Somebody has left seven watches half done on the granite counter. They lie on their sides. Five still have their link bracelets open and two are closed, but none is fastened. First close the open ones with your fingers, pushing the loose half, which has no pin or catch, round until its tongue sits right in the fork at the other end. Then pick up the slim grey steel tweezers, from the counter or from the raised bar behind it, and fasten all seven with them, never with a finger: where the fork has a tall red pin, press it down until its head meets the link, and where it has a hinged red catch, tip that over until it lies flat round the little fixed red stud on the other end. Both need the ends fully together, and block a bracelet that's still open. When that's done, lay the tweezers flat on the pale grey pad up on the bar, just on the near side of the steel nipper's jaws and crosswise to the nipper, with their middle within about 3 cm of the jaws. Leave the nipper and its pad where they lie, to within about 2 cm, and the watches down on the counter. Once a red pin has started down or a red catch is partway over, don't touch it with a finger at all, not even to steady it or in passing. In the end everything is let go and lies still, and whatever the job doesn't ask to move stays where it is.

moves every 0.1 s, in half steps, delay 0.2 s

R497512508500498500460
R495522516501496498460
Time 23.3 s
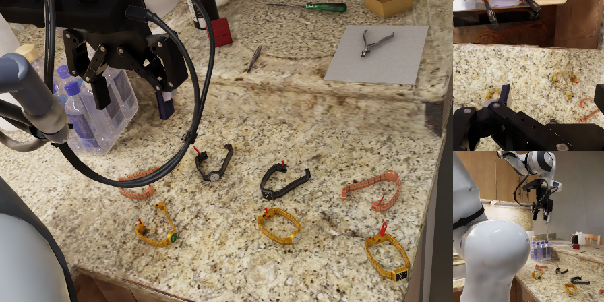C540 R455591377488598486408495539088e460529267

R487554540504490498460
R480582565506484495460
R473622587508478493460
R469650602508472493460
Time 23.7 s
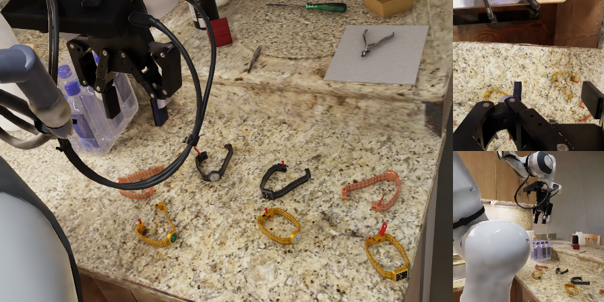C540 R454596381489599487407494536057e460528271

R469668609509470492460
R468676613509468492462
R468678613509468494471
R467676615509468494480
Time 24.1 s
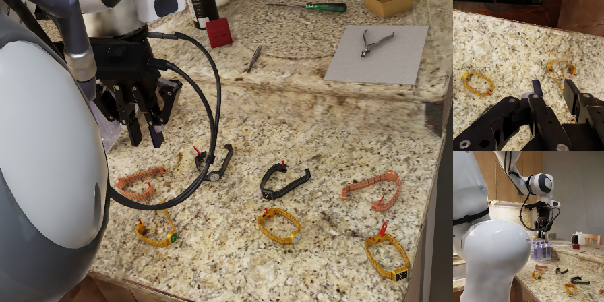C540 R449616393493599490403496526025e461526282

R466674617511470496489
R463672620511470496500
R463650614510472497500
R462630611508474499500
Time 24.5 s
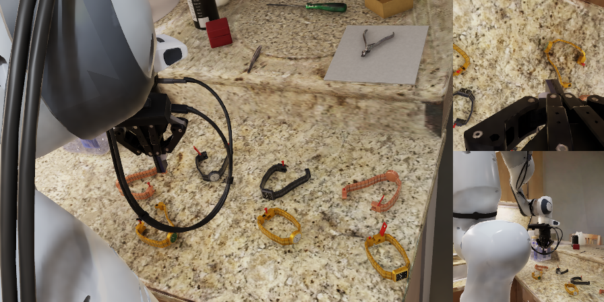C540 R445646410499600495400499509000e463526307

R469592592507480500500
R477564575506486499500
R483532552504492501500
R490508537504496501500
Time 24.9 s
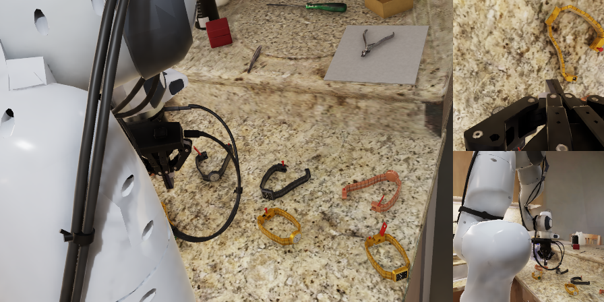C540 R441664421500600498400500498000e465531325

R494496525
R497492520
R498492516
R499494514
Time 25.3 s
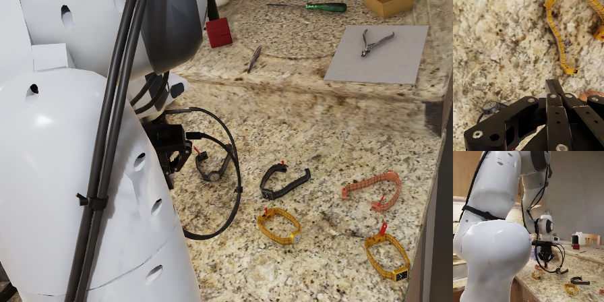C540 R440666424499600498400499497000e466534330

R499496512
R500498507
R499500504
hold
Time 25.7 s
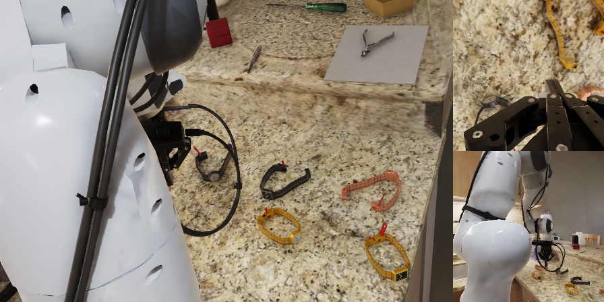C540 R439665426500600499400500496000e466534331

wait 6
R498516503
R494534505501498498500
R494556505
R495570504
R497566500
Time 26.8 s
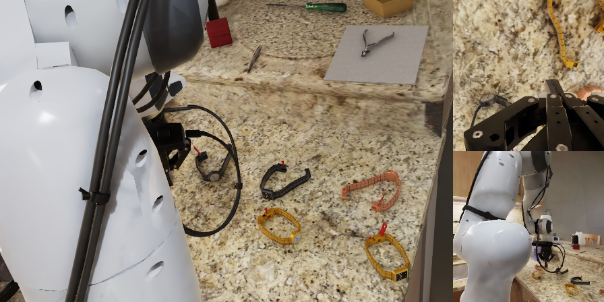C540 R439669427500600500400500494000e466535333

R500556500
R498534499
R495514496
R486502492
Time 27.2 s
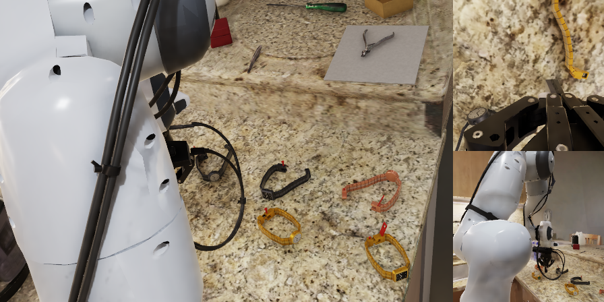C540 R438677427500600500400500494000e466538338

R478498486
R469496477
R463496470
R460496463
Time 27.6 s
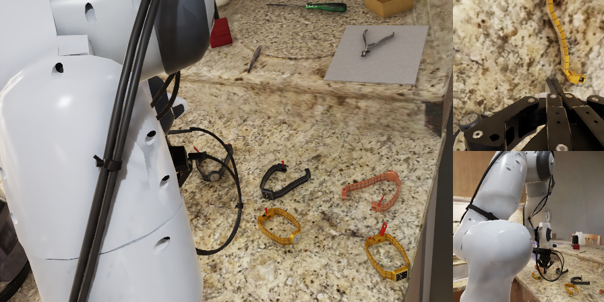C540 R436679426500600500400500494000e465539339

R459494455
R465494449
R471494446
R483494450
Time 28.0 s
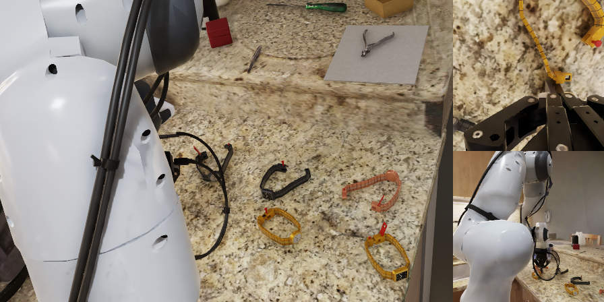C540 R430679424500600500400500494000e463538338

R493492455
R499492464
R501492468
R502492474
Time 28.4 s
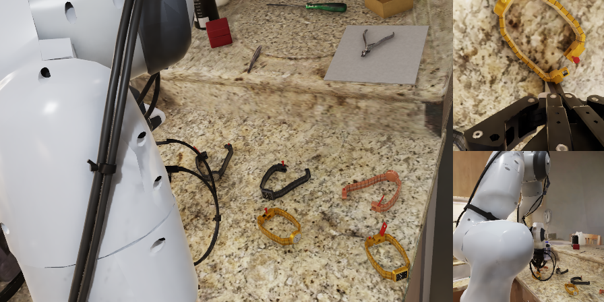C540 R427679420500600500400500493000e462538337

R502492474
R502492474
R502492474
R502492477
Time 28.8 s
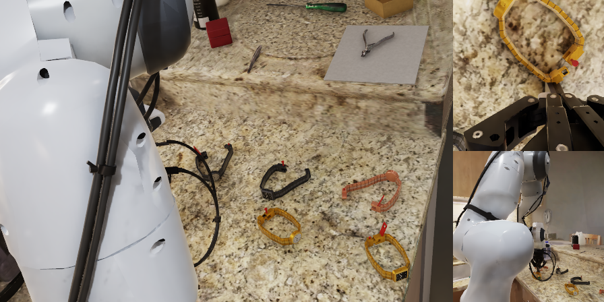C540 R427679420500600500400500494000e462537336

R502492484
R502494494
R502496501
R502498504
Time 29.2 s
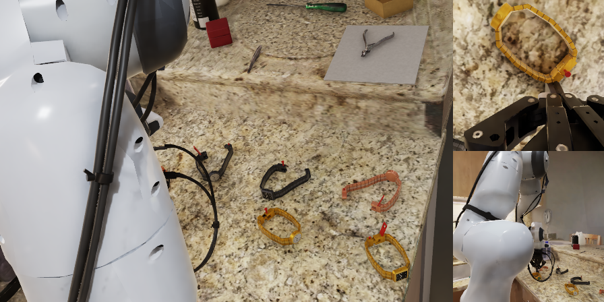C540 R427678416501600500400501495000e462536334

R499500504
R499502504
R498502503
R498502503
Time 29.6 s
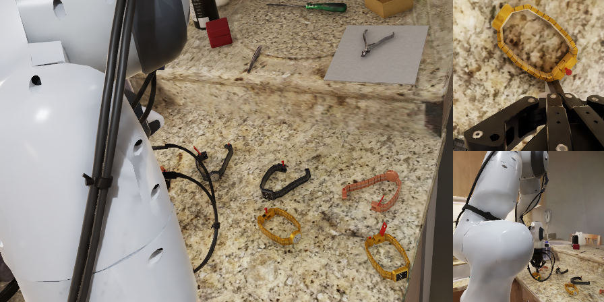C540 R427677416501600500400501496000e462535333

R498502503
R498502503
R498502503
R499502504
R499502504
R499502504
R499502504
R499502504
R499502504
R498502503
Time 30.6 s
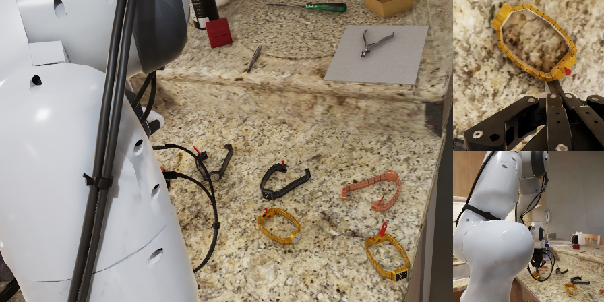C540 R427677416500600500400500495000e462535333

R499504502
hold
hold
hold
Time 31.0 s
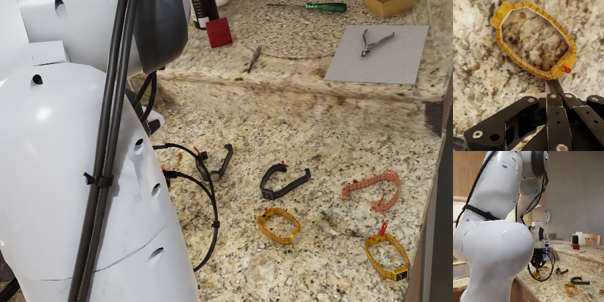C540 R427677417500600500400500495000e462536334

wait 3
R501482506
R500466510
R501444516
R505426514498498499500
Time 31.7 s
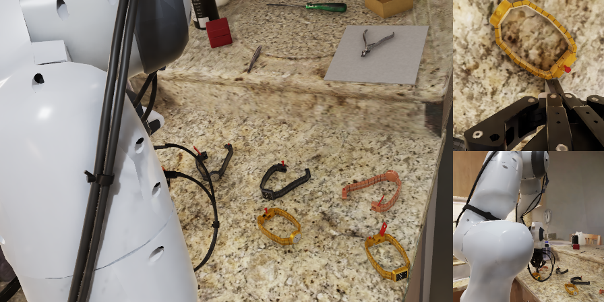C540 R427677418500600501400500495000e462536333

R509434534497486498500
R512450554497474498500
R516470596495456496500
R517490632495444496500
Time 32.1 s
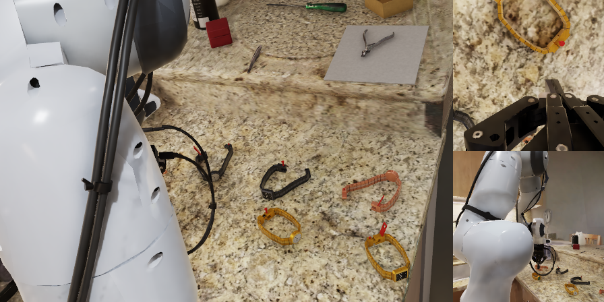C540 R427670423499600502400499492000e463535333

R517504655495438496500
R518514663495438496500
R514518632495450496500
R511516600495462496500
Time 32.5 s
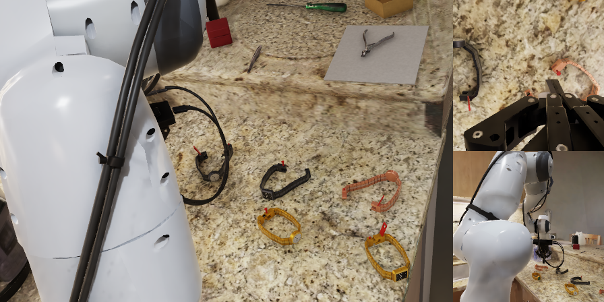C540 R429665443498600502408499462000e465541342

R506510559496478495500
R503504530495488494500
R502498511495494494500
R503494502498496493500
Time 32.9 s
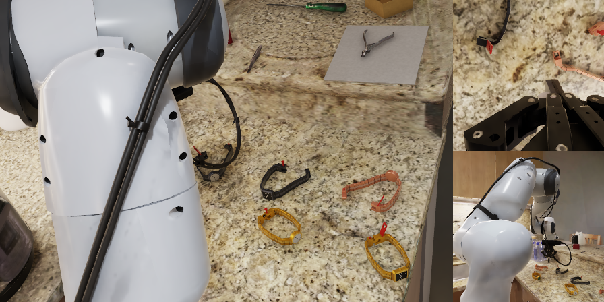C540 R430668455497600501414498449000e466549351

R504494501498496493500
R507496498498496493500
R505498496498498493500
hold
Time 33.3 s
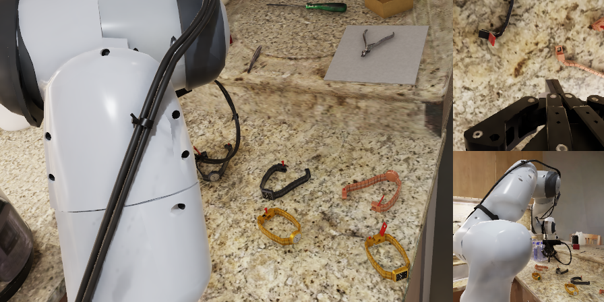C540 R430667456499600500415499447000e466551353

hold
hold
hold
hold
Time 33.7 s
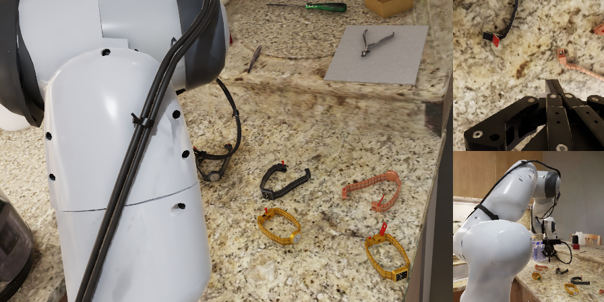C540 R431667456500600500416500446000e466551353

hold
hold
hold
hold
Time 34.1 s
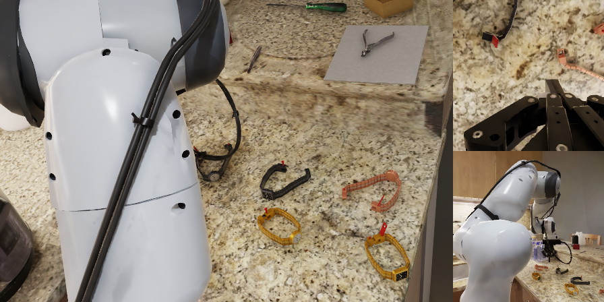C540 R430668456501600500415500447000e466551353

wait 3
R500514500
R499528502
R499546502
R499560504
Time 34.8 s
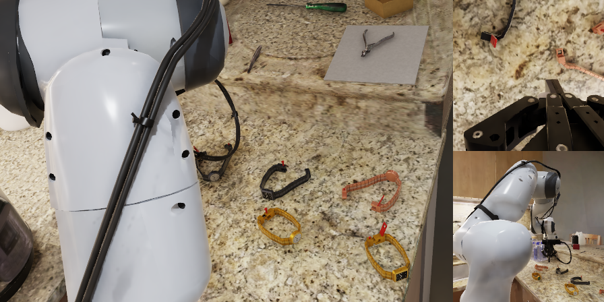C540 R430668455501600499415500447000e466552354

R498558509
R499550512
R498532509
R500516507506500502500
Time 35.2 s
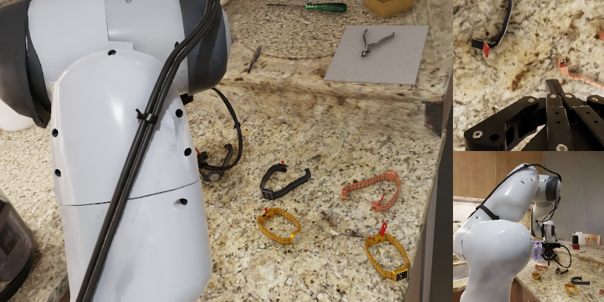C540 R430675454501600497415500447000e466554355

R500504497506500502500
R501500486506500502500
R501500468
R503498452
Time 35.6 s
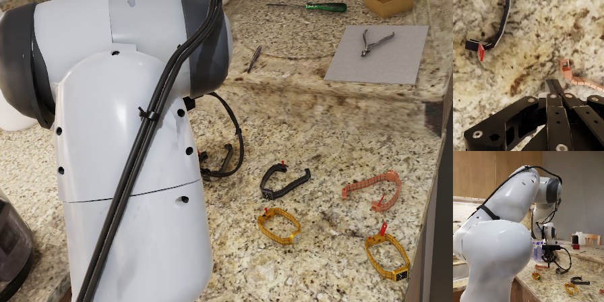C540 R430678454501600497415499447000e466555356

R502494440
R504494428
R500494430
R497494433
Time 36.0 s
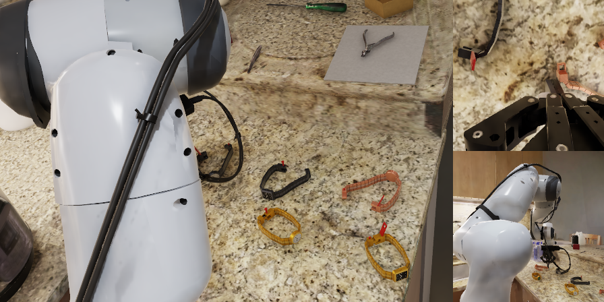C540 R429679451501600498416500446000e465553355

R495494446
R492494457
R494494468
R495494476
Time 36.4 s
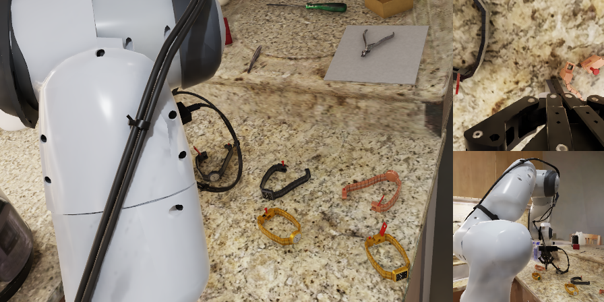C540 R429679445502600498416501446000e465550352

R497494480
R498494483
R499494484
R502494487
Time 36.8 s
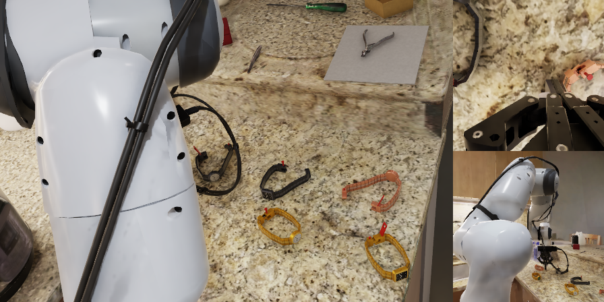C540 R428679443502600499416501446000e465549350

R503494492
R502498497
hold
hold
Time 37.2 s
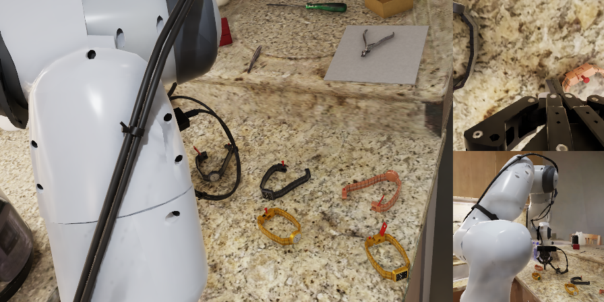C540 R428678441501600500415500447000e465547349

R498502503
R498502503
R498502503
R498502503
R499502504
R499502504
R499502504
R499504504
R498504503
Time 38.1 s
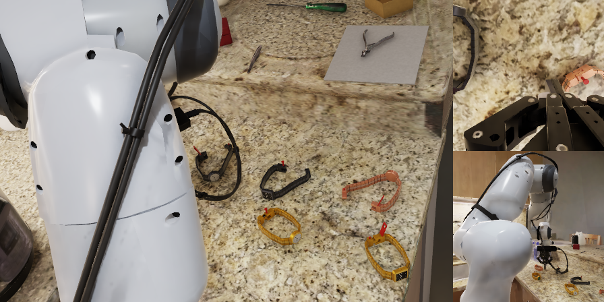C540 R429677441500600500415500447000e465546348

R498504503
R498502503
R498502503
R499502504
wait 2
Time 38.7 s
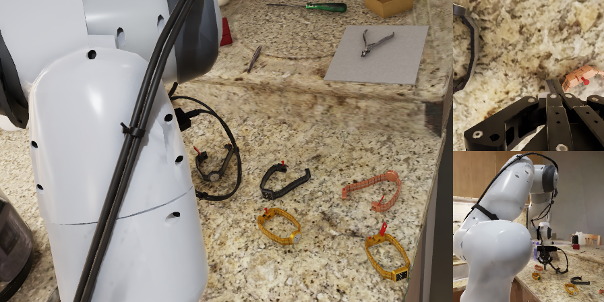C540 R428678441500600500415500447000e465547348

hold
hold
hold
hold
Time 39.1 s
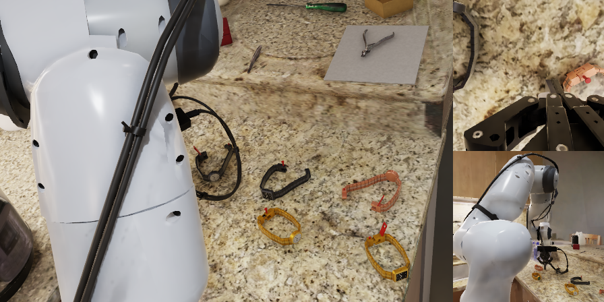C540 R428678442500600500415500447000e466547349

R504482501
R509466504
R525444493500492500500
R539426477498484499500
R571434438498462496500
R598450401498444496500
R626472364496426495500
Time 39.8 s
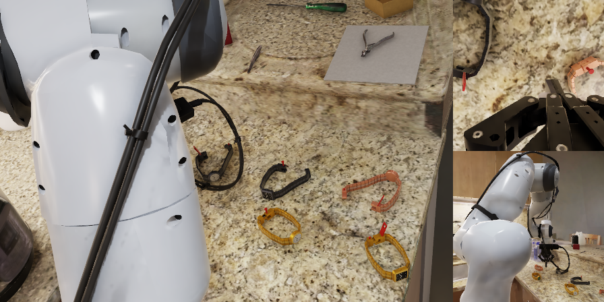C540 R430672443498600501418499442000e467545346

R642484342499416494500
R649488336502410494500
R650488332504408495500
R640486338505412496500
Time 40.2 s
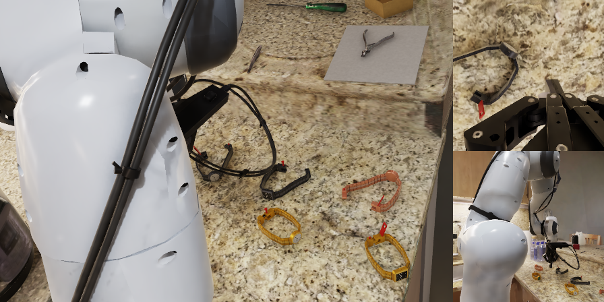C540 R447669430498600498445497416000e471537336

R632484346506416495500
R602482376506434495500
R576484404508452493500
R544484438506472495500
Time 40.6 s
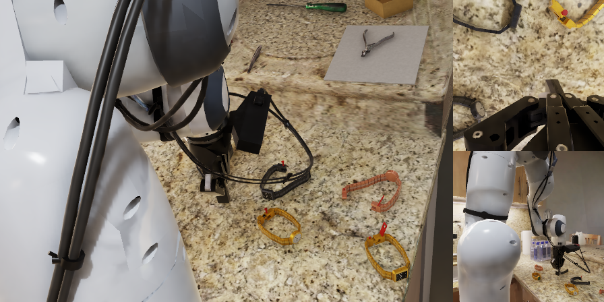C540 R467669410497600497487497401000e471529321

R523488462506486495500
R512490477504494495500
R509492484504498495500
R508492486
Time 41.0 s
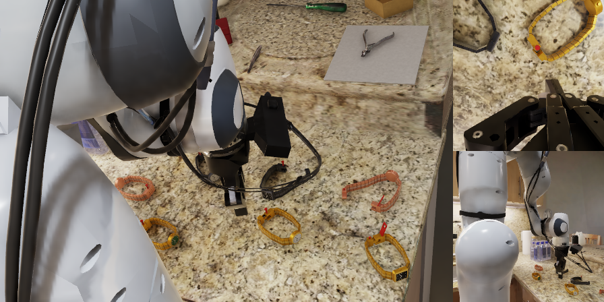C540 R474668402498600498503498400000e469527313

R508494486
R508494489
R506494492
R504496495
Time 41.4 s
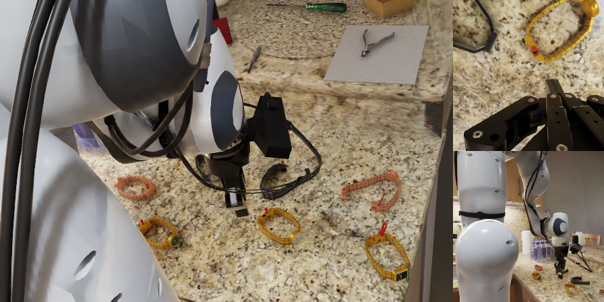C540 R474668401499600499504499400000e468527312

hold
hold
hold
hold
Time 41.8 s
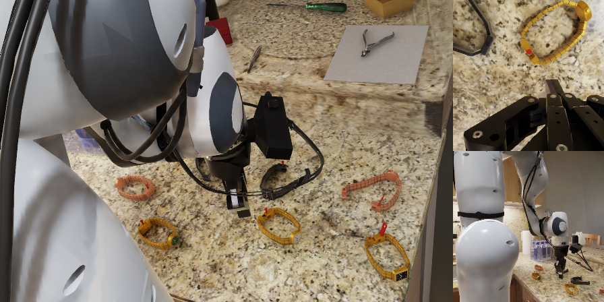C540 R475667400500600500504500400000e467526310

hold
hold
hold
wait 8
R500498503
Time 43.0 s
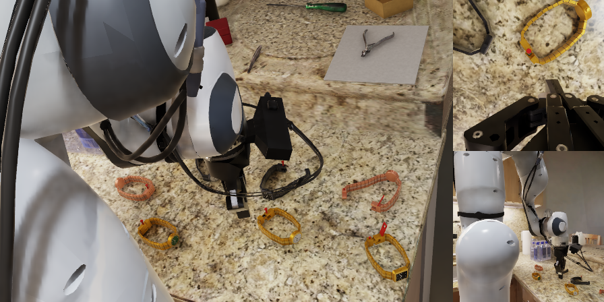C540 R475667400500600500504500400000e467526310

R500498503
R500498503
hold
hold
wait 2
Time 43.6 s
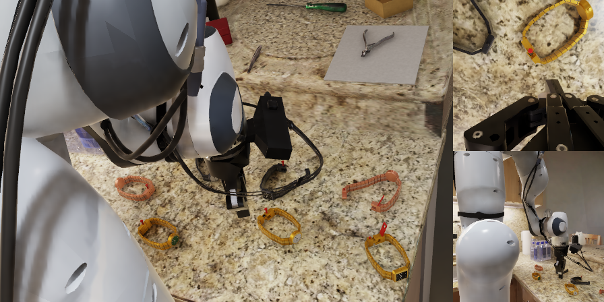C540 R475667400500600500504500400000e467526311

R500514500
R497528500500498500500
R497548500
R497562500
R498560499
R500552497
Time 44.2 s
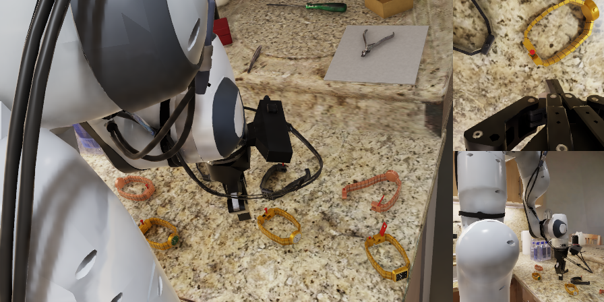C540 R475672401501600500506500400000e469527314

R503534500
R505516504
R511502508
R519494514
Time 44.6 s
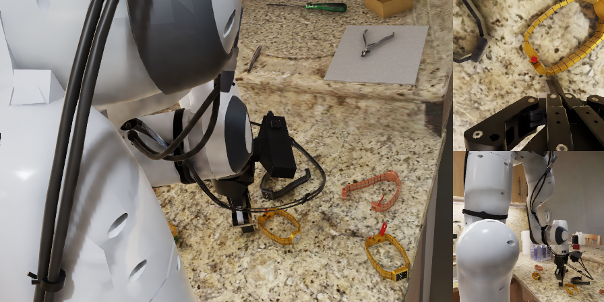C540 R475679400500600499506499400000e472529320

R520492513
R518494509
R513496502
R510498500
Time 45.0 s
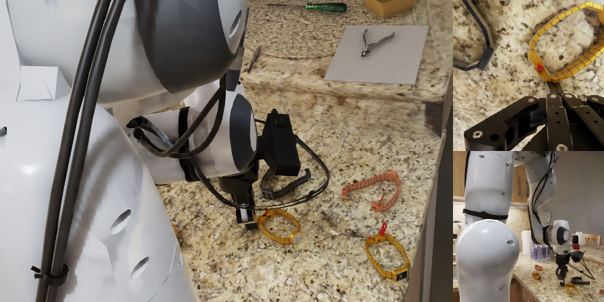C540 R477678402500600500505500400000e473529320

R507498498
R507498498
R507498498
R507498498
R505500496
R504500498
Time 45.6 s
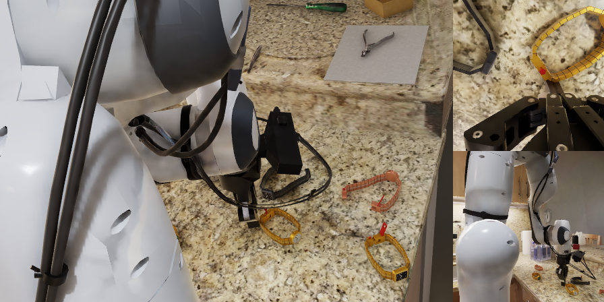C540 R478678403500600500504500400000e473529320

hold
hold
hold
R497500498
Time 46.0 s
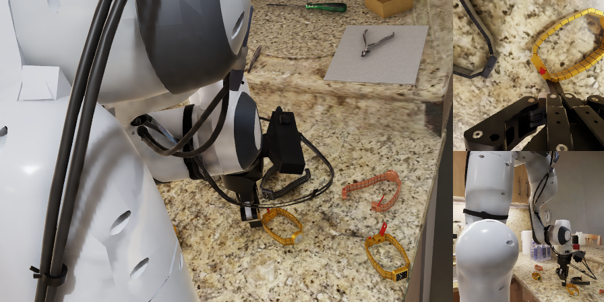C540 R479678403500600501504500400000e473529320

R497500498
hold
hold
hold
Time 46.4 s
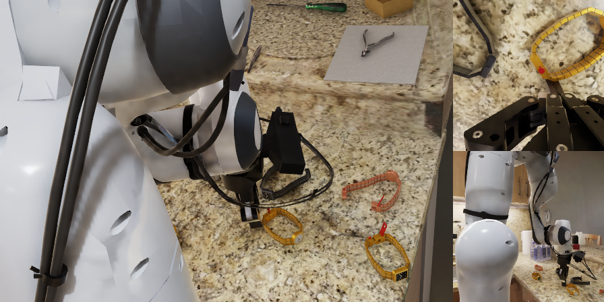C540 R478678402500600500505500400000e473529320

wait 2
R494482501
R490466500
R502444494500504500500
R516426485502508501500
R562434464503518500500
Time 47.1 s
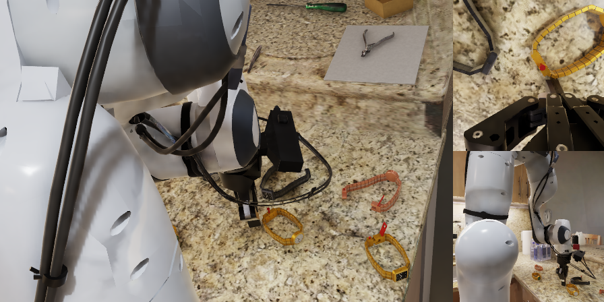C540 R478676403500600499505499400000e473529319

R599450444503528500500
R636472424503538500500
R657486410502542501500
R655492408502542501500
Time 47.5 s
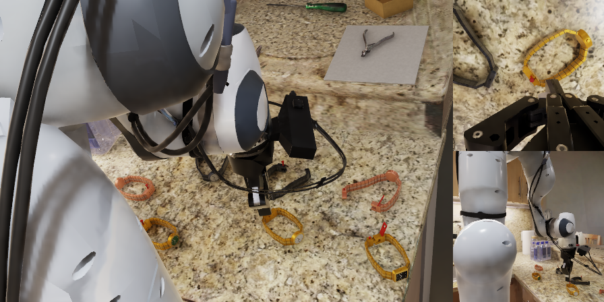C540 R487669400500600499496499400000e471527313

R643494414503542500500
R603492435504532501500
R570492452504524501500
R531492471504514501500
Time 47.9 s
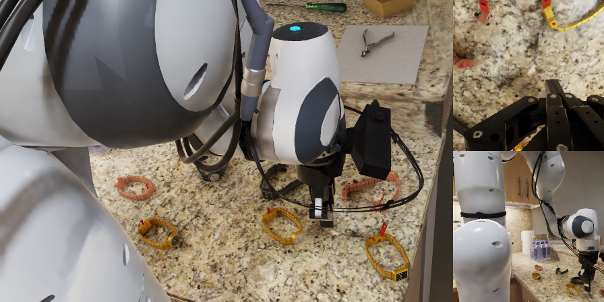C540 R512668388500600498476498403000e473526309

R508492483504508501500
R496492489
R492492491
R492492491
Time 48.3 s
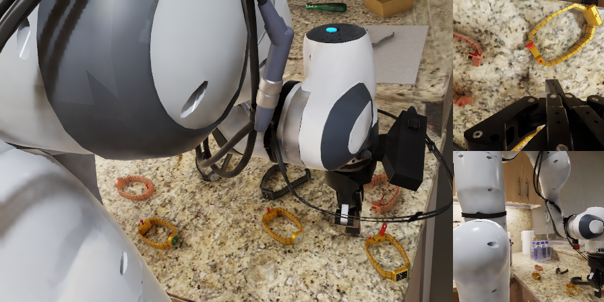C540 R519668384500600498469498405000e474526308

R492492491
R493494492
R494494495
R496498499
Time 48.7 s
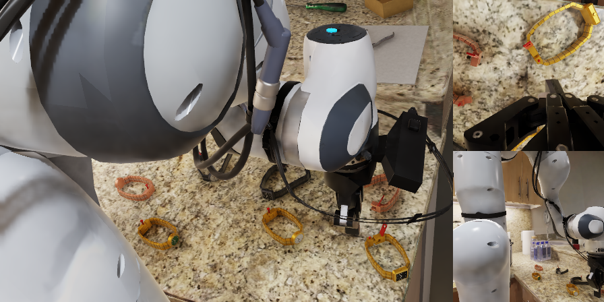C540 R518668383499600499468499405000e474526307

hold
R500502503
R502504504
R504504505
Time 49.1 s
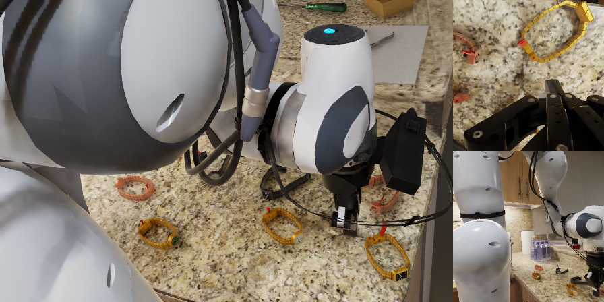C540 R517667383499600500467499405000e473525305

R502504504
R502502504
R500504503
R500504503
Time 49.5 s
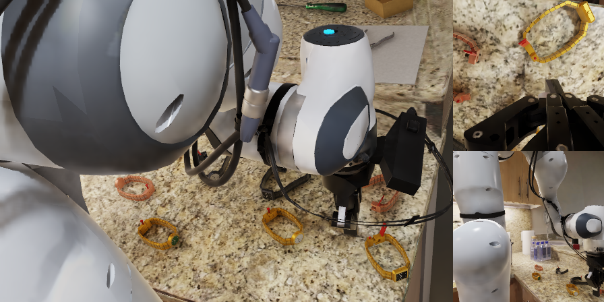C540 R518667383500600500467500405000e473525305

R500504503
R500504503
hold
hold
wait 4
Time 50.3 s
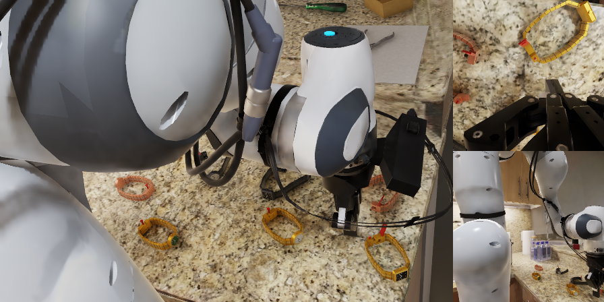C540 R518668383500600500467500405000e474526307

R502512504
R501528506498502499500
R501546506
R500560503
R502558501
R501552498
R506532499
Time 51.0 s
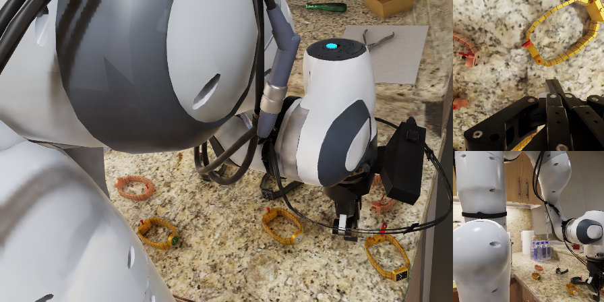C540 R518674384499600501468500405000e477527310

R510516500
R519502502
R525496503
R524494501
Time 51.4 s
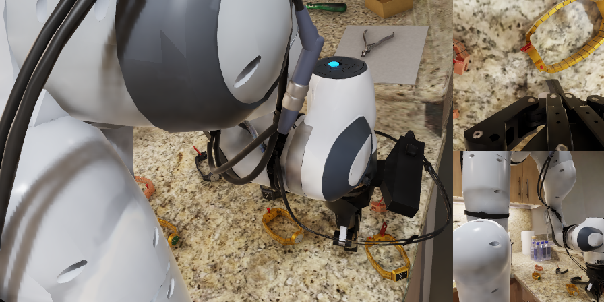C540 R517679384498600500468500405000e480528314

R522494497
R518496493
R513498492
R510498493
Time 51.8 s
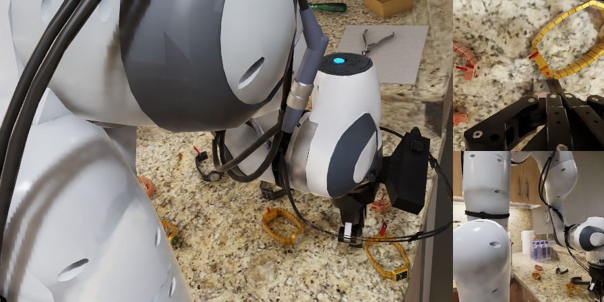C540 R520678385499600501467501406000e480528314

R509498492
R509498492
R509498492
R508498493
R505498494
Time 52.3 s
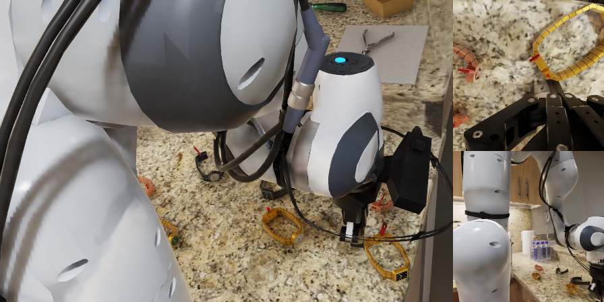C540 R520678385500600501467501405000e480528314

R501500496
hold
hold
hold
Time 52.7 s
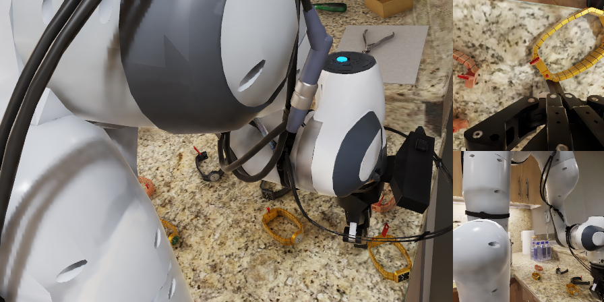C540 R521678384500600500467500406000e481528314

hold
hold
R493482502
R488466506
R484444518503512500500
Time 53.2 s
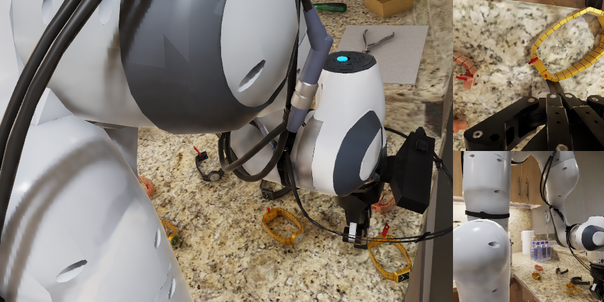C540 R521678384500600499467499406000e480528314

R483426530503526500500
R480434560503560500500
R477450588503588500500
R473472610504610501500
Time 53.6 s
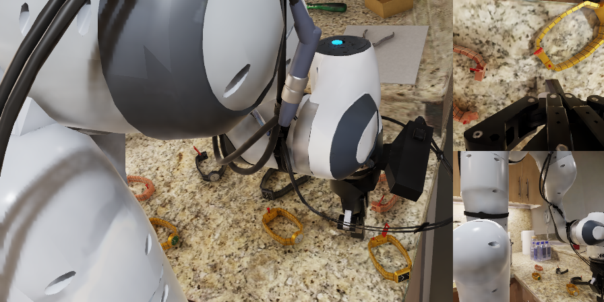C540 R521671388501600499456499410000e479527313

R475492591503588502500
R480506597500592503500
R486512572499568504500
R488510586499582504500
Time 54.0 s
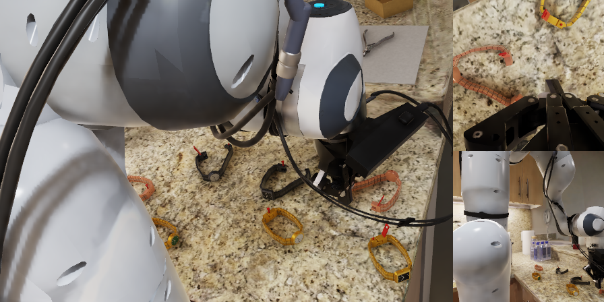C540 R518666400501600500421501438000e478528315

R488508600500596503500
R488506593499586502500
R489508579499568502500
R494508548497540500500
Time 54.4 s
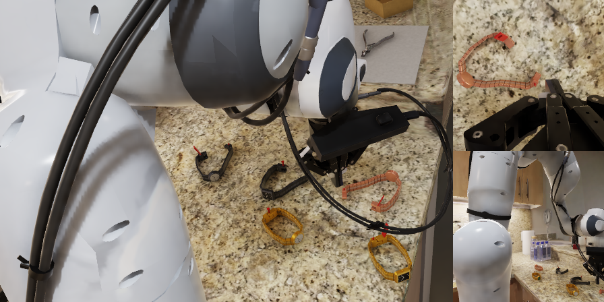C540 R516666412500600501402500478000e482531322

R502508524497522500500
R503504510498510499500
R502502504
hold
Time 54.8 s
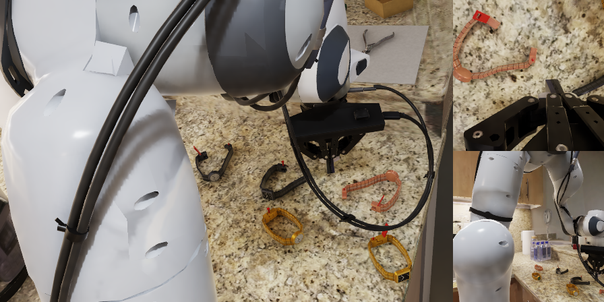C540 R515667420499600500400499501000e484533327

hold
hold
hold
hold
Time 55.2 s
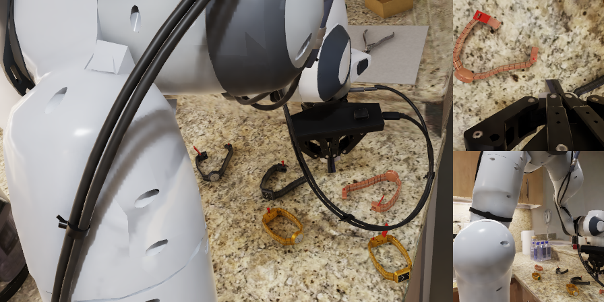C540 R515667420500600500400500502000e484534327

hold
hold
hold
hold
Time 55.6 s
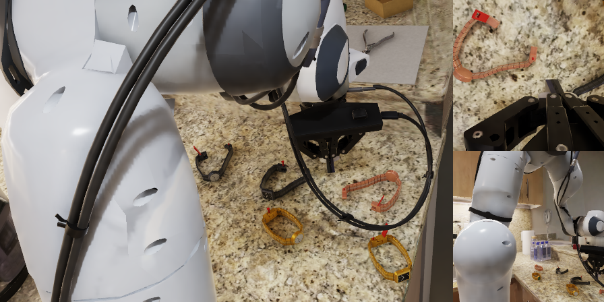C540 R515667420500600500400500502000e484534328

hold
R500514500
R500530503
R500548503
R501562506
R503558510
R503552510
R504532508
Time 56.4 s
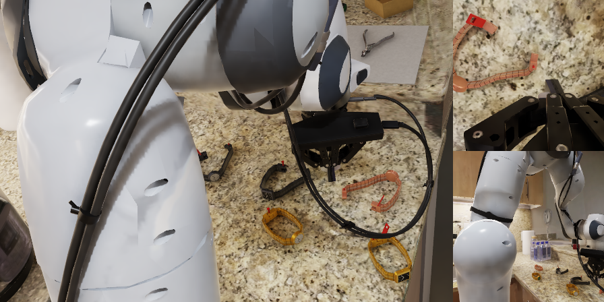C540 R515674419500600498400500501000e486536331

R506516505
R512504497
R517500488506500499500
R520498473506500499500
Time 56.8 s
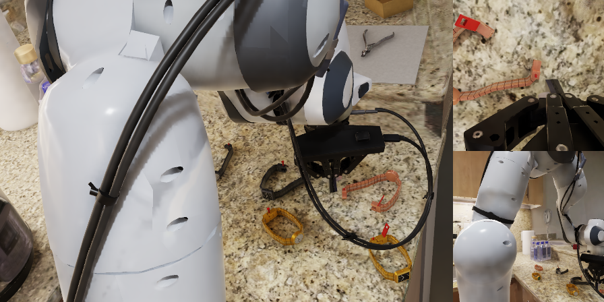C540 R515678418499600497400499502000e487538333

R524498458506498499500
R528496449506498499500
R532492439507498498500
R533492442506498499500
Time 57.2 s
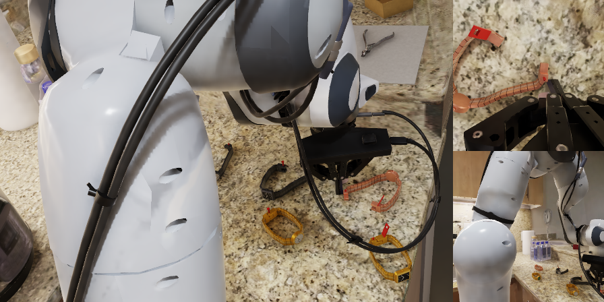C540 R518679415499600497400500503000e488537332

R531492448507496500500
R523492462507496500500
R515492476507496500500
R506492485507496500500
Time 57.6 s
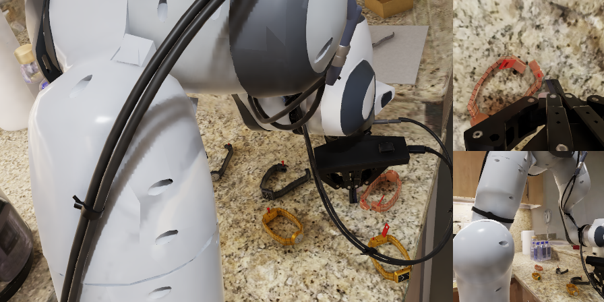C540 R523679410500600496400500503000e488536330

R501492488507498500500
R498492489507498500500
R497492490507498500500
R497492490507498500500
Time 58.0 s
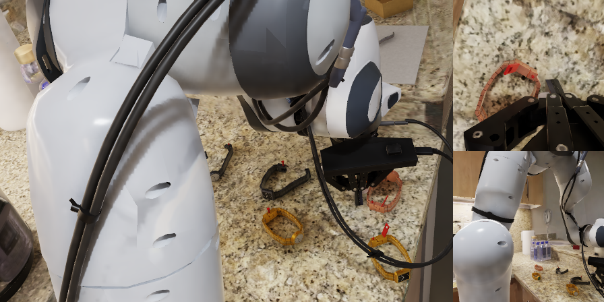C540 R525679408500600496400500503000e489536329

R497492490507498500500
R497492490507498500500
R498494493
R496496495
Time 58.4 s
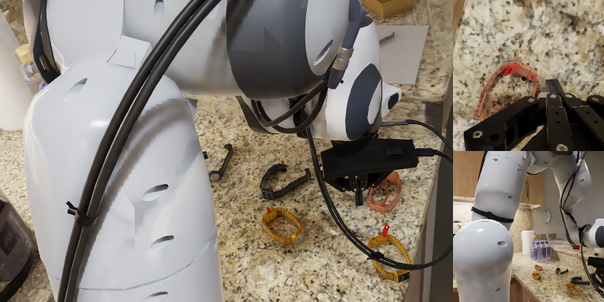C540 R525678408500600498400500502000e488535328

R496498499
R495500504
R496502505
R498502506
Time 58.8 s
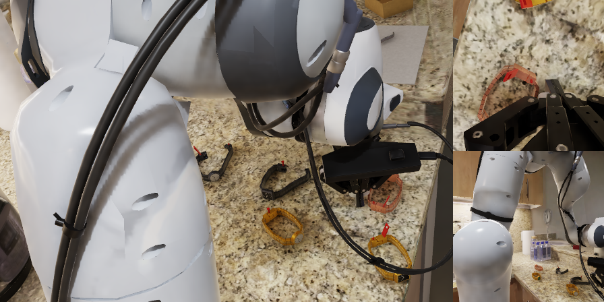C540 R524677406500600500400500502000e487534327

R501502506
R502502504
R502502504
R502502504
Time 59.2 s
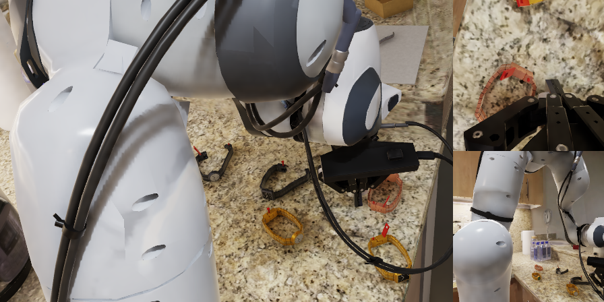C540 R524677407500600500400500502000e487534327

R502502504
R502502504
R502502504
R502502504
R502502504
R500504503
R500504503
R499504502
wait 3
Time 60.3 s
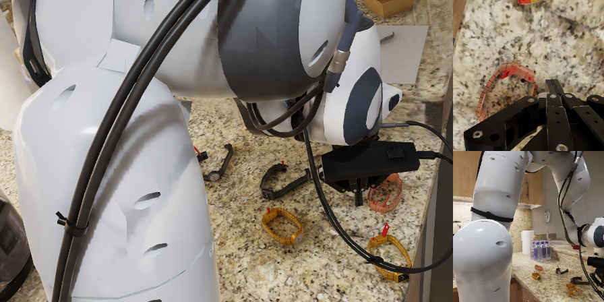C540 R524678407500600500400500502000e488534327

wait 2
R492482504500510500500
R482466507500522500500
R471444519500552500500
R461426523497576500500
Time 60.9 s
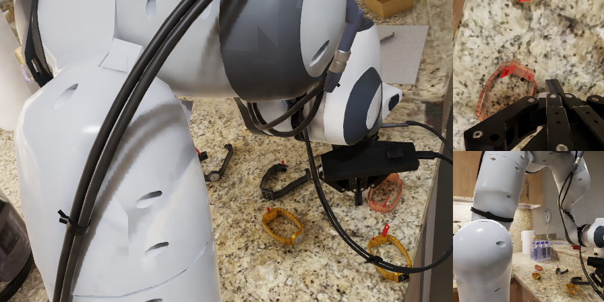C540 R524677408500600500400500503000e488534327

R453434533497600500500
R451448536497616500500
R455470537497626500500
R459486535494630501500
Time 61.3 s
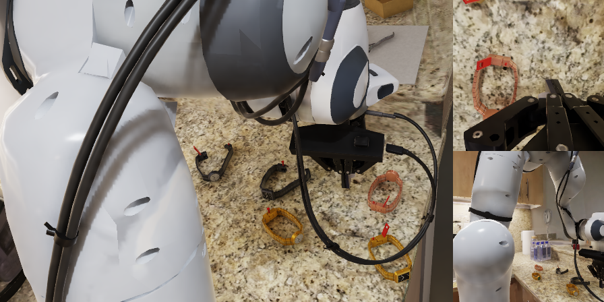C540 R518669415500600502412499547000e484533326

R465492534494624501500
R469498535494618501500
R478502526494592501500
R487504518494568501500
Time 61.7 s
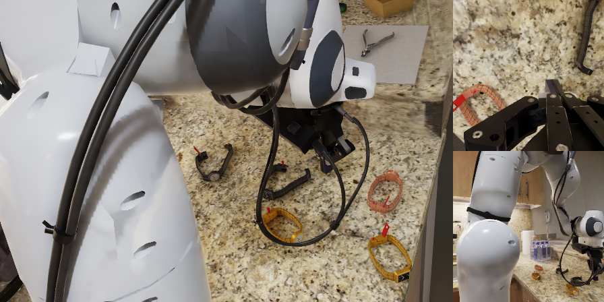C540 R512667421500600502457498590000e482533327

R495502506494542501500
R500502500496524499500
R502500494496512499500
R500498493496508499500
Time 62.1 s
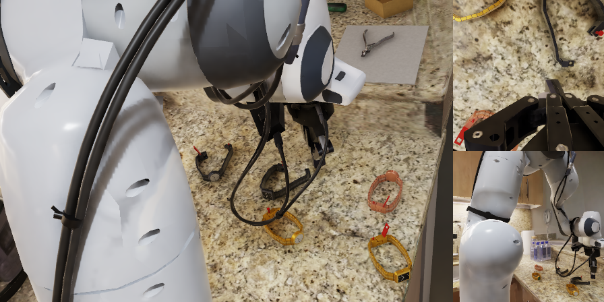C540 R510668425500600502482498598000e481534329

R500498493496506499500
R500498493
R499498494
R499498494
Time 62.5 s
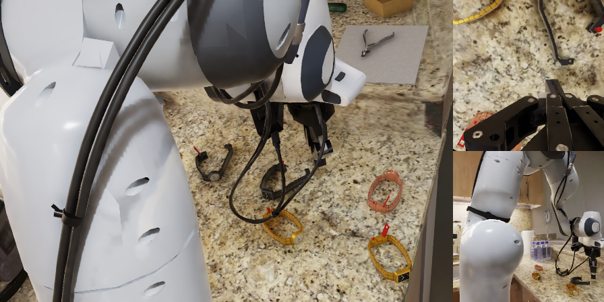C540 R510668424500600501485499599000e481534330

hold
hold
hold
hold
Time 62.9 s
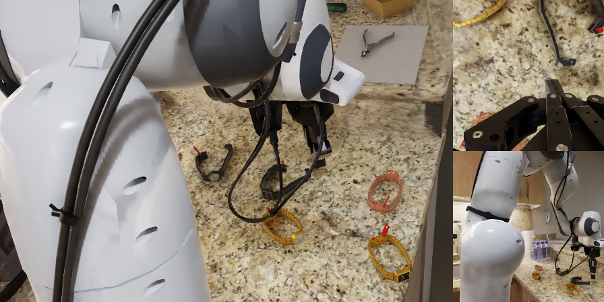C540 R510668424500600500486500599000e481534330

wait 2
R498514499
R500528497500504500500
R500548497
R498564499
R500566503
R502560504
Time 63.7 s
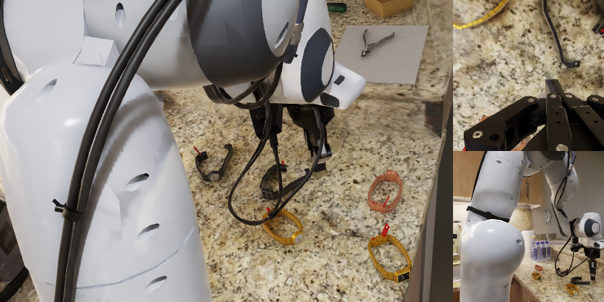C540 R510670423500600498487502599000e481535331

R501540508
R499524512
R493512520
R485506526
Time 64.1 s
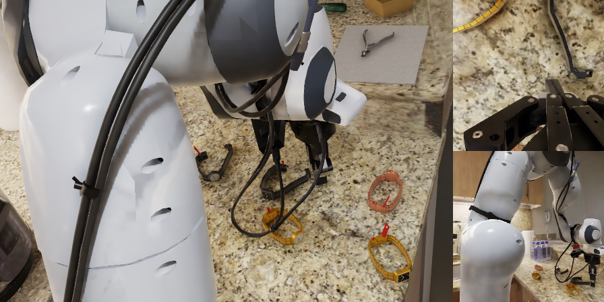C540 R510678422499600497488503599000e482538335

R478506536
R472506544
R470508547
R467508548
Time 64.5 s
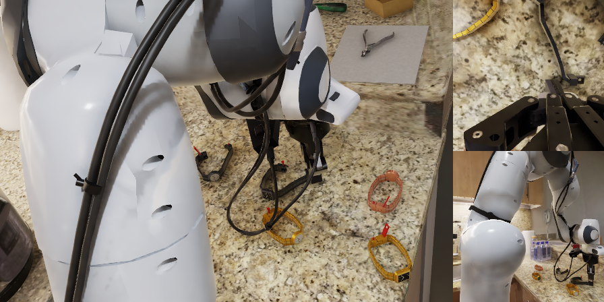C540 R507677425499600498488502599000e482538336

R470508540
R473506533
R480506520
R486506512
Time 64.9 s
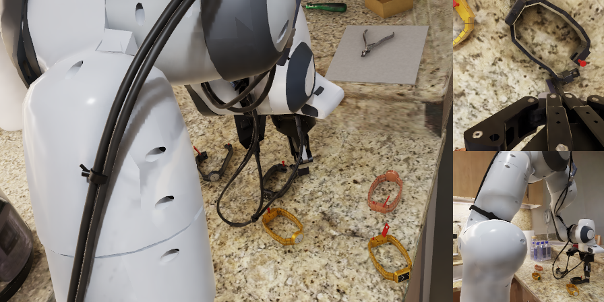C540 R502677431499600500488500599000e480539338

R494506505
R498508503
R499508502
R499508502
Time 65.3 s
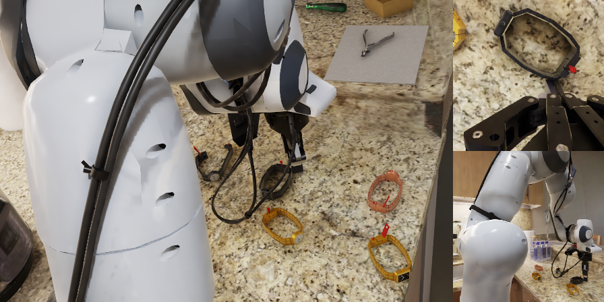C540 R500677432499600500488500599000e480540339

R499508502
R498506503
R499504504
R499502504
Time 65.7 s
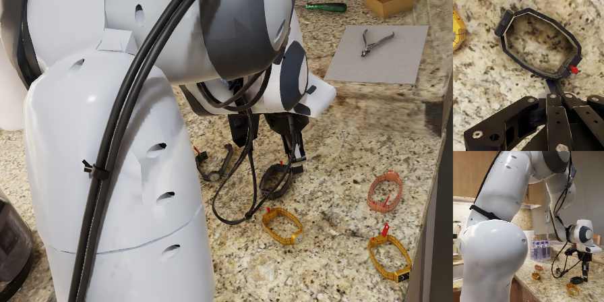C540 R500677432500600499488501599000e480540339

hold
hold
hold
hold
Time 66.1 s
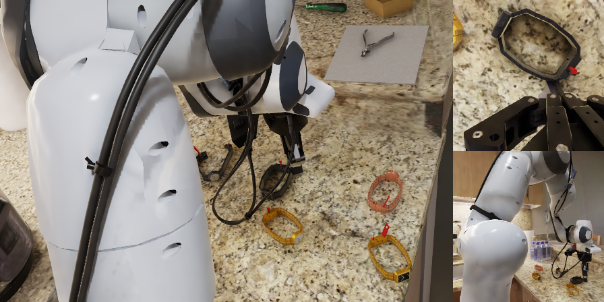C540 R499678433500600499487501599000e480540340

hold
hold
hold
hold
hold
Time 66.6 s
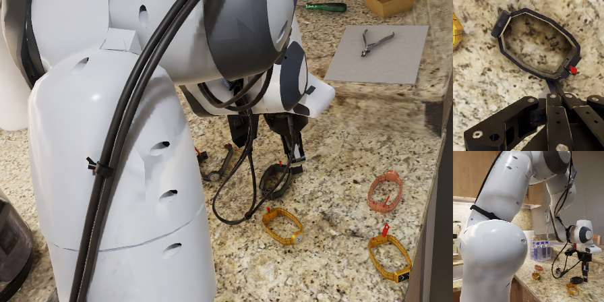C540 R499678433500600499488501599000e480540340

hold
R506482499
R510466500
R510444503500496500500
R506426502500494500500
R478436519500474500500
R452452534499454502500
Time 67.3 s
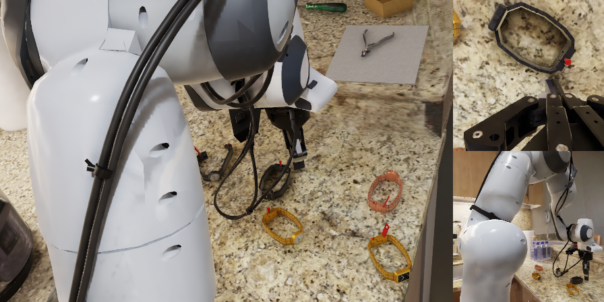C540 R501673434500600500488500599000e480540339

R415474564499426502500
R390490588499406502500
R382500602497398500500
R385508609497398500500
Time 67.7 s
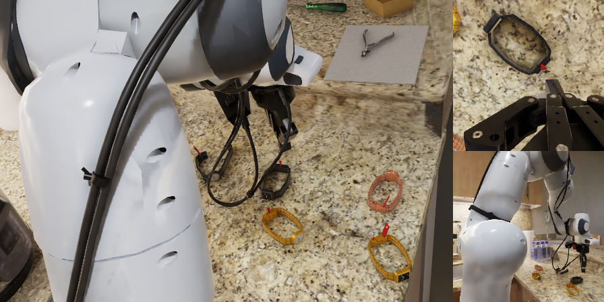C540 R491666441500600501460500592000e478540339

R413512590497420500500
R440514570497438500500
R471512543497462500500
R489510524497478500500
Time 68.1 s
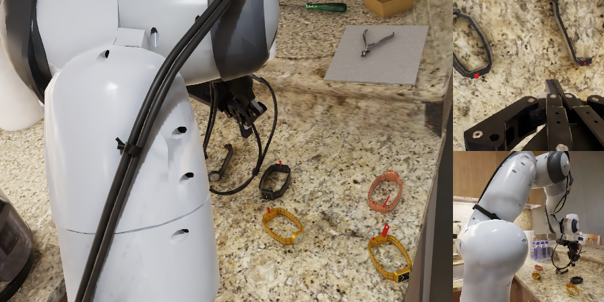C540 R475666454500600500426500567000e477545346

R496506512497486500500
R496502505498490499500
R496502502498492499500
R494502501500492500500
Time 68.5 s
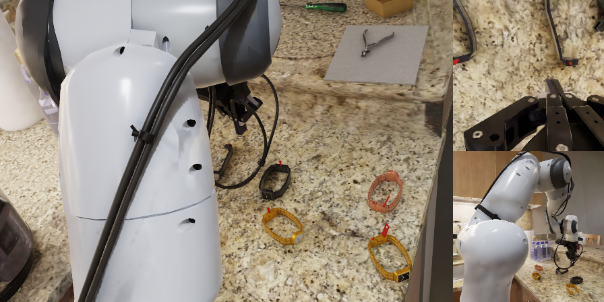C540 R475667457500600500421500562000e477548349

R494502501
R497502500
hold
hold
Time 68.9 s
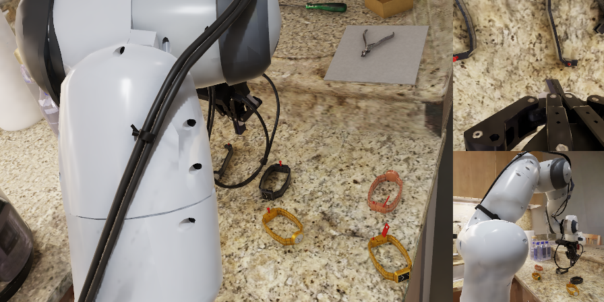C540 R474667457500600500419500559000e477548349

hold
hold
hold
hold
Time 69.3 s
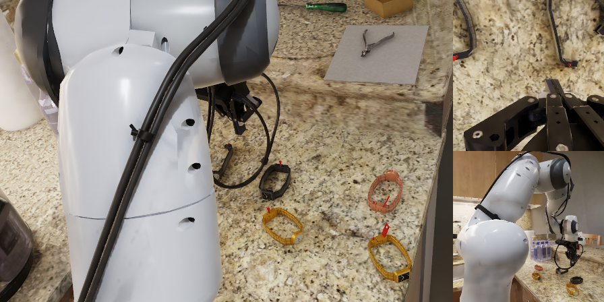C540 R474667457500600500419500558000e477548349

hold
hold
R497514500499506502500
R497530500499508502500
R499548502500508500500
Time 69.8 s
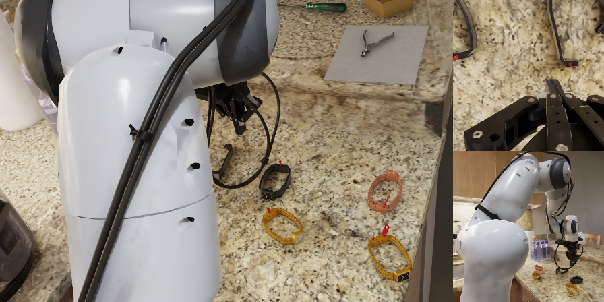C540 R474668457500600500419500559000e477548350

R499562504500508500500
R497558508503506500500
R498550509503506500500
R494530511504506498500
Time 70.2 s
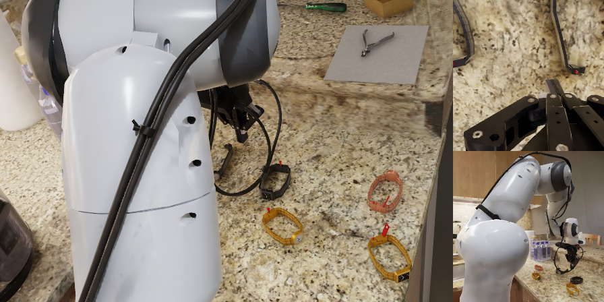C540 R474675456499600498420501560000e477551352

R493514510504506498500
R483502512504506498500
R474498511504506498500
R463498513504506498500
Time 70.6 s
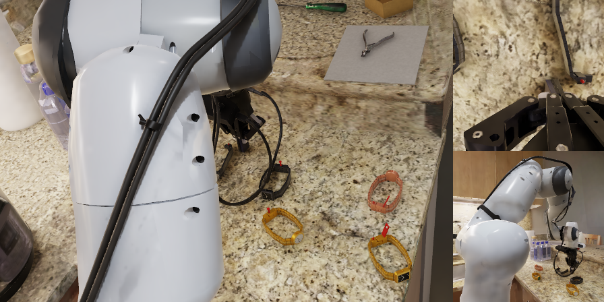C540 R473679456499600498420501560000e477553354

R454500511504506498500
R448500509504504498500
R447500508
R455500504
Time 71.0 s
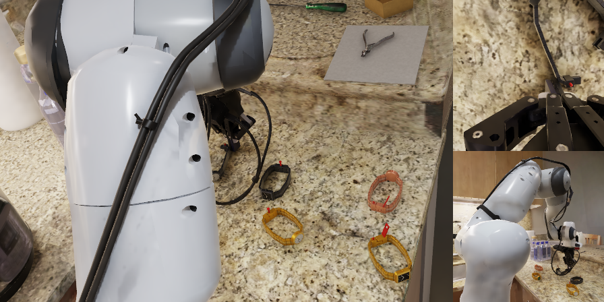C540 R467678457499600498420500560000e474553354

R462500501501506498500
R476500499501506498500
R485500496501506498500
R492500497501506498500
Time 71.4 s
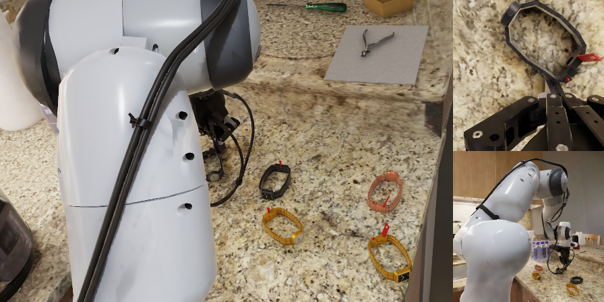C540 R460678457499600498420500560000e472553354

R498500496501506498500
hold
hold
hold
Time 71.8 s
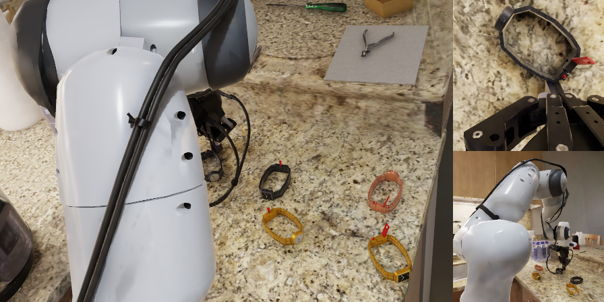C540 R459678457499600498420500560000e472553354

hold
hold
hold
hold
hold
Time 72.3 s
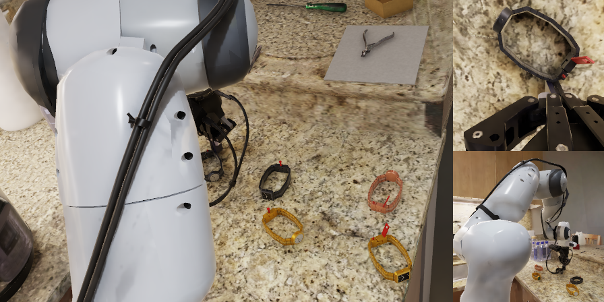C540 R459678457499600498422500562000e472553354

hold
hold
R502498497
R502496497
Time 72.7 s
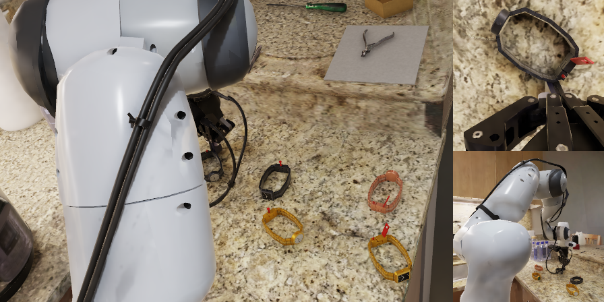C540 R459678457500600499422501562000e472553354

R501496498
R501494498
R501494498
R501496498
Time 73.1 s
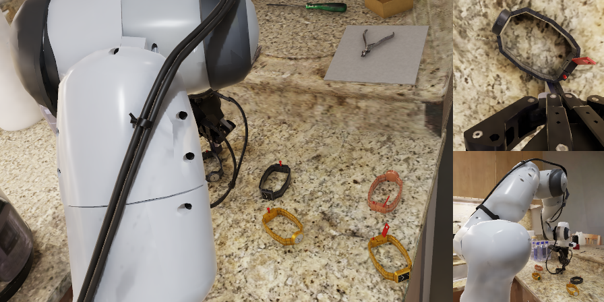C540 R459678457500600499422500562000e472553354

hold
hold
hold
hold
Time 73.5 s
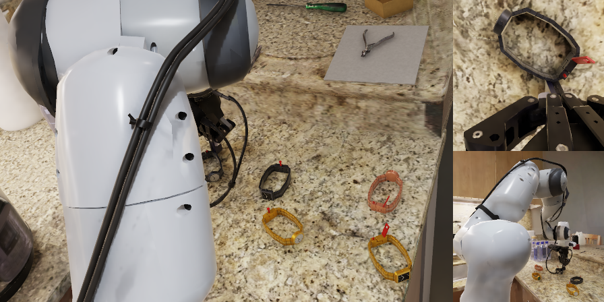C540 R459678457500600499422500562000e472552354

R504484505500498500534
R506466509500498500534
R507422510500498500530
R507384510500498500522
R511352516498496499513
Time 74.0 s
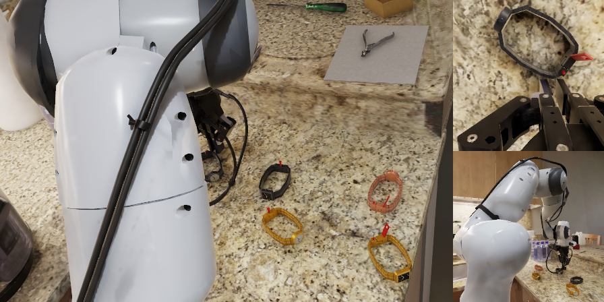C540 R460676458500600500422500562016e472551353

R515336521498494499500
R530346547501486498500
R545364571504478498500
R560414597505472496500
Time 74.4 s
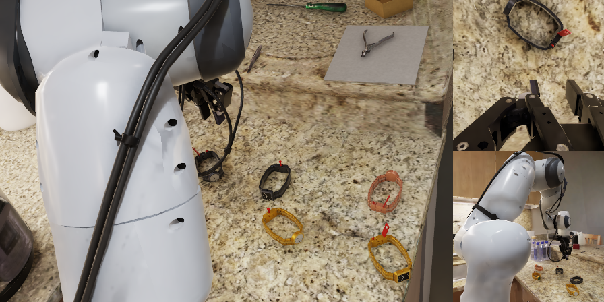C540 R462655460503600503421501562034e472546347

R573456616506470495500
R579494631506468495500
R582516641509466494500
R579524638509466494500
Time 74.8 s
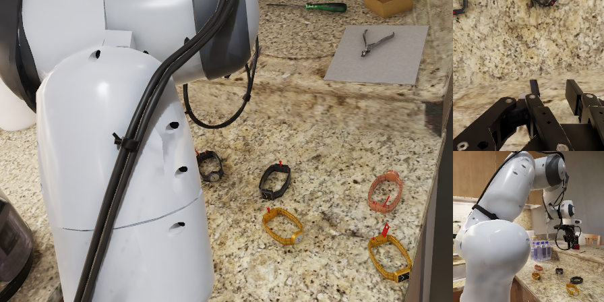C540 R471638471505599509415500552034e474546348

R574522632509468494500
R555516608506474495500
R538512586502480497500
R518510556500486497500
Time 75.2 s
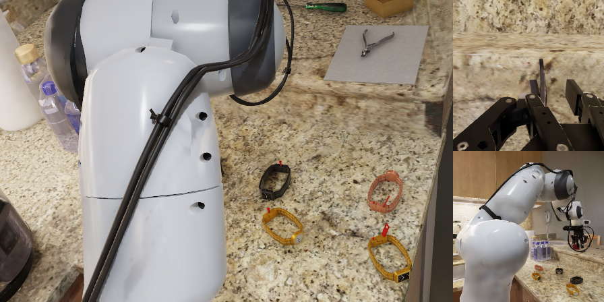C540 R485639490506598517407499538034e478558358

R507510538498490499500
R498510523498494499500
R494508515497494498500
R492508511497494498500
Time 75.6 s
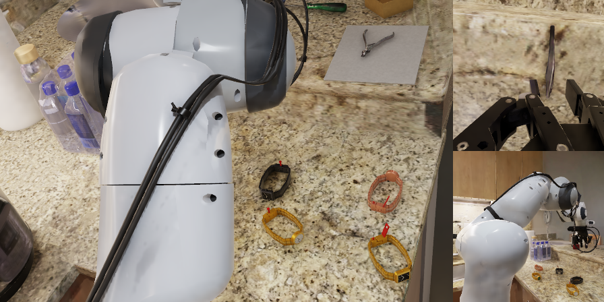C540 R488640495506598519406499535034e479565362

R490508510497494498500
R495504514
R502496514
R506488512
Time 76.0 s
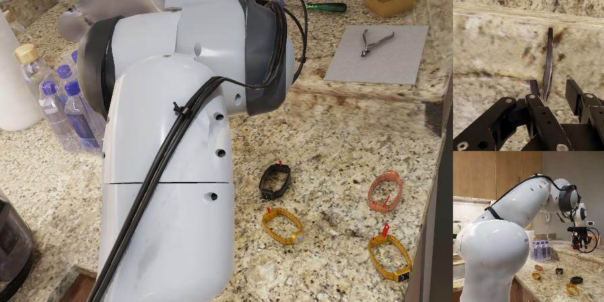C540 R487642495506598517406500533034e479567364

R507486508
R505488504
R503494500
hold
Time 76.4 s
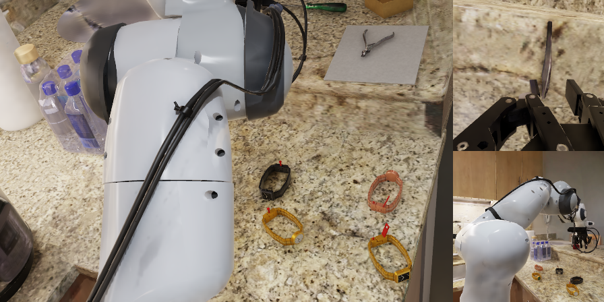C540 R487641497506598518405500532034e478569365

R498502496
R498502496
R498502496
R498502496
R498502496
R498502496
R498502496
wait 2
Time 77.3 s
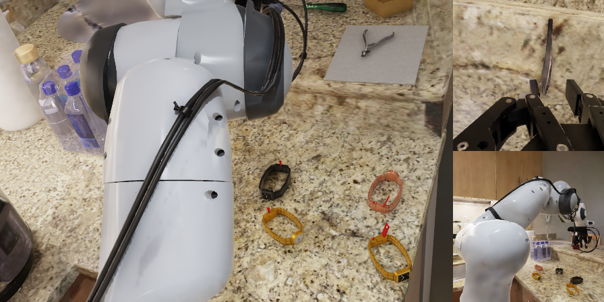C540 R487641497507598518405501532034e478569365

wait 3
R500502500
R500508500
R502512501502502501500
R502516504
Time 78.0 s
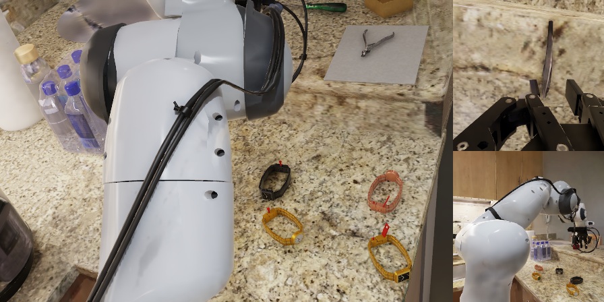C540 R487641497507598517405501532034e478569365

R501518506502504501500
R502516507
R501518508
R500522510503504502500
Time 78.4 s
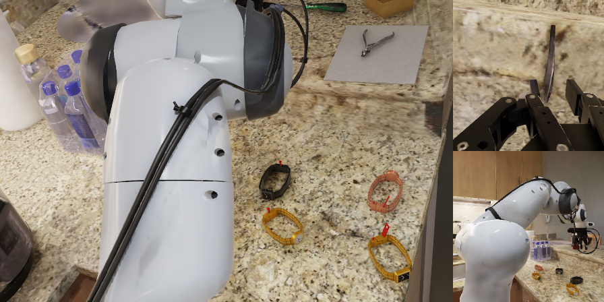C540 R487643496507598516405501532034e478569365

R499522512503504502500
R499524512503504502500
R499524512503504502500
R499524512503504502500
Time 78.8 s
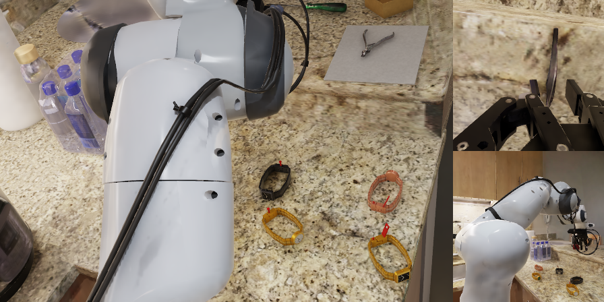C540 R488645496507598516405501532034e478570365

R498522513503504502500
R498520513504506501500
R499518514504506501500
R498516513504504501500
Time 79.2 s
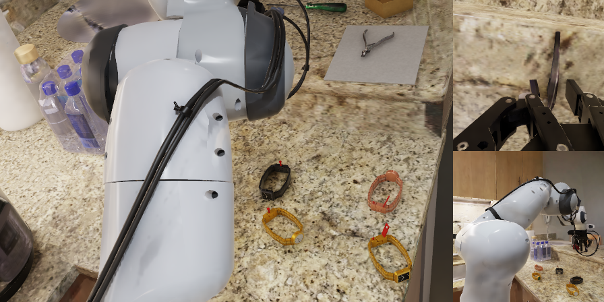C540 R488647496507599516405501532034e478570365

R498514513
R498512513
R498512513
R498514513
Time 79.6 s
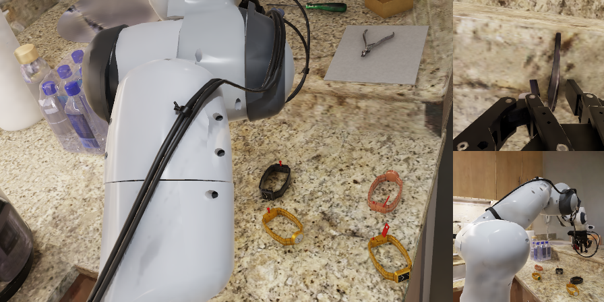C540 R487649496507598516405501533034e478570365

R499516512
R498516513
R499516512
R499516512
R499516512
R499516512
R500500500500500500500
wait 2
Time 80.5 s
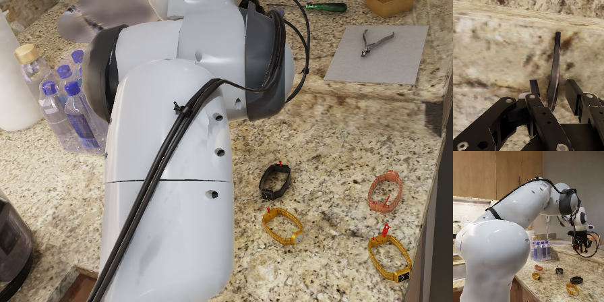C540 R487649496507598516406501533034e478570365

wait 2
R500498500
R500498500500500500466
R500498500500500500466
R501498498500500500469
R506500499500500500479
R508500496498500499488
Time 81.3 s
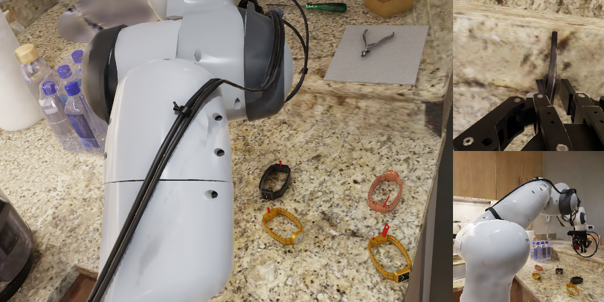C540 R487648496507598517405501532017e478570365

R507500498498500499490
R504500498500500500490
R504500498500500500490
R504500498
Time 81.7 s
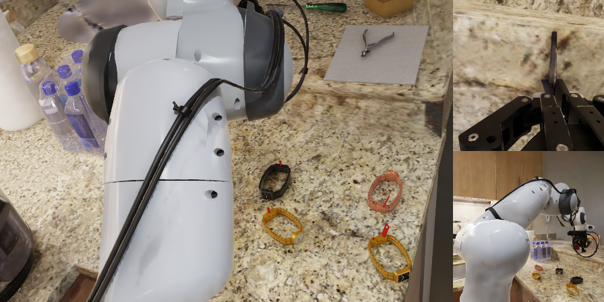C540 R487648496507598517405501533010e478570365

R504500498
R504500498
hold
R500484497
R498470499
R496448495
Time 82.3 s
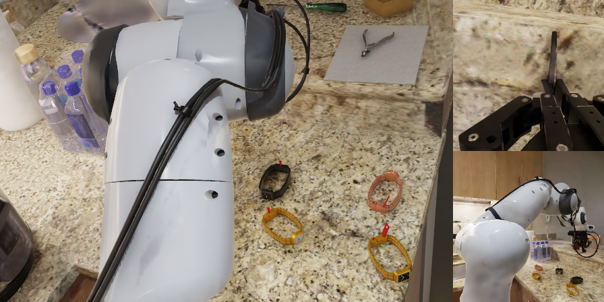C540 R488648496507598517406501533010e479570365

R493426490
R484432458497494500490
R475446429497490500490
R463468378496484502490
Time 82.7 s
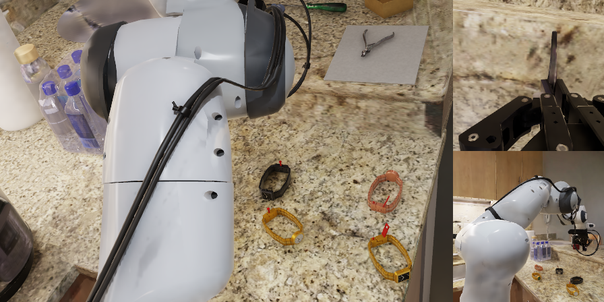C540 R489644496507598518406501533010e479567364

R454480341498480503490
R446484311499476504490
R442496280496474505490
R438546258490474503490
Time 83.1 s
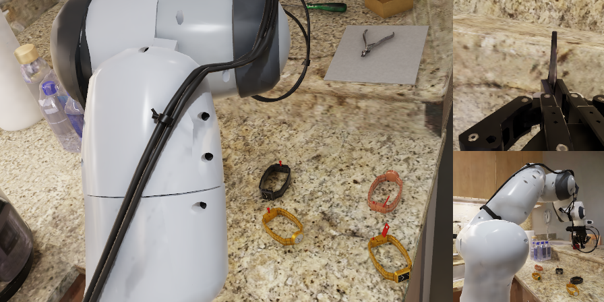C540 R487638487507598520404501528010e478554354

R438600248486476502490
R447662276483480502490
R457690319486484502490
R473674393496490502490
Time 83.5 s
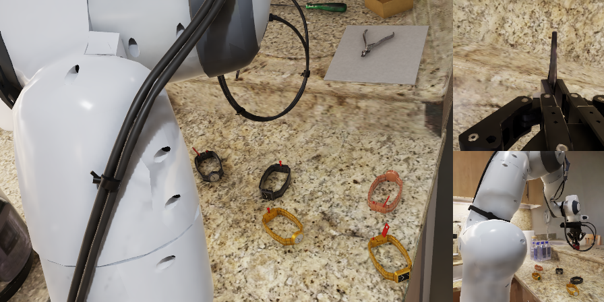C540 R481635463504598521402500518010e476537336

R482644457503492502490
R490602497506494502490
R494576518504494501490
R495558526506496499490
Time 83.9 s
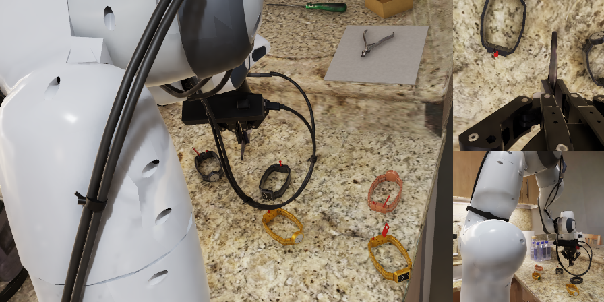C540 R477666442502599515401500514010e475536334

R495550531506496499490
R492540531506498499490
R490532530
R489520529
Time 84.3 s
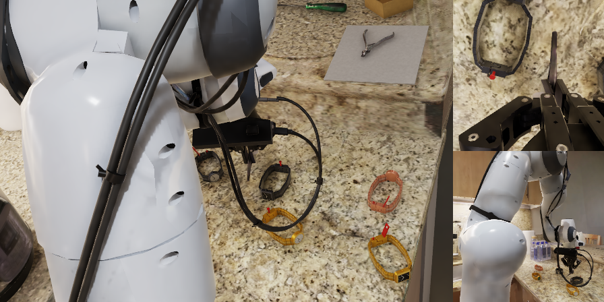C540 R478675442502599515401500513010e477539339

R489510532
R489500532
R489498529
R489498529
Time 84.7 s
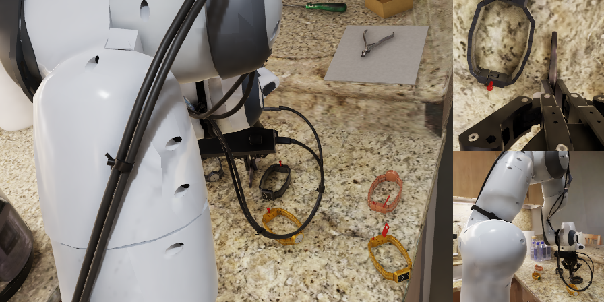C540 R478678442502599516401500513010e478541341

R489498529
R489498529
R490498527
R493498522
R498498516
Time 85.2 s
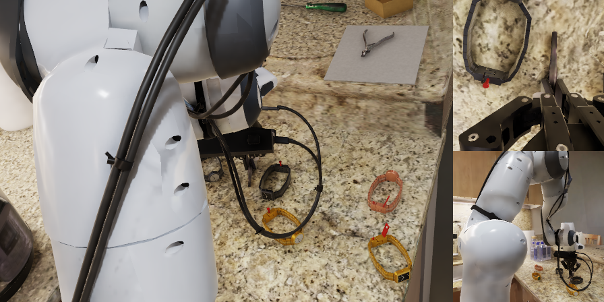C540 R477678443502599517401500513010e477541341

R501500508
R503500502
hold
hold
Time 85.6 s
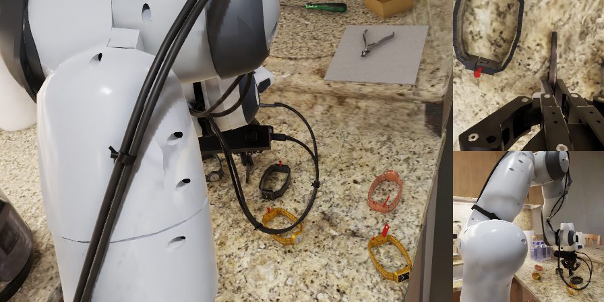C540 R476678446502598518401500513010e477542343

hold
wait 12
R500498497500500500524
R500498497500500500524
R500498497500500500523
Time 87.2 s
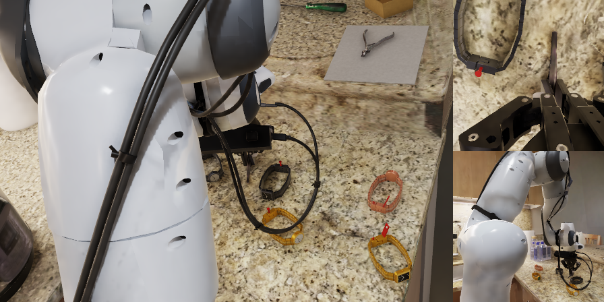C540 R476678446502598518401500513010e477542343

R500498497500500500515
R500498497500500500506
hold
hold
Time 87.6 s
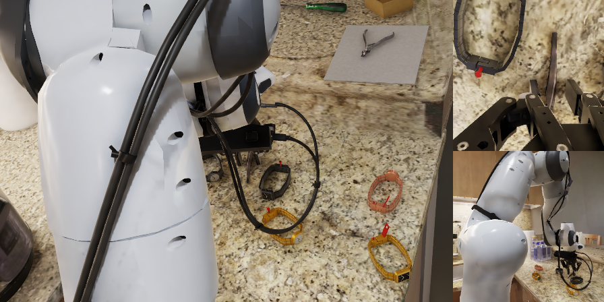C540 R476678446502598518401500513034e477542343

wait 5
R500492500
R500484500
R500470500494500501500
R500458500492500501500
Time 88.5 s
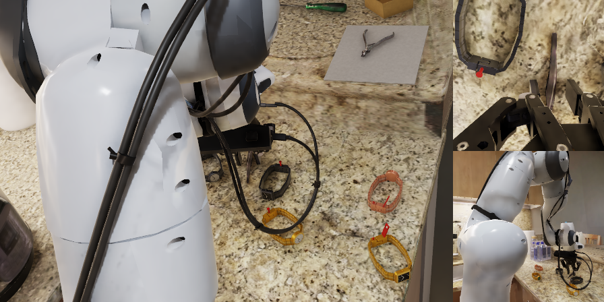C540 R476678445502598518401500513034e477542342

R501460506465500504500
R500468510462500507500
R499474529446500512500
R495488534453500513500
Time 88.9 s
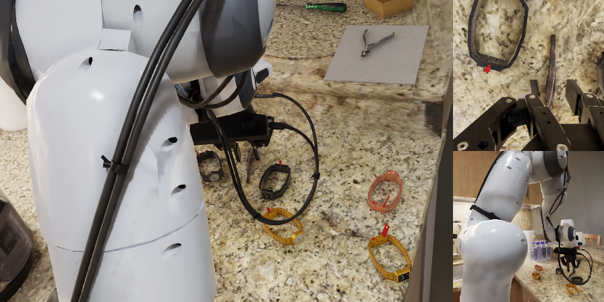C540 R477672443504600507401503513034e477541341

R493506540451498516500
R491520543450498517500
R489526539461498516500
R486528539478498513500
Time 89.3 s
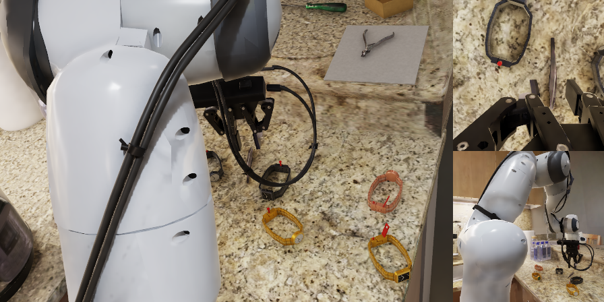C540 R478667443503599485401505514034e478545346

R483526532489498512500
R482518524493498510500
R482510517496498509500
R484506515496498509500
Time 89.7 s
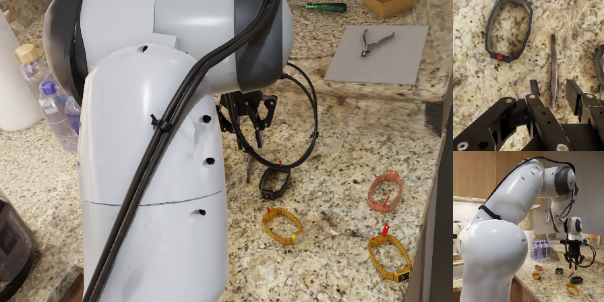C540 R479669446500597474401504514034e480553354

R488506516497498508500
R495506514
R498504509
R502502504
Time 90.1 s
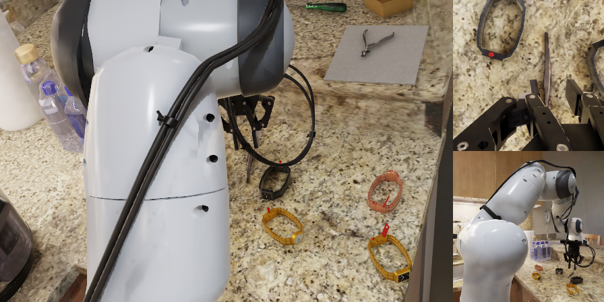C540 R477670447497596472401500513034e480556356

hold
R501496498
R502496497
R501498496
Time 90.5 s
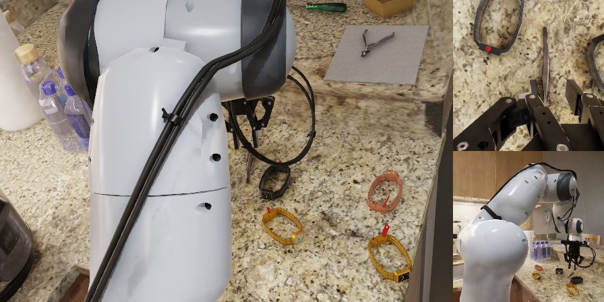C540 R476671448496596472401500512034e480557357

R501498496
R501498496
R501498496
R501498496
R501498496
R501498496
R501498496
R501498496
R501498496
R501498496
R501498496
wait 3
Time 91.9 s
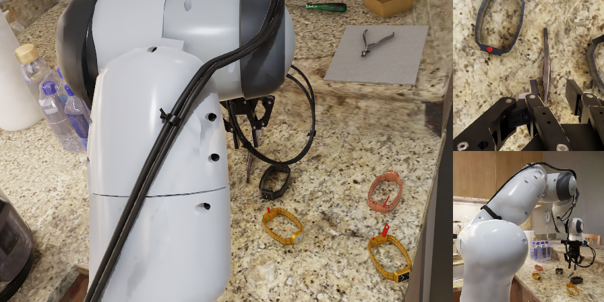C540 R477670448496596472401500512034e480557357

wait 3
R498506499
R499510494
R499514492
R499514494503500500500
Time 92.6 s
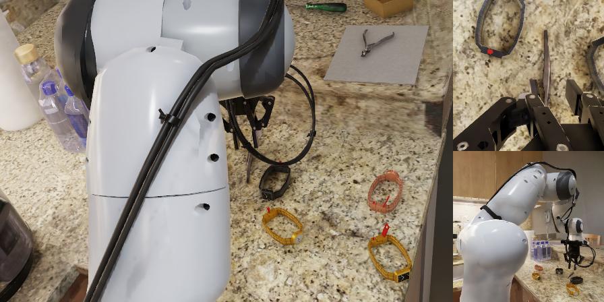C540 R477670447496596471401500512034e480557357

R499514494
R499514494
R498516493
R499514494
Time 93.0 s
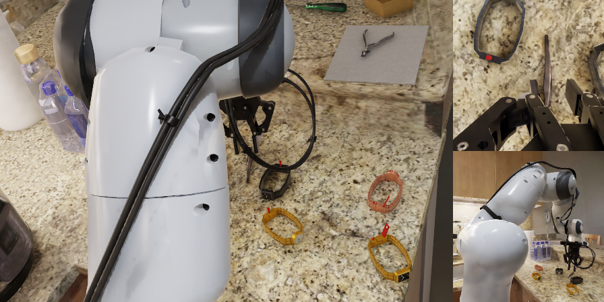C540 R476672445497595471401500512034e480556356

R498516499
R500516503
R501518506
R500518507
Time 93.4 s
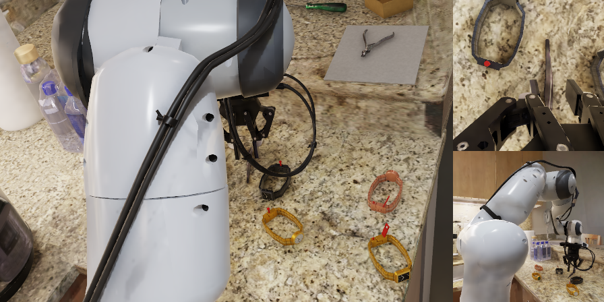C540 R476674444497595471401500512034e480556356

R500520507
R500522510
R500522510
R499522512
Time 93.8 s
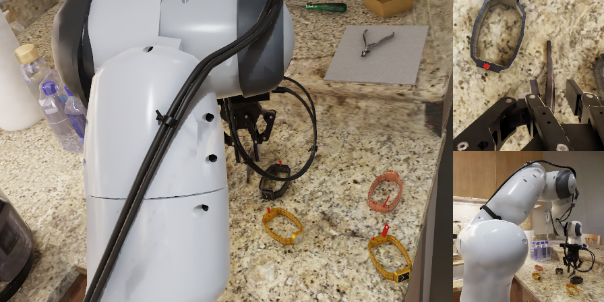C540 R476676443497596471401500512034e480556356

R498522513
R499522514
R499522514
R499522514
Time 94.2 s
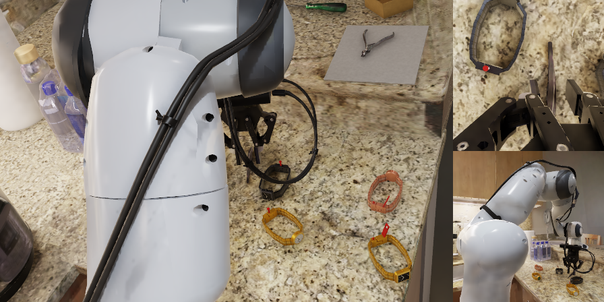C540 R476677443497596471401500512034e480556356

R498522516
R498520516
R498520516
R498518516
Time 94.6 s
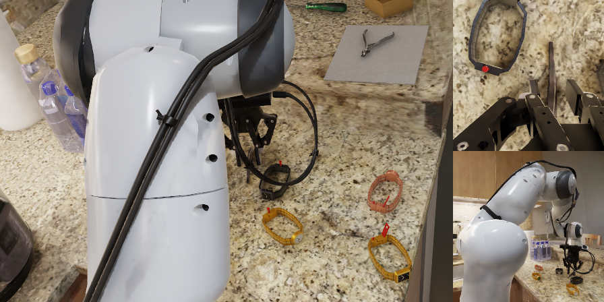C540 R476678443497596471401500512034e480556356

R498518516
R498518516
R498516516
R499514514
R500500500500500500500
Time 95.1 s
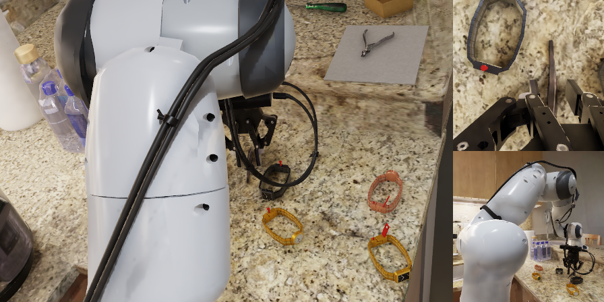C540 R476678443497596471401500512034e480556356

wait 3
R499498504
R498496509
R499498512
R500500517
R500500517
R498500516
R499500514
R498500513
R499500512
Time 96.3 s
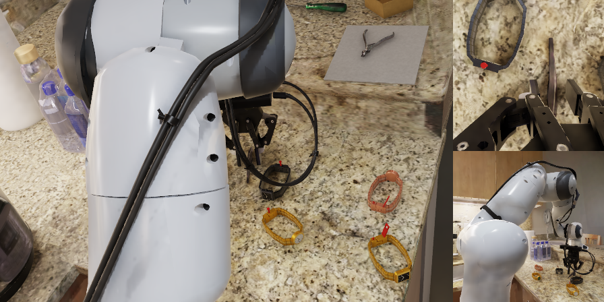C540 R476678444496596472401500512034e480557357

R499500512
R498502509
R499500504
hold
hold
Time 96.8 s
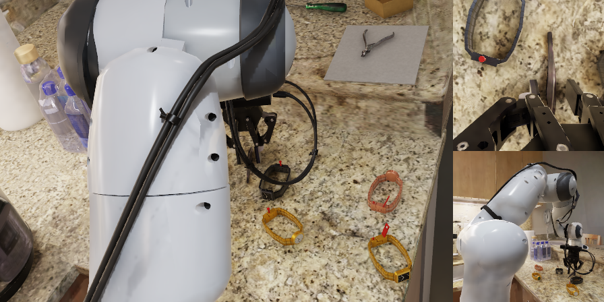C540 R476678445496596472401500512034e480557357

hold
hold
hold
hold
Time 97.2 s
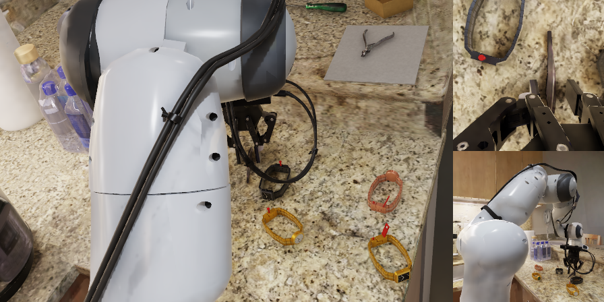C540 R476678445496596471401500512034e480558358

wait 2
R501498498500500500466
R501498498500500500466
R501498498500500500469
R501500498500500500479
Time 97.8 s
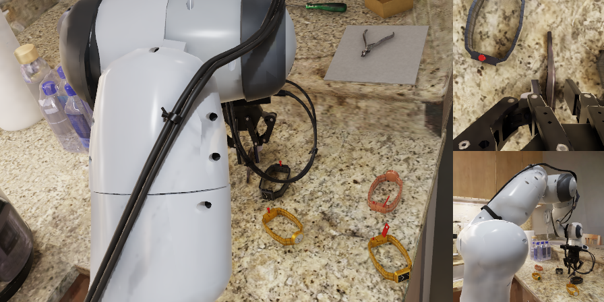C540 R476678445496596471401500512026e480558358

R504500498500500500488
R502500497500500500490
R501500498500500500490
R501500498500500500490
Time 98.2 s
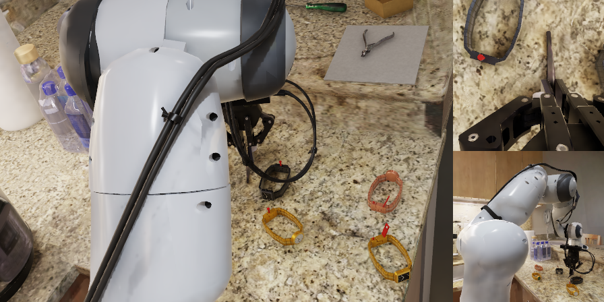C540 R476678445496596471401500512010e480558357

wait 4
R500482497
R500464497
R514434505508496499490
R527406510516492499490
R557410520533484499490
R582426524546474499490
R580462517546474499490
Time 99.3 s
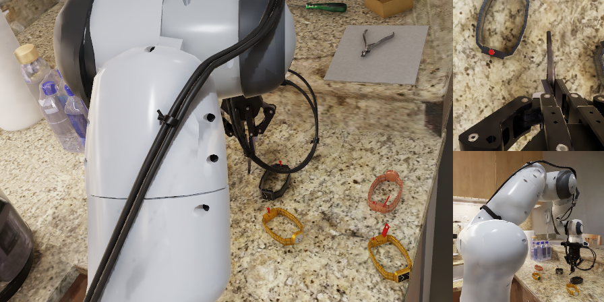C540 R479669448498597477401500511010e481554354

R566492504538476499490
R536504495526482499490
R510504493516486499490
R496496495510490500490
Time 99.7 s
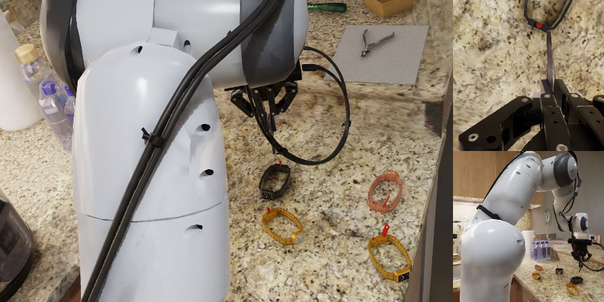C540 R492666452500600495400500501010e483547348

R493490500508492499490
R497488500507494500490
R500488500507494500490
R501492498506496499490
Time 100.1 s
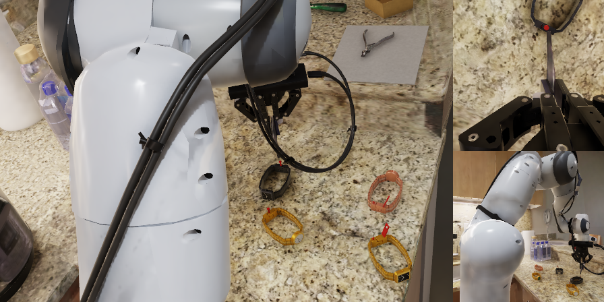C540 R491667451500600497400500499010e483546346

R501494498
hold
hold
hold
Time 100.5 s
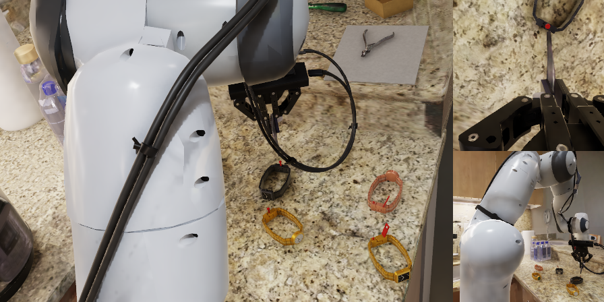C540 R491665451500600500400500497010e483545345

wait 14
R501504496
R500506490
R501512486
R500516483
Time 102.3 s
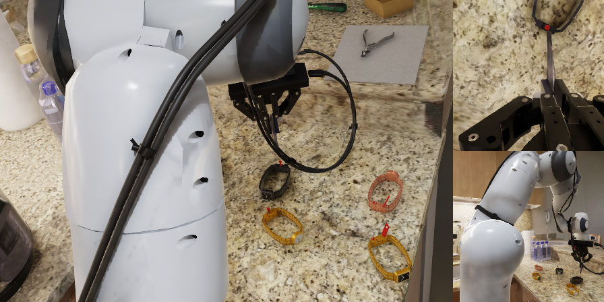C540 R491665451500600500400500497010e483545345

R502520484
R502522487
R503522490
R503522492
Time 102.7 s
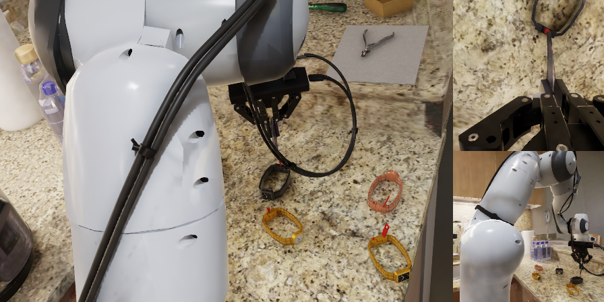C540 R491667450500600500400500497010e483545345

R503520492
R503518492
R503512492
R502508491
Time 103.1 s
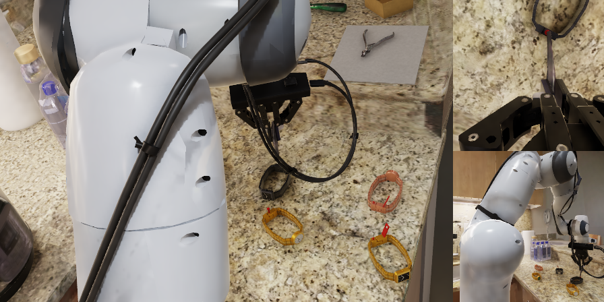C540 R491669450499600500400499498010e483545345

R502508491
R502508491
R502508491
R502506491
R502506491
R502506491
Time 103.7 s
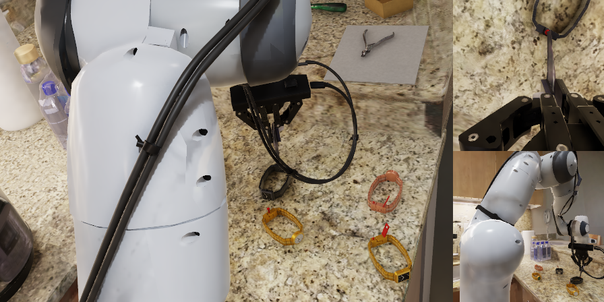C540 R491670450499600500400499498010e483546346

R502504491
R502502491
R502502491
R502500491
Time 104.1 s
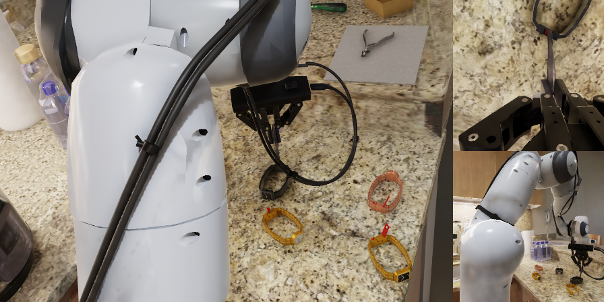C540 R491671450499600501400499498010e483546346

R502498494
R501496498
R502494501
R502494504
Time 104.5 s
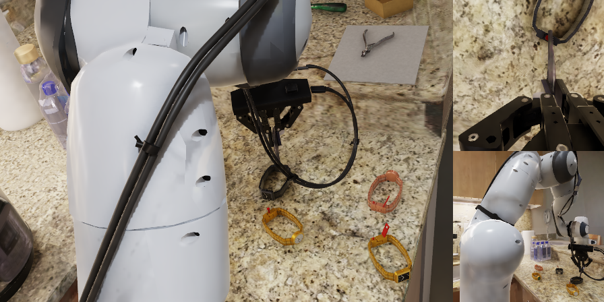C540 R491671448499600500400499498010e483545345

R502494504
R502494504
R502478504
R500460503
R496440505
R490424503
R458438509496496502490
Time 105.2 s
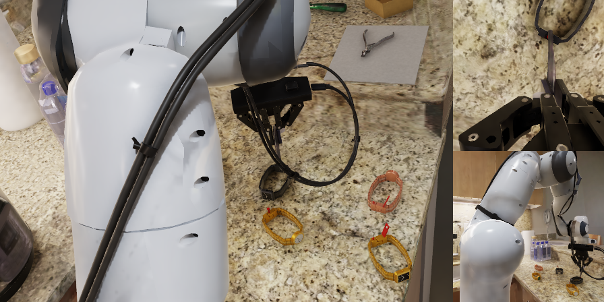C540 R492669449501600501400501497010e482544344

R428456519498494503490
R379476535496492505490
R345490547496492505490
R324496556496492505490
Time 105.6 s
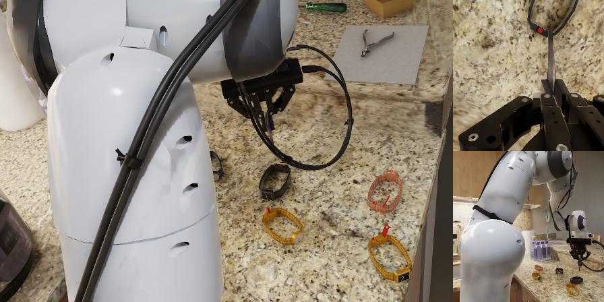C540 R485661450502600501400502493010e479542343

R320502565496492505490
R331506566495494504490
R346508567496496502490
R387508558496498502490
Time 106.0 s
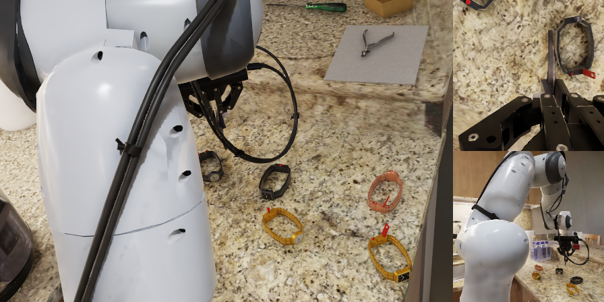C540 R462659455501600502401501486010e473544345

R419508549
R458524536495504504490
R481538528495506504490
R493548520496506502490
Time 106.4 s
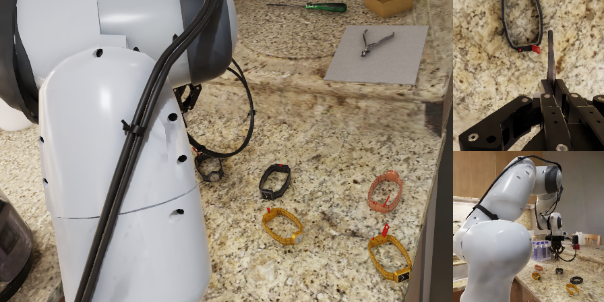C540 R444660461501600502402501482010e468549351

R494552518496506502490
R494538518498506503490
R493522522500506503490
R492510524502506504490
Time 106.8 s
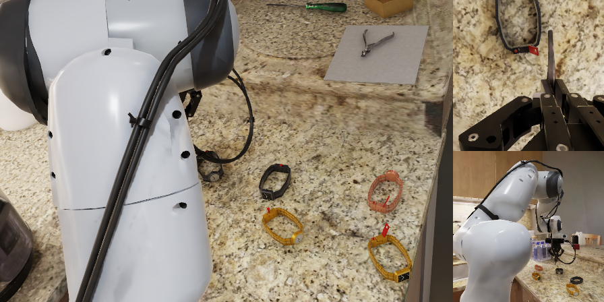C540 R443666461501600499402501481010e468552354

R492504524502506504490
R493502522502506504490
R492504521500506503490
R492506517500506503490
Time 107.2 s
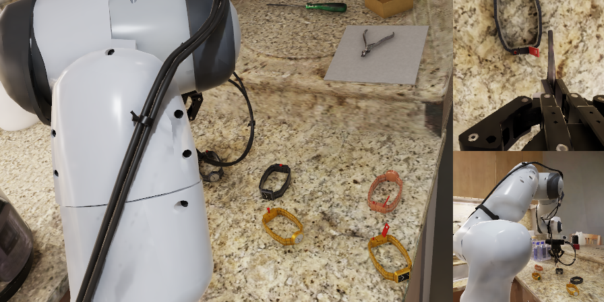C540 R443667461501600499402501481010e468553355

R493506512
R494504505
hold
hold
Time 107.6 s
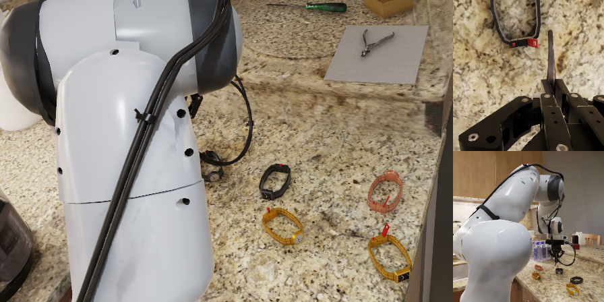C540 R442668464500600500401500484010e468555356

R504496495
R504496495
R502498494
R502498494
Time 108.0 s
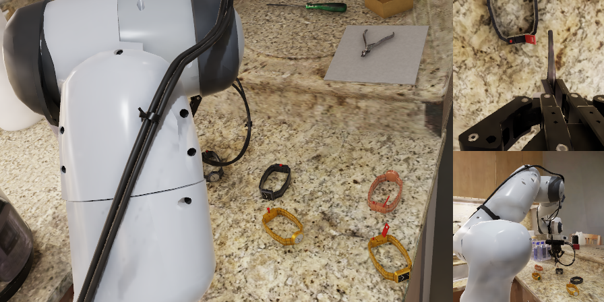C540 R442668465499600500401499484010e468556357

R500498493
R502498494
R501498496
R502498497
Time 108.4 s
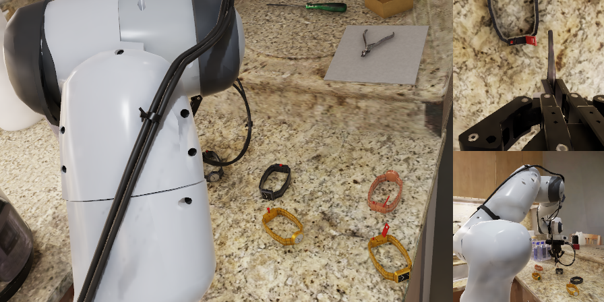C540 R442668464499600499401499484010e468556357

R501496498
R501496498
hold
hold
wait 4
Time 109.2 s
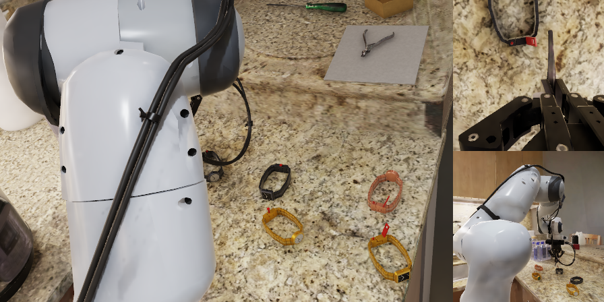C540 R442668464500600499401500484010e468555357

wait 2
R508504499
R517508500
R523508502
R525508503
R524508505
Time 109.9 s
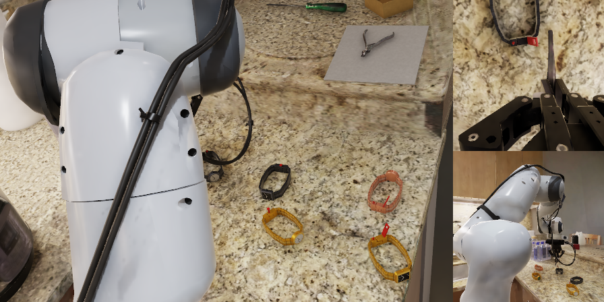C540 R443668464500600499401500485010e469555357

R521508505
R521508505
R520508507
R521508508
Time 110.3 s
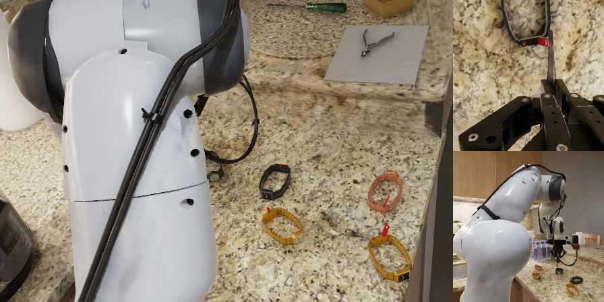C540 R446668465500600499401500485010e470555356

R522510511
R520514510
R517516510
R512522511
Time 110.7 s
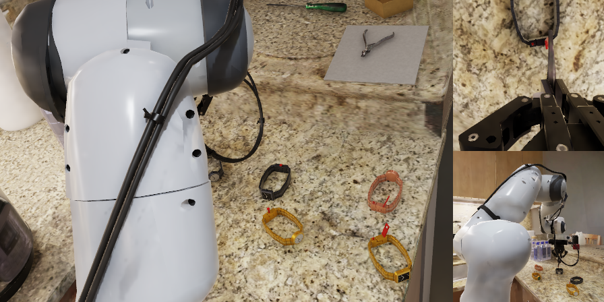C540 R448668465500600499401500485010e471555357

R507526510
R504528511
R503526512
R503522512
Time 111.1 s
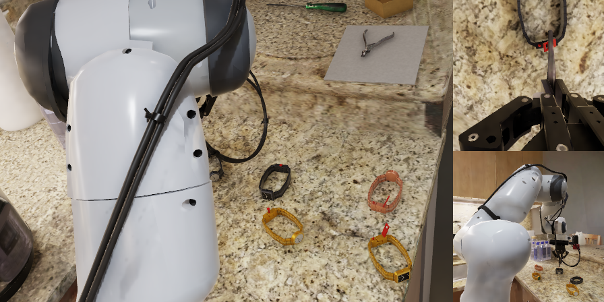C540 R450669465500600499401500485010e471556357

R504518515
R502514517
R502514517
R502514517
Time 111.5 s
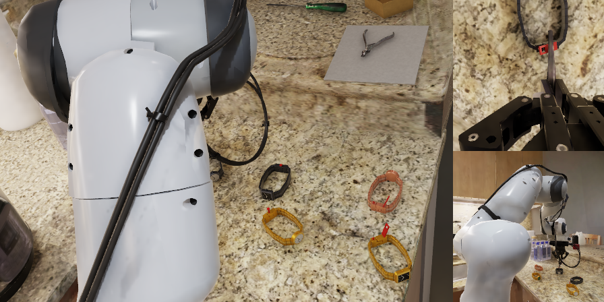C540 R450670464500600498401500485010e471556357

R502512517
R499510514
R497506510
R497502508
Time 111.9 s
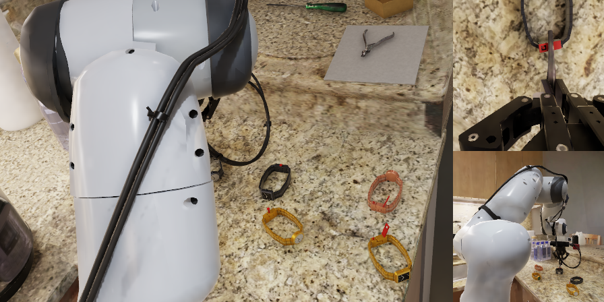C540 R451671465500600498401500484010e471557358

R496502505
R496502502
R497502500
hold
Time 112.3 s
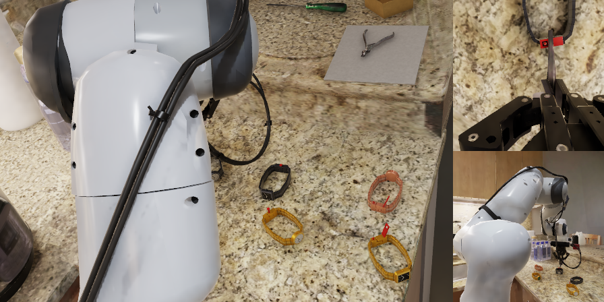C540 R451672466500600499401500484010e471558358

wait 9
R498488499
R498474499
R495462496501500498490
R494448495
R469450477500496500490
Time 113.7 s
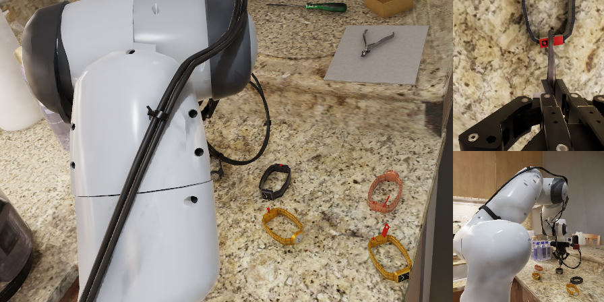C540 R450671467500600500401500484010e471558358

R449456462498494499490
R410466433498490499490
R379474408496486499490
R370476396498486499490
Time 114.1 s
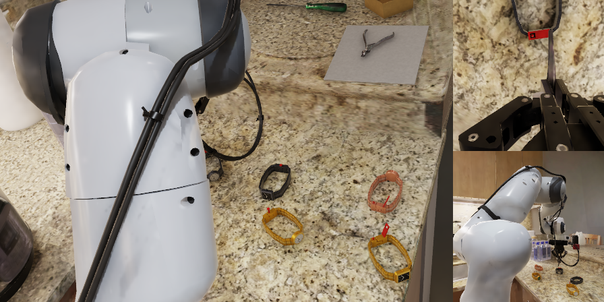C540 R443668466500600501402500480010e468556357

R375474397498488499490
R413480413500492497490
R447486431
R485486454
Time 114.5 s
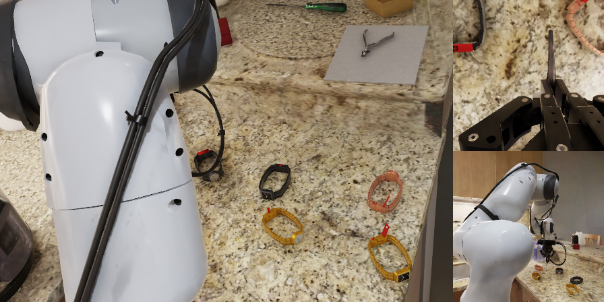C540 R421668455499600500404499471010e463552354

R505486469
R515482479
R515478484
R516478485
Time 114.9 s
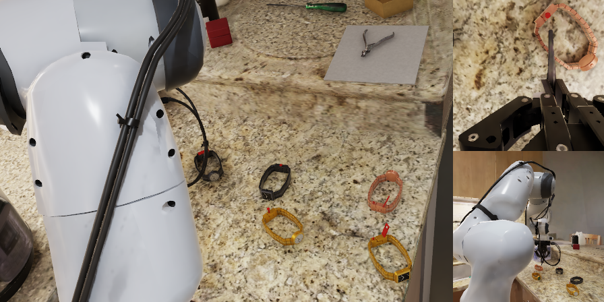C540 R417669451499600500405499470010e461550352

R516478485
R514480485
R510484487
R503492490
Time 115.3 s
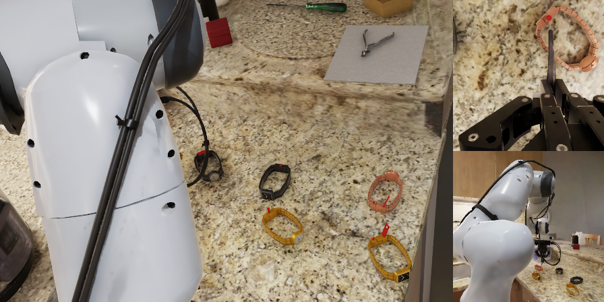C540 R419668450500600500404500471010e461549351

R500498493
R500502497
R499504502
R499502502
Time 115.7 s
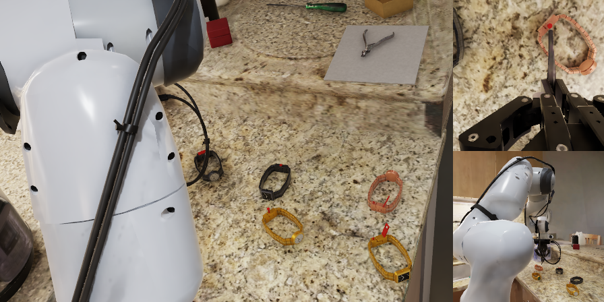C540 R420666449500600501404500472010e462548349

R498502503
R498502503
R498502503
R498502503
R498502503
R498502503
R498502503
R499502504
R499502504
R499502504
R499502504
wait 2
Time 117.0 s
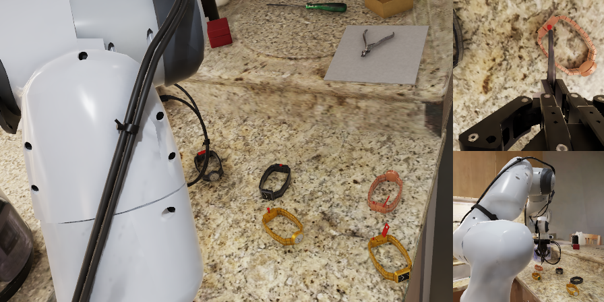C540 R420666449500600500404500472010e462548349

hold
hold
hold
hold
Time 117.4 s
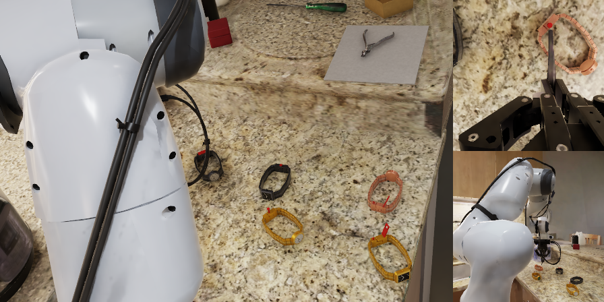C540 R419667449500600500404500472010e462548350

R502500491
R503502482
R507508478
R507512473
R508516476
R508518483
R506518489
R505518496
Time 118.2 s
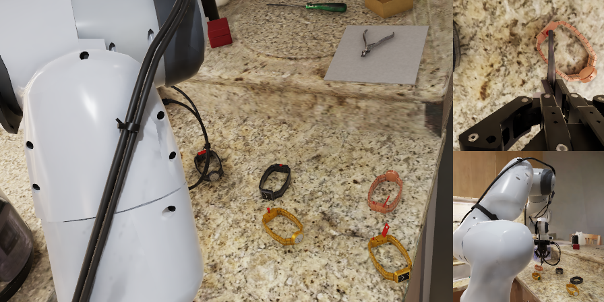C540 R420669447501600498404500471010e462548350

R503518500
R504516501
R504514501
R504510501
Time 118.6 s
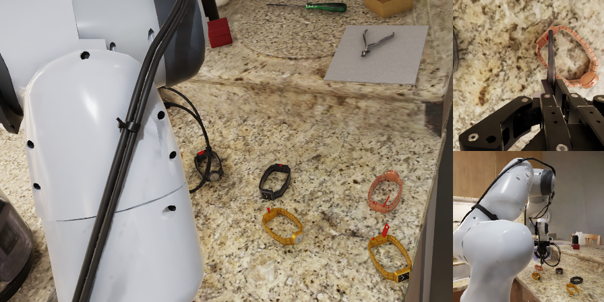C540 R420670446501600498404500471010e462548350

R504508501
R504508501
R506506499
R506504499
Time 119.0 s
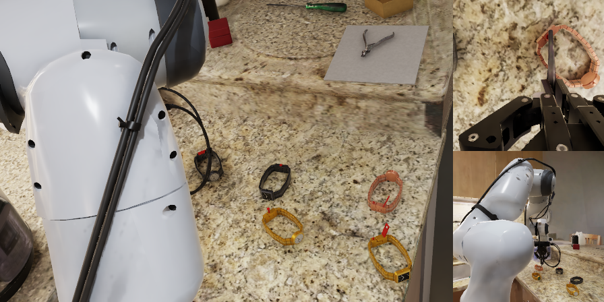C540 R420671446500600498404500471010e462549350

R504500498
R504500498
R505500496
R505500496
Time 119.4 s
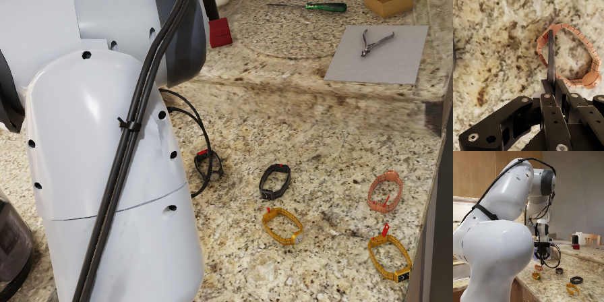C540 R420672446500600500404500471010e462548350

R504500498
R502500497
hold
hold
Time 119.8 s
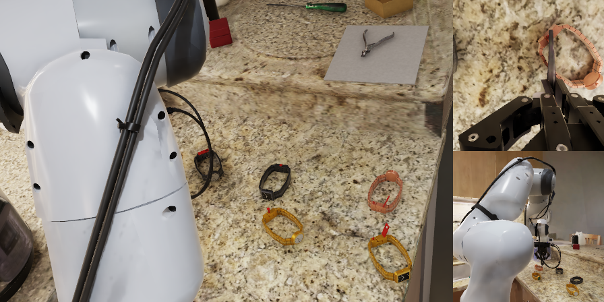C540 R420672446500600500404500472010e462548350

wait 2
R498486499
R498474499
R497466480
R497460460
R496466415
R495472376
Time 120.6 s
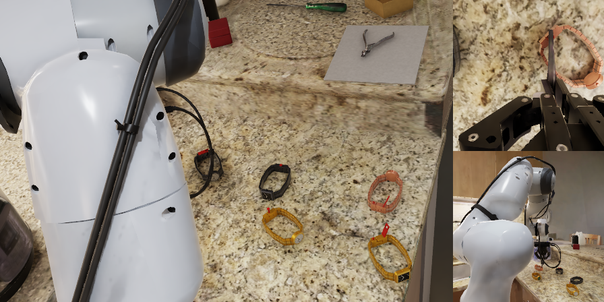C540 R421670446501600501404501471010e462547348

R492478377
R492480390
R496482428
R494482461
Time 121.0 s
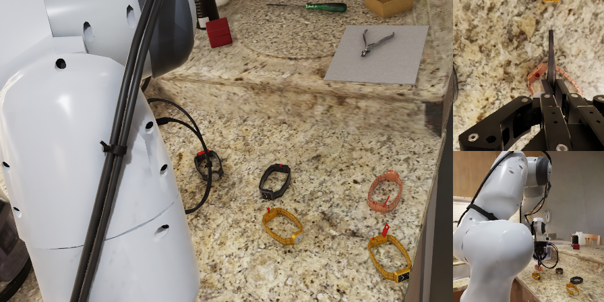C540 R421669432502600500405502470010e462540340

R492486484
R489488494500502507490
R487488500500500507490
R487488500500500507490
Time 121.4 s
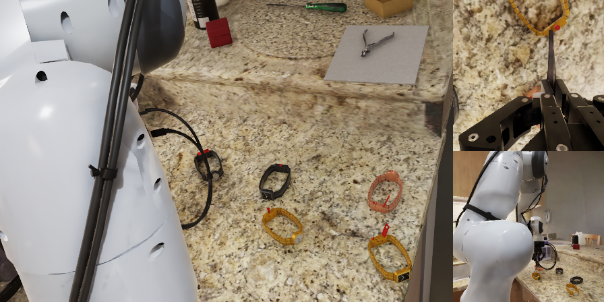C540 R422668425503600500405503470010e461536335

R489488502
R493492502
R496496502
hold
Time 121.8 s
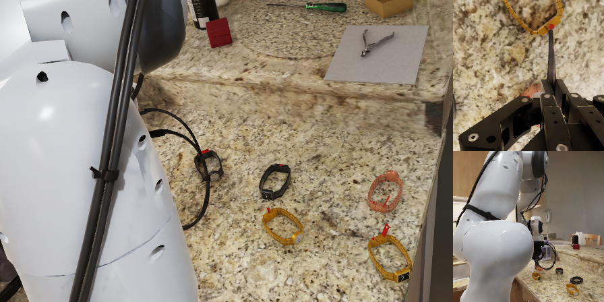C540 R420667425501600500404501472010e462536334

hold
hold
hold
hold
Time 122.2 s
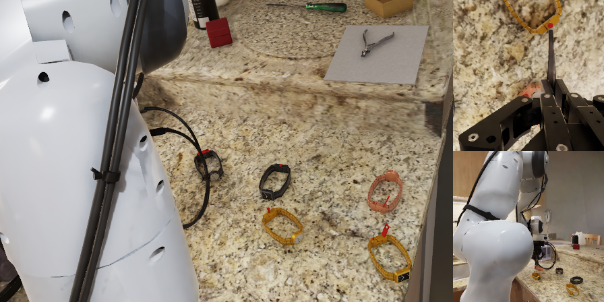C540 R420666425500600500404500471010e462536334

R502502491
R502504484
R504510481
R505512479
R506516485
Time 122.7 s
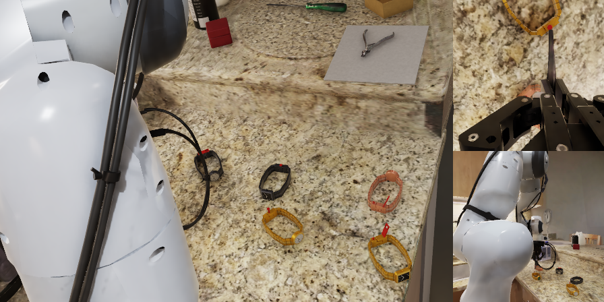C540 R420667424500600500405500470010e462536334

R506516489
R505516496
R504518501
R503516502
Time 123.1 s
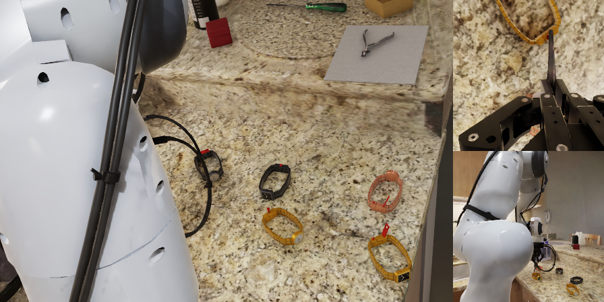C540 R420669422500600500405499470010e462536334

R504516505
R504516505
R504516505
R504514505
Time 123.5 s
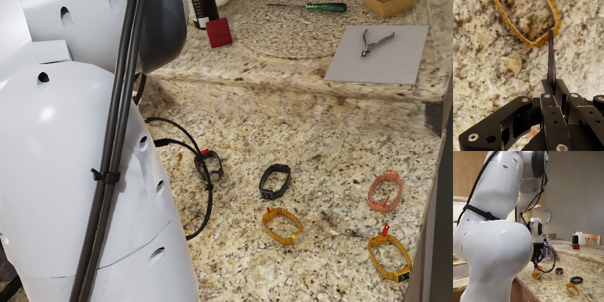C540 R420670422499600500405499470010e462536334

R504514505
R504512505
R504508505
R504504505
R502500504
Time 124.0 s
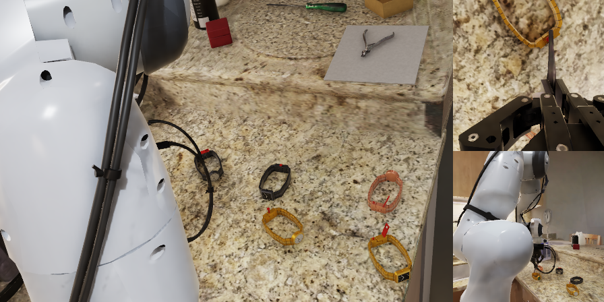C540 R420671422499600500405499470010e462536335

R500498503
hold
hold
hold
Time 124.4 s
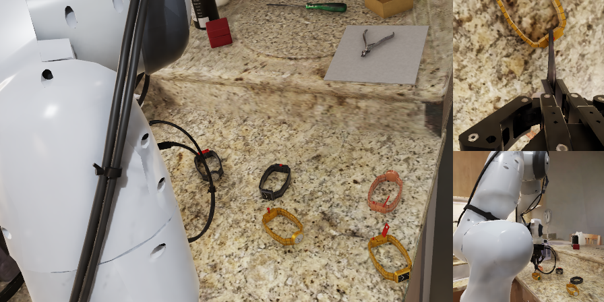C540 R421672422500600500405500470010e462537335

R496498502
R496498502
R496498502
hold
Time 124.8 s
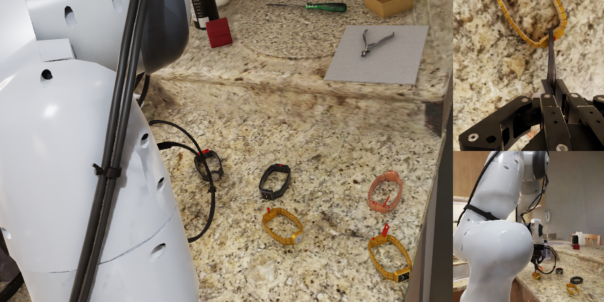C540 R421672422500600500404500470010e462537335

hold
hold
hold
hold
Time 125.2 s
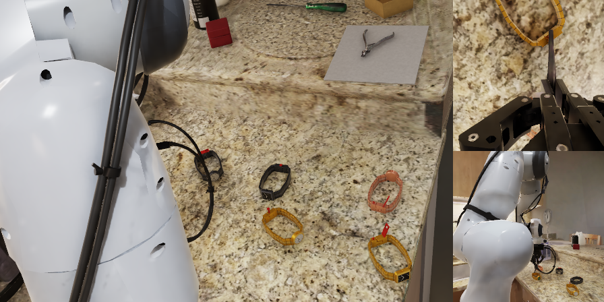C540 R421672423500600501404500471010e462536335

hold
hold
R501502498
R501504498
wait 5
R501490498
R501476498
R504462498
R508450496
R541454488498490499490
R572462481497480500490
R619472474497466500490
R658480465497456500490
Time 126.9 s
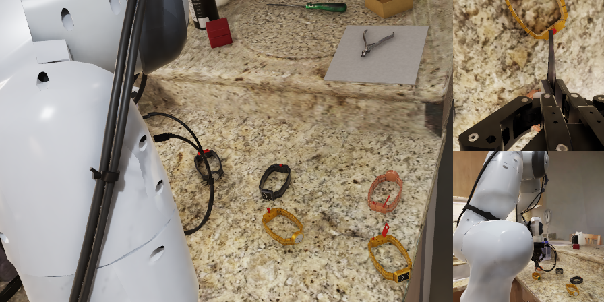C540 R423668424501600501405501468010e463535333

R681484457499450502490
R686484454500446503490
R673482454502448504490
R658482458503448502490
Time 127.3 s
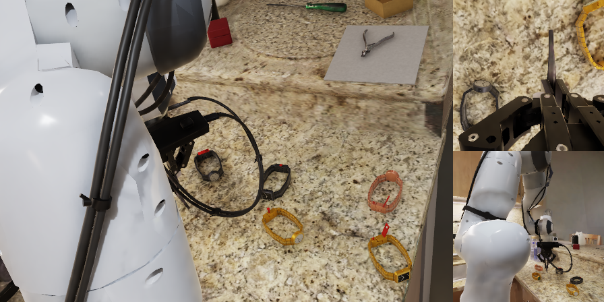C540 R449667423501600499415500447010e468533329

R616490464505460504490
R581498471505468504490
R537498477505480504490
R510496483505488504490
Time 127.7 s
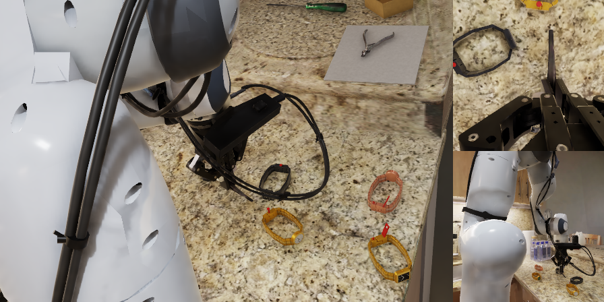C540 R471667419501600498428499431010e472531325

R497492488505494504490
R496490489505496504490
R494490491505496504490
R494490491505496504490
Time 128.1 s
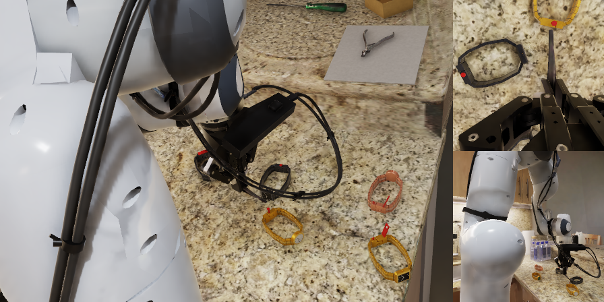C540 R473668418501600498431499428010e473531325

R497490490
R499490492
R500492493
R500496497
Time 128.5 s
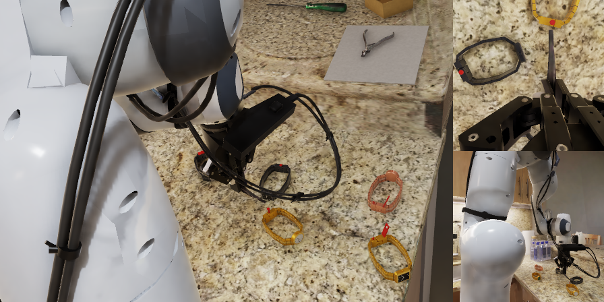C540 R473667417499600500432499427010e472530323

hold
hold
R500504503
R500504503
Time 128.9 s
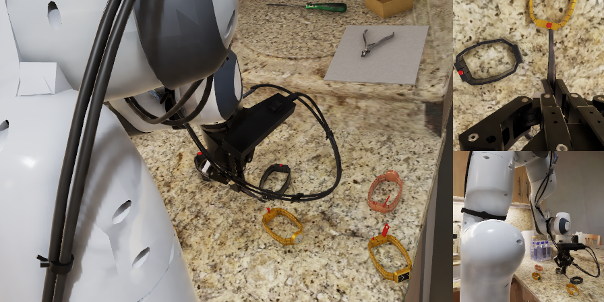C540 R473666417499600500432500427010e472530322

R500504503
R498504503
R498504503
R498504503
R500504503
R500504503
R500502503
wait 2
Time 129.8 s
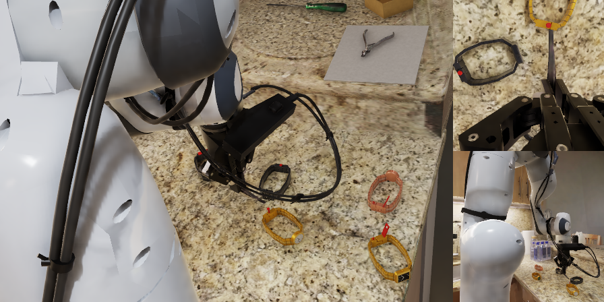C540 R473667416499600500432500427010e472530322

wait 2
R508500499
R515502494
R517508490
R518512486
R512518487
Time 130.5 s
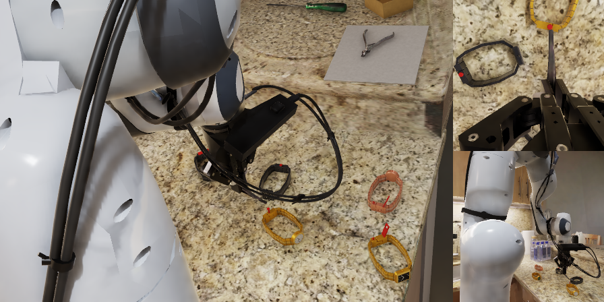C540 R474667416499600500432500427010e472530322

R507522488
R503524490
R502522491
R502518491
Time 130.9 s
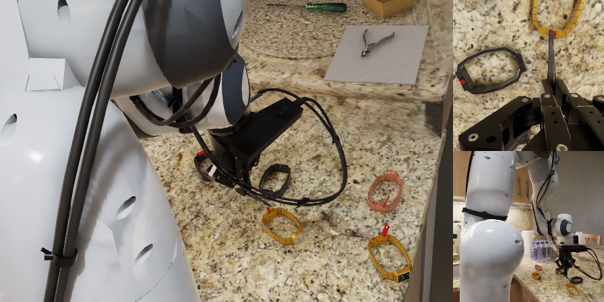C540 R475669416499600500432499427010e473530323

R502514491
R503510492
R504508491
R504506491
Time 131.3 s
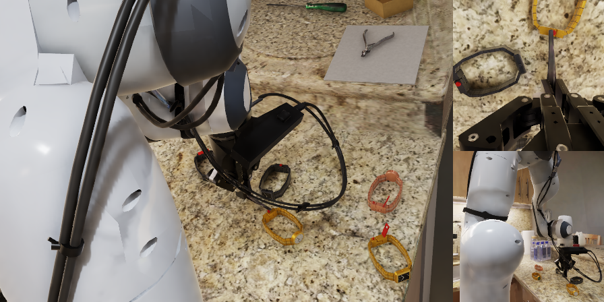C540 R474671416498600500432499427010e473531325

R504506491
R504506491
R504506491
R503504492
R502502494
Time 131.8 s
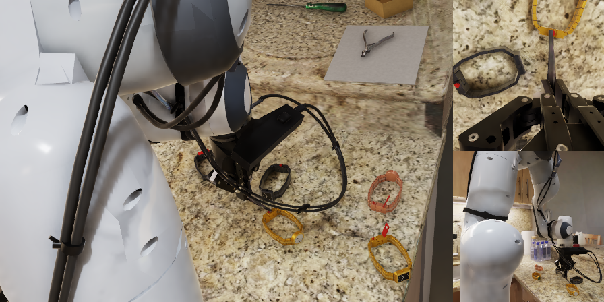C540 R475672416498600500432499427010e474531325

R501500496
hold
hold
hold
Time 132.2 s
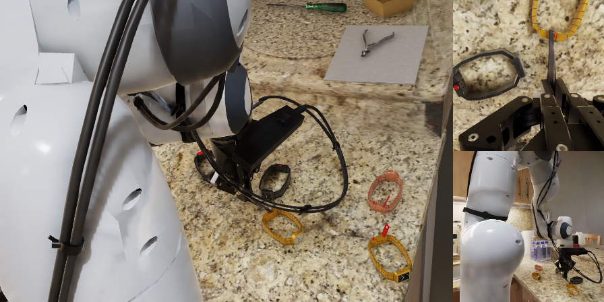C540 R475672415499600500432499426010e473531325

hold
hold
hold
hold
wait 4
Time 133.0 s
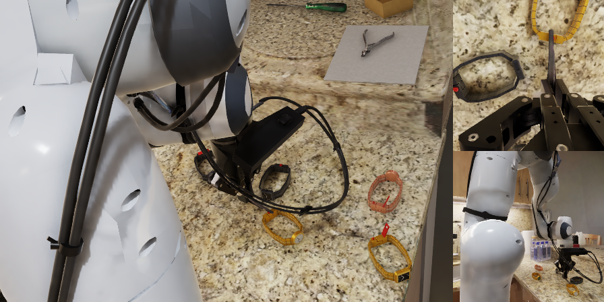C540 R475672415499600500432499426010e473531324

R499498502
R498498503
R498480503
R498464503
R513442502501508498490
R527424497500514500490
R566434492499532502490
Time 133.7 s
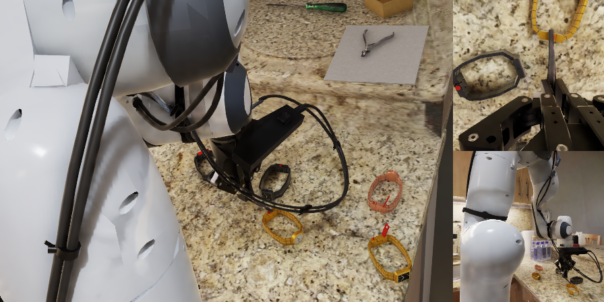C540 R475671415500600501432500427010e473530323

R601450488498546503490
R638472485498562506490
R656488484498570506490
R665496486498576506490
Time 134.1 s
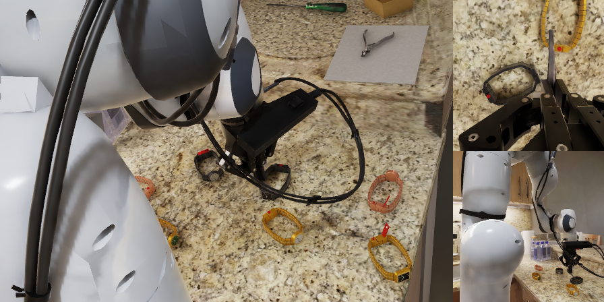C540 R485662415502600503421503438010e472528318

R663498492500578507490
R663498499500578507490
R662502506500578507490
R654506510498574509490
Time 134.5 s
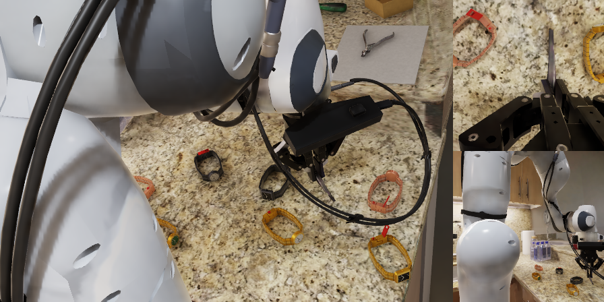C540 R511661410503600503404504473010e477528317

R644508510498570509490
R610510512498554509490
R579510514498538509490
R541524518498522509490
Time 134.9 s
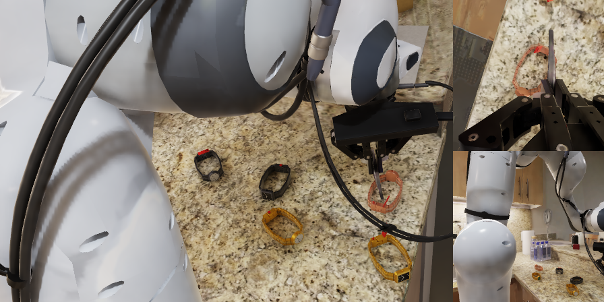C540 R535660408504600504401504510010e483530319

R517538518498512509490
R505550516498506509490
R504554518500504507490
R507542520501502506490
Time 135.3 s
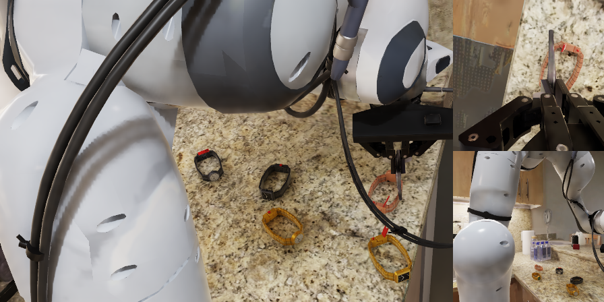C540 R542663408503600503402503521010e487532322

R507528520
R507514520
R506506522
R506504522
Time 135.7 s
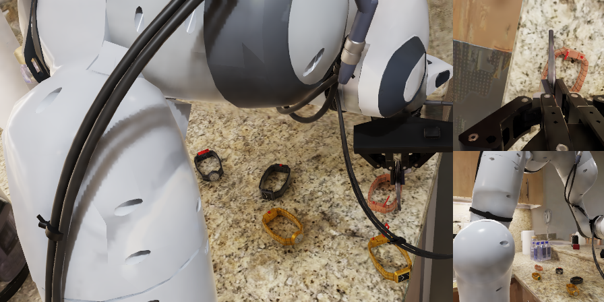C540 R541668408503600501402502522010e488534325

R507506520
R505508516
R503508512
R501506506
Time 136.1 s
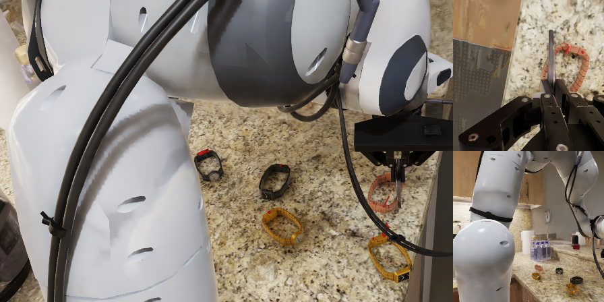C540 R542668410502600503403501523010e489534326

hold
hold
R499496494
R499496494
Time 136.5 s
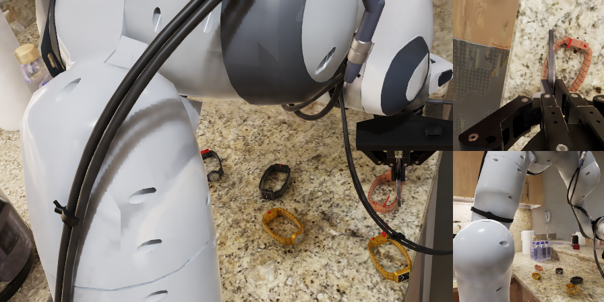C540 R542669411501600503403500523010e490535328

R498496496
R496496495
R495496496
R497496498
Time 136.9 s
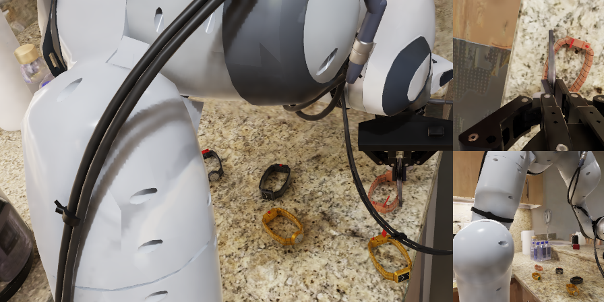C540 R543669411501600503403500522010e490535328

R498496496
R500496497
R500496497
R500496497
R500496497
hold
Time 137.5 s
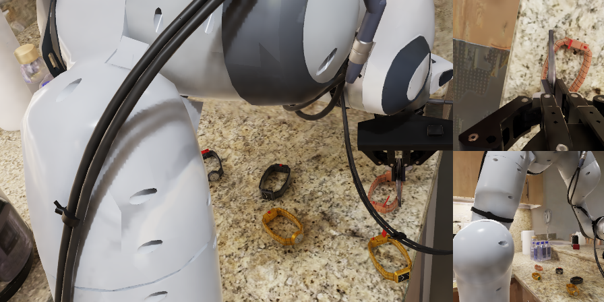C540 R542669411501600503402500522010e490535327

hold
hold
hold
hold
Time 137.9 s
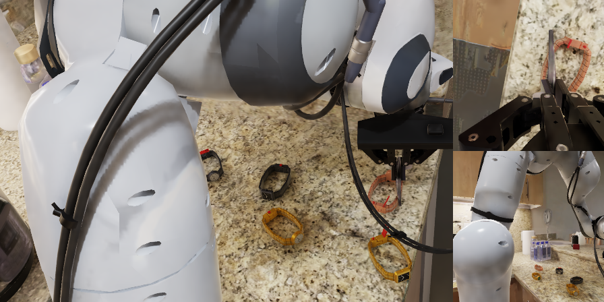C540 R542669411501600503402500522010e490535327

R492502501
R485502506
R480502510
R476502512
R475502514
R474502511
R476502512
R476502512
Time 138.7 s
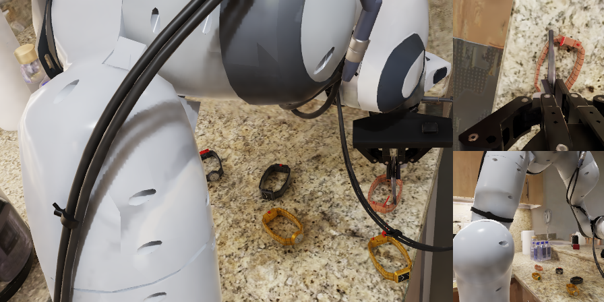C540 R540669412500600503402500521010e489535327

R476502512
R476504512
R478508509
R481514508
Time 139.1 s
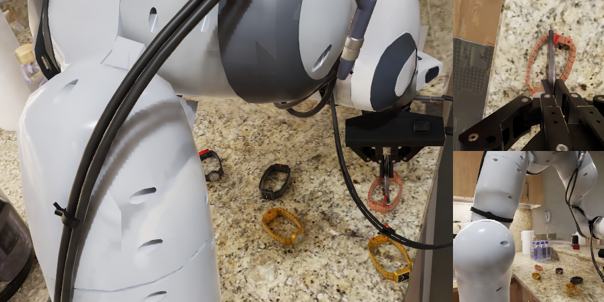C540 R537669414500600503402499521010e489535328

R485518506
R488522506
R491522508
R496522509
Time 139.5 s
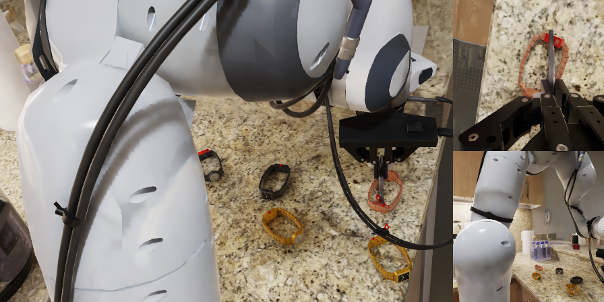C540 R536669414500600502402499521010e488535328

R498520513
R499518514502506497490
R499516514502506497490
R499516514502504497490
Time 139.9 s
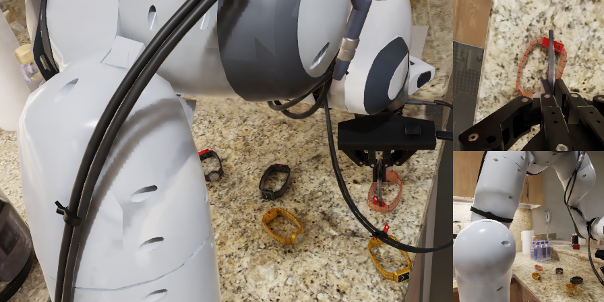C540 R535670413499600501402499521010e489535328

R499516514
R499516514
R500514513
R501510508
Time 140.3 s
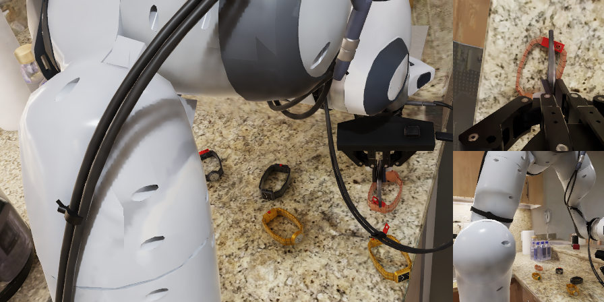C540 R535671413499600502402499522010e489535329

R504504505
R505502504
R504502501
R504502501
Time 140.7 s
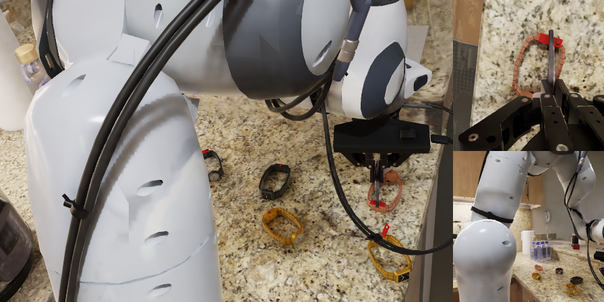C540 R534672415500600503403499523010e489536330

R504502501
R504502501
R504502501
R506502499
R506500499
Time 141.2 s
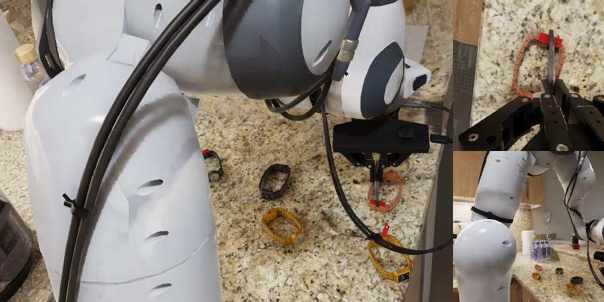C540 R534672415500600503403500523010e489536330

R504488501
R503474500
R497460488500486500490
R491446476500470500490
R477450441499430502490
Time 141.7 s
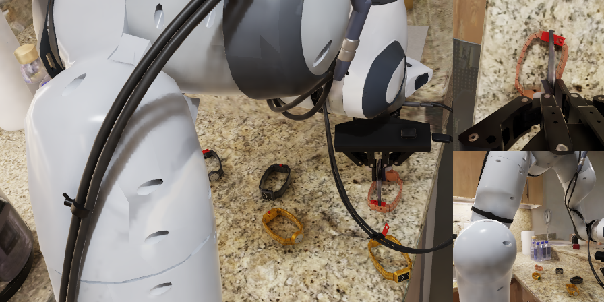C540 R535672415501600503402501522010e489536329

R466458405499396502490
R460468386499386504490
R455476382499388504490
R460486410502418504490
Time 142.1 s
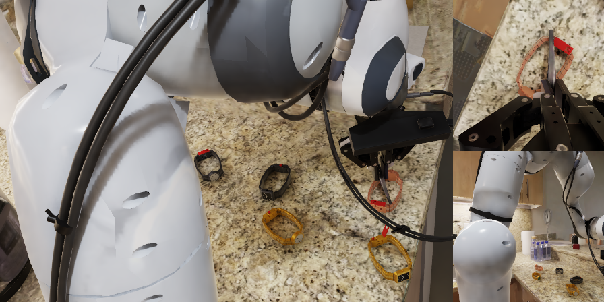C540 R535669411501600503401502489010e487534326

R464498438504448505490
R469496465505472504490
R475494479505484504490
R481488486505492504490
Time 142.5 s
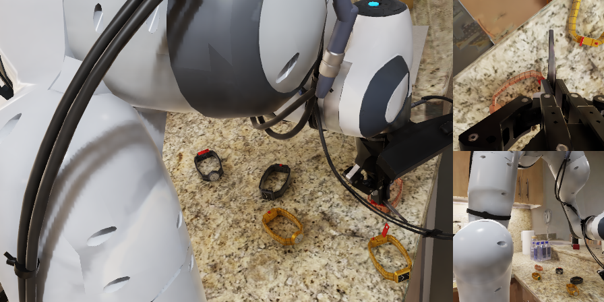C540 R532670400500600502412501452010e485531320

R484484488505494504490
R486482489505496504490
R486482489505496504490
R488484489
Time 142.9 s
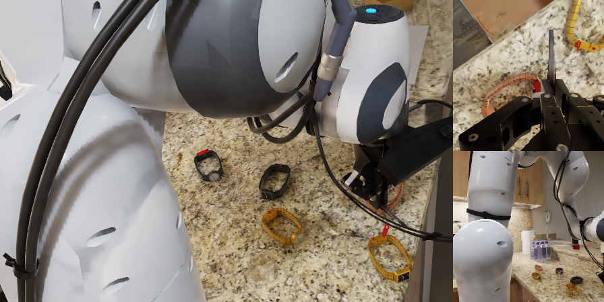C540 R531670399499600502414500448010e484530319

R490486490
R493492492
R495496496
hold
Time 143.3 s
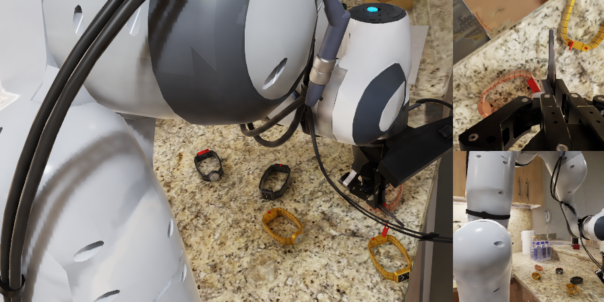C540 R530668397498600504415501447010e483529317

R500504503
R502504504
R502504504
R502504504
R502504504
R502504504
R502504504
R502504504
R502504504
R502502504
R504500505
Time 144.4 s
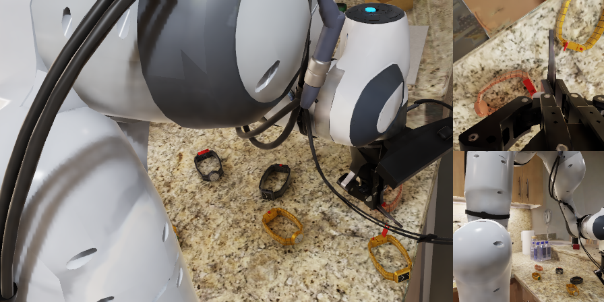C540 R529668397498600504415500447010e482529316

R504500505
R502500504
hold
hold
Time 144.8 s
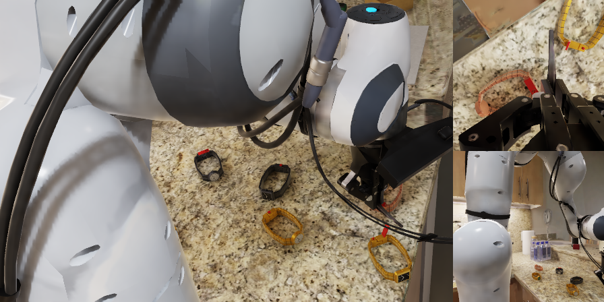C540 R530668397498600504415500447010e483529317

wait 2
R492498497
R484498495
R478498493
R473498493
R470498490
R468498486
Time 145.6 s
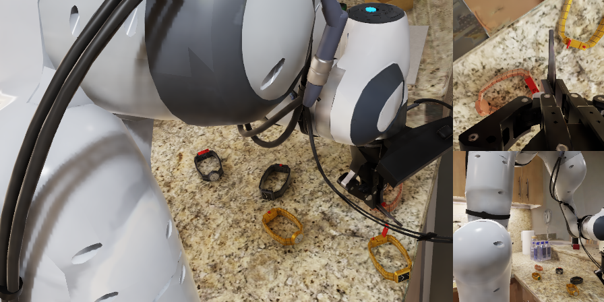C540 R529669398498600504416500447010e483529317

R468496486
R468494483
R468492483
R468492483
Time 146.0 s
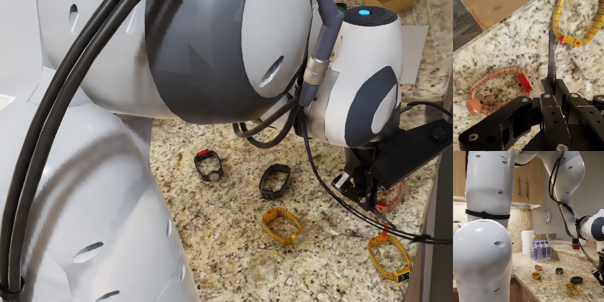C540 R526669398497600503416499446010e482529317

R470498483
R472504484
R476508485
R480510487
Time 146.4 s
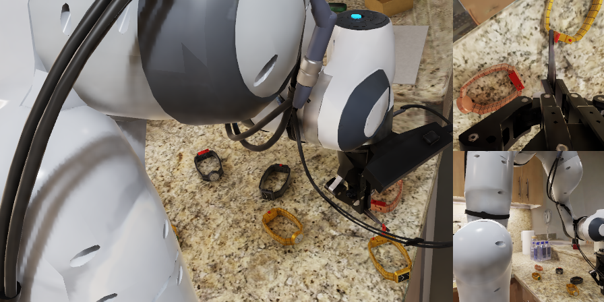C540 R524670397497600503416499446010e482529317

R486510489
R487510490
R488506493
R489506494
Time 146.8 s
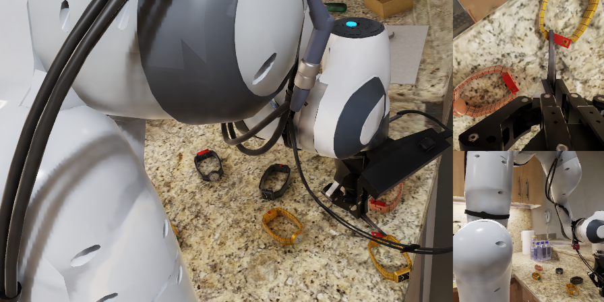C540 R523672396497600503416500446010e481529317

R489504494
R489504494
R489502494
R489502494
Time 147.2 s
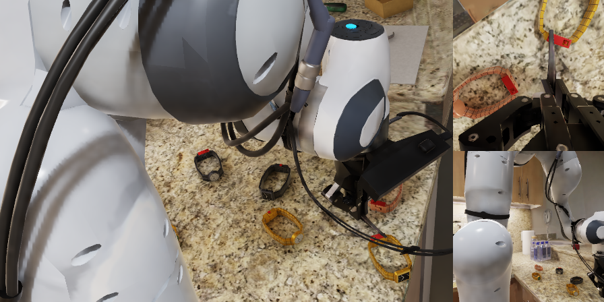C540 R523672396497600503416500446010e481529317

R489502494
R488502493
R490502493
R490500493
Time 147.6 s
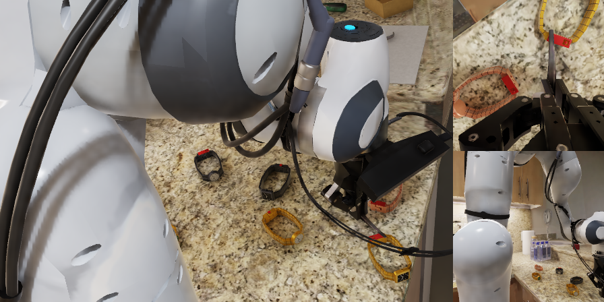C540 R522672396498600504415500447010e481529317

R495500494
R498500496
hold
hold
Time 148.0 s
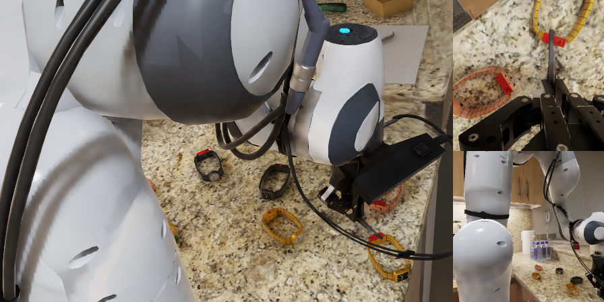C540 R521672395498600504415500447010e481529316

hold
R503480500
R503462500
R505418514
R507376525497496500490
R515344564496488499490
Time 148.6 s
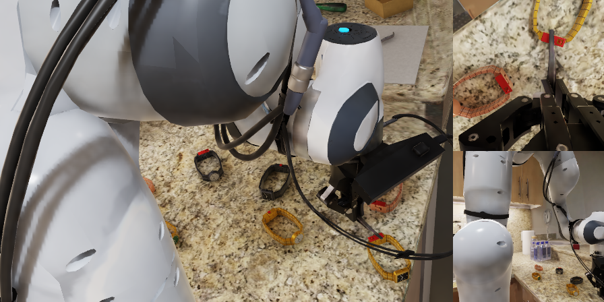C540 R521671395498600504415501447010e480528315

R520326597495482496490
R529346636495474494490
R538376657490470493490
R545428671489468492490
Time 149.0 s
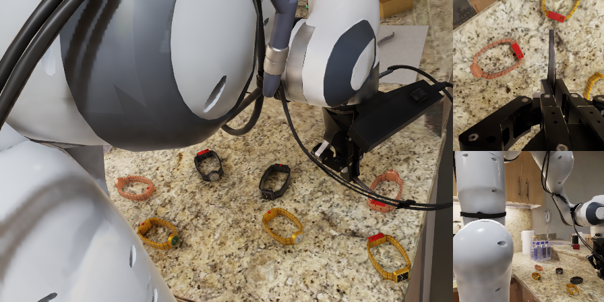C540 R521648406499600504418502442010e476527311

R553472681488466493490
R558504687486466492490
R561518692486466492490
R563518694486464492490
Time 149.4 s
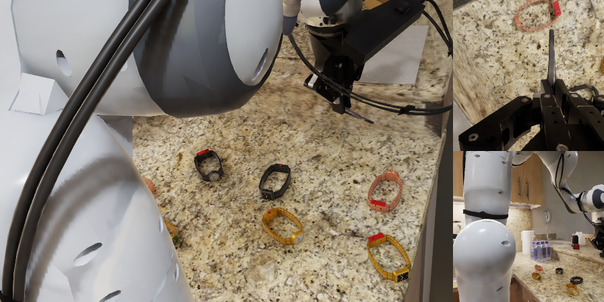C540 R523637426503600503427504432010e480530319

R565512695489464492490
R564508682490466490490
R564506669492470491490
R557506632492476491490
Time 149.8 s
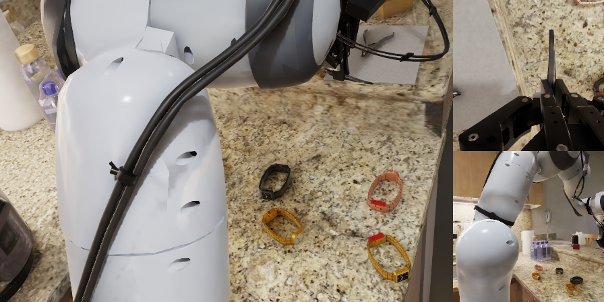C540 R527638452506600501439504421010e488543340

R552504601493482492490
R548500563495488494490
R541498535496492495490
R538496516496496495490
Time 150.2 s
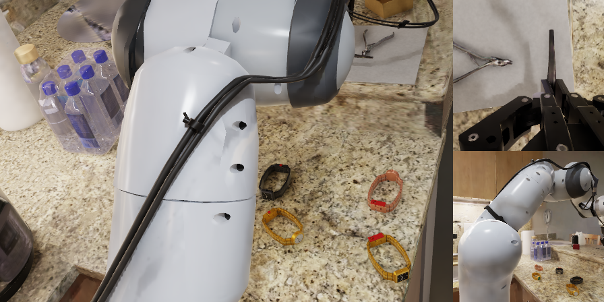C540 R530640471508600499448504415010e493560355

R534496505495496494490
R530496500495496494490
R528496499495496494490
R525496503496496495490
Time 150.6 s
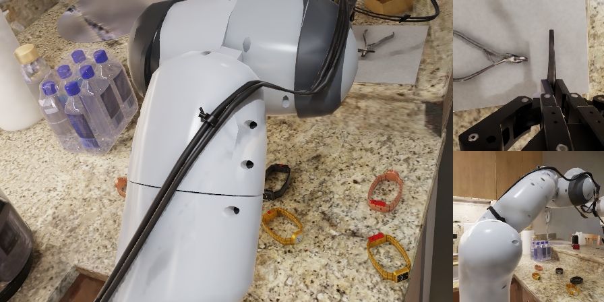C540 R532640472508600499448503414010e494565359

R518492506
R512490507
R506490505
R503492502
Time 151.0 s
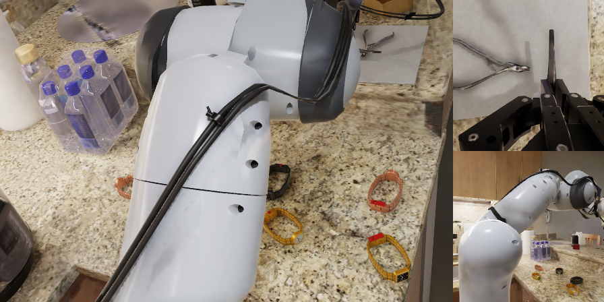C540 R535640472509600497450502413010e494567360

R500496500
hold
hold
hold
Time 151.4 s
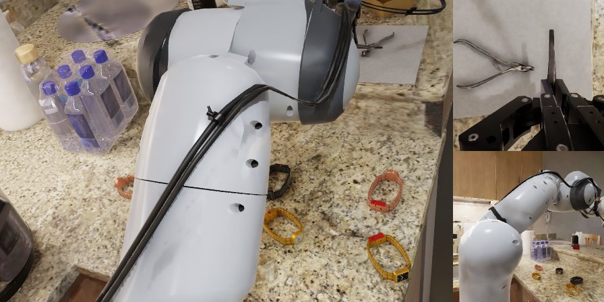C540 R535639473510599498450503413010e494568360

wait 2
R496514505504504498490
R494526511508508496490
R494536511508508496490
R494542508507508498490
R496536502504506498490
R499530502504506498490
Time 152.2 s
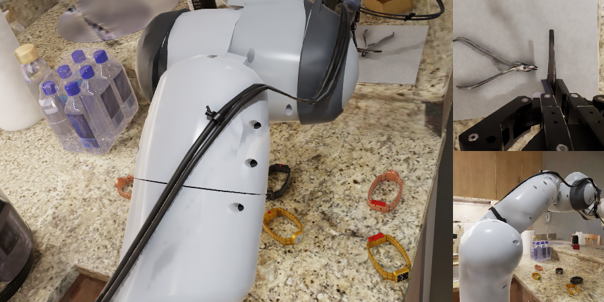C540 R535642474511599499449505414010e494568360

R500522503504506498490
R499518504504506498490
R499512504504506498490
R499508504505506496490
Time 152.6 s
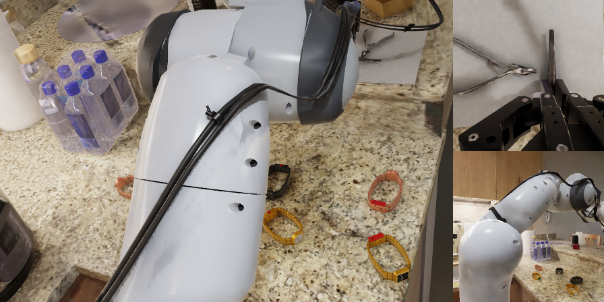C540 R535647474511599498449504414010e494568361

R499504504505504496490
R499502504505504496490
R499502504504504498490
R498502503504504498490
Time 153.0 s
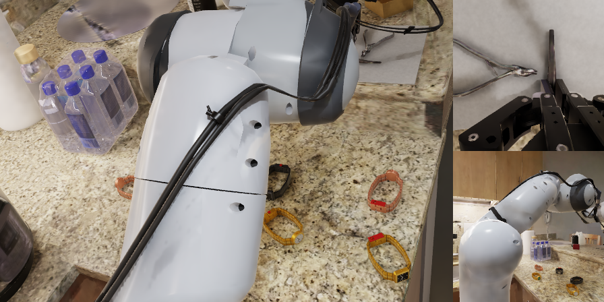C540 R535648474511599499449504414010e494569361

R499502502
hold
R496502495
R496502495
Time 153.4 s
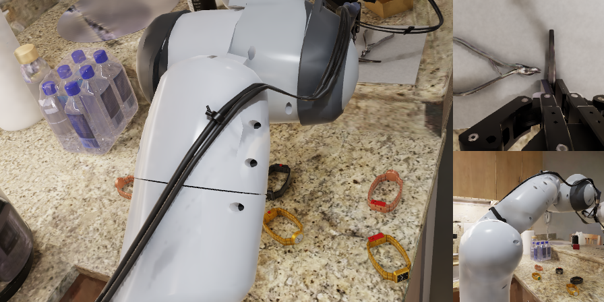C540 R535648475512599500448506415010e494568361

R496502495
R499502494
R500502497
R500502497
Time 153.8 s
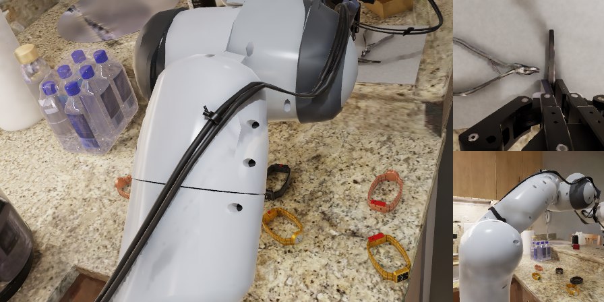C540 R534648475512599500448507415010e493567360

R501502498499500502514
R501502498499500502512
R501502498499500502512
hold
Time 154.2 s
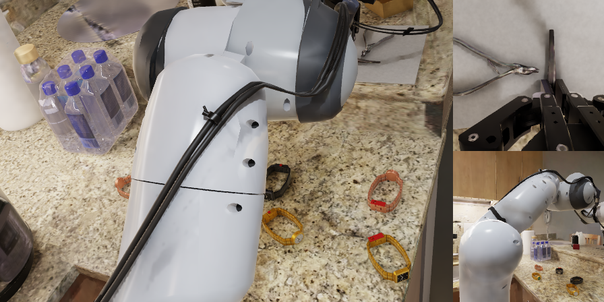C540 R534648475512599500448507415014e493567360

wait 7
R500492500
R502484504
R499462504
R496440505
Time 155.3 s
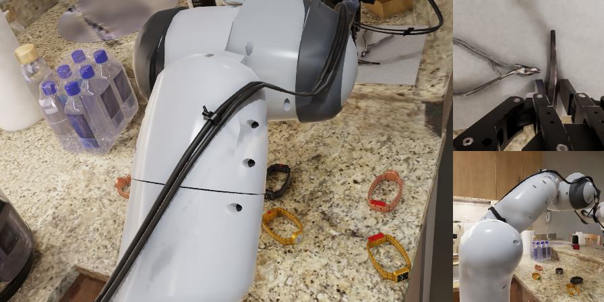C540 R535648474513599500447507415022e493567360

R486418509502500501518
R471404509504500501518
R463412510504498501515
R460424507503498502506
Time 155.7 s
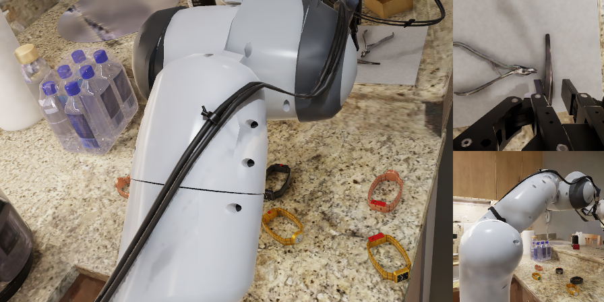C540 R534641474513599499447506416034e493566359

R468448506
R478468506
R487480508
R490486507
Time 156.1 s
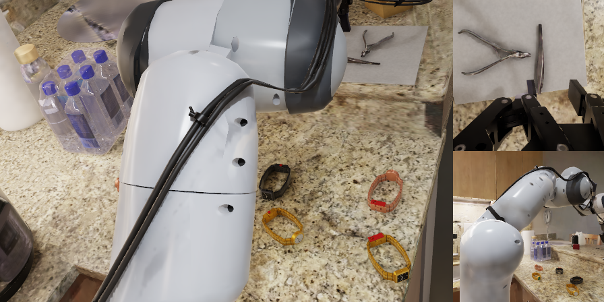C540 R530633474514599500448507415040e491563358

R491486508
R491486508
R491486508
R494488508
R496494505
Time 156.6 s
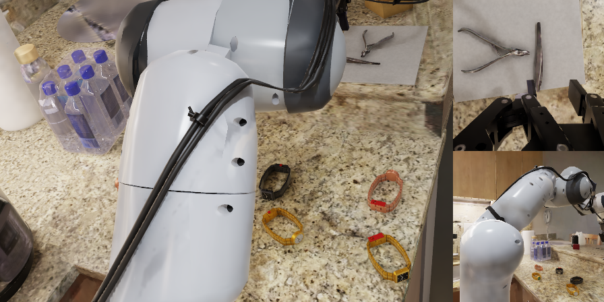C540 R530632474513599500448507415040e491563358

R499500504
R500504503
R502506501
R503504502
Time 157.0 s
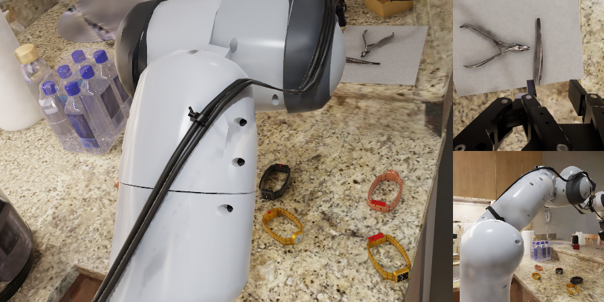C540 R529631474512599500448507415040e491563358

R503504502
R503502502
R500502503
hold
hold
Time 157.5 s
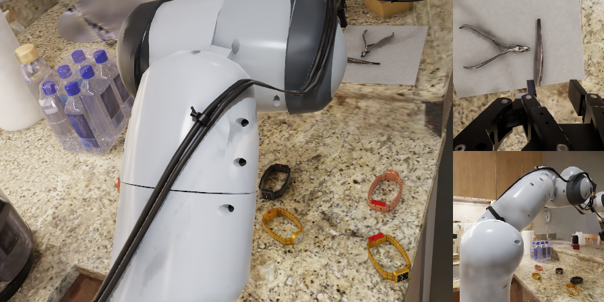C540 R529631474512599500447507415040e491563359

hold
hold
hold
hold
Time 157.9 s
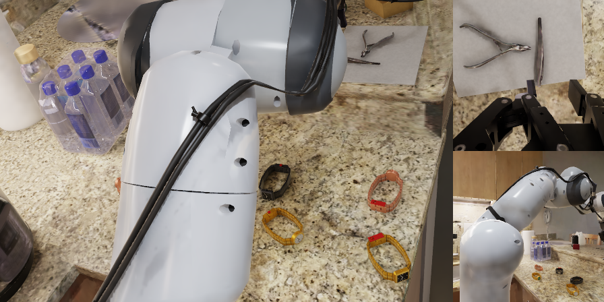C540 R529631475512599501447507415040e491564359

hold
hold
hold
hold
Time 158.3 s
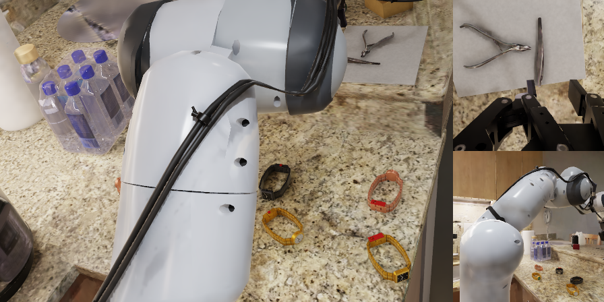C540 R529631475512599501447507415040e491564359

hold
hold
hold
hold
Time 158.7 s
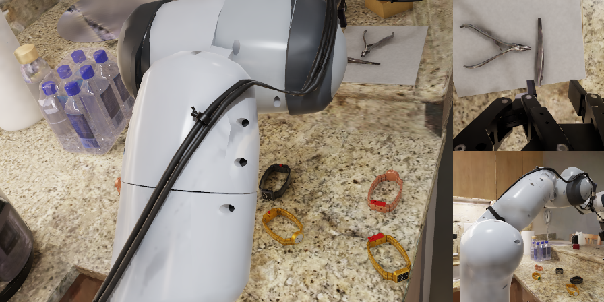C540 R529631475512599501447507415040e491564359

done
